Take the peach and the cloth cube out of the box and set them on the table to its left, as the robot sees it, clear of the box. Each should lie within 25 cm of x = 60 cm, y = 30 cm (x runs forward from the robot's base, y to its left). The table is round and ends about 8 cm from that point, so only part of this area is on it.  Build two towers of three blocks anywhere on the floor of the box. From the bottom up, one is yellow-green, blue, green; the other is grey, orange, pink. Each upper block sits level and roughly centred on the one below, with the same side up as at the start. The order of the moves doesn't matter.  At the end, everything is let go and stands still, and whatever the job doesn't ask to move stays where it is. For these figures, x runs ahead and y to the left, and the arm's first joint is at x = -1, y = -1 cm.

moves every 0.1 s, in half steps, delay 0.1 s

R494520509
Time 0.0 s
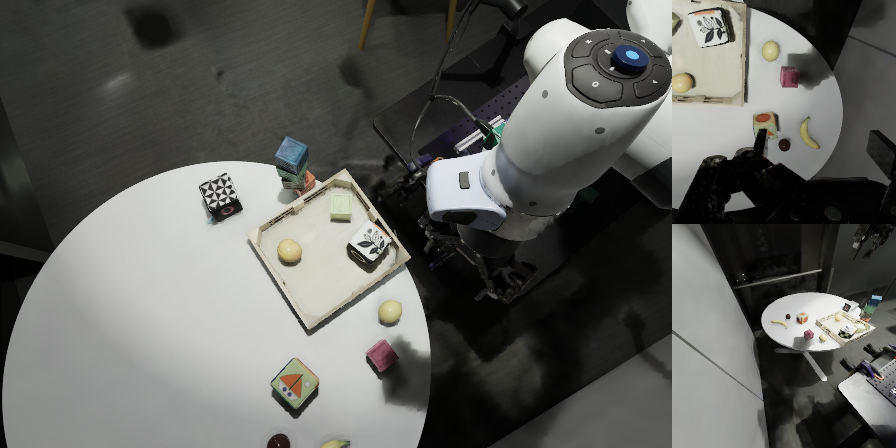C575 R543639271492596474565485426087e635575372

R491538517502498500500
R480572531506496499500
R474590540508496500500
R467608547509494498500
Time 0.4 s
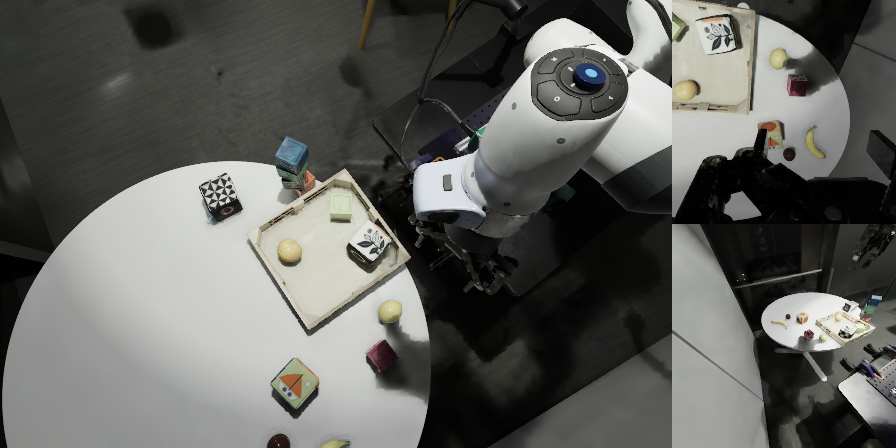C575 R542647275493597476566486426087e635575372

R469612547511492498500
R469610547513492498500
R467610547512492500500
R466612549513490498500
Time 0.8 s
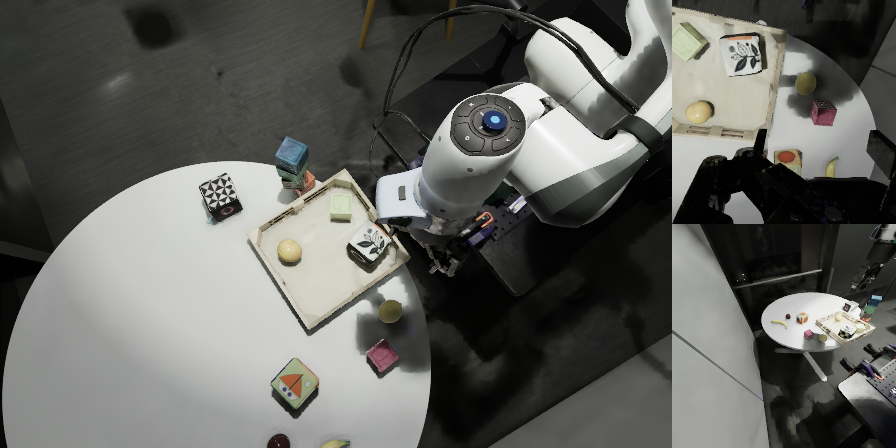C575 R535673286497599485570491429087e627572366

R468612549514490499500
R467610547513492498500
R467610547513492498500
R469604547510494500500
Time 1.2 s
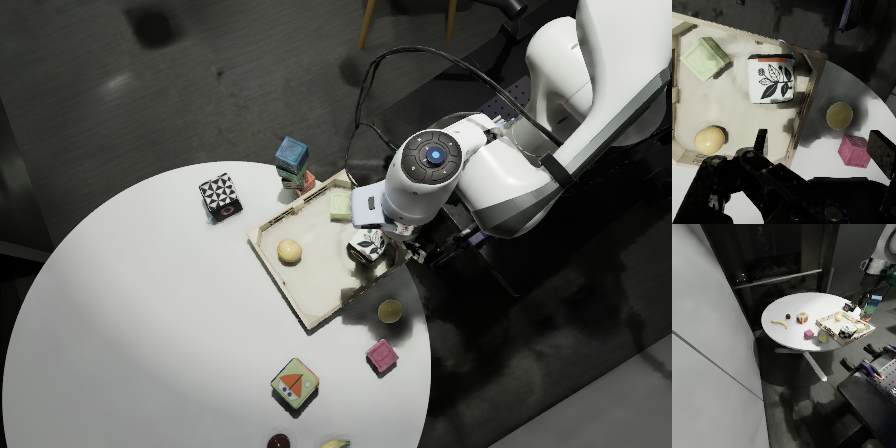C575 R529697297499600495574497433087e614571356

R470596541508494500500
R480568529
R484546521
R493516507
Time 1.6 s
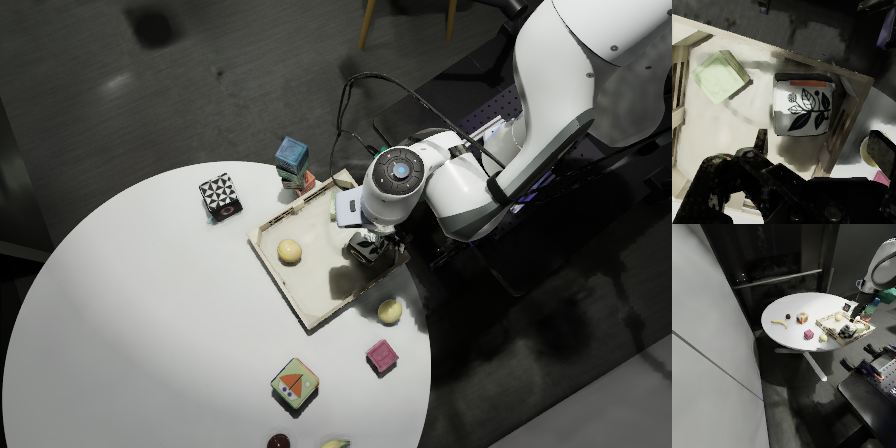C575 R524715305500600500577500436087e601572347

R498504502
hold
hold
hold
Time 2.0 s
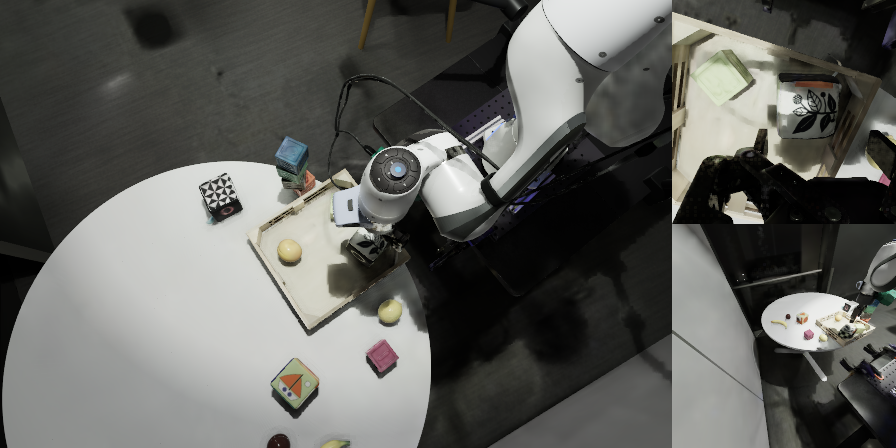C575 R524716305500600499577500436087e598573346

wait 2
R500526498
R500552498
R497580495
R495588495
R495568495
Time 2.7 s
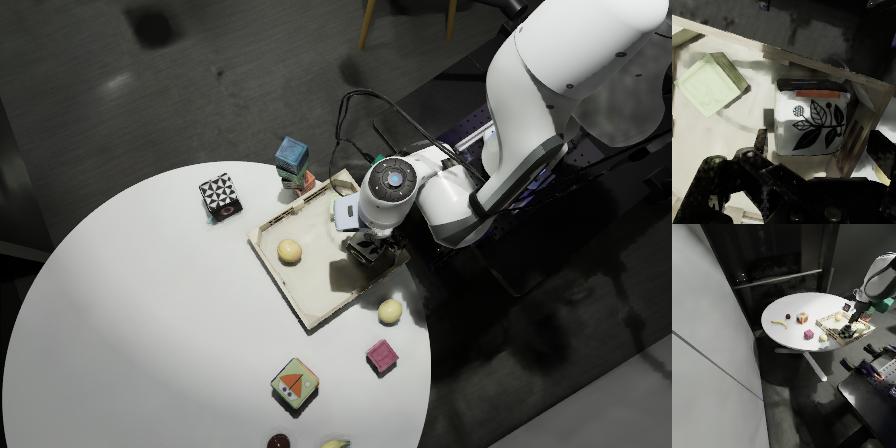C575 R524728305500600500577499436087e591576340

R495550495
R496536497
R498538498
R498528500
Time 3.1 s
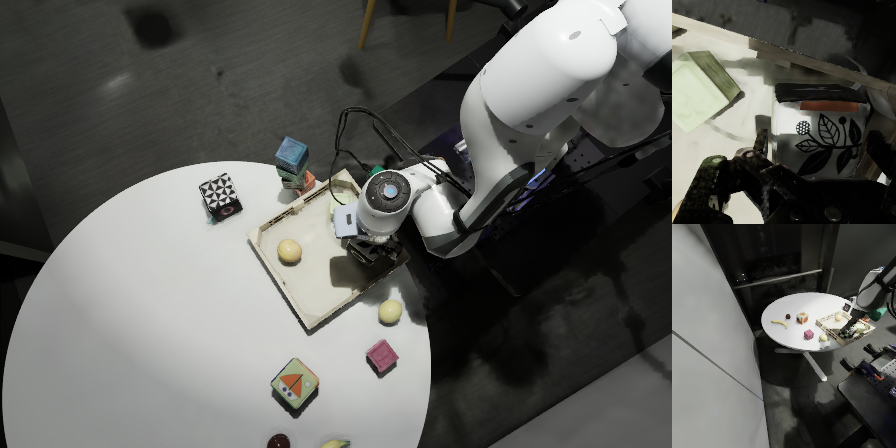C575 R524738305500600499577499436087e583580334

R496512497
R496500497502500500460
R498502498502500500460
R500502500502500500460
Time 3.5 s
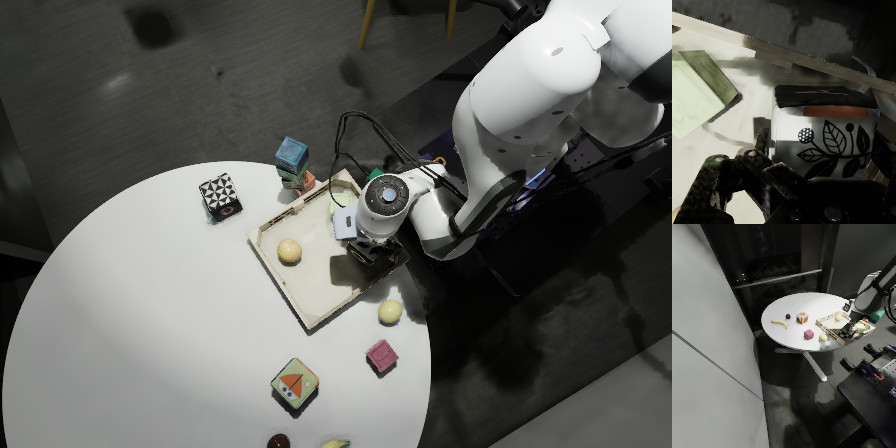C575 R524740304500600500577500436080e580582332

R498502502500500500460
R500502502500500500460
R500502502500500500460
R500502500500500500460
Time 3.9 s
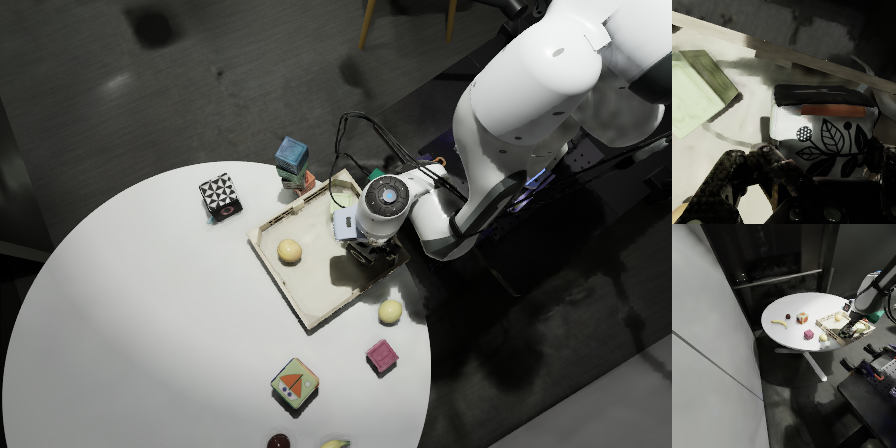C575 R524740305500600500577500436069e581582332

hold
R500478500
R500454500
R500406500
R504378501
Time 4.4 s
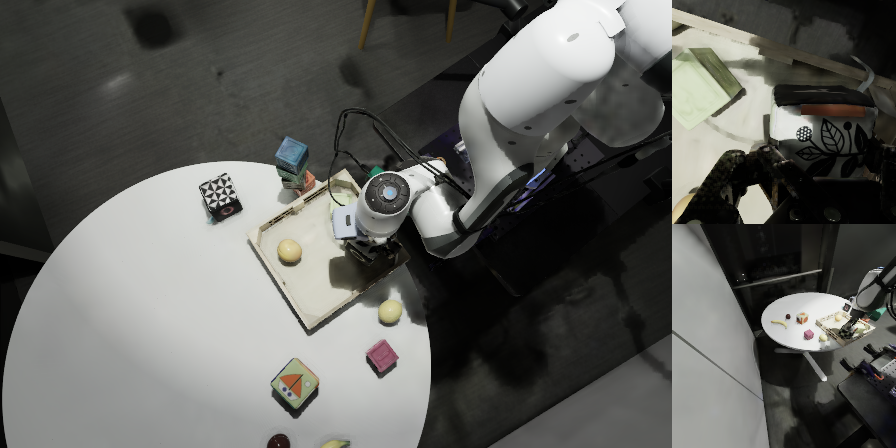C575 R523734304500600500577500436069e585579336

R505372483
R506382467
R504420423
R504448395
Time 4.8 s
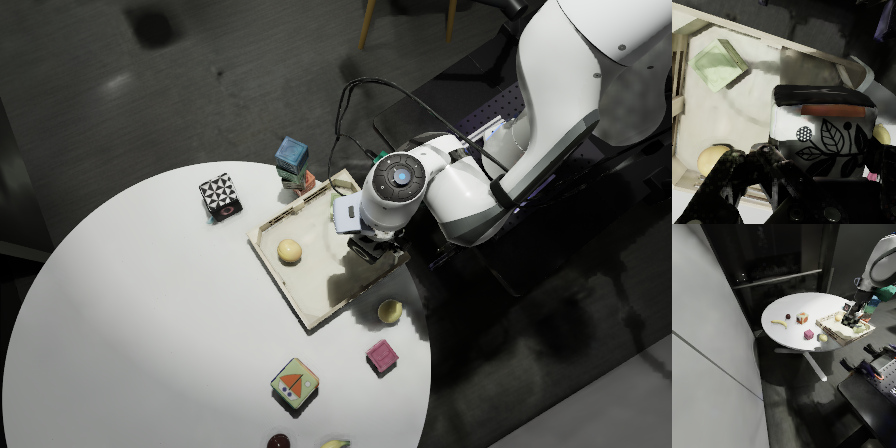C575 R524710299500600500577500436069e601573346

R504482371
R501496366
R501500364
R501498364
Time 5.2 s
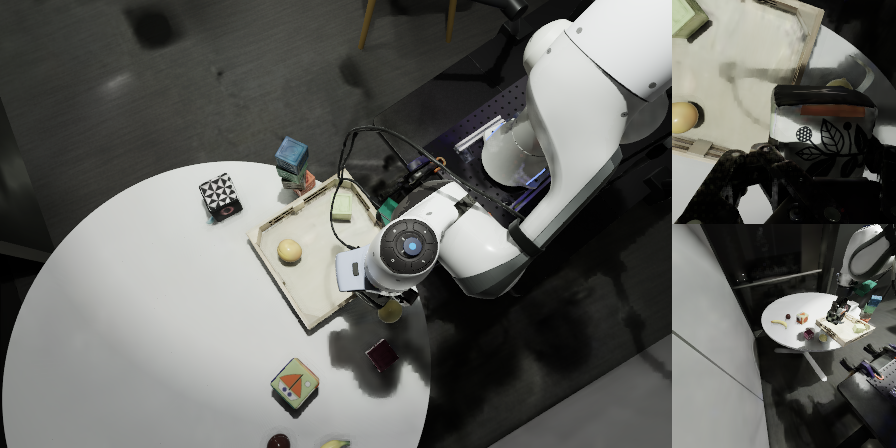C575 R525706273499600500577500436069e597575338

R503494364
R501496366
R501496366
R499496365
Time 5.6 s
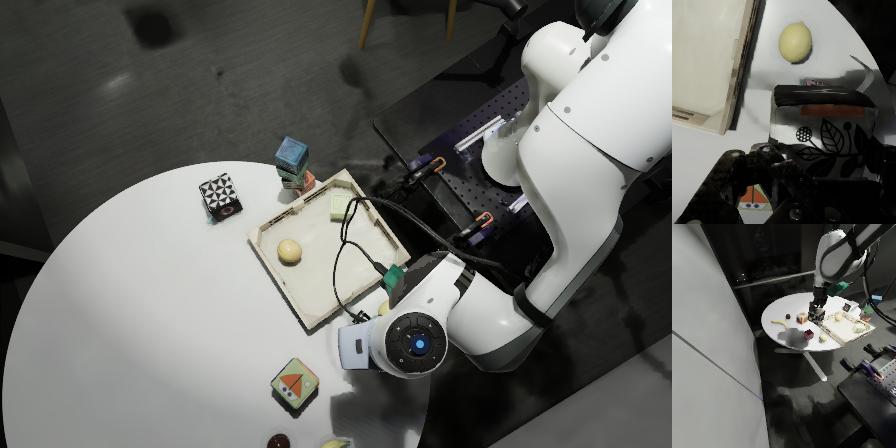C575 R525705244500600500577500436069e590581325

R499502367
R500508370
R500544394
R499572418
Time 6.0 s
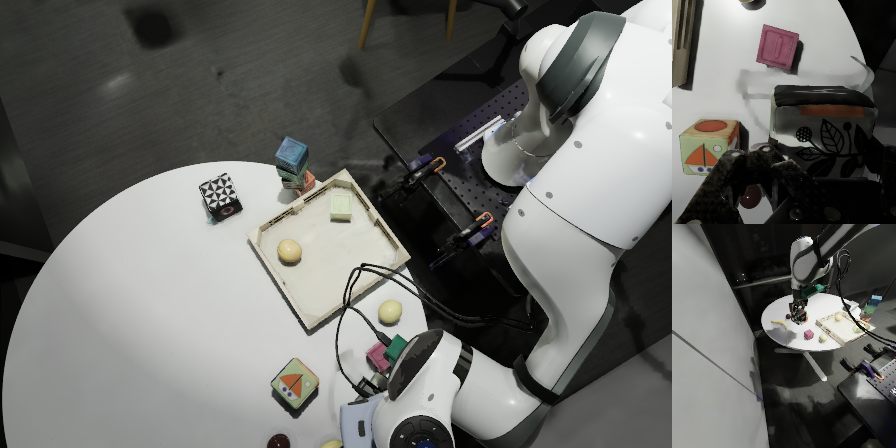C575 R526707220500600500577500436069e584591311

R495606460
R498620479
R499602496
R497580495
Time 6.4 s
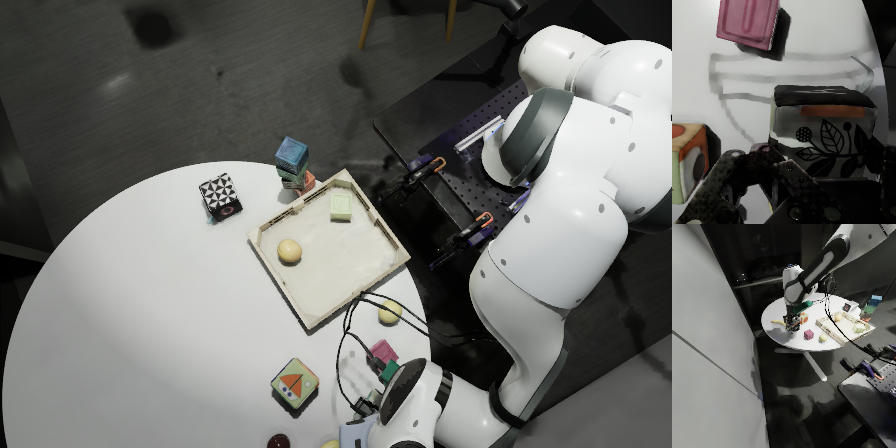C575 R526731210501600500577500436069e578606299

R497540495
R499524496
R501508496
R499502496
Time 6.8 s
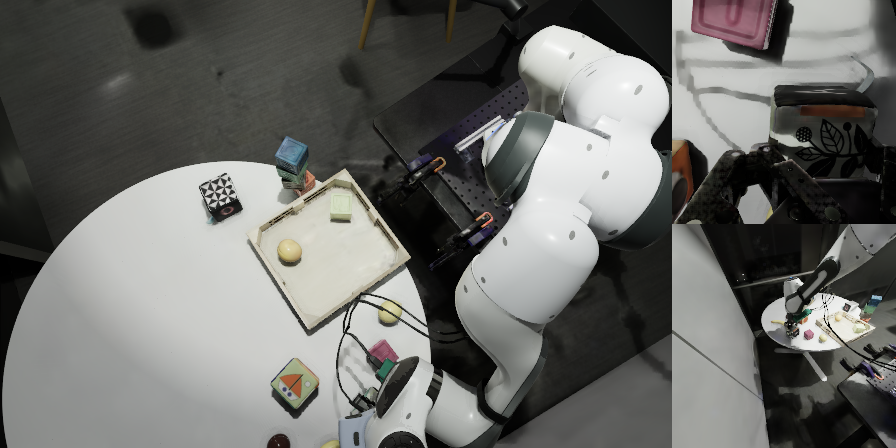C575 R526741210500600500577500436069e576612296

R498500498500500500518
R498500498500500500518
R500500498500500500518
R500498498500500500512
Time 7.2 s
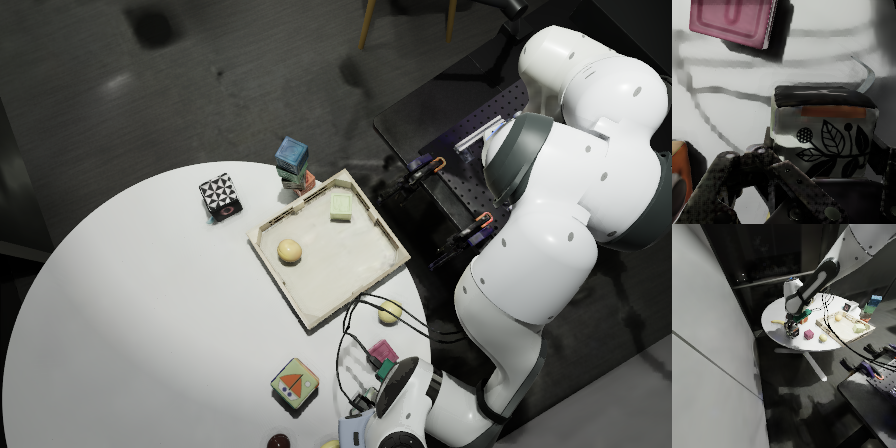C575 R526742210500600500577500436079e576613296

R501496496
hold
hold
hold
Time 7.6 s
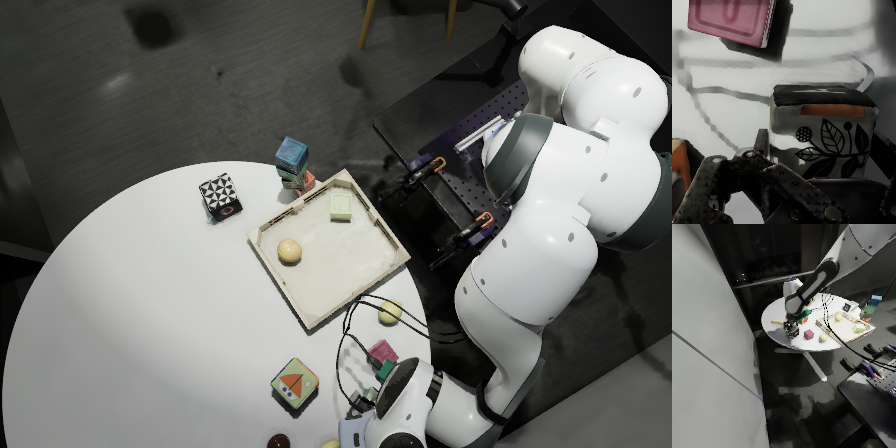C575 R526741209500600500577500436087e576613296

hold
R500476500
R500454500
R499414506
R500392510
R488398532
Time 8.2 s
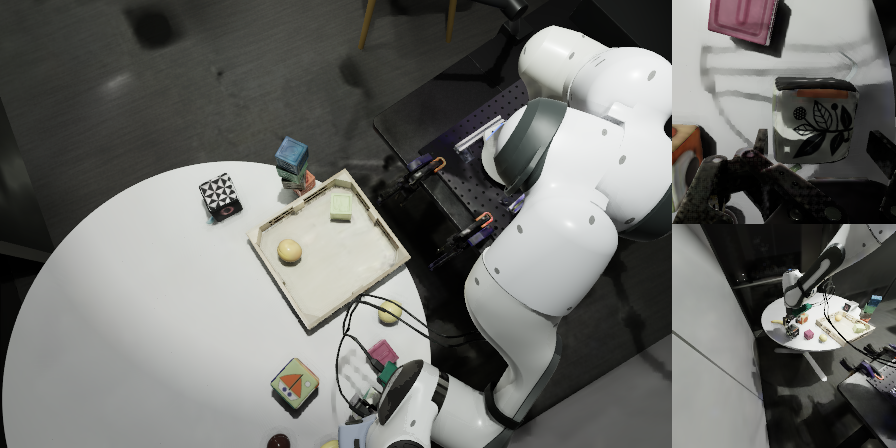C575 R525729209500600500576500436087e578607299

R476416552500498500500
R455464585500496500500
R446488604500494500500
R442508613498492500500
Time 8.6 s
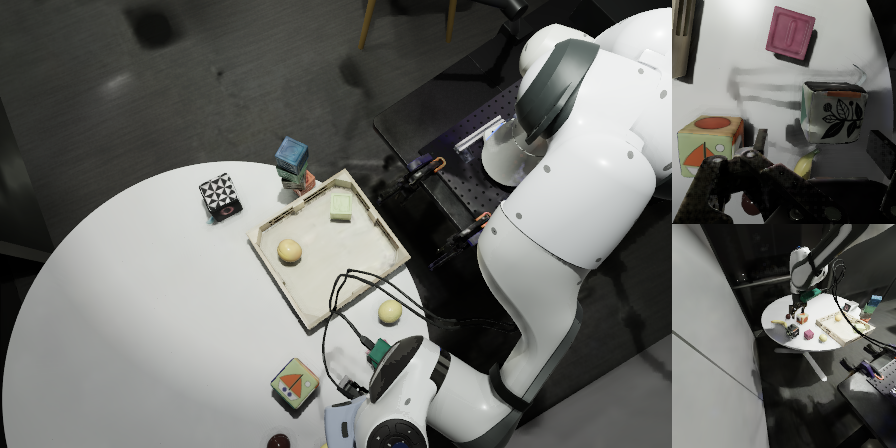C575 R518714222500600501578501437087e580596309

R442512611498492500500
R445514610498494500500
R443514609500492500500
R442514611500492500500
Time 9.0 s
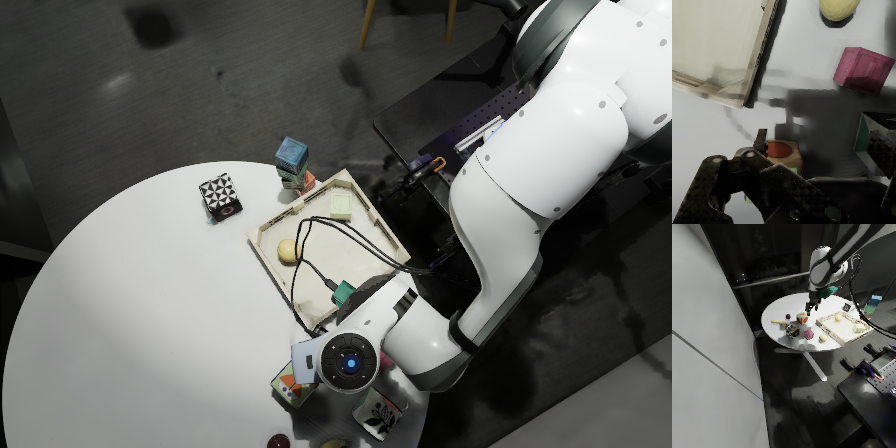C575 R506717246501600501581500441087e577591318

R440512611498492502500
R441512609498492502500
R445514610498492500500
R443512607500494500500
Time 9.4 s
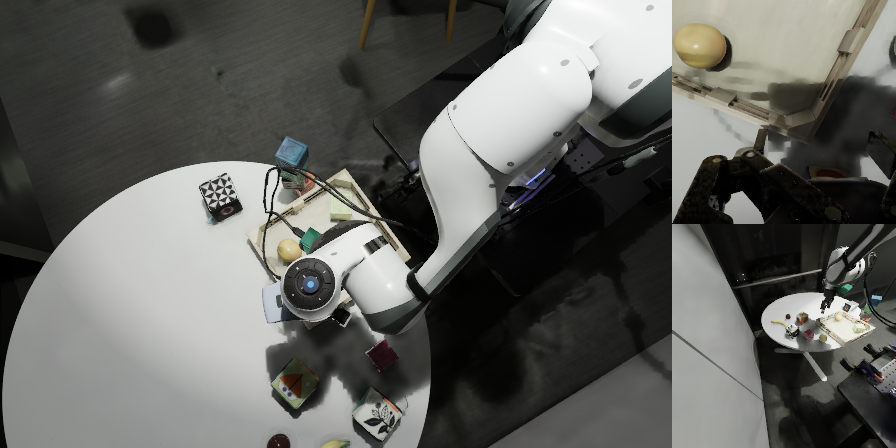C575 R493720270500600500584500446087e573589326

R441512609500494500500
R444514603500494500500
R447514596498494500500
R461512566
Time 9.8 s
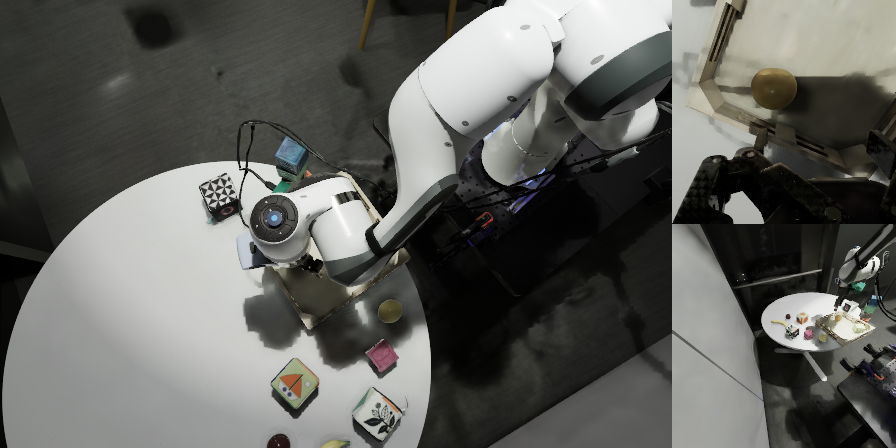C575 R481722293501600501586500449087e569589332

R473508544
R490504512
R496502501
hold
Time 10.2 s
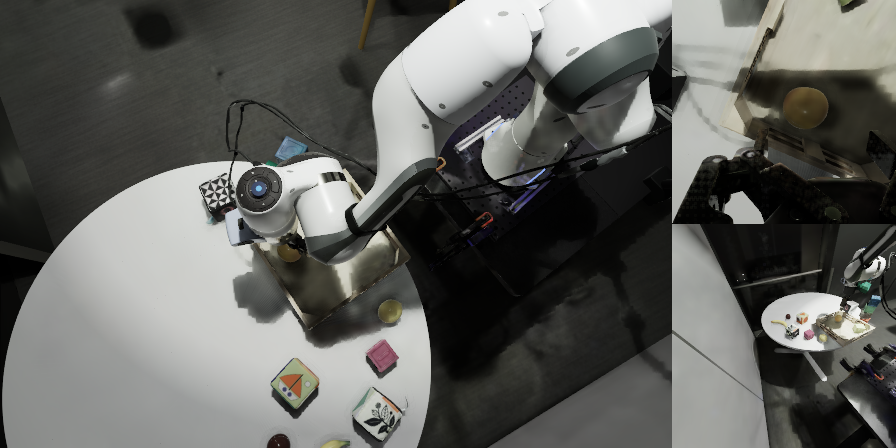C575 R476723302501600500586500450087e566590335

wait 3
R500522498500502500500
R501544496500506500500
R499578496500512502500
R497594493500514502500
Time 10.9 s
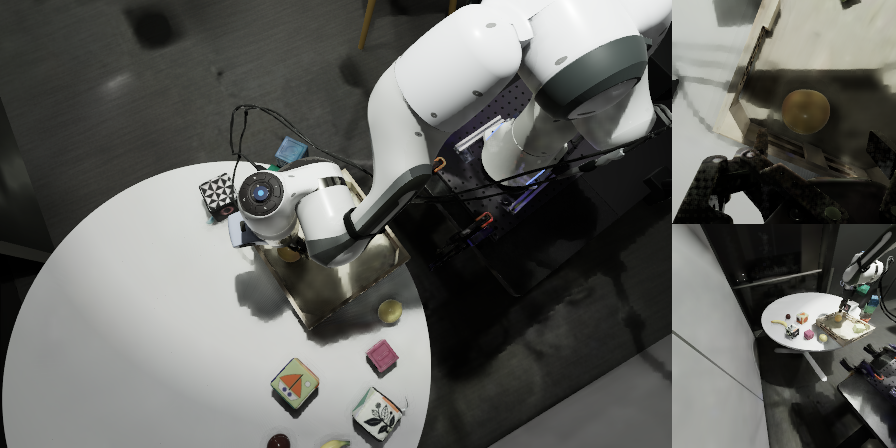C575 R476727301501600500585499448087e564592334

R496580497500508500500
R494558497
R496528499
R500522500
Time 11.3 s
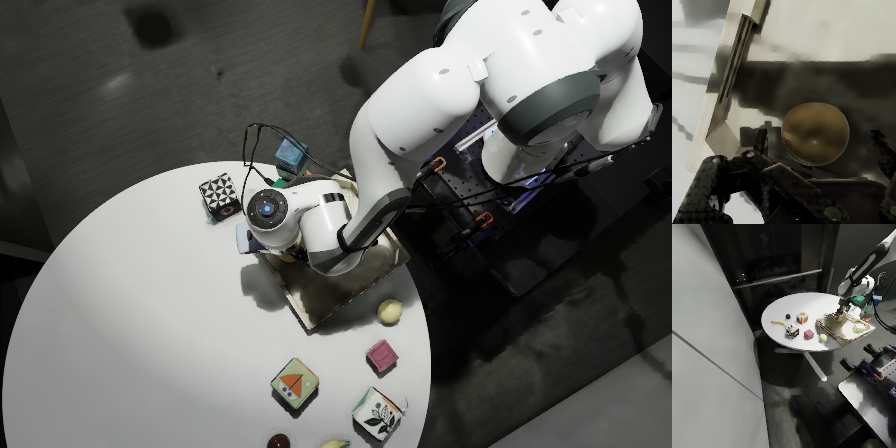C575 R476744301501600500582499443087e556601330

R500512500500500502460
R498504498500500502460
R500498498500500500460
R502498500500500500460
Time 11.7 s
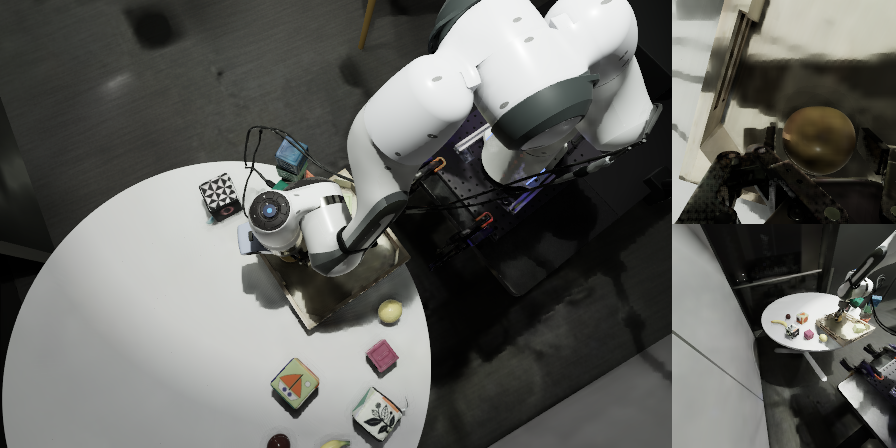C575 R476747301500600500582500443074e555603330

R500498500500500500460
R500498500500500500460
R500500500500500500460
R500500500500500500460
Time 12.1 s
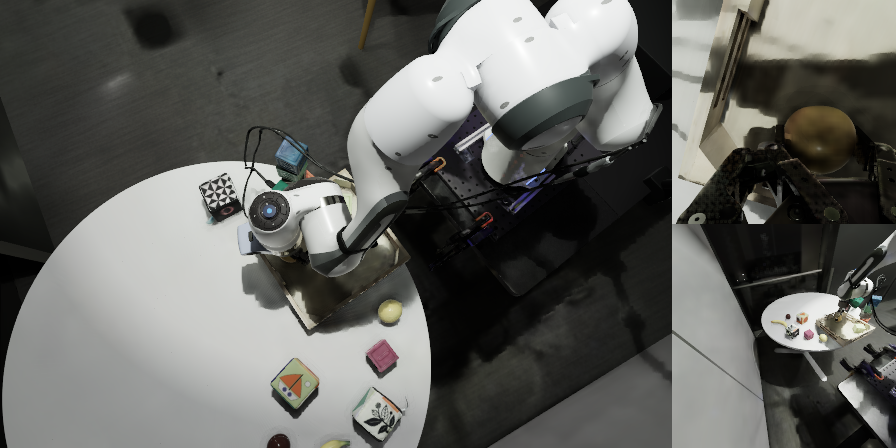C575 R476747301500600500582500443059e556602330

R500474500
R502450500
R504404503
R504382503
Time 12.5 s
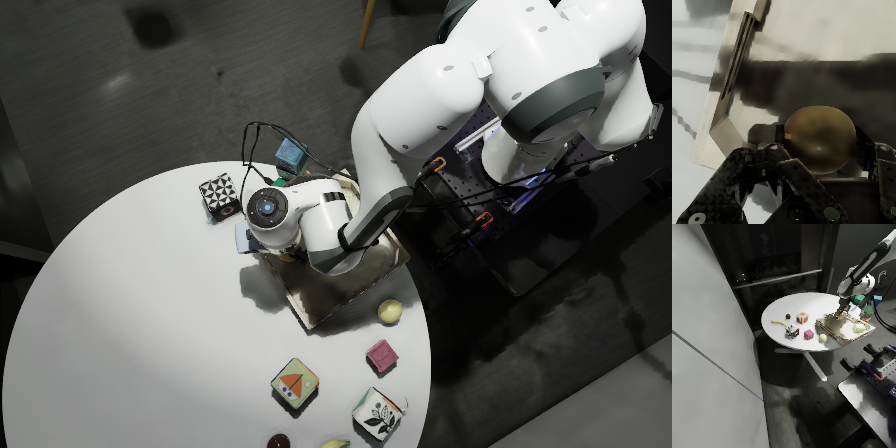C575 R475739300500600499582500443059e559598331

R511376486502506498490
R520386467502512498490
R538426428502516500490
R549456403502518500490
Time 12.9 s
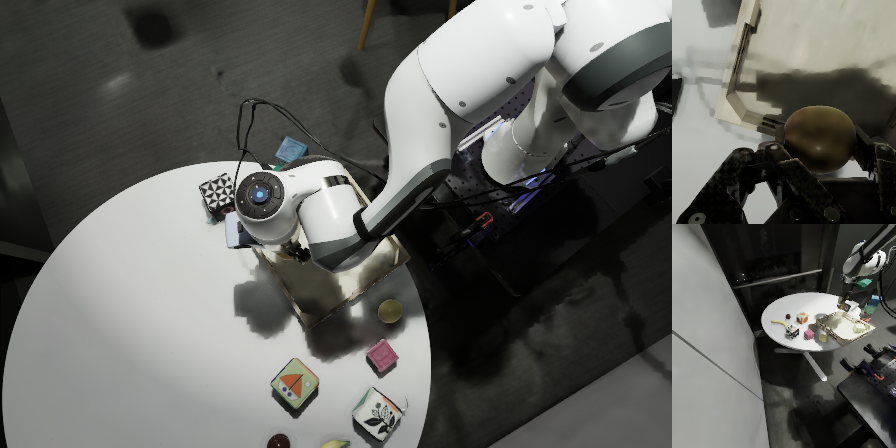C575 R478715295500600499578499438059e570588333

R558490385502522500490
R555498382502526500490
R553500382502526500490
R553502380502526500490
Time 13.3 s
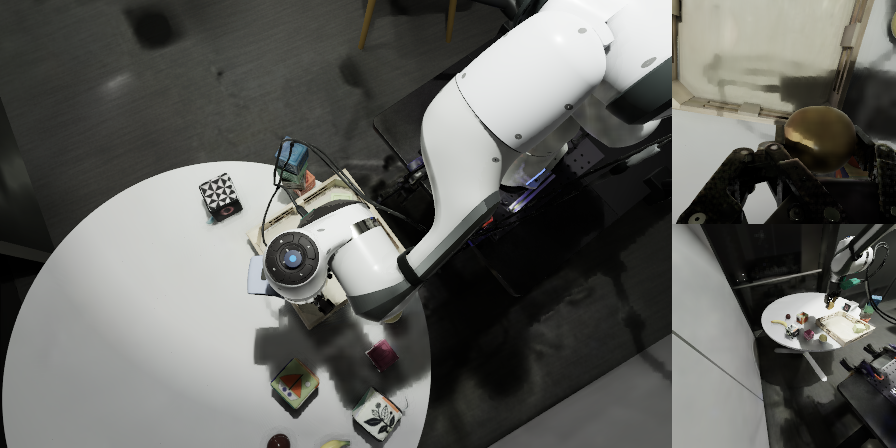C575 R491711271500600500566500425059e576586327

R553508380500524500490
R552512384500522500490
R540546406502516500490
R533574425502510500490
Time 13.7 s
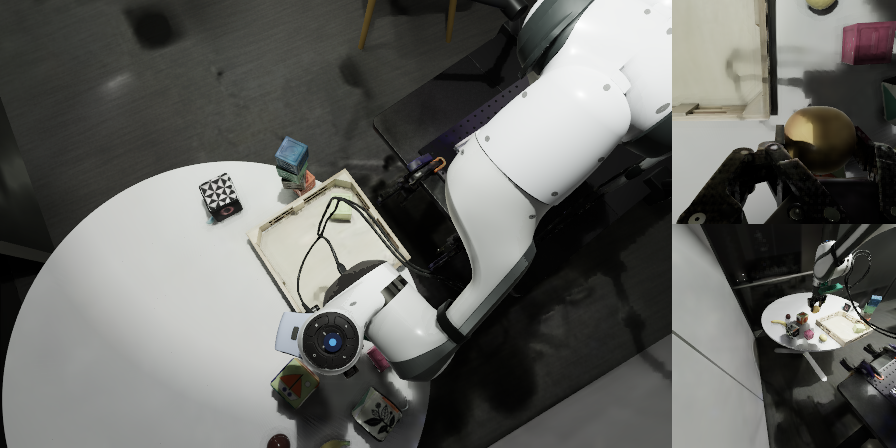C575 R501712248500600499554499416059e578590319

R511614461
R499628484
R494612497
R495588493
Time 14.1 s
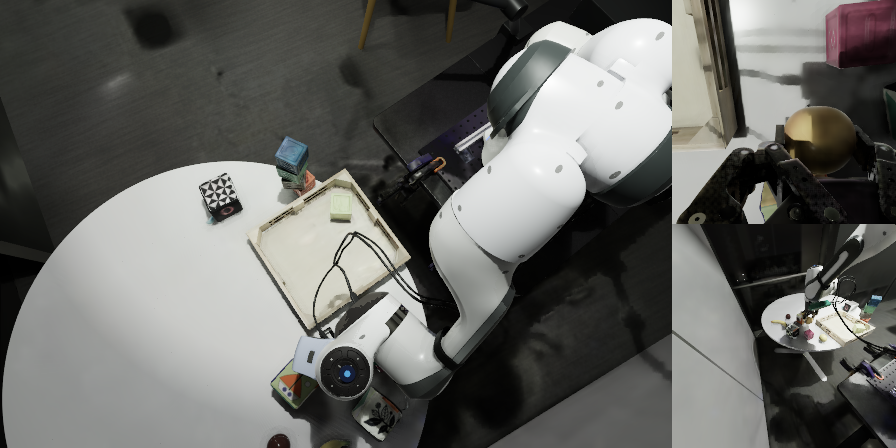C575 R506736239500600501550500413059e572602308

R497548493
R498530498
R498514498
R498508498
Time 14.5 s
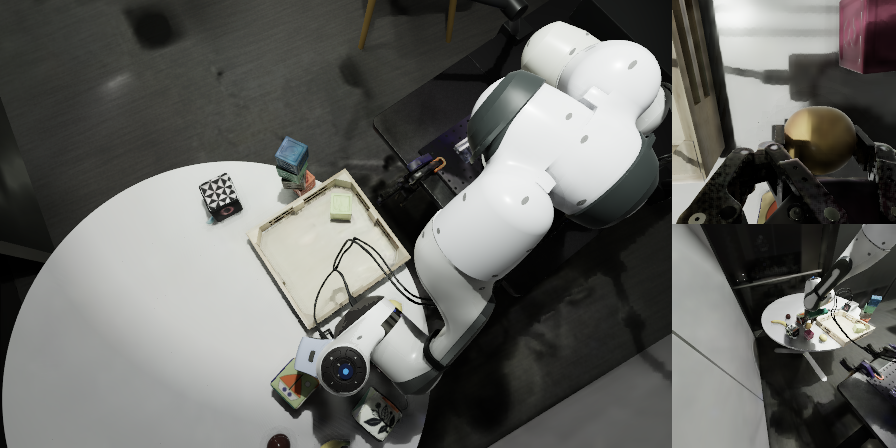C575 R506747238500600500550500413059e569608304

R498504498500500500528
R500504498500500500528
R500502498500500500528
R500502498500500500521
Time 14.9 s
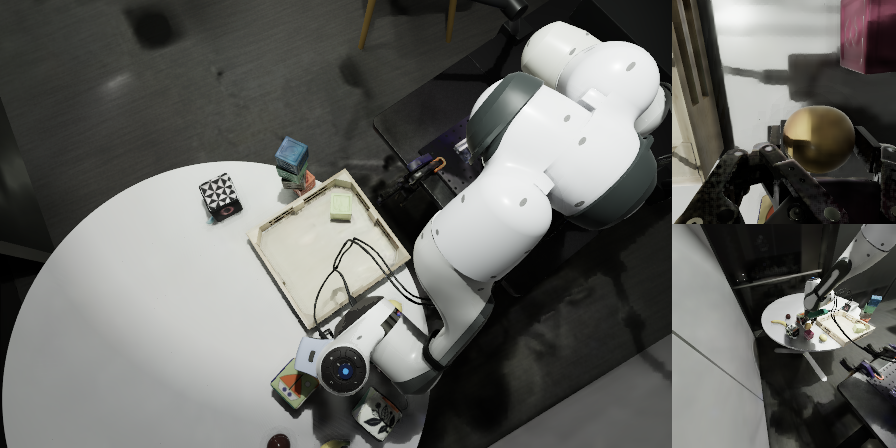C575 R506747238500600500550500413070e569609304

R498502498500500500512
hold
hold
hold
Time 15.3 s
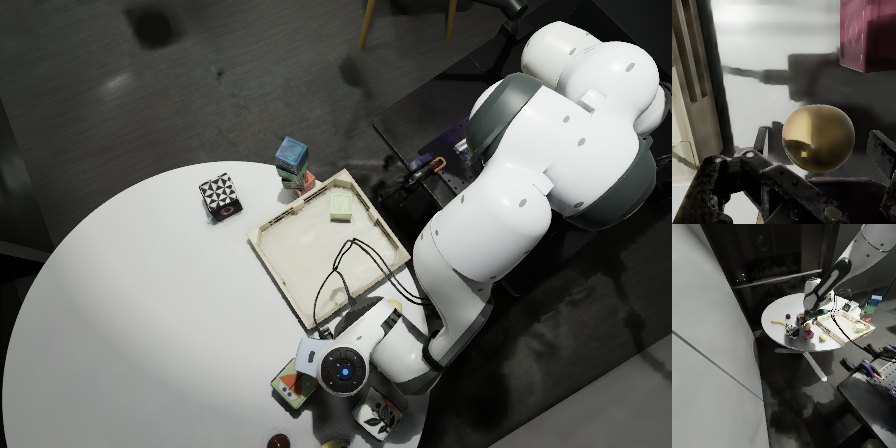C575 R506748238500600500550500414087e569609304

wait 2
R500476500
R500452500
R499406514
R499382528500496500500
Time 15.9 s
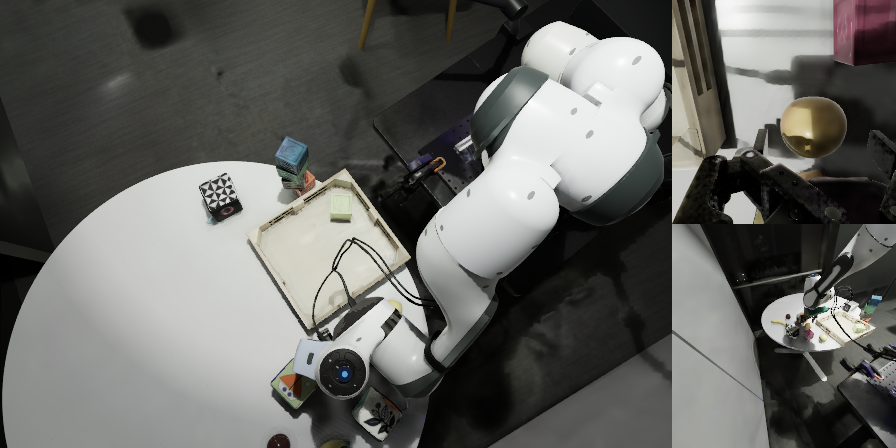C575 R505743237500600500550500414087e570607305

R490386565500490500500
R483406592500488498500
R473438619500484500500
R471450623500482500500
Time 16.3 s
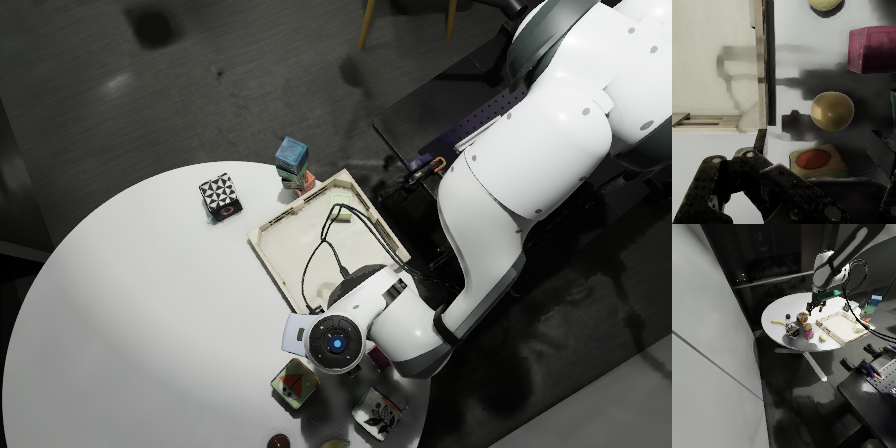C575 R502719252500600500556500417087e576591318

R474456627500480500500
R472456625500480500500
R474454627500480500500
R474454625500478500500
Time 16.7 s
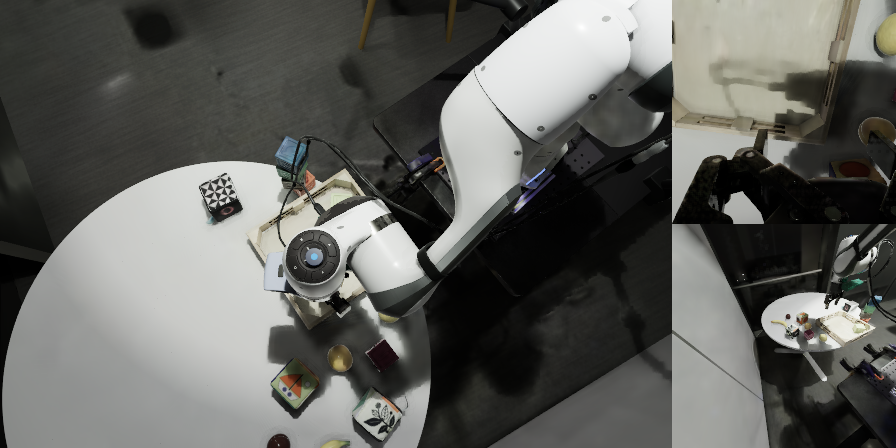C575 R495709278500600500567500426087e580582331

R474456625500478500500
R474456625500478500500
R475456623500478500500
R475454623500478500500
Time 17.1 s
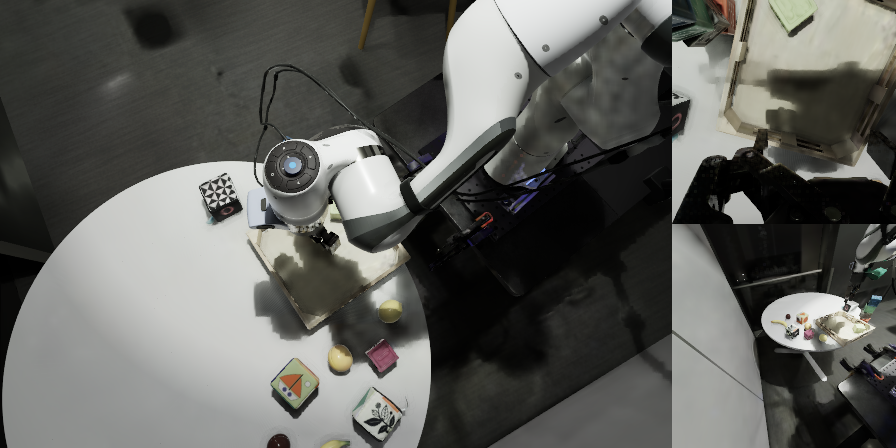C575 R489700304500600500578500438087e586577342

R473454623500480500500
R472456625500482500500
R473458619500484500500
R475458611500486500500
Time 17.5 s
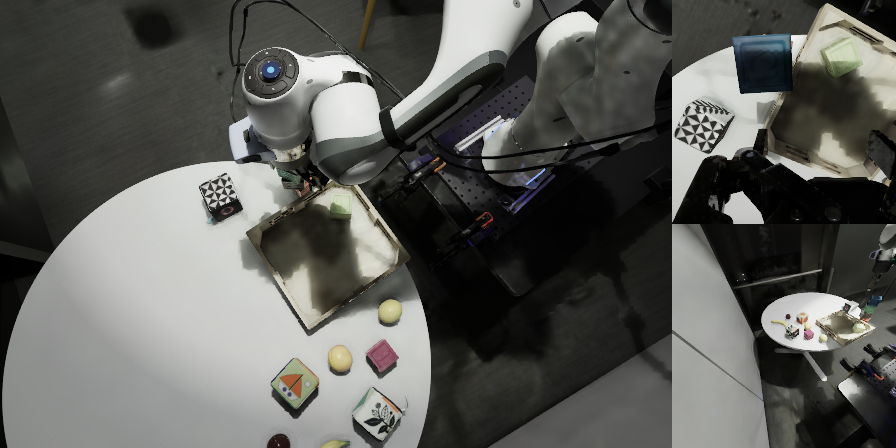C575 R483691327500600500585500448087e589575349

R483470580500492500500
R490480555500494500500
R498494520
R501496506
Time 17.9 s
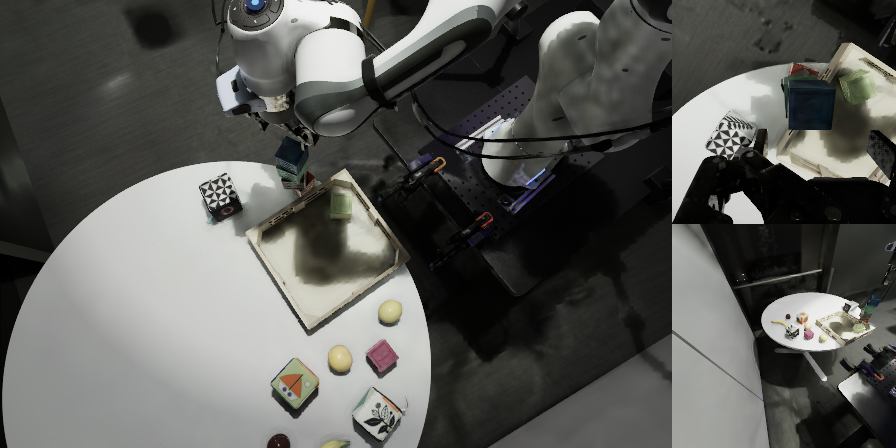C575 R479685346500600500589500454087e590575352

hold
hold
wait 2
R504522501
R506544499
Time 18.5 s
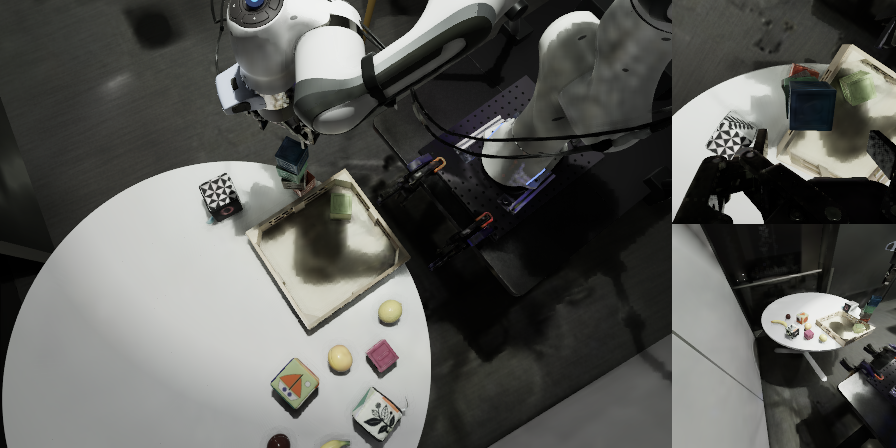C575 R479685346500600500589500455087e589575352

R504578499
R501594496500502500500
R499582496
R497560495
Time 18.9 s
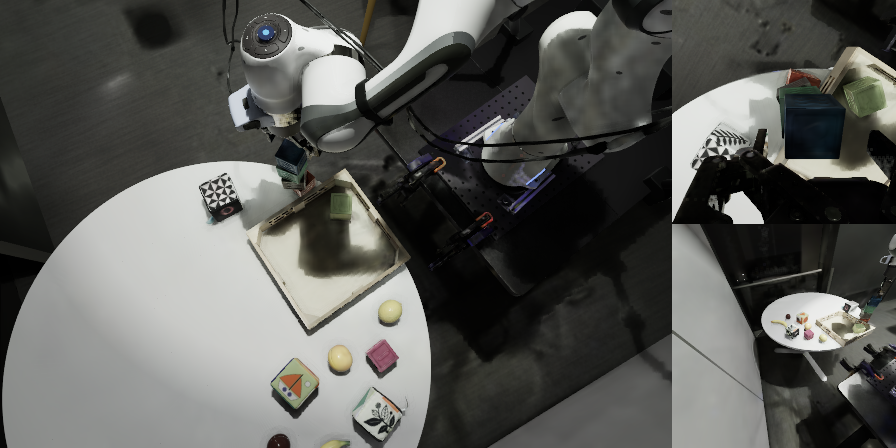C575 R481700346501600500589499454087e585577351

R498532498
R500526500
R496514499500500502460
R496506499500500500460
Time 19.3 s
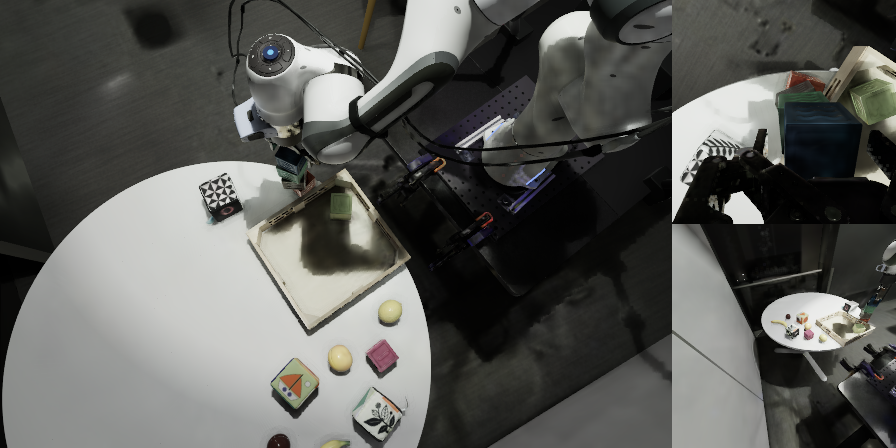C575 R481708346500600500589500454086e580579349

R498500498500500500460
R500500498500500500460
R498502498500500500460
R498502500500500500460
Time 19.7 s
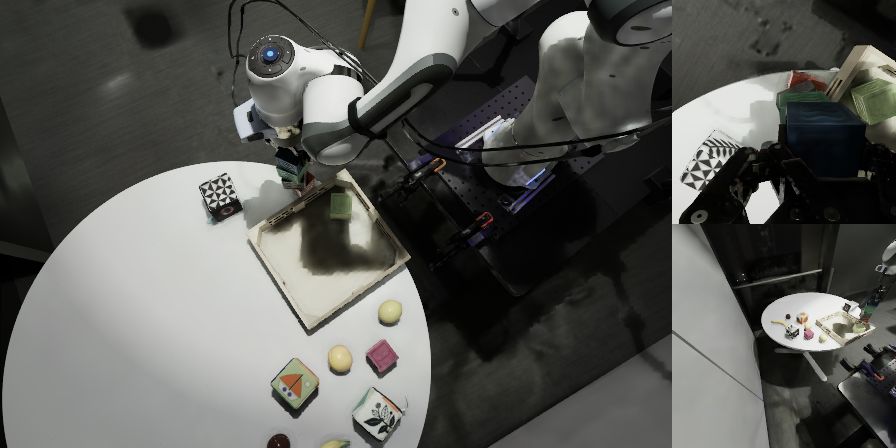C575 R481708346500600500589500454051e580579349

R500502500500500500460
R500502500500500500460
R502480498500500500460
R505456495
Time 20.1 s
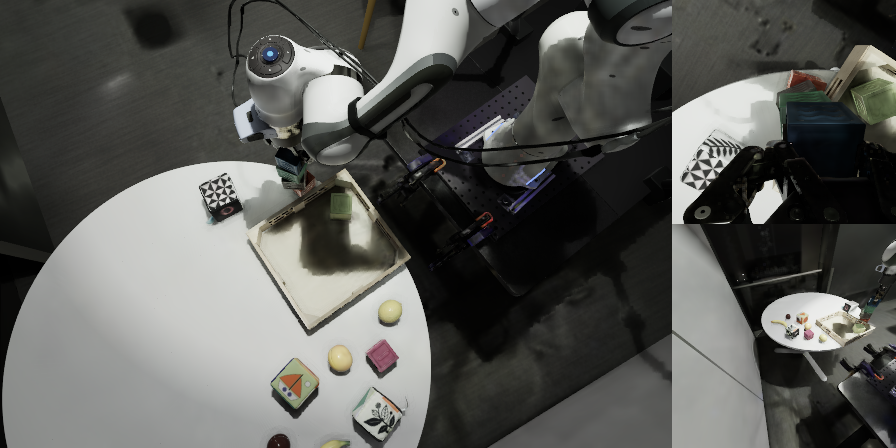C575 R480707346500600500589500454048e581578349

R524442482500532500490
R542446469500564500490
R551470465502574500490
R547484468502576500490
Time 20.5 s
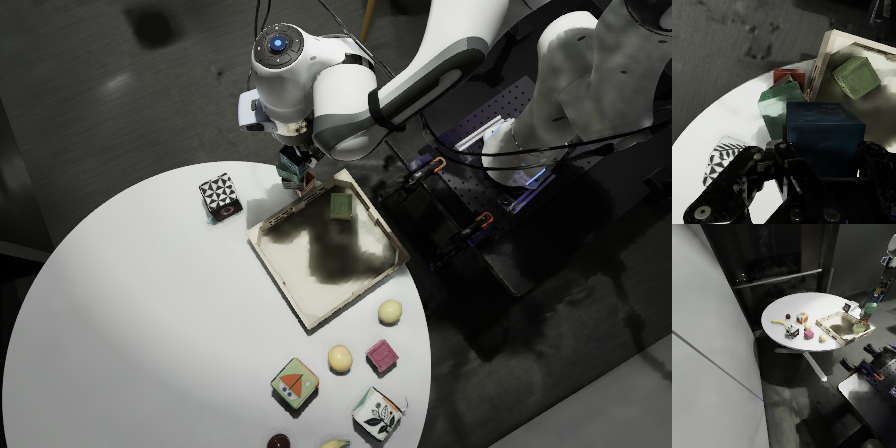C575 R486698341500600499570499428048e589575351

R544492474502578500490
R542496469500578500490
R547516464500572500490
R550536463502566500490
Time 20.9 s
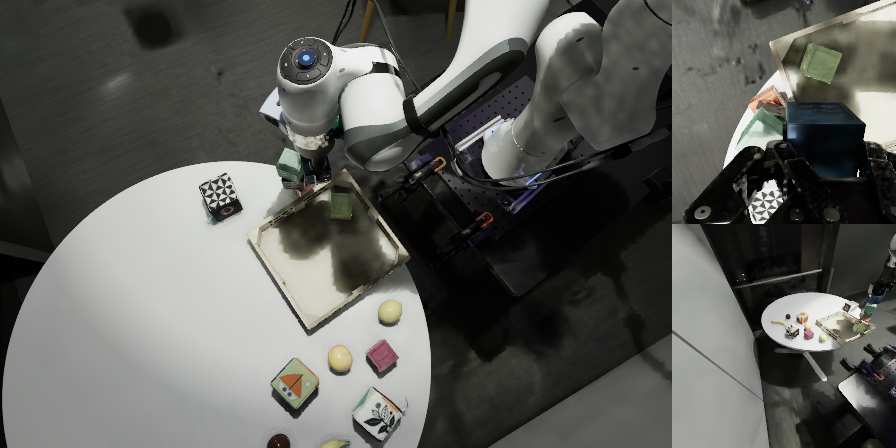C575 R495697334501600499518499402048e595573352

R535576474502536502490
R519602483502508502490
R502592498
R496562497
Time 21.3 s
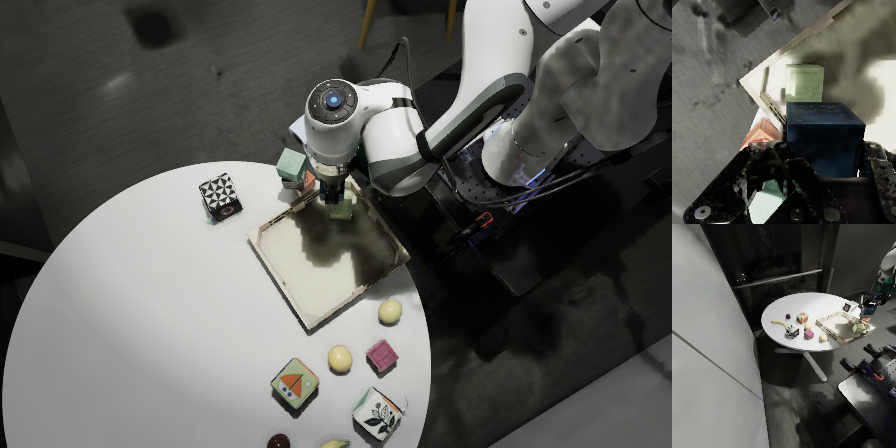C575 R502711329500600501495501400048e593574349

R496514497
hold
hold
hold
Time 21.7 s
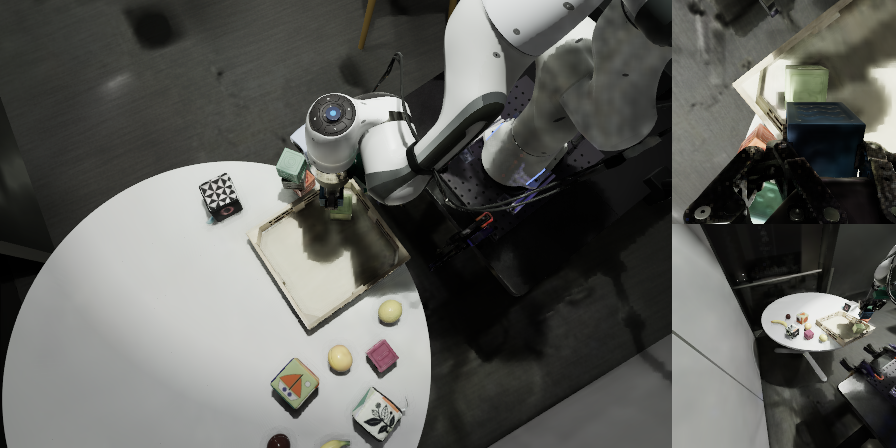C575 R502719329500600501495501400048e587576346

hold
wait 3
R514520499
R527540499500498500490
R527564497
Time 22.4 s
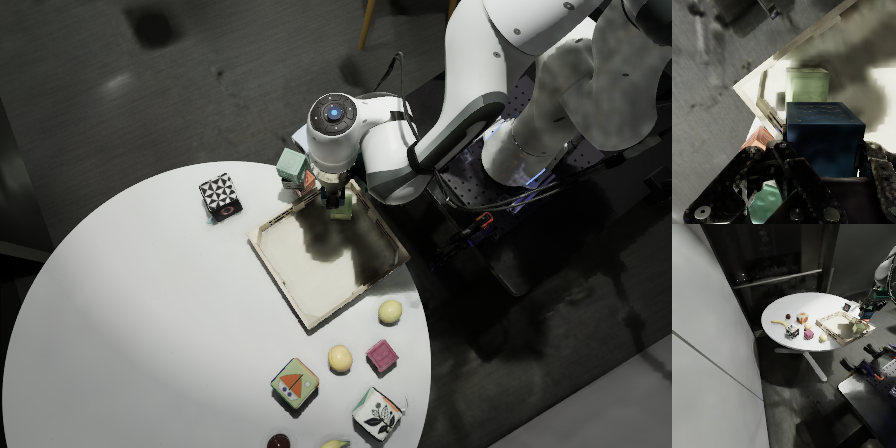C575 R504721329501600500495500400048e586577346

R519572495
R507554497
R500534498
R496512497
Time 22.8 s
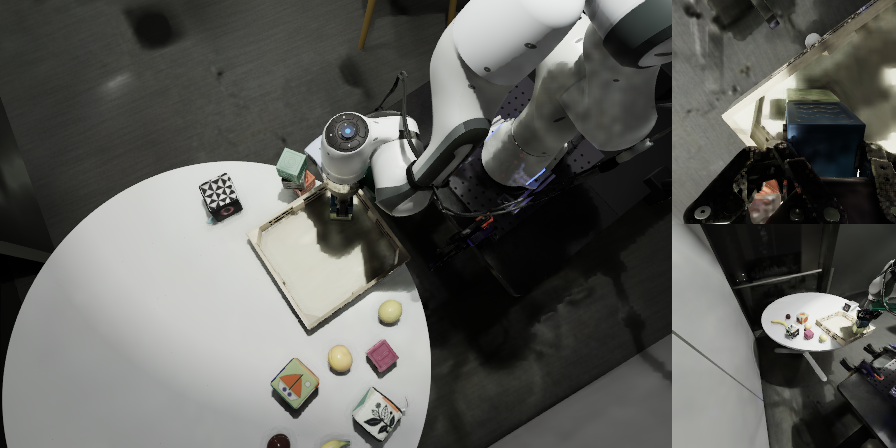C575 R508733329500600501496501400048e580580343

R498508498
R498506498500500500539
R498504500500500500539
R496504499500500500539
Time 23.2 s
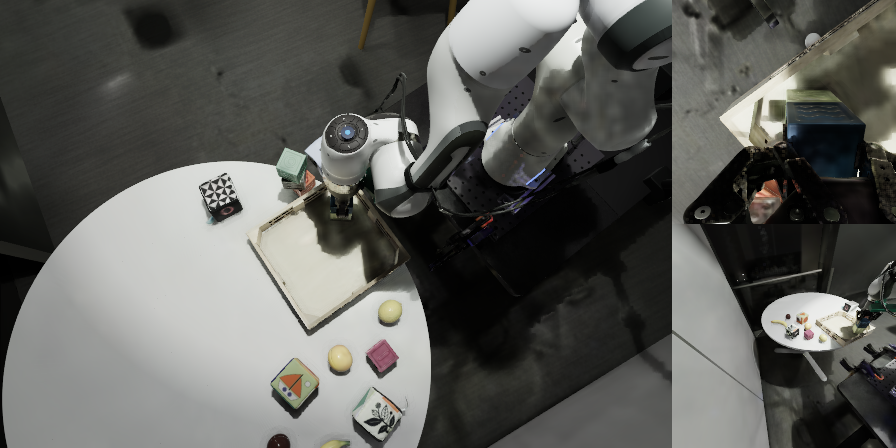C575 R508734329500600500496500400052e578580342

R496504497500500500531
R498504498500500500522
R500502498500500500513
hold
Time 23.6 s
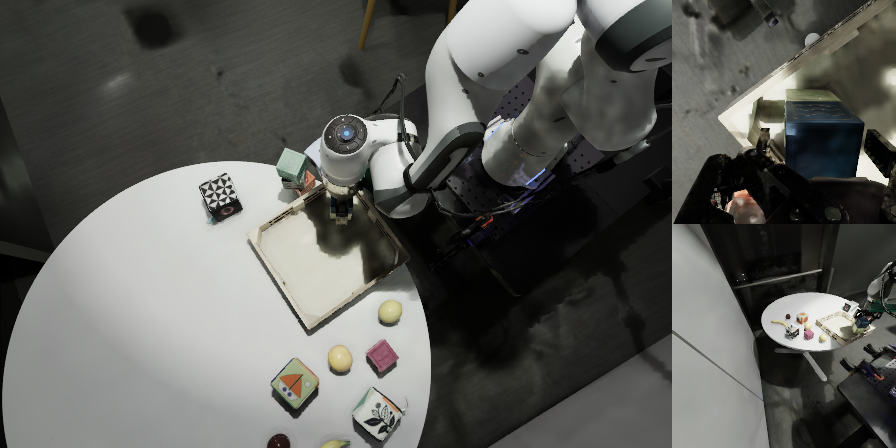C575 R507734329500600500496500400085e578581342

hold
hold
R500480500
R500460500
R497422506
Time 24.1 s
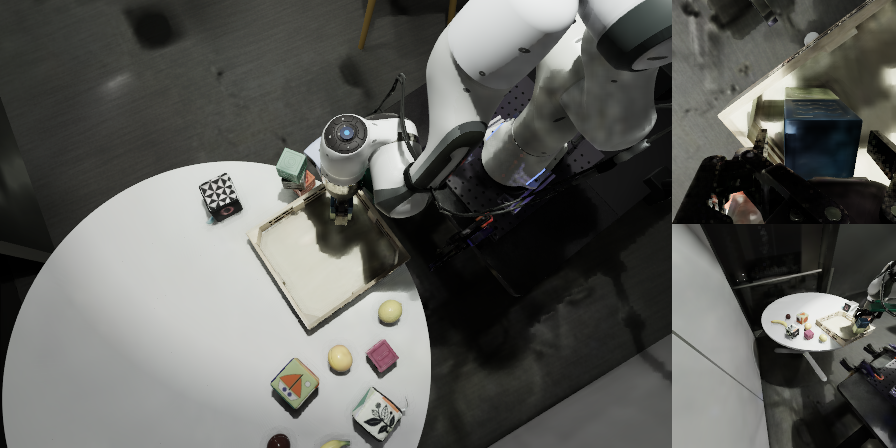C575 R507732329500600500496500400087e580580343

R494400509
R472394521500514500500
R453402532500528498500
R426426547502534498500
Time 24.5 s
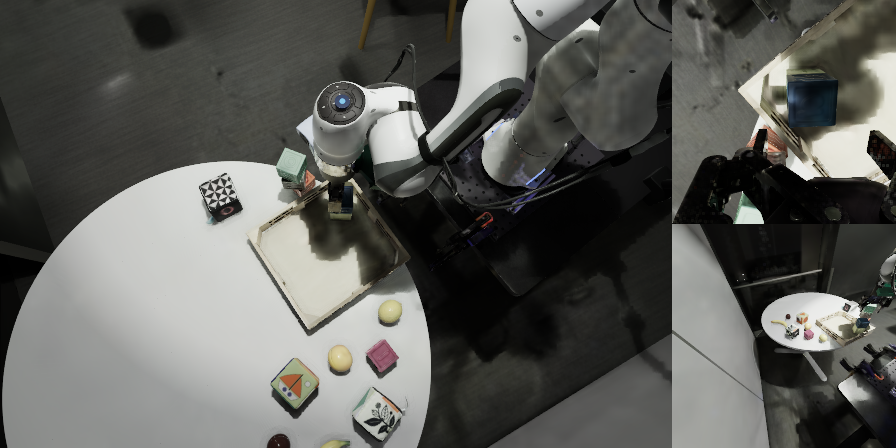C575 R503712331499600499488499401087e592574349

R415442553502536498500
R413460551500532498500
R420466546500528498500
R441474532500518498500
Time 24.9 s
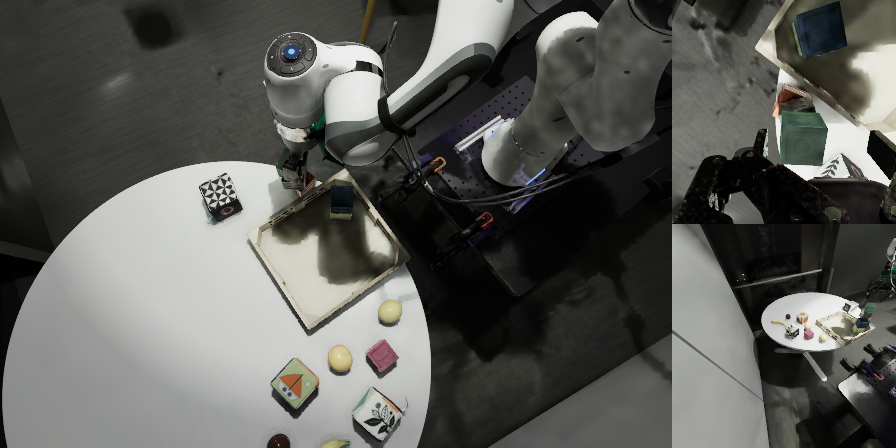C575 R485701342499600500464500407087e588575351

R461482521500510498500
R484494507
R495498503
hold
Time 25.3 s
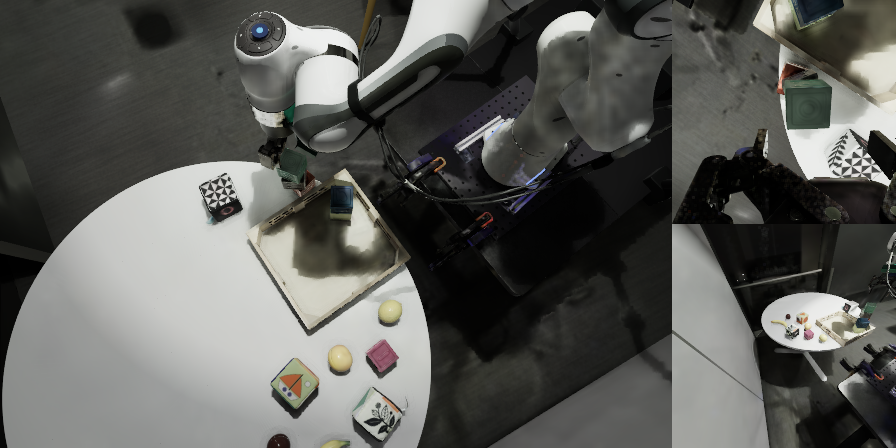C575 R478698346500600500457500410087e584577350

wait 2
R502520498500498500500
R502542498500496500500
R500578498500492500500
R496598497500490500500
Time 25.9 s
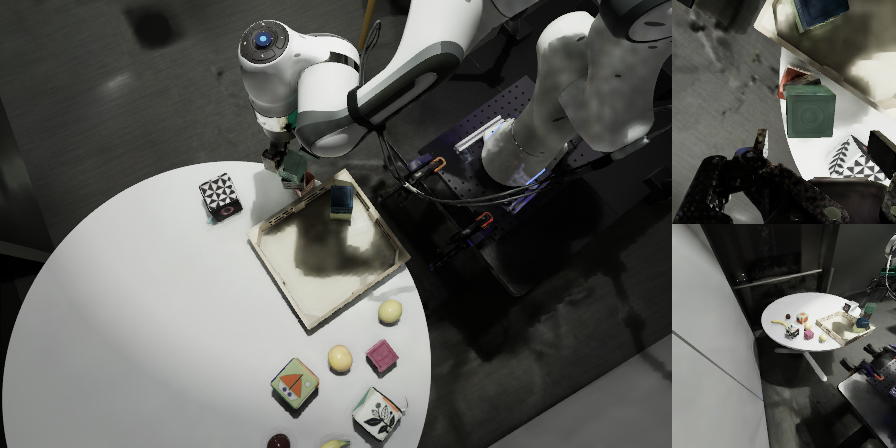C575 R479703346501600500460500408087e581578349

R496584497
R496560497
R498530498
R498524500
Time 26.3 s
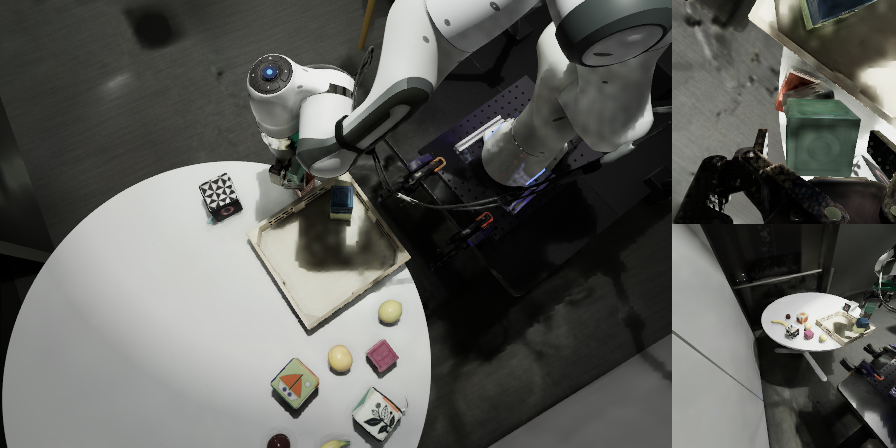C575 R479718345501600500463500407087e573583346

R498516500500500502460
R496508499500500502460
R498500498500500500460
R500500500500500500460
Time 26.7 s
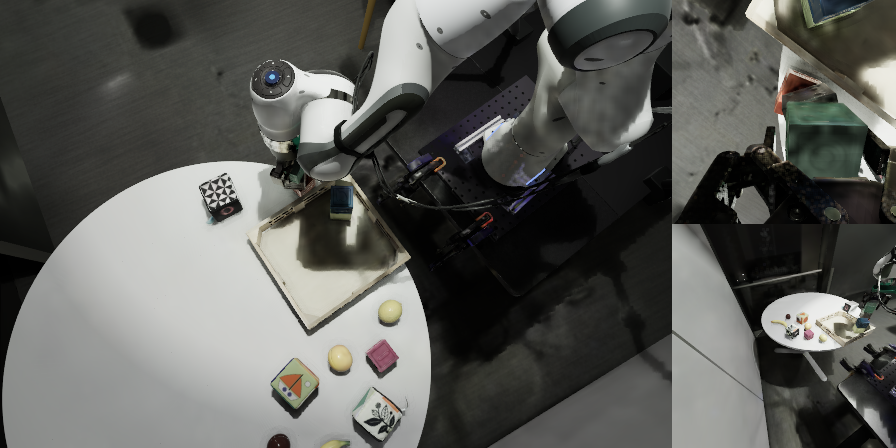C575 R479721345500600500463500407069e571584345

R500500500500500500460
R500500500500500500460
R500502500500500500460
R500502500500500500460
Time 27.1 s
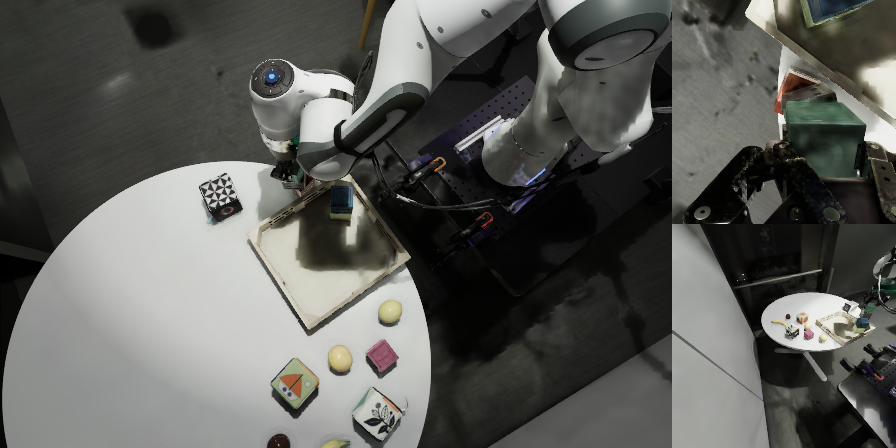C575 R479721345500600500463500407048e572584346

R502480498500500500460
R505458497
R537436474500486500490
R568432454500472500490
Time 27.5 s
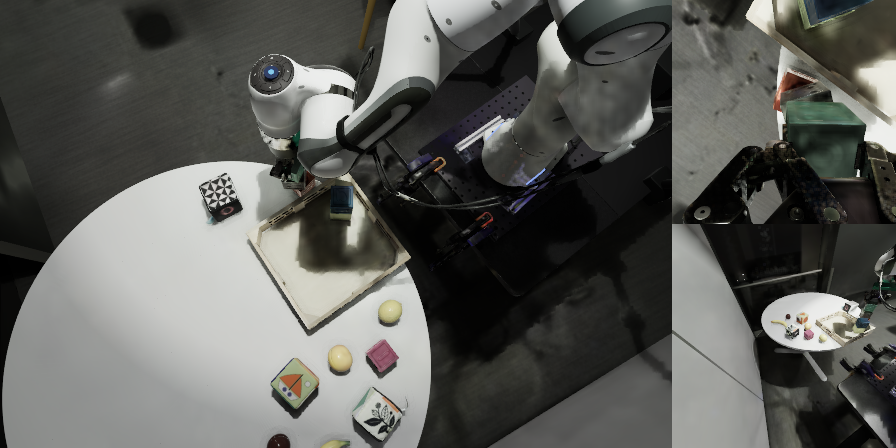C575 R480716344500600500465500406048e576581347

R591450436500462500490
R593466436500456500490
R570482454500470500490
R547486468500486500490
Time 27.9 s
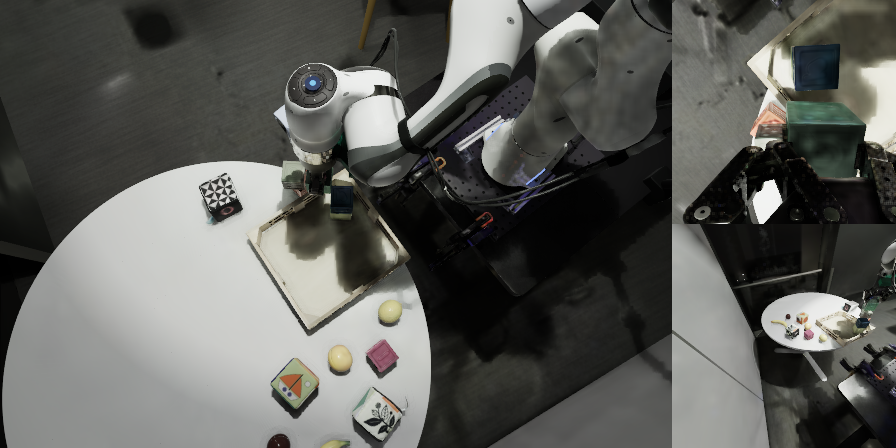C575 R497706332500600500492500400048e591574350

R518492489
R505496497
R498496502
R498496502
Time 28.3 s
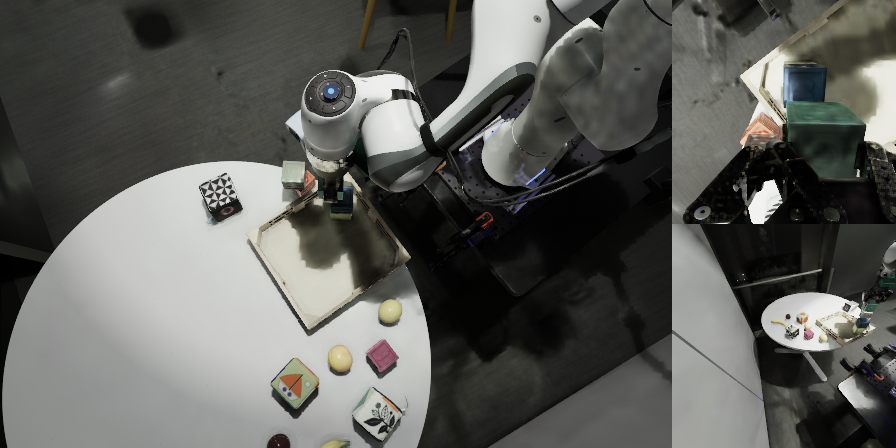C575 R501705329501600500496500400048e596573351

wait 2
R514518503
R528538501
R533562500
R525570497
R509554498
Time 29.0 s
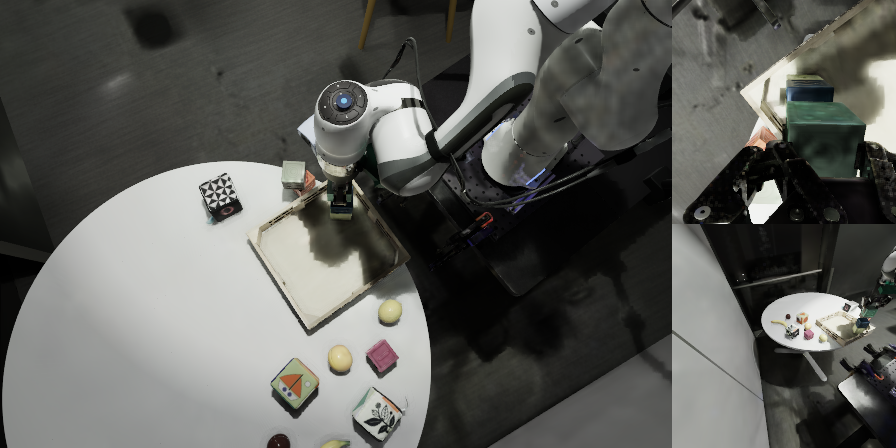C575 R507714329501600500496500400048e594574350

R500534498
R496512497
R498508498
R498504498500500502539
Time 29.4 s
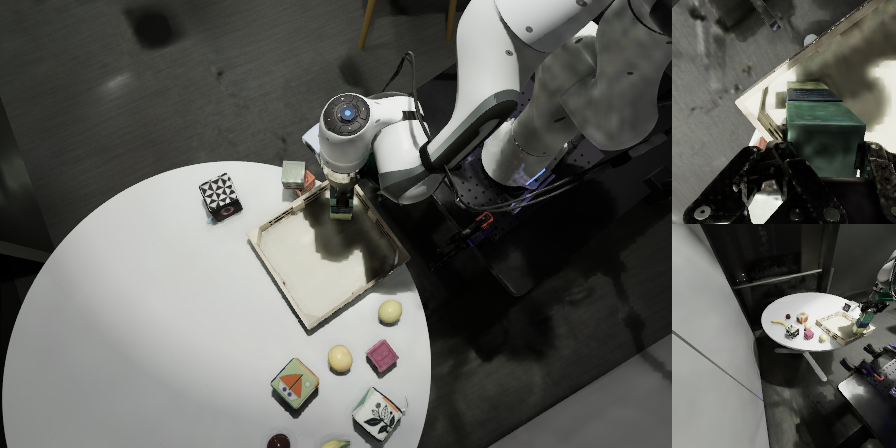C575 R508720329501600500496500400048e590575347

R498502498500500502539
R500502498500500500539
R500502498500500500531
R500502498500500500522
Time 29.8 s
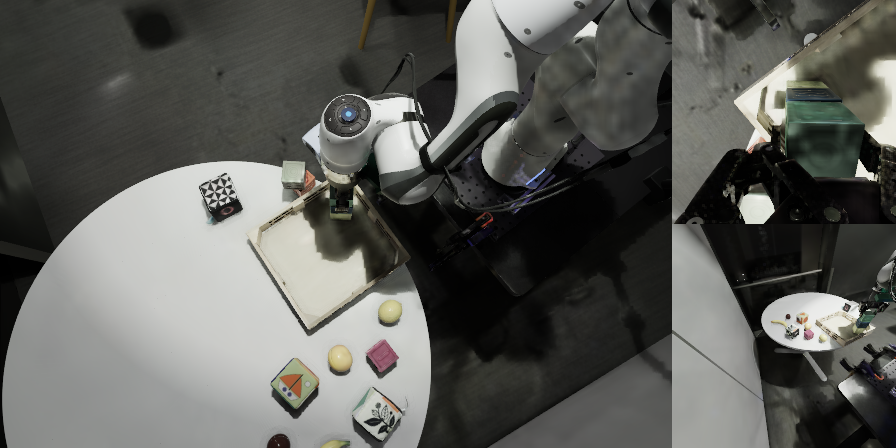C575 R508720329500600500496500400070e589575347

R500500500500502500512
R500500500
hold
hold
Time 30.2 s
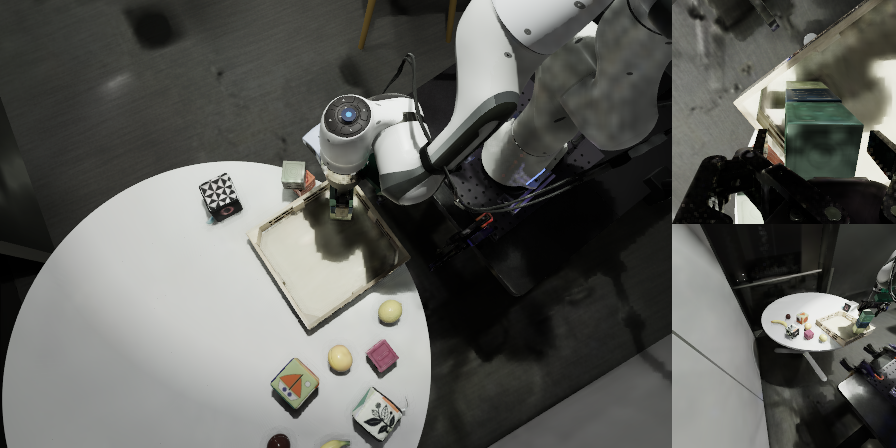C575 R508720329500600500495500400087e590575347

R500482500
R500462500
R495426503
R492406509
R472424521
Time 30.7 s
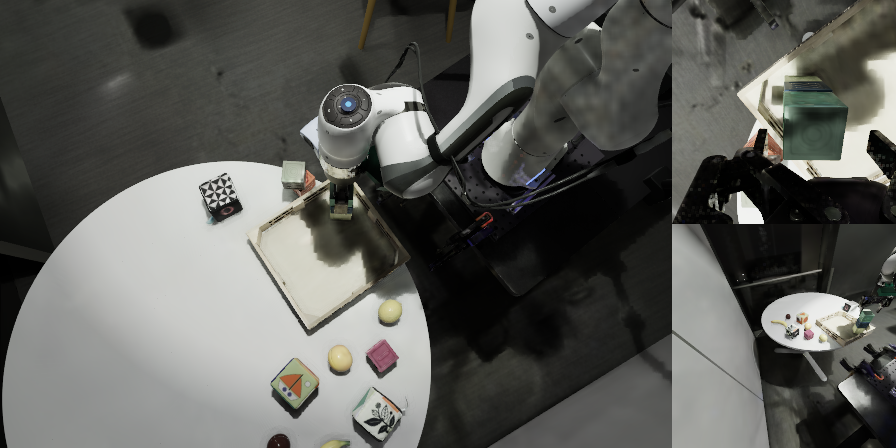C575 R507713329500600500495500400087e594574350

R456452530
R427500543
R411524548
R410540548
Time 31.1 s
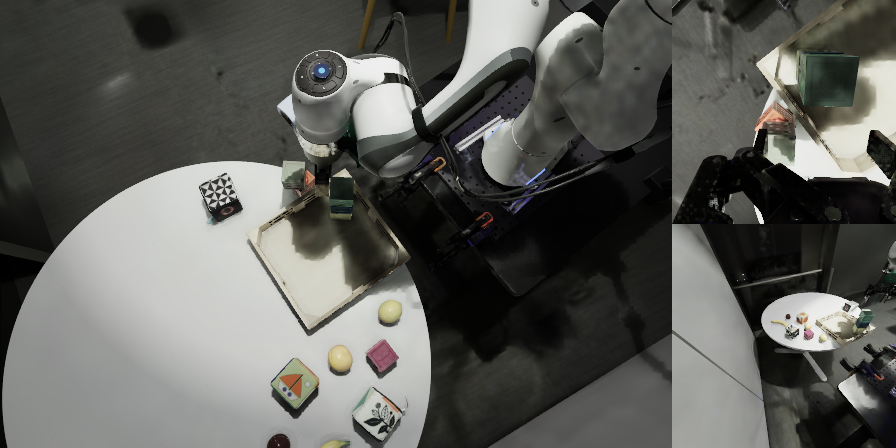C575 R495703336500600501495501400087e594574351

R414538545
R441524530
R459516521
R485506505
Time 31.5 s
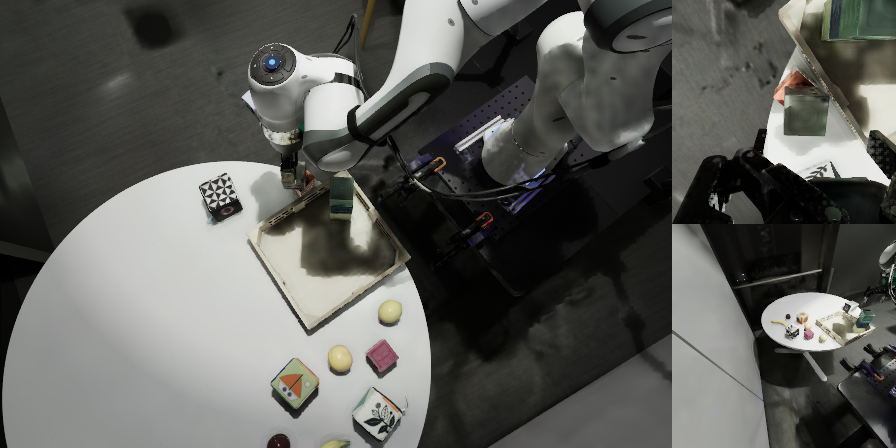C575 R481710344500600501495501400087e579579348

R496500501
hold
hold
hold
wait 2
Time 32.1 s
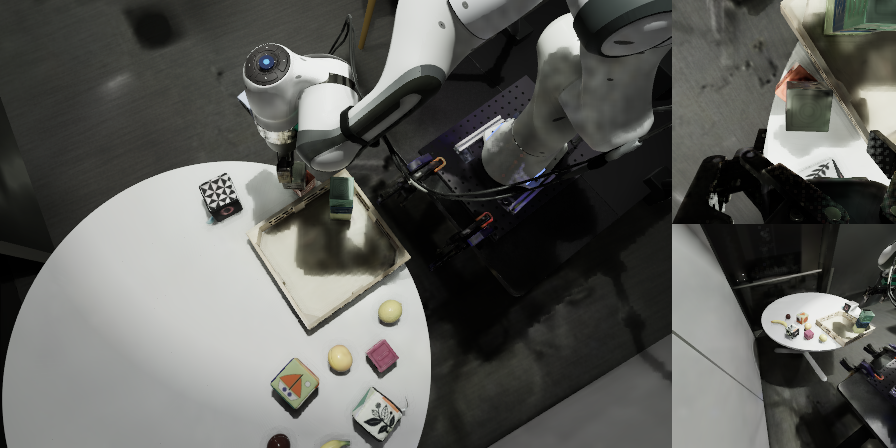C575 R479711345500600501495501400087e577580347

hold
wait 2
R500520500
R500542498
R496580497
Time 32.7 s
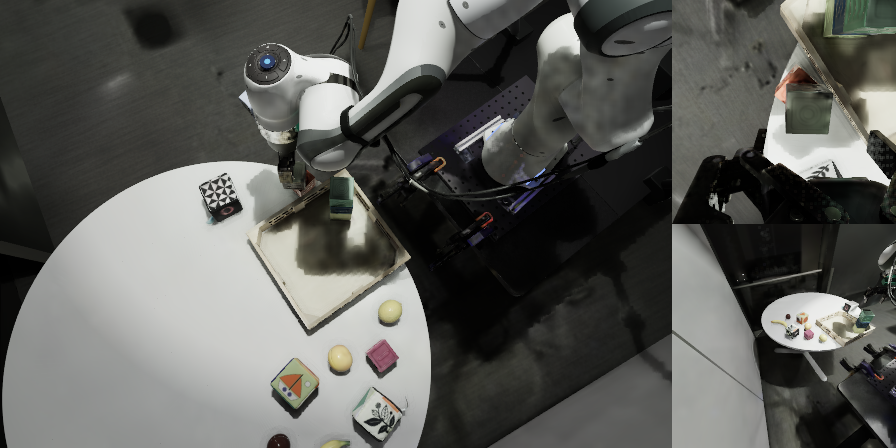C575 R479713345501600500495500400087e576581347

R495600495500502502500
R494586497
R496560499
R496530497
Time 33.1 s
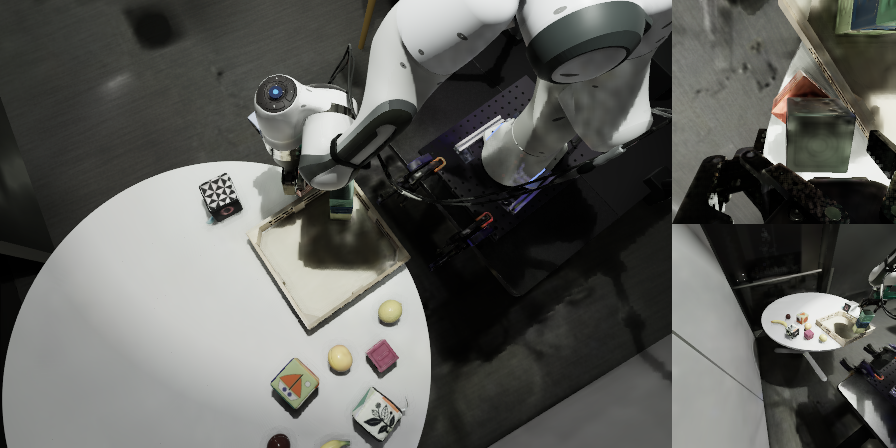C575 R480730345500600500494500400087e566588344

R496526499
R496516499500500500460
R496508499500500500460
R496500497500500500460
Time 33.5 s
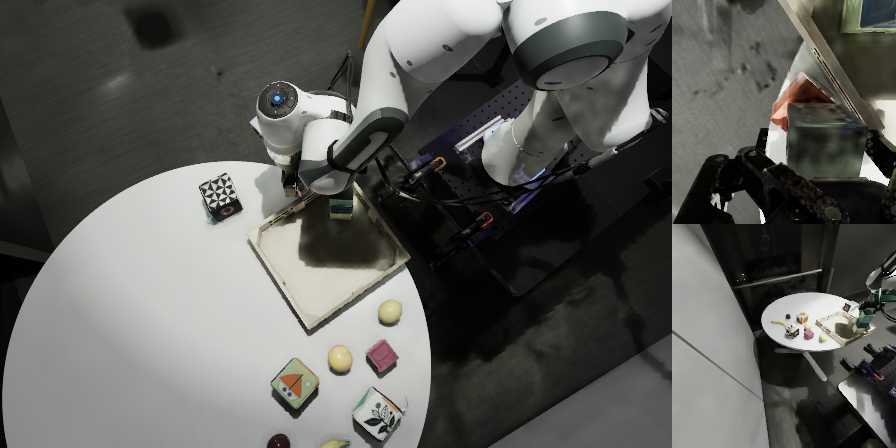C575 R479735345500600500494500400079e564590343

R498500498500500500460
R498500498500500500460
R498500498500500500460
R500502498500500500460
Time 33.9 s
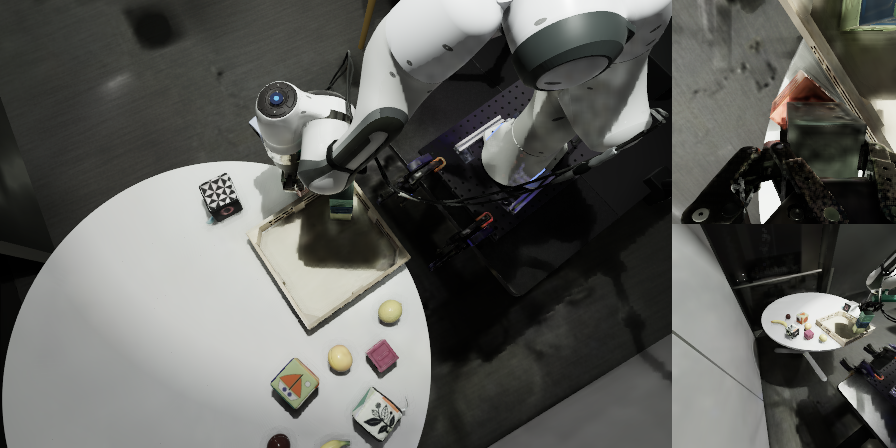C575 R479734345500600500494500400051e564590343

R500502500500500500460
R500502500500500500460
R498482498
R499462496
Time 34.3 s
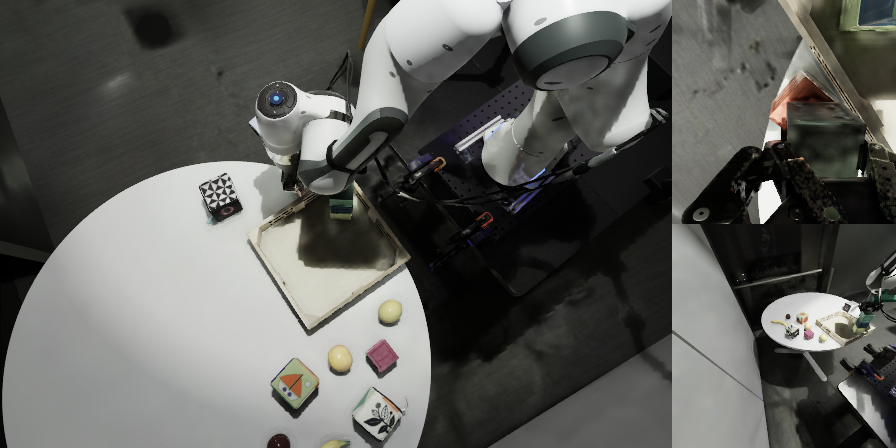C575 R479734345500600500494500400051e564590343

R495446471
R493446450500502500490
R486472412500506500490
R482492393502508498490
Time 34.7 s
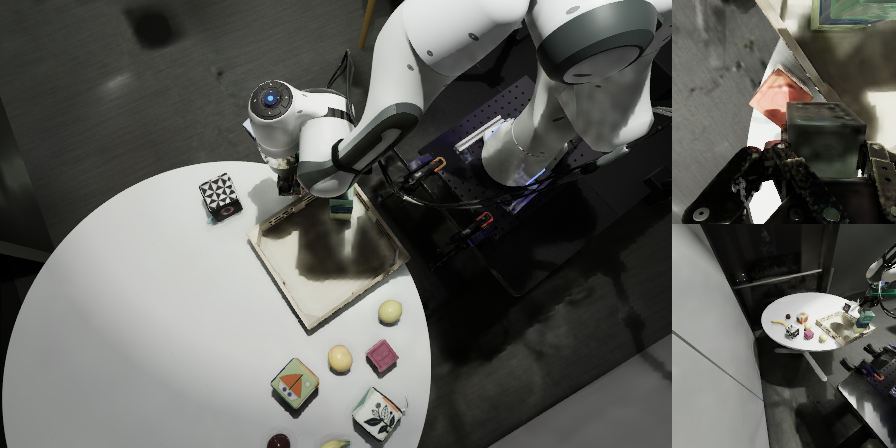C575 R478725336500600499493499400051e568587342

R494506381502508498490
R508510381502508500490
R545508401500508502490
R569506413500508502490
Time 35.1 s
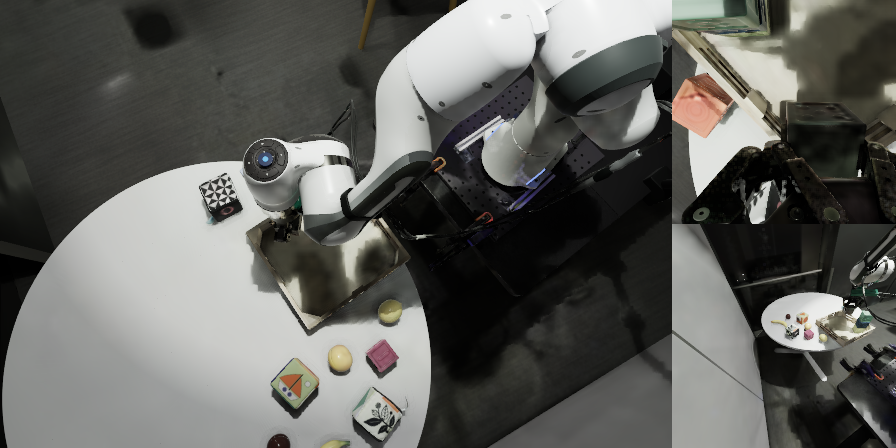C575 R479726311501600500487500401051e569589333

R595514430500506500490
R601518440500506500490
R581544458
R559564470
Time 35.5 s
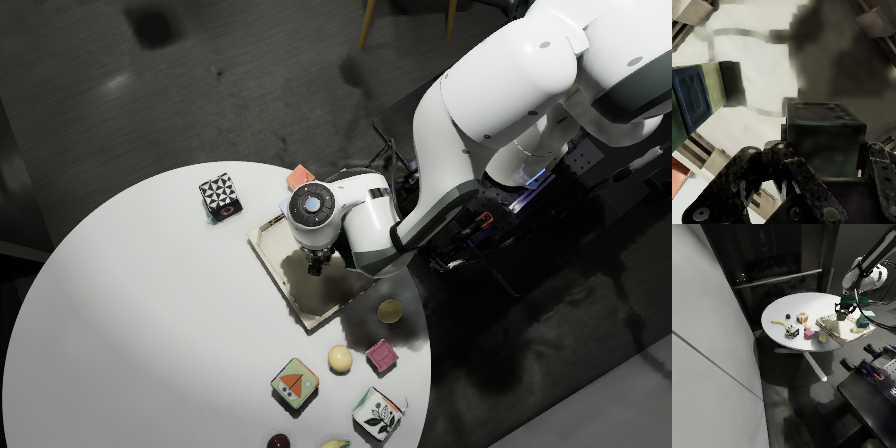C575 R498730296501600500483500402051e574587329

R525572486
R505568493
R496542499
R496524499
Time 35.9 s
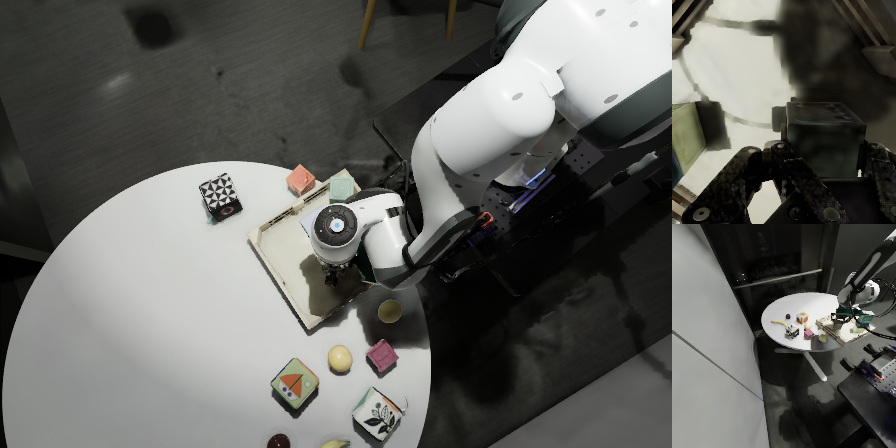C575 R504744293501600500482500402051e571591324

R496508499
R498504498
R498504500500500502536
R498502500500500502536
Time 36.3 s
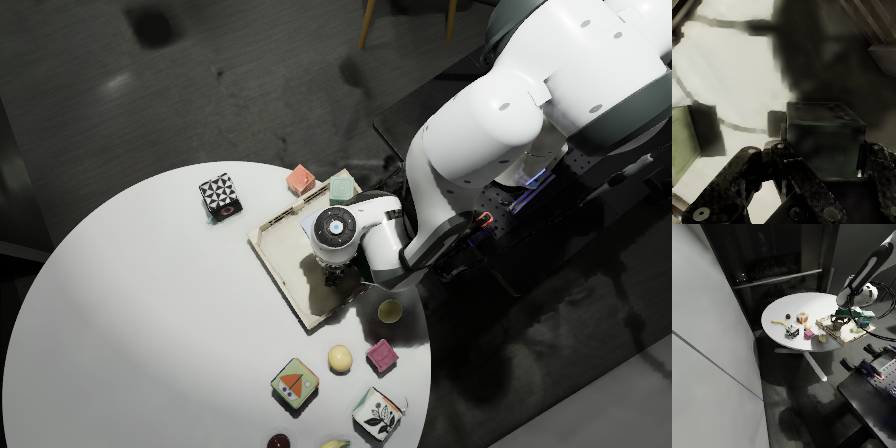C575 R503747293501600500482500402051e569593323

R498500500500502500536
R498500500500502500528
R498500500500500500519
R500500502500500500510
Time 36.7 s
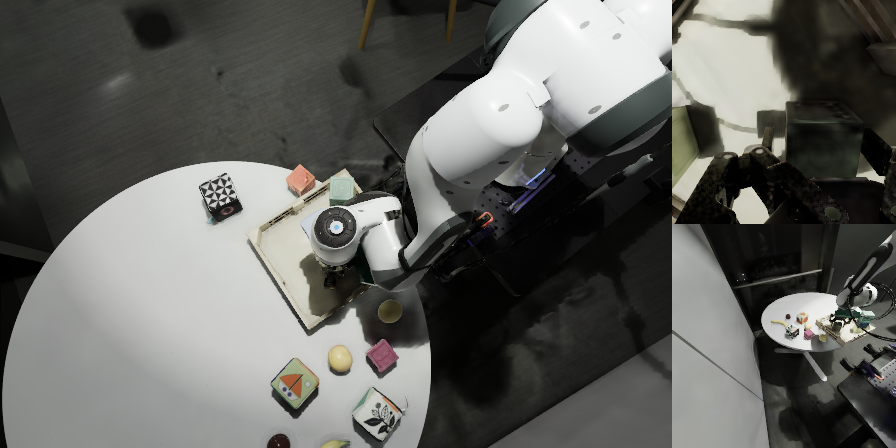C575 R503747293500600500481500402077e569593322

hold
hold
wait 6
R500478500
R500456500
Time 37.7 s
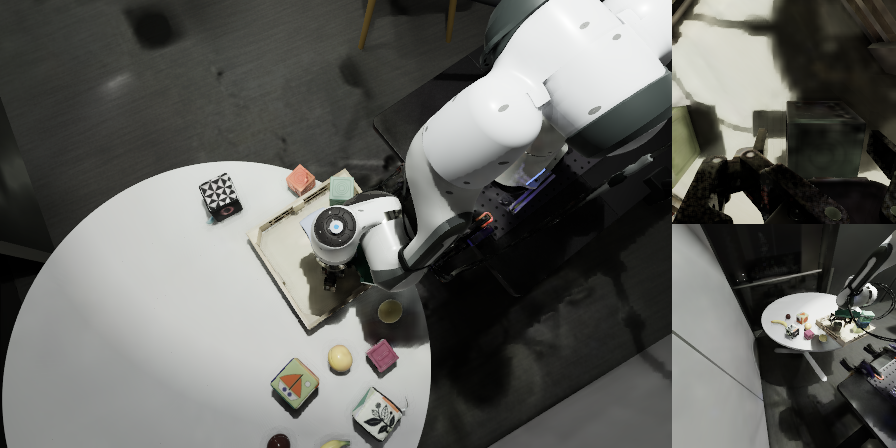C575 R503746293500600500481500402087e570592323

R495416505500492500500
R488394512502484500500
R468406529502456498500
R454434538502432498500
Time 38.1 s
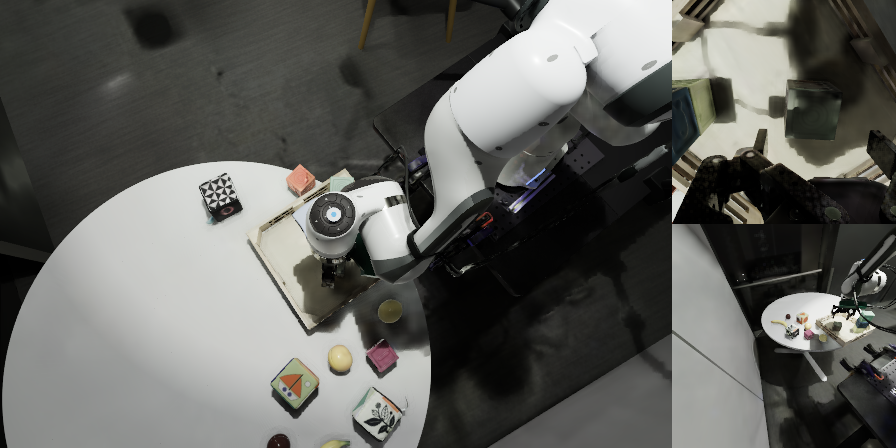C575 R500729294499600500493500400087e576585329

R441470542500426498500
R444484536500426500500
R449492531500426500500
R451496535500426498500
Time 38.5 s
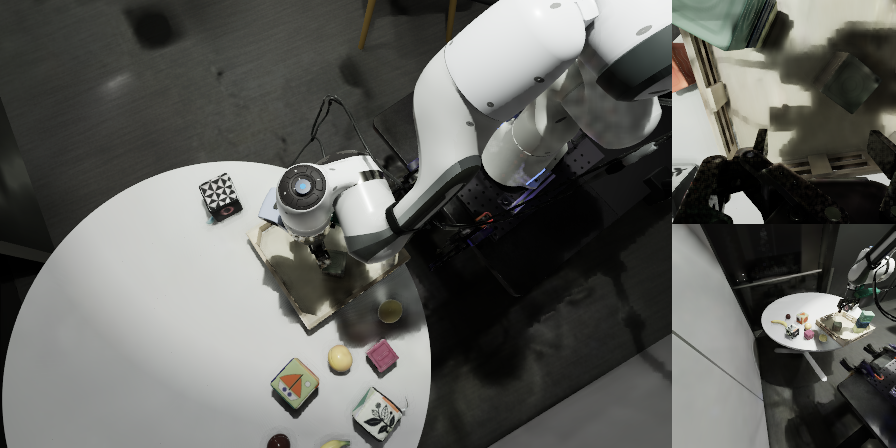C575 R489722302500600500547500412087e575584335

R456498540500426498500
R459496543500426500500
R471496545500426500500
R475496548500426500500
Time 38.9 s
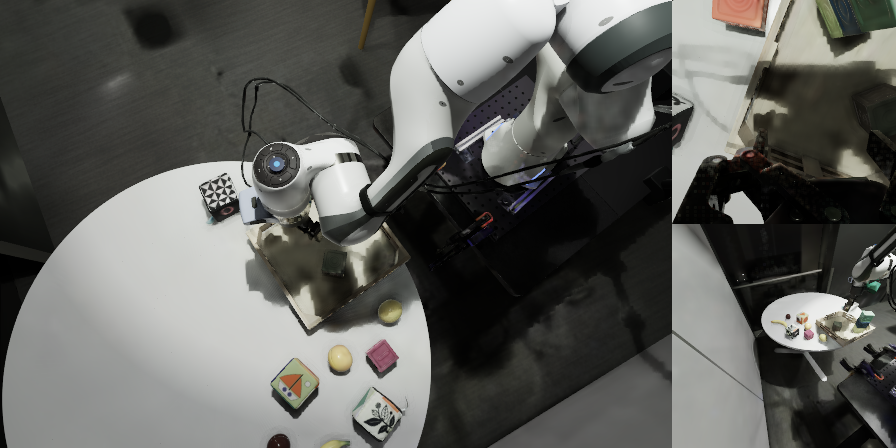C575 R481721311500600500587500452087e571585339

R482496554500426498500
R487496557500426498500
R499494561500426500500
R507492562500426500500
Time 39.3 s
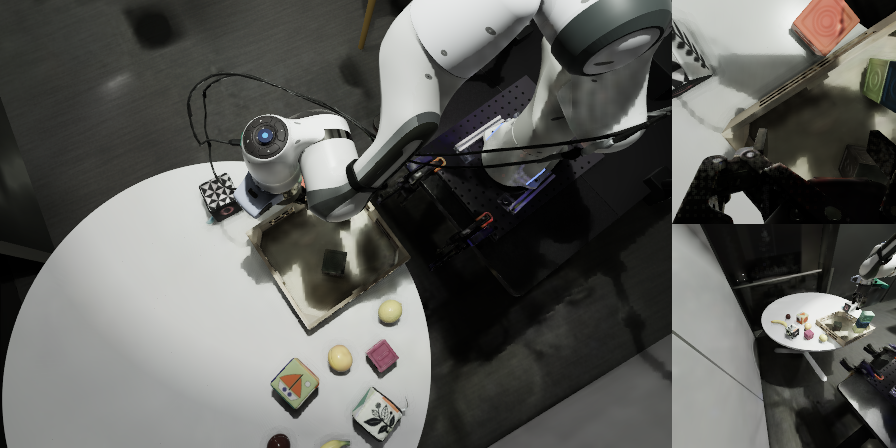C575 R477720322500600500600500507087e570585345

R516494568500426500500
R517496570500426500500
R520504577500434500500
R522510579500442500500
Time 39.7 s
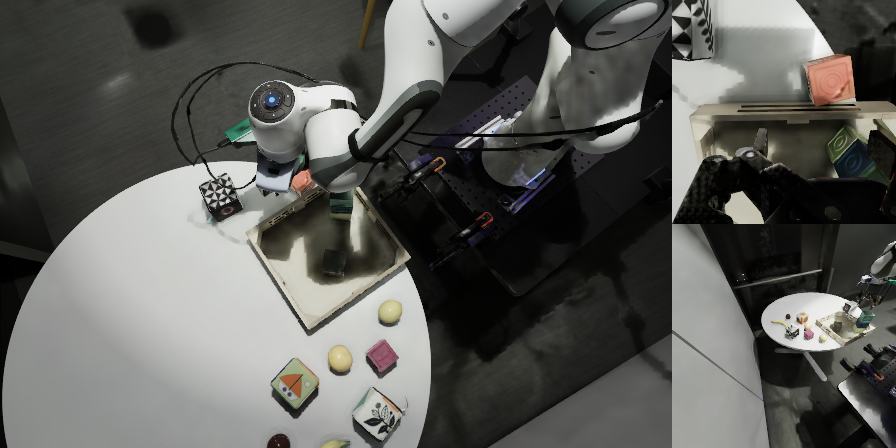C575 R480719337501600500581499559087e572583351

R513524551500468502500
R504532521500494502500
R500522498
R498508500
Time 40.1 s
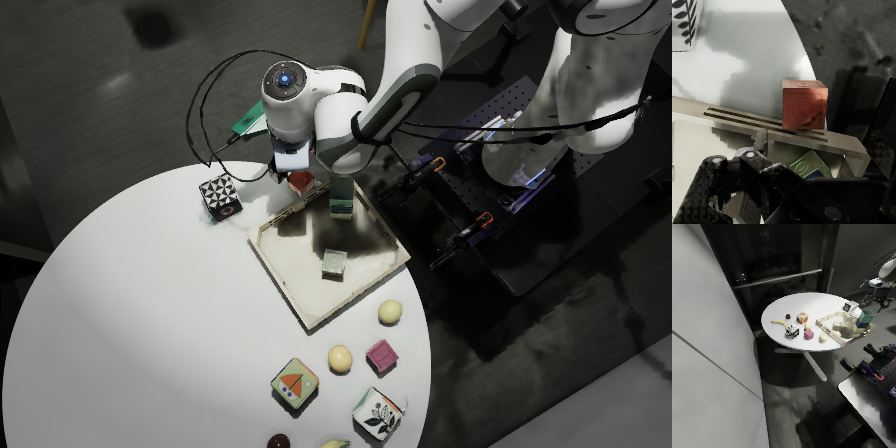C575 R483724346500600500568500573087e572583355

R497494504
hold
hold
hold
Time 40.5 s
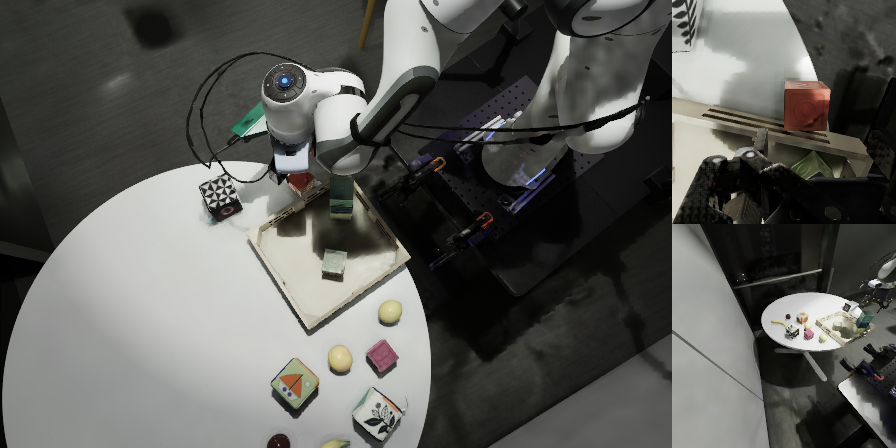C575 R483724346500600500568500573087e571583355

R500520502500498500500
R498542500
R494580499500494500500
R492600500500494500500
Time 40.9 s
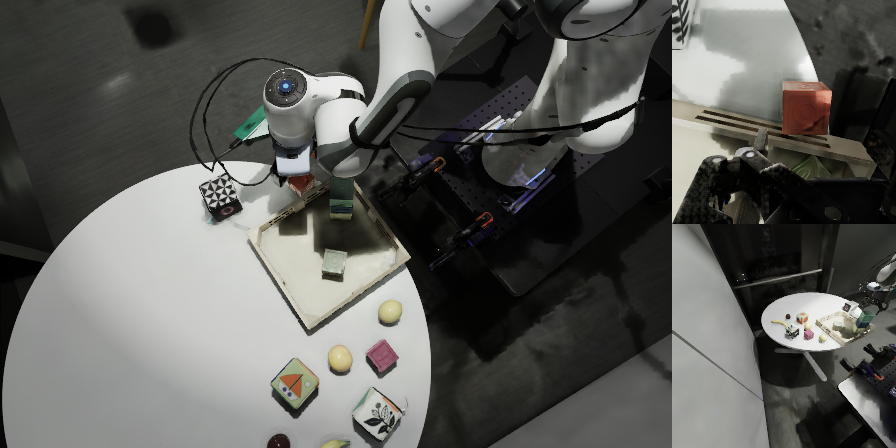C575 R483730346500600500567500574087e568586355

R492586500
R494560501
R496530499
R498524500
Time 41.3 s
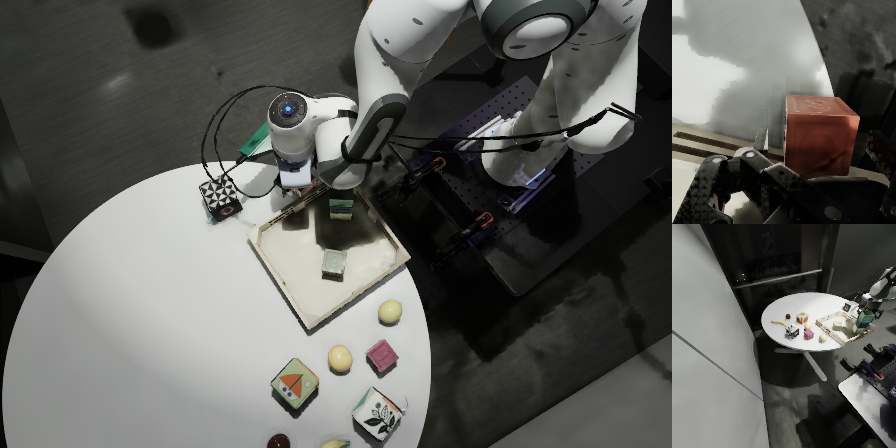C575 R483745346501600500566500575087e557594355

R496516501500500500460
R496508501500500500460
R496500501500500500460
R500500502500500500460
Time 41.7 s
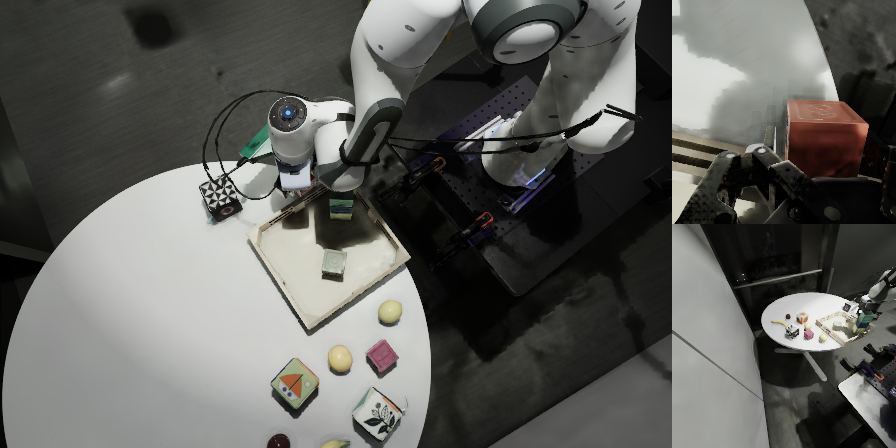C575 R482748346500600500566500575069e556596355

R500500502500500500460
R500500500500498500460
R502502500500498500460
R502502500500500500460
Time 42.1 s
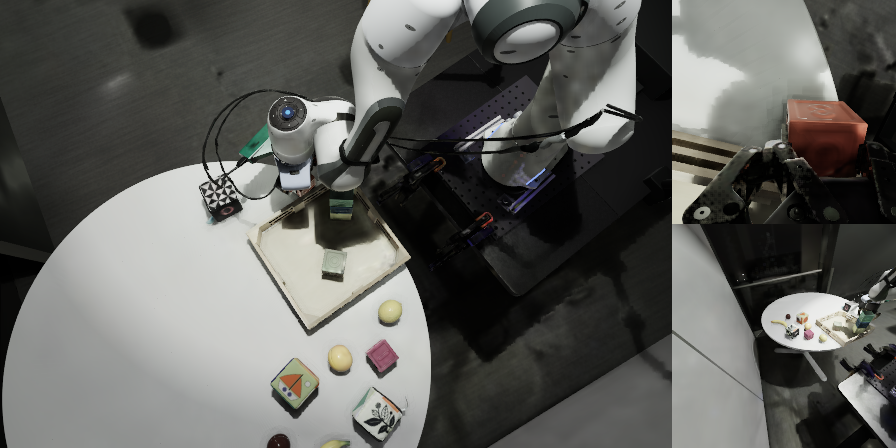C575 R482748346500600500565500576049e556596355

R502502500500500500460
R500478500500500500460
R500452500
R500402498
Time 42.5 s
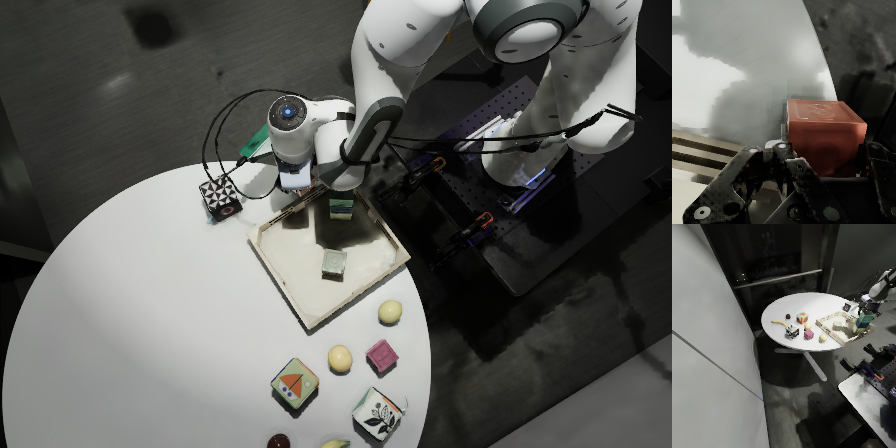C575 R482746346500600500565500576049e558594355

R503372496
R505370474500516500490
R505388452500532500490
R505434407500546500490
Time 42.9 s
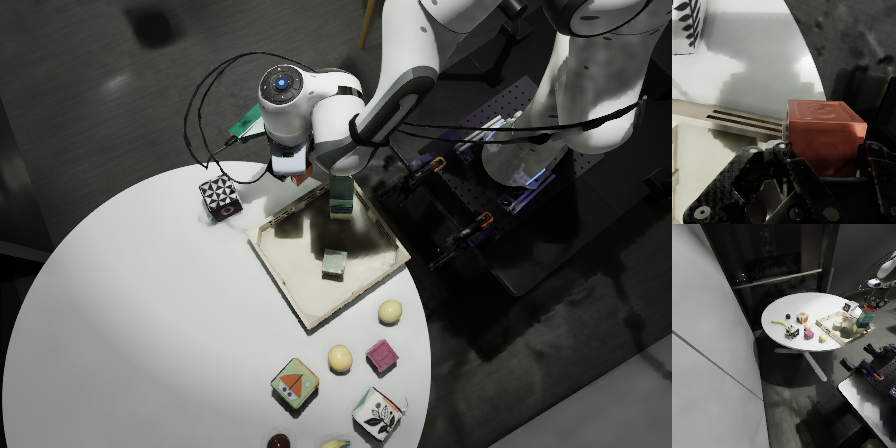C575 R482721343500600500572500570049e571583354

R504464381498556500490
R513492366500564500490
R521498366500568500490
R542500374500566500490
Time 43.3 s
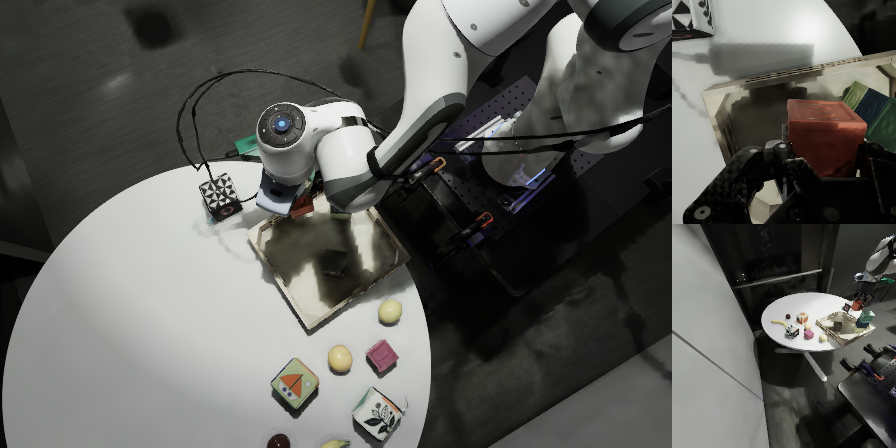C575 R484715319500600500595500532049e576581347

R557498381500566500490
R569500395500554500490
R569500405500542500490
R546510439500524500490
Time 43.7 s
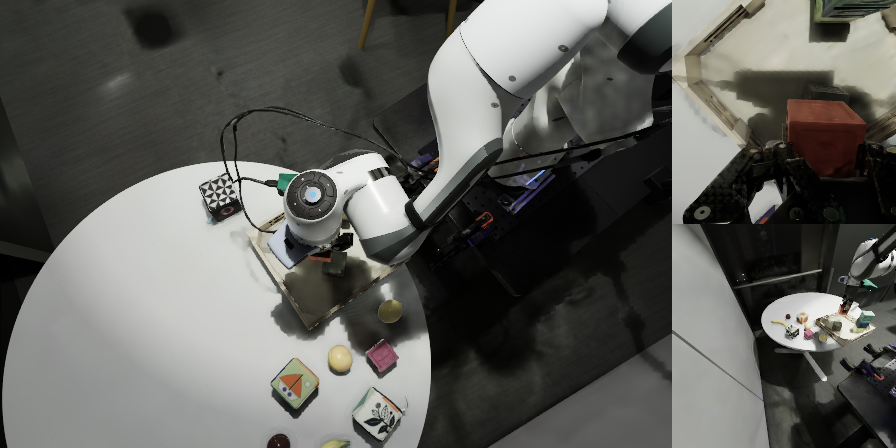C575 R497715294501600500599499489049e579581340

R523518466500508502490
R504514491
R501504496
R498494498
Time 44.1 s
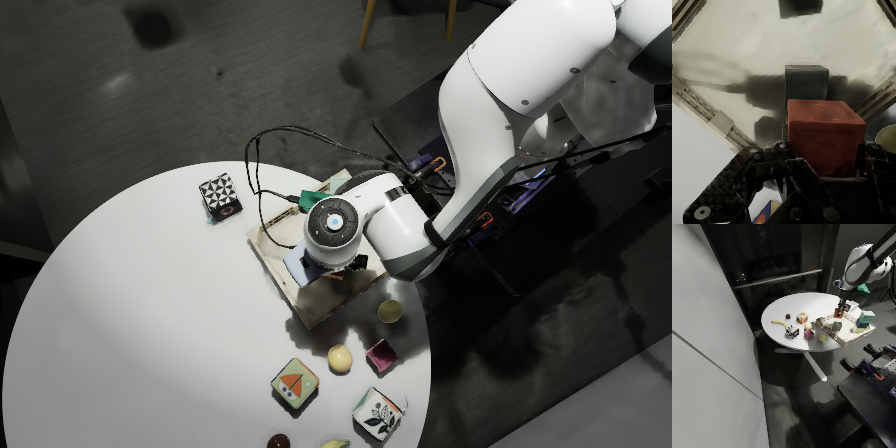C575 R502718288500600500598500481049e580581337

R498494498
hold
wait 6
R501520514
R505538527
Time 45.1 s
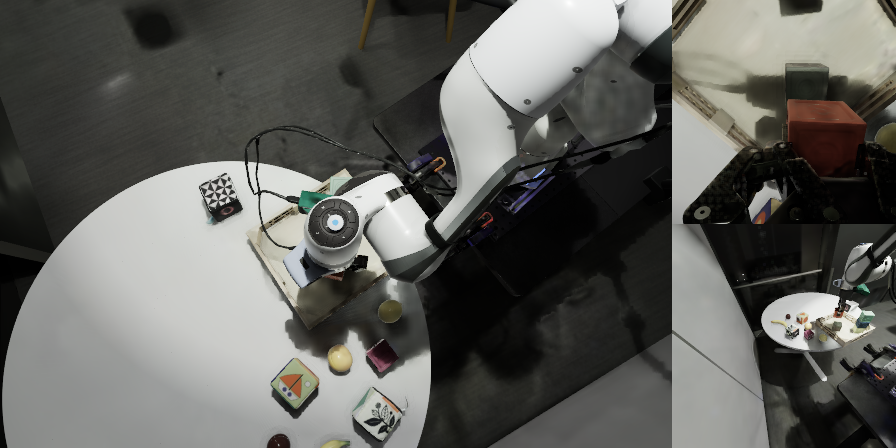C575 R502718288500600500598500481049e580581337

R502564533
R499572526
R498556512
R497534504
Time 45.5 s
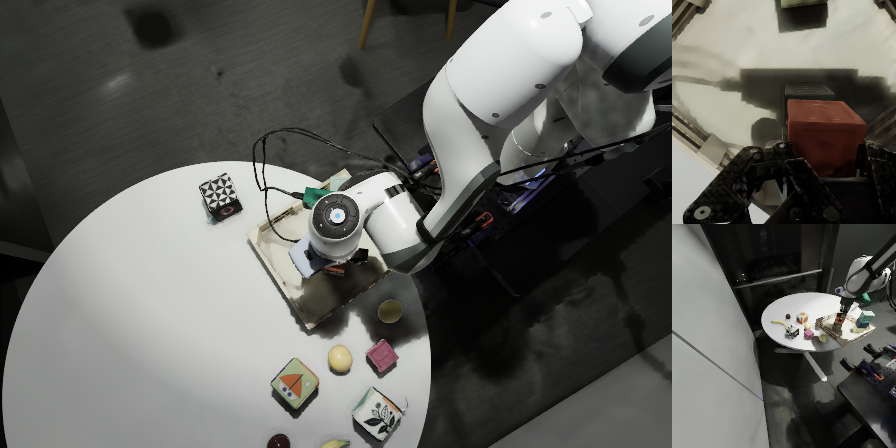C575 R503730293500600500598500481049e575584336

R498512500
R498508500
R496506499500498500538
R496504499500498500538
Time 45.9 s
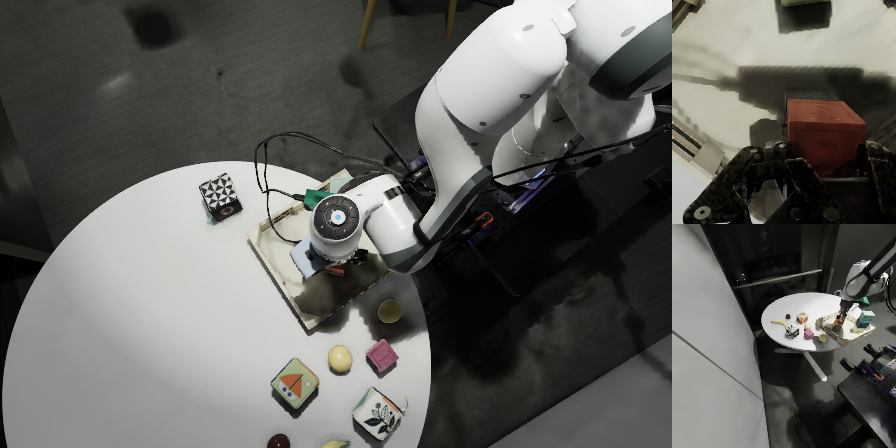C575 R503733293500600500598500482049e573585335

R498502500500500500538
R500504502500500500531
R500504502500500500522
R498502500500500500512
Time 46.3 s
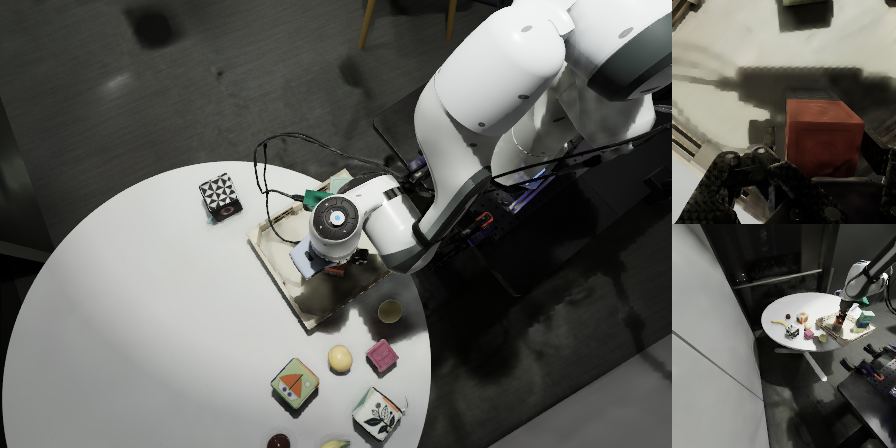C575 R503733293500600500598500482079e572586335

hold
hold
hold
hold
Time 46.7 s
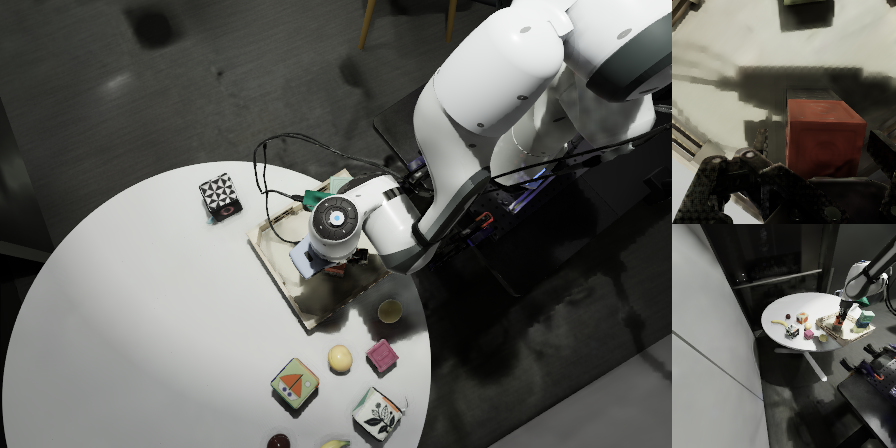C575 R503733293500600500598500482087e573585335

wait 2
R500476500
R500452500
R508412489500502500500
R518394479500506498500
R537422446500518498500
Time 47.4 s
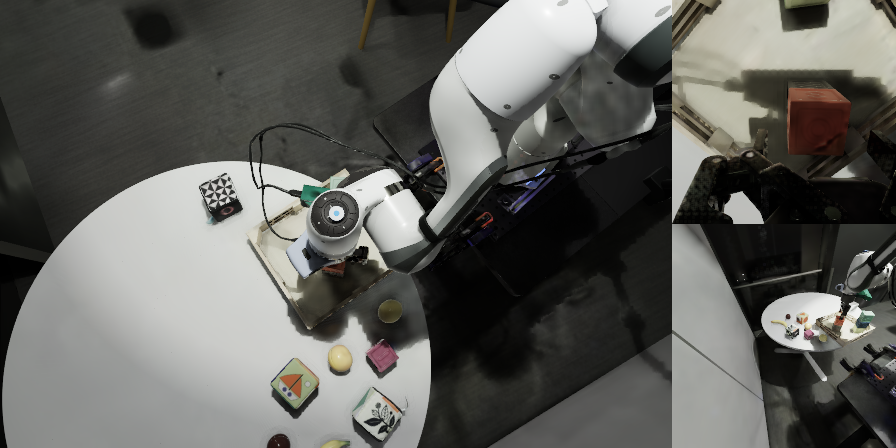C575 R503721292500600500598500481087e579582337

R547460421500528500500
R557512393500542500500
R558528387500552500500
R557536382500552500500
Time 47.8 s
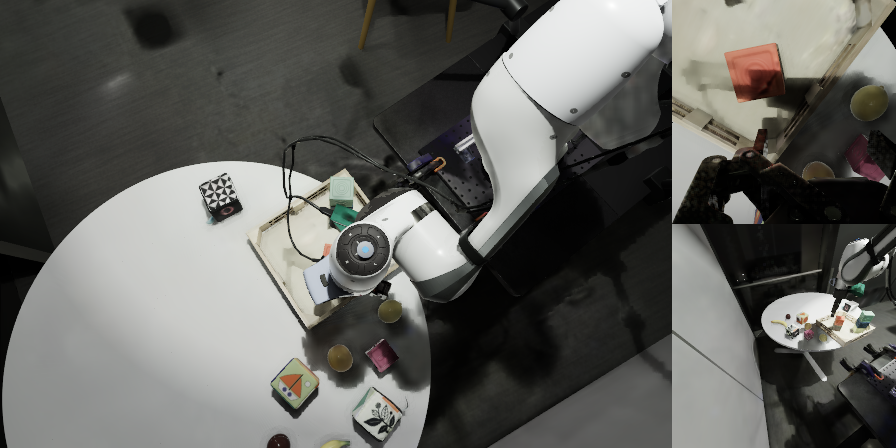C575 R513715274501600500590499456087e586579334

R557534382502552502500
R554528388502548502500
R551528394500540500500
R533522425500526500500
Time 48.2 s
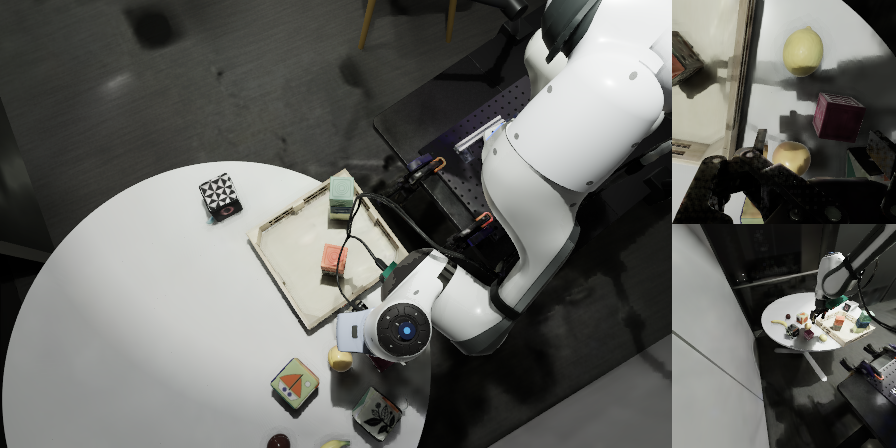C575 R525721252500600500571500429087e584584324

R520516449500514500500
R506504481502506502500
R503500496
R497498504
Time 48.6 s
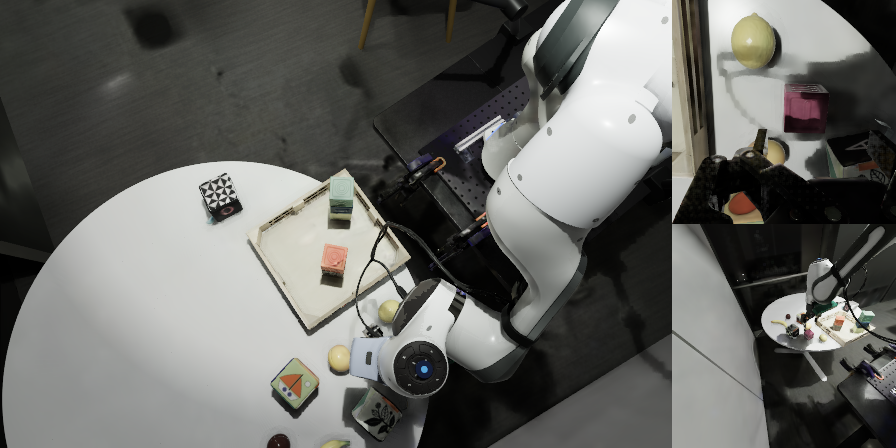C575 R531724240500600500561500421087e583588317

hold
hold
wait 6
R500522498
R500544498
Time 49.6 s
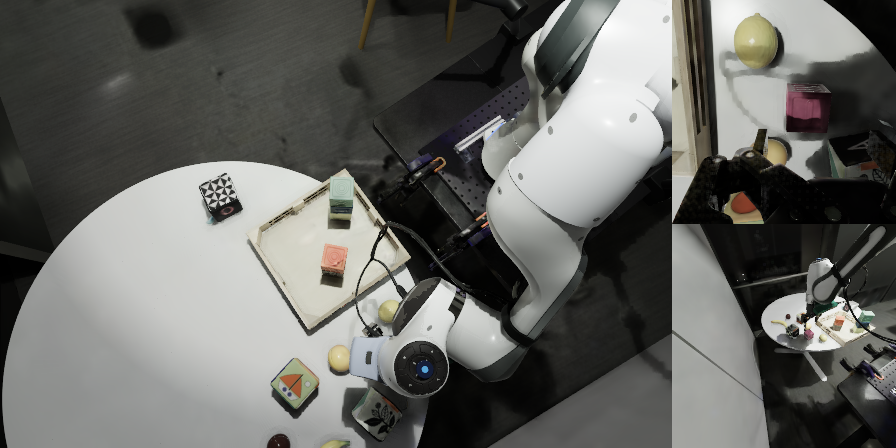C575 R530724241500600501561501421087e582589317

R497580493
R493598493
R493584493
R495562495
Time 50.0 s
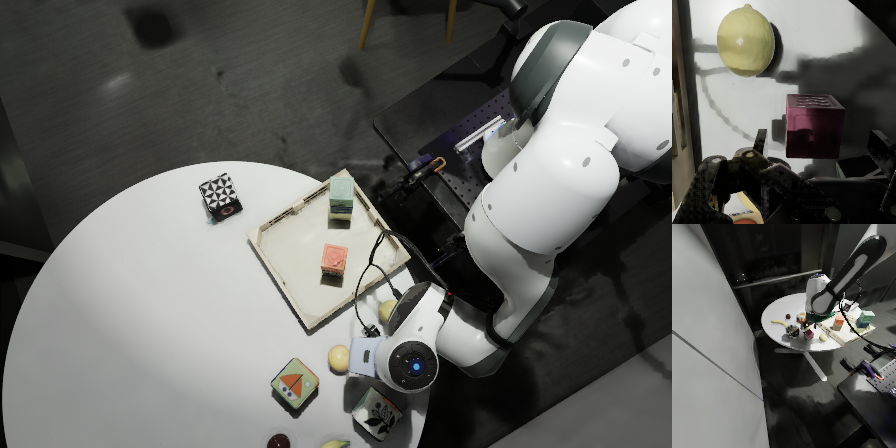C575 R530740240500600501561500421087e578595311

R496532497
R496524497
R494514497500500500460
R496508497500500500460
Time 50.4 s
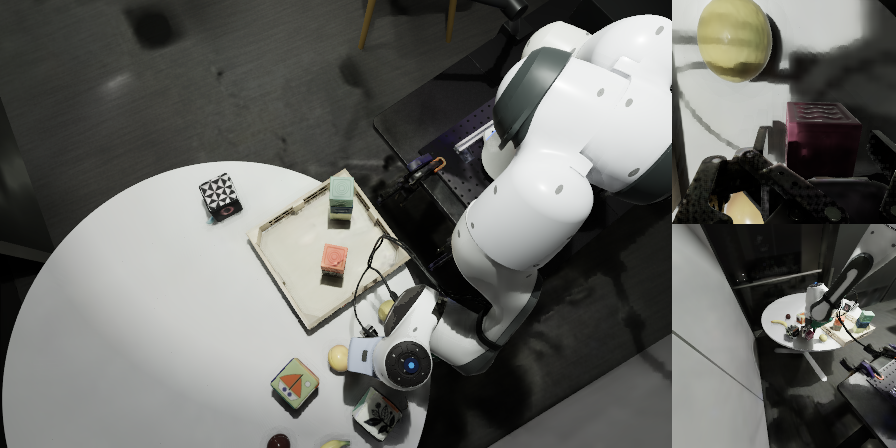C575 R530747240500600501561500421086e575600308

R496502499500500500460
R498502500500500500460
R498502500500500500460
R498502500500500500460
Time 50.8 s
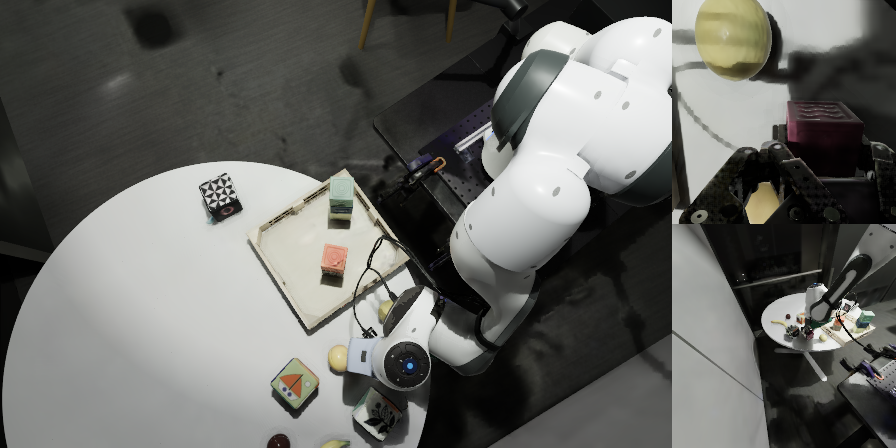C575 R530748240500600500561500420055e574600307

R500504500500500500460
R500504500500500500460
R500502500500500500460
R500480500
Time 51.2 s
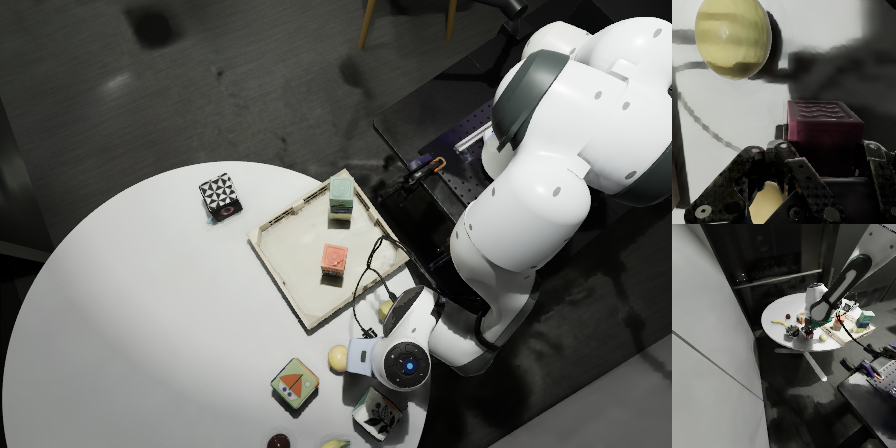C575 R530748240500600500561500420047e575600308

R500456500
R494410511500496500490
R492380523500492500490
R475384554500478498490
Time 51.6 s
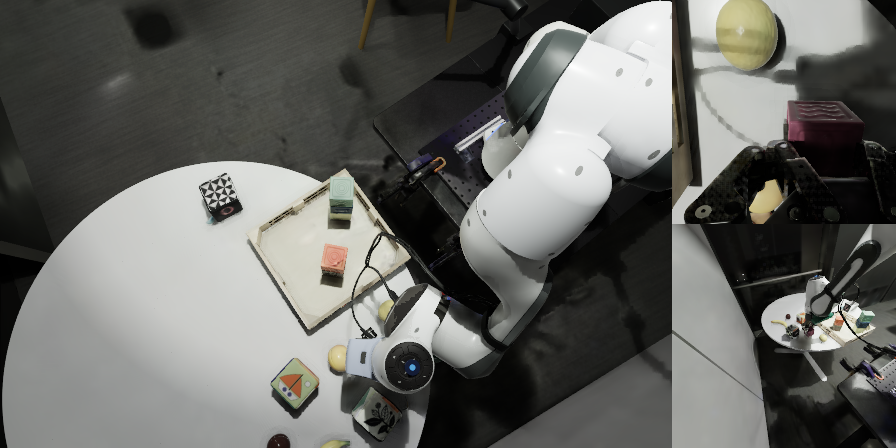C575 R528736241500600500562501422046e578595312

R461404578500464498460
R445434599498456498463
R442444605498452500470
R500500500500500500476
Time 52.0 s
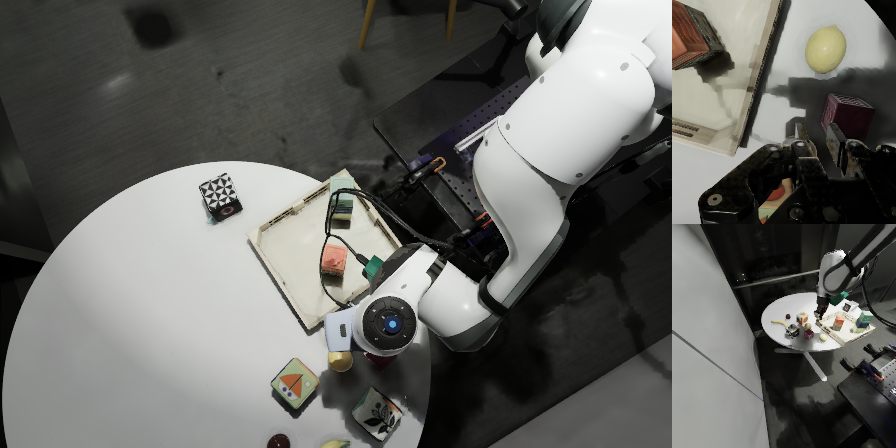C575 R518718257500600500582500442020e582584325

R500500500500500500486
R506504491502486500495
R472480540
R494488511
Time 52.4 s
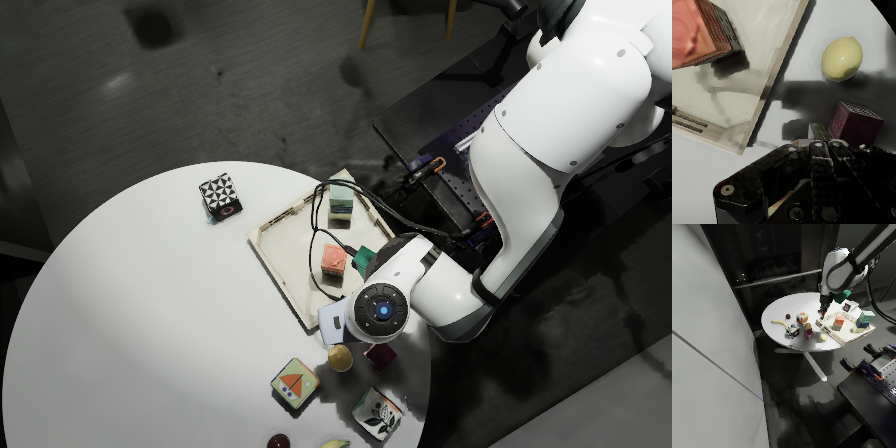C575 R516718261500600501584500446000e582583327

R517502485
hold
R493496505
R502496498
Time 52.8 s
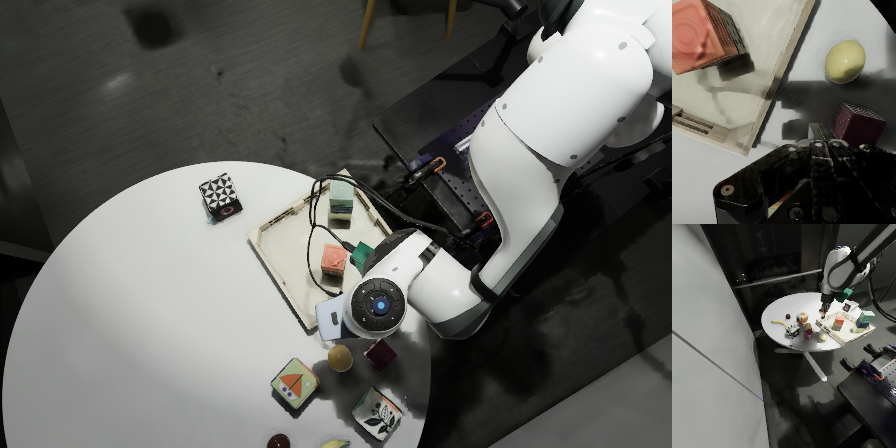C575 R516717261500600501584500446000e582583328

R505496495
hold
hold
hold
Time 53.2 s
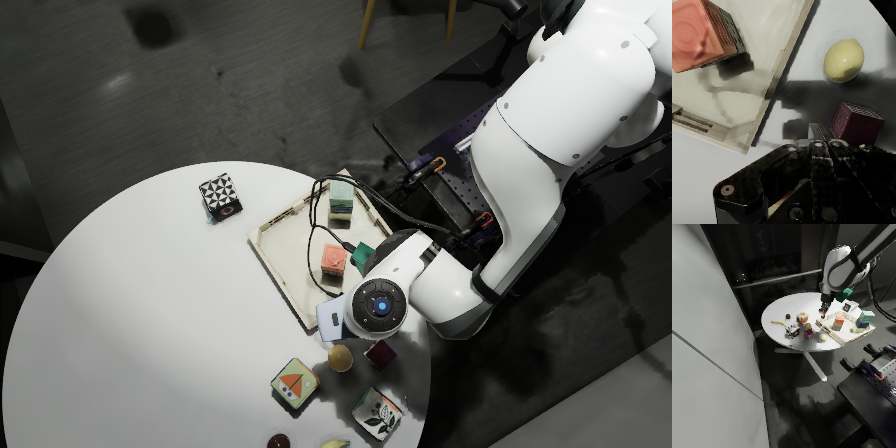C575 R517717260500600501584500446000e583583328

hold
hold
R514508480500506500540
R526516458500512500540
R547530423498524500540
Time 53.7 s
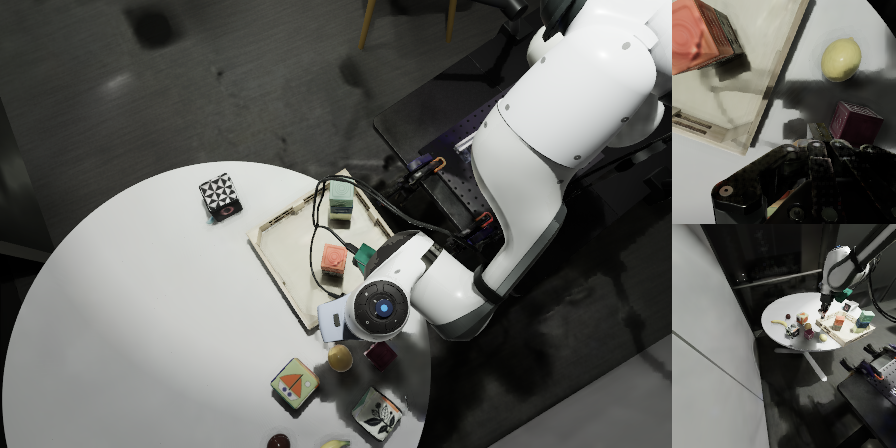C575 R519717258500600501582500443008e583583327

R552536406498534502540
R543530423500526502540
R526520446500514500540
R501508482500506500540
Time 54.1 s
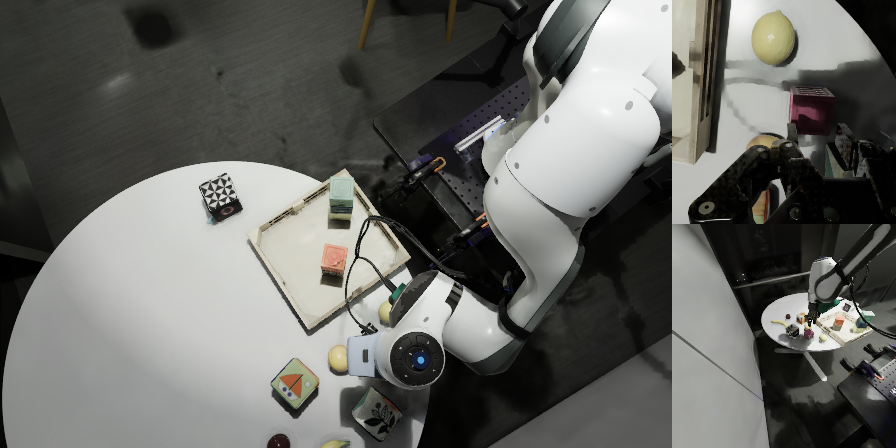C575 R529723242500600500571500429045e582587319

R497504495500502500538
R498502500500500500528
R498502500500500500519
R498502500500500500510
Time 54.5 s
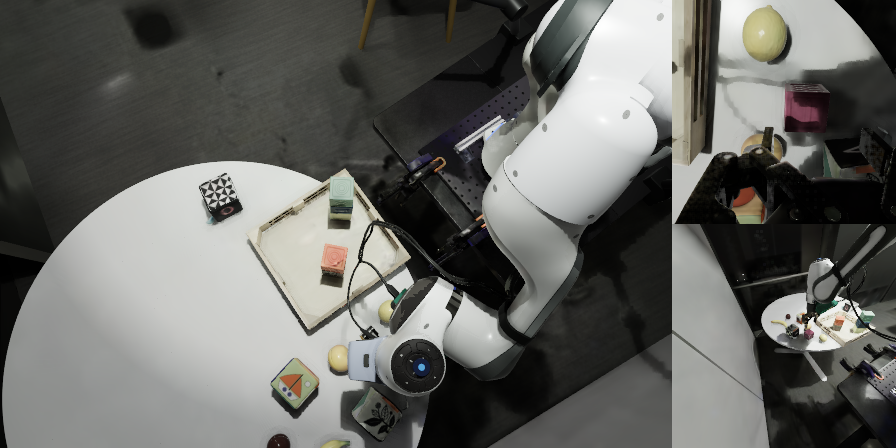C575 R529724240500600500569500428082e582588318

hold
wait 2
R498522498
R500542498
R498578498500496500500
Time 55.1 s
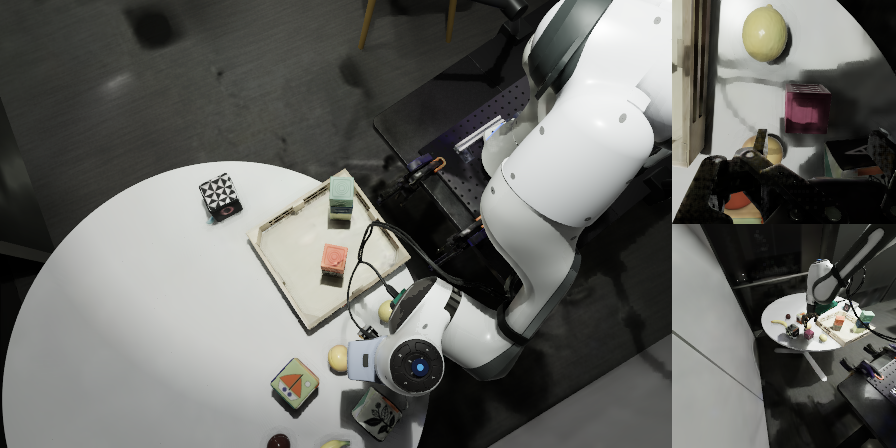C575 R529727241500600500569500428087e581590316

R496596497
R496582497
R497558495
R498528498
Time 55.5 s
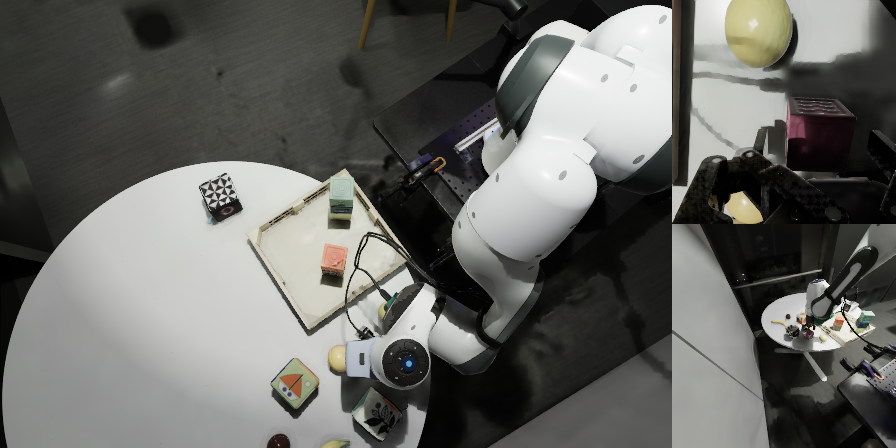C575 R529744240501600500571500429087e575598310

R498522498
R498514500500500502460
R500504500500500502460
R502498500500500500460
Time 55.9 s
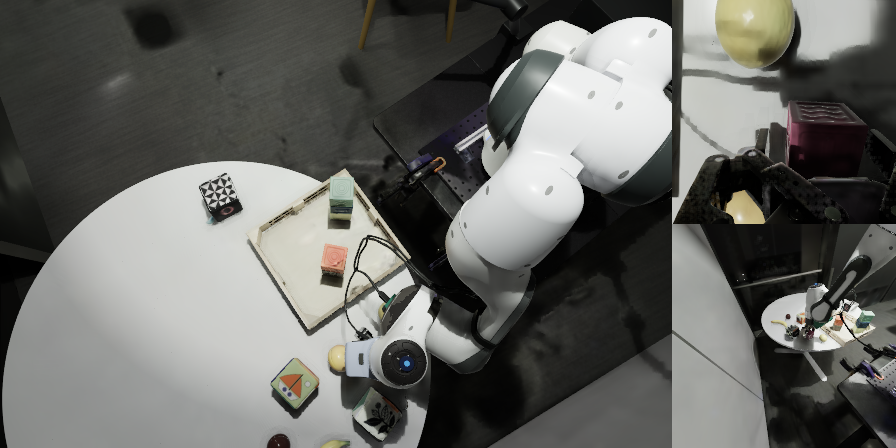C575 R529748240500600500571500429080e573601308

R502498500500500500460
R500498502500500500460
R500498500500500500460
R502500502500500500460
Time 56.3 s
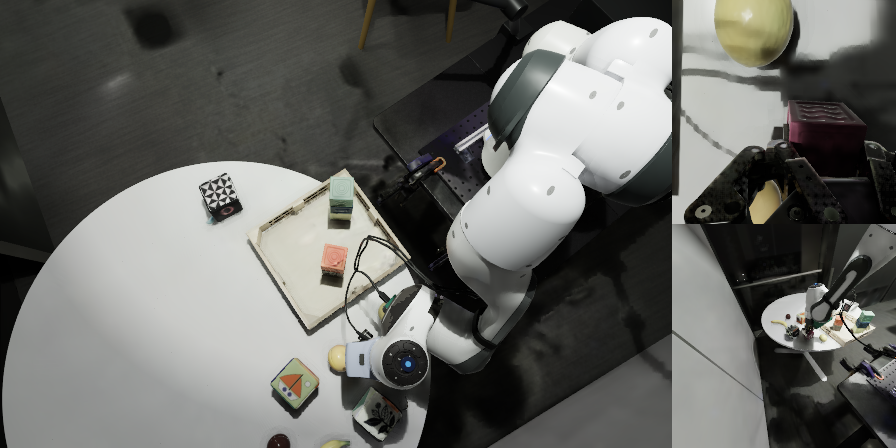C575 R529748240500600500571500430047e574601308

R500498500500500500460
R500498500500500500460
hold
R500478500
R500456500
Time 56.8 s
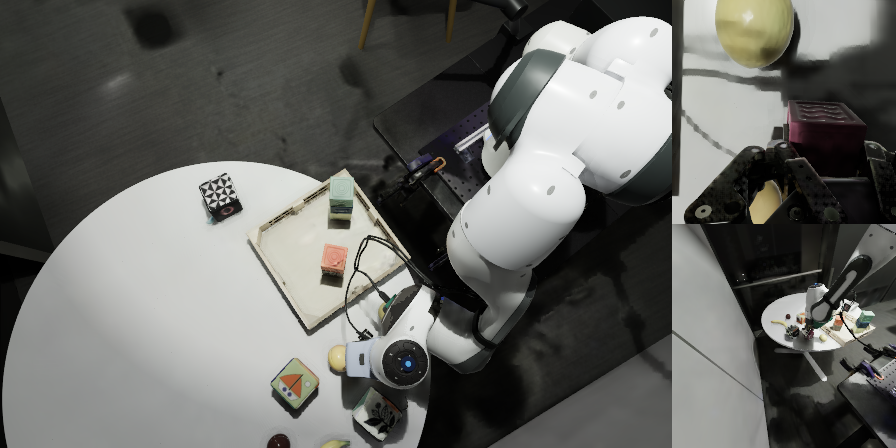C575 R529748240500600500571500430047e574600309

R493418517500496498490
R486398532500490498490
R468404563498478498490
R458420582498470498490
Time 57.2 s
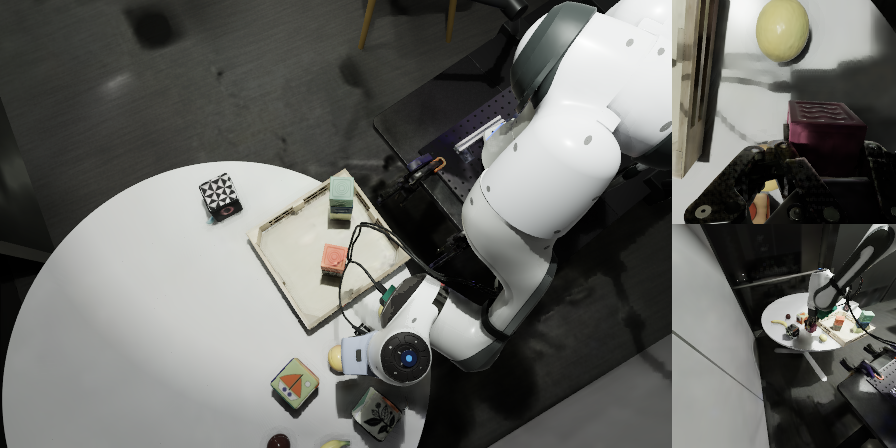C575 R527734243499600500573501432047e578592315

R449442596498464498490
R445444596500460500490
R448446594500460500490
R447446596498460498490
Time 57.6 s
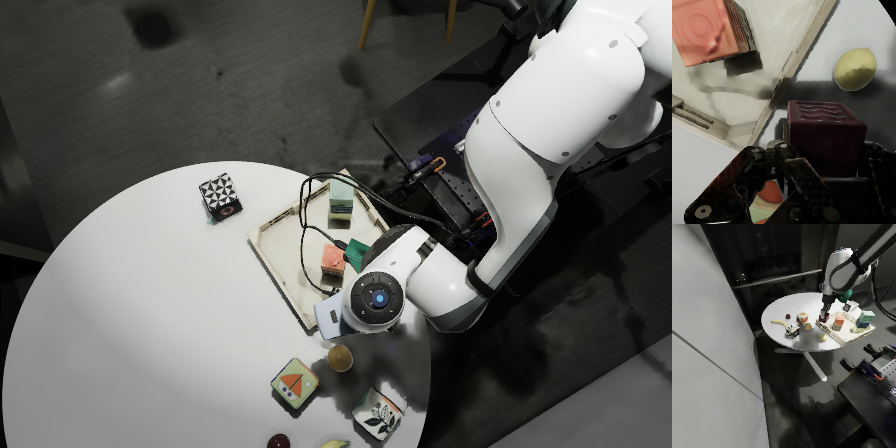C575 R514717265499600500590501457047e582582330

R450450592498466498490
R453452585498472498490
R469466557500482500490
R478478539498492500490
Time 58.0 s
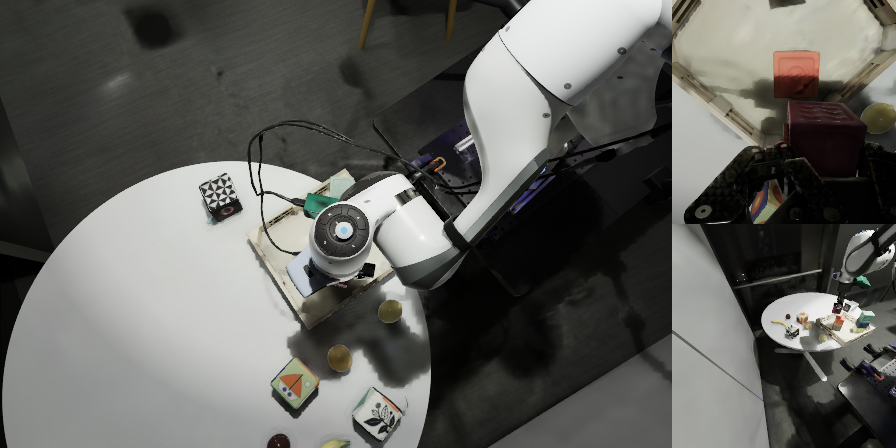C575 R503707284500600500598500479047e586578339

R492492513
hold
R503498496
R503498496
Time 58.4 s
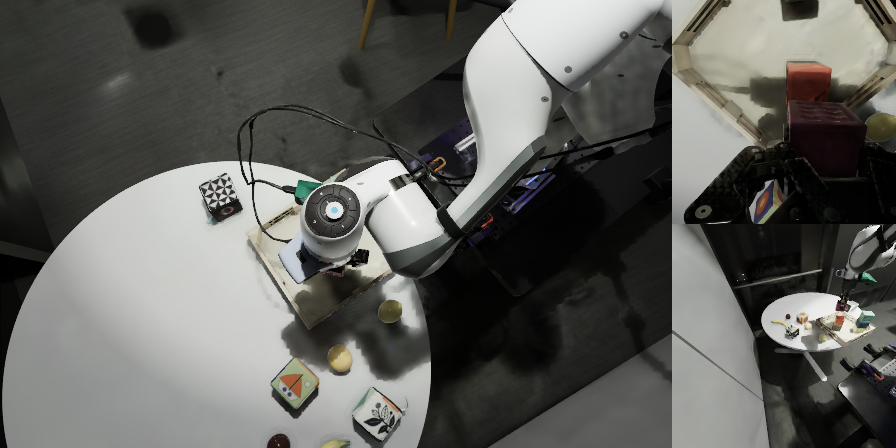C575 R501705288500600500598500482047e587577340

hold
hold
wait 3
R502520513
R505540527500498500490
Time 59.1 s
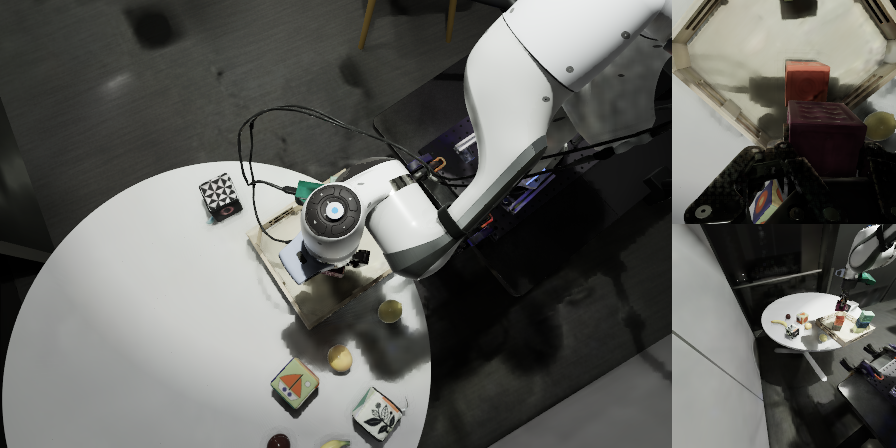C575 R502705288500600499598500482047e587577340

R504564531
R501572525
R498554512
R497534504
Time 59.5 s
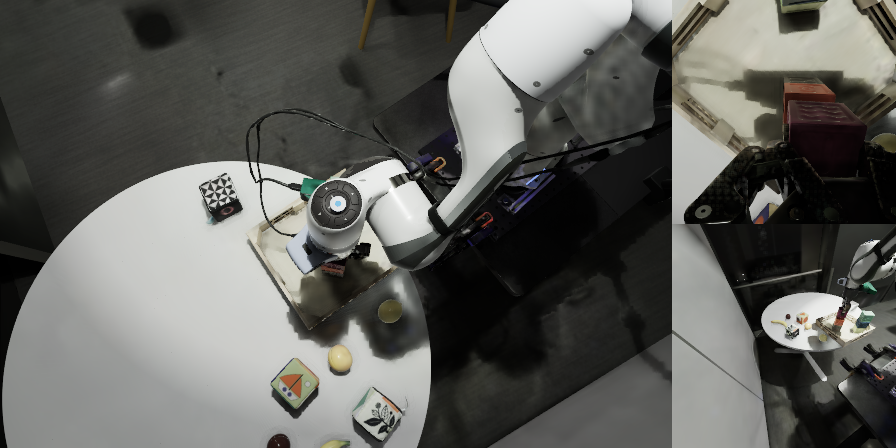C575 R503717293500600499598500482047e583579340

R496512499
R498508500
R498506500502498500540
R498504500502498500540
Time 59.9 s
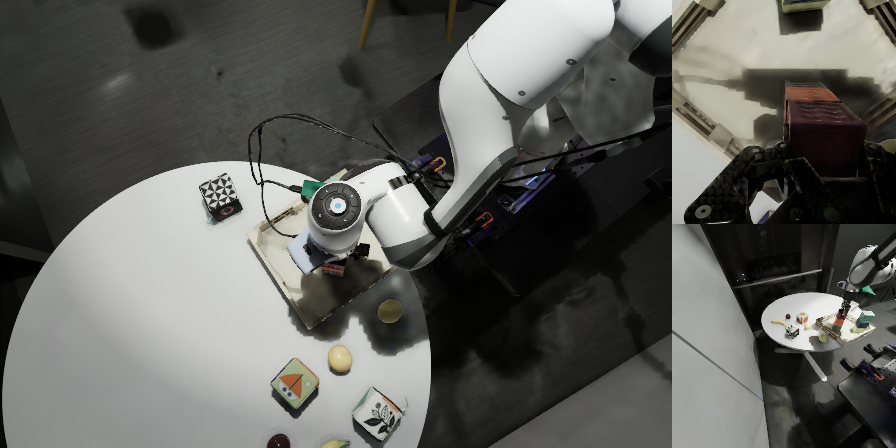C575 R503720293500600499598500483047e581580339

R496502497500500500540
R496502499500502500533
R498504500500500500523
R500504500500500500514
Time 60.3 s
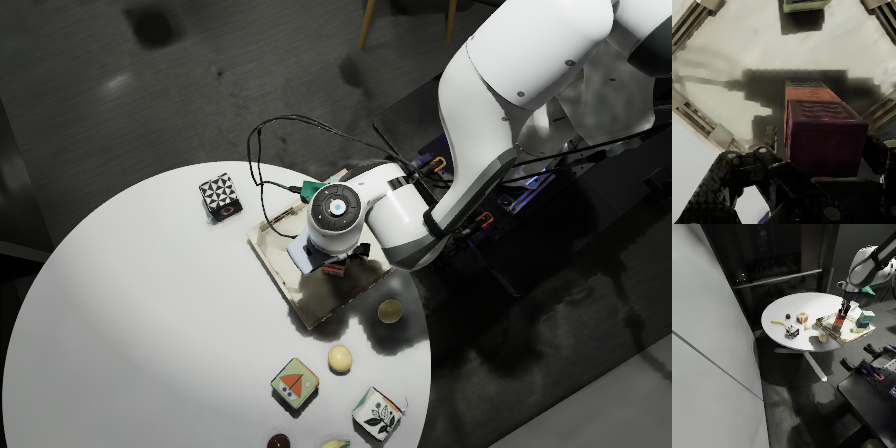C575 R503720293500600500599500483078e580580339

R498500500500500500505
hold
hold
hold
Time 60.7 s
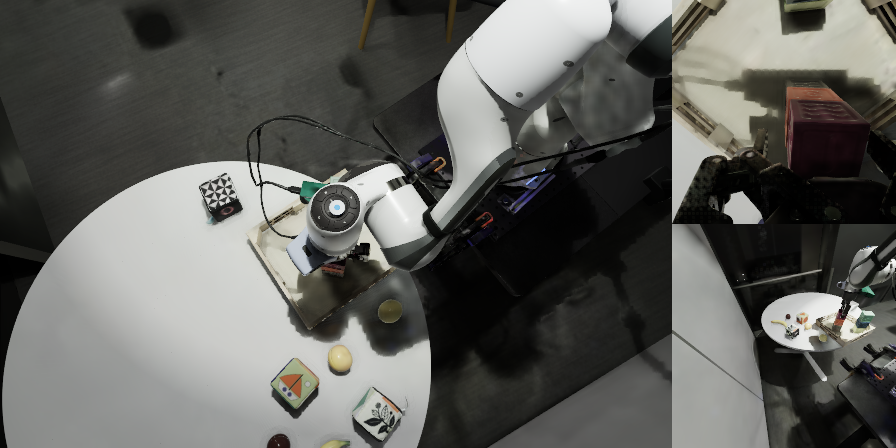C575 R503721293500600500599500483087e581580339

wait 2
R500482500
R500464500
R506426503
R511404504
R520400512
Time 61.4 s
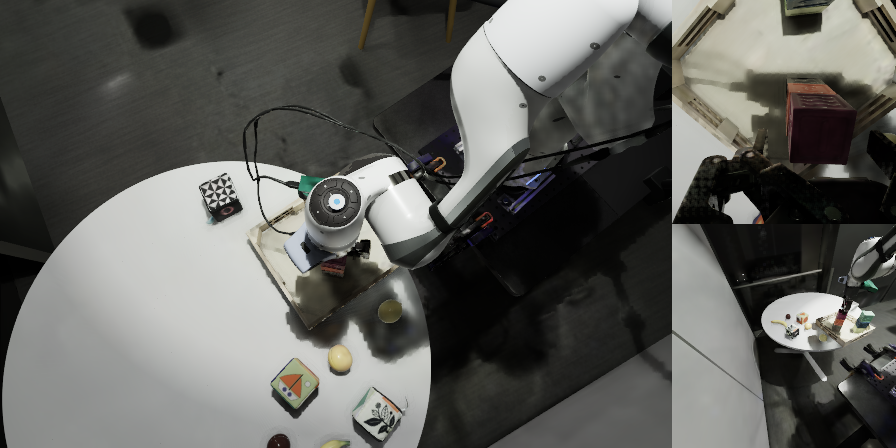C575 R503711294500600500599500483087e586578341

R527410517
R527442517
R522460512
R511488506
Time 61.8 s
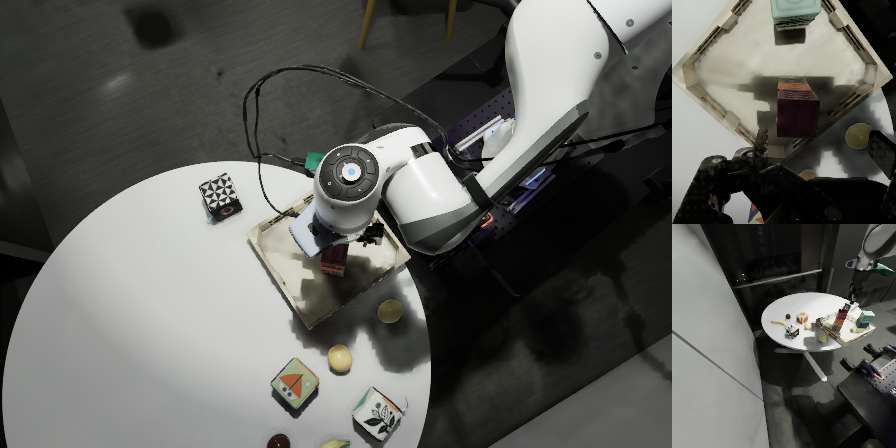C575 R507694296500600500599500483087e599573346

R504496501
hold
hold
hold
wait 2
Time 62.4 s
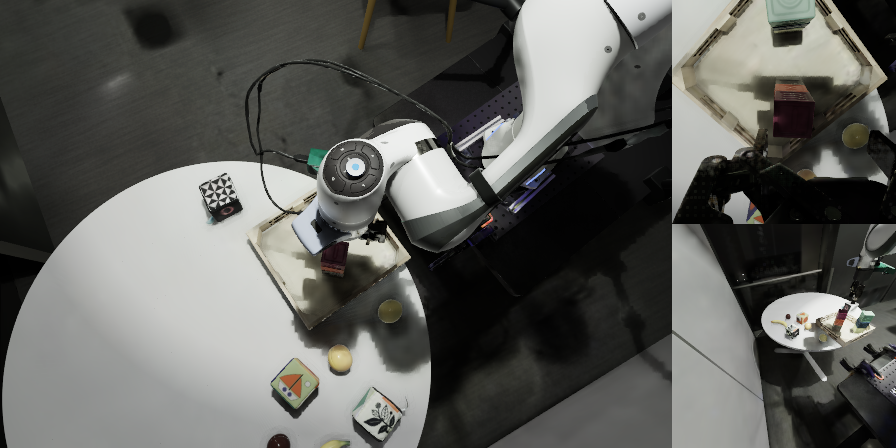C575 R508693297500600500599500483087e601573347

hold
hold
hold
hold
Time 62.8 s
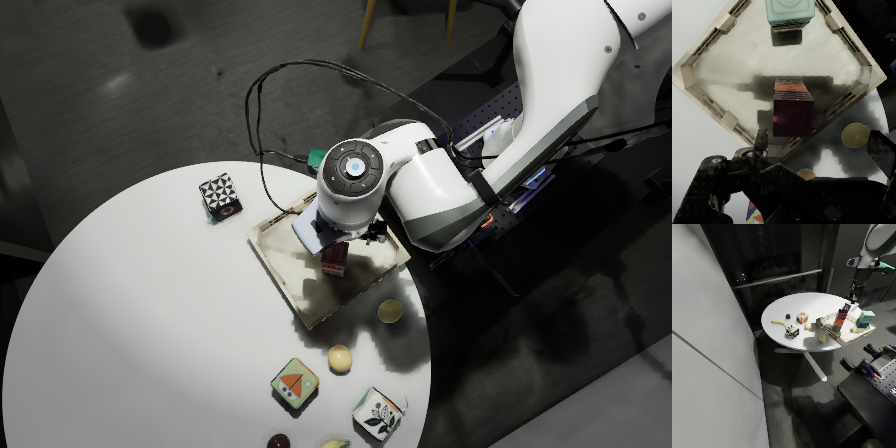C575 R508693297500600500599500483087e601573347

hold
hold
hold
hold
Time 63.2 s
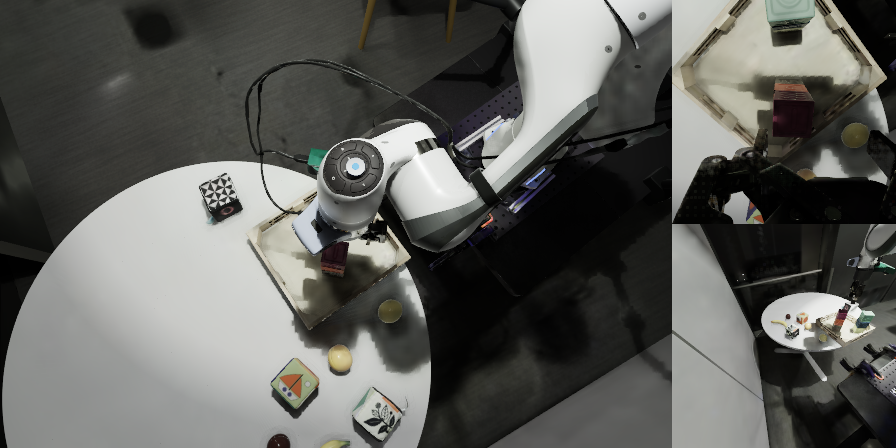C575 R508693297500600500599500483087e601572347

done
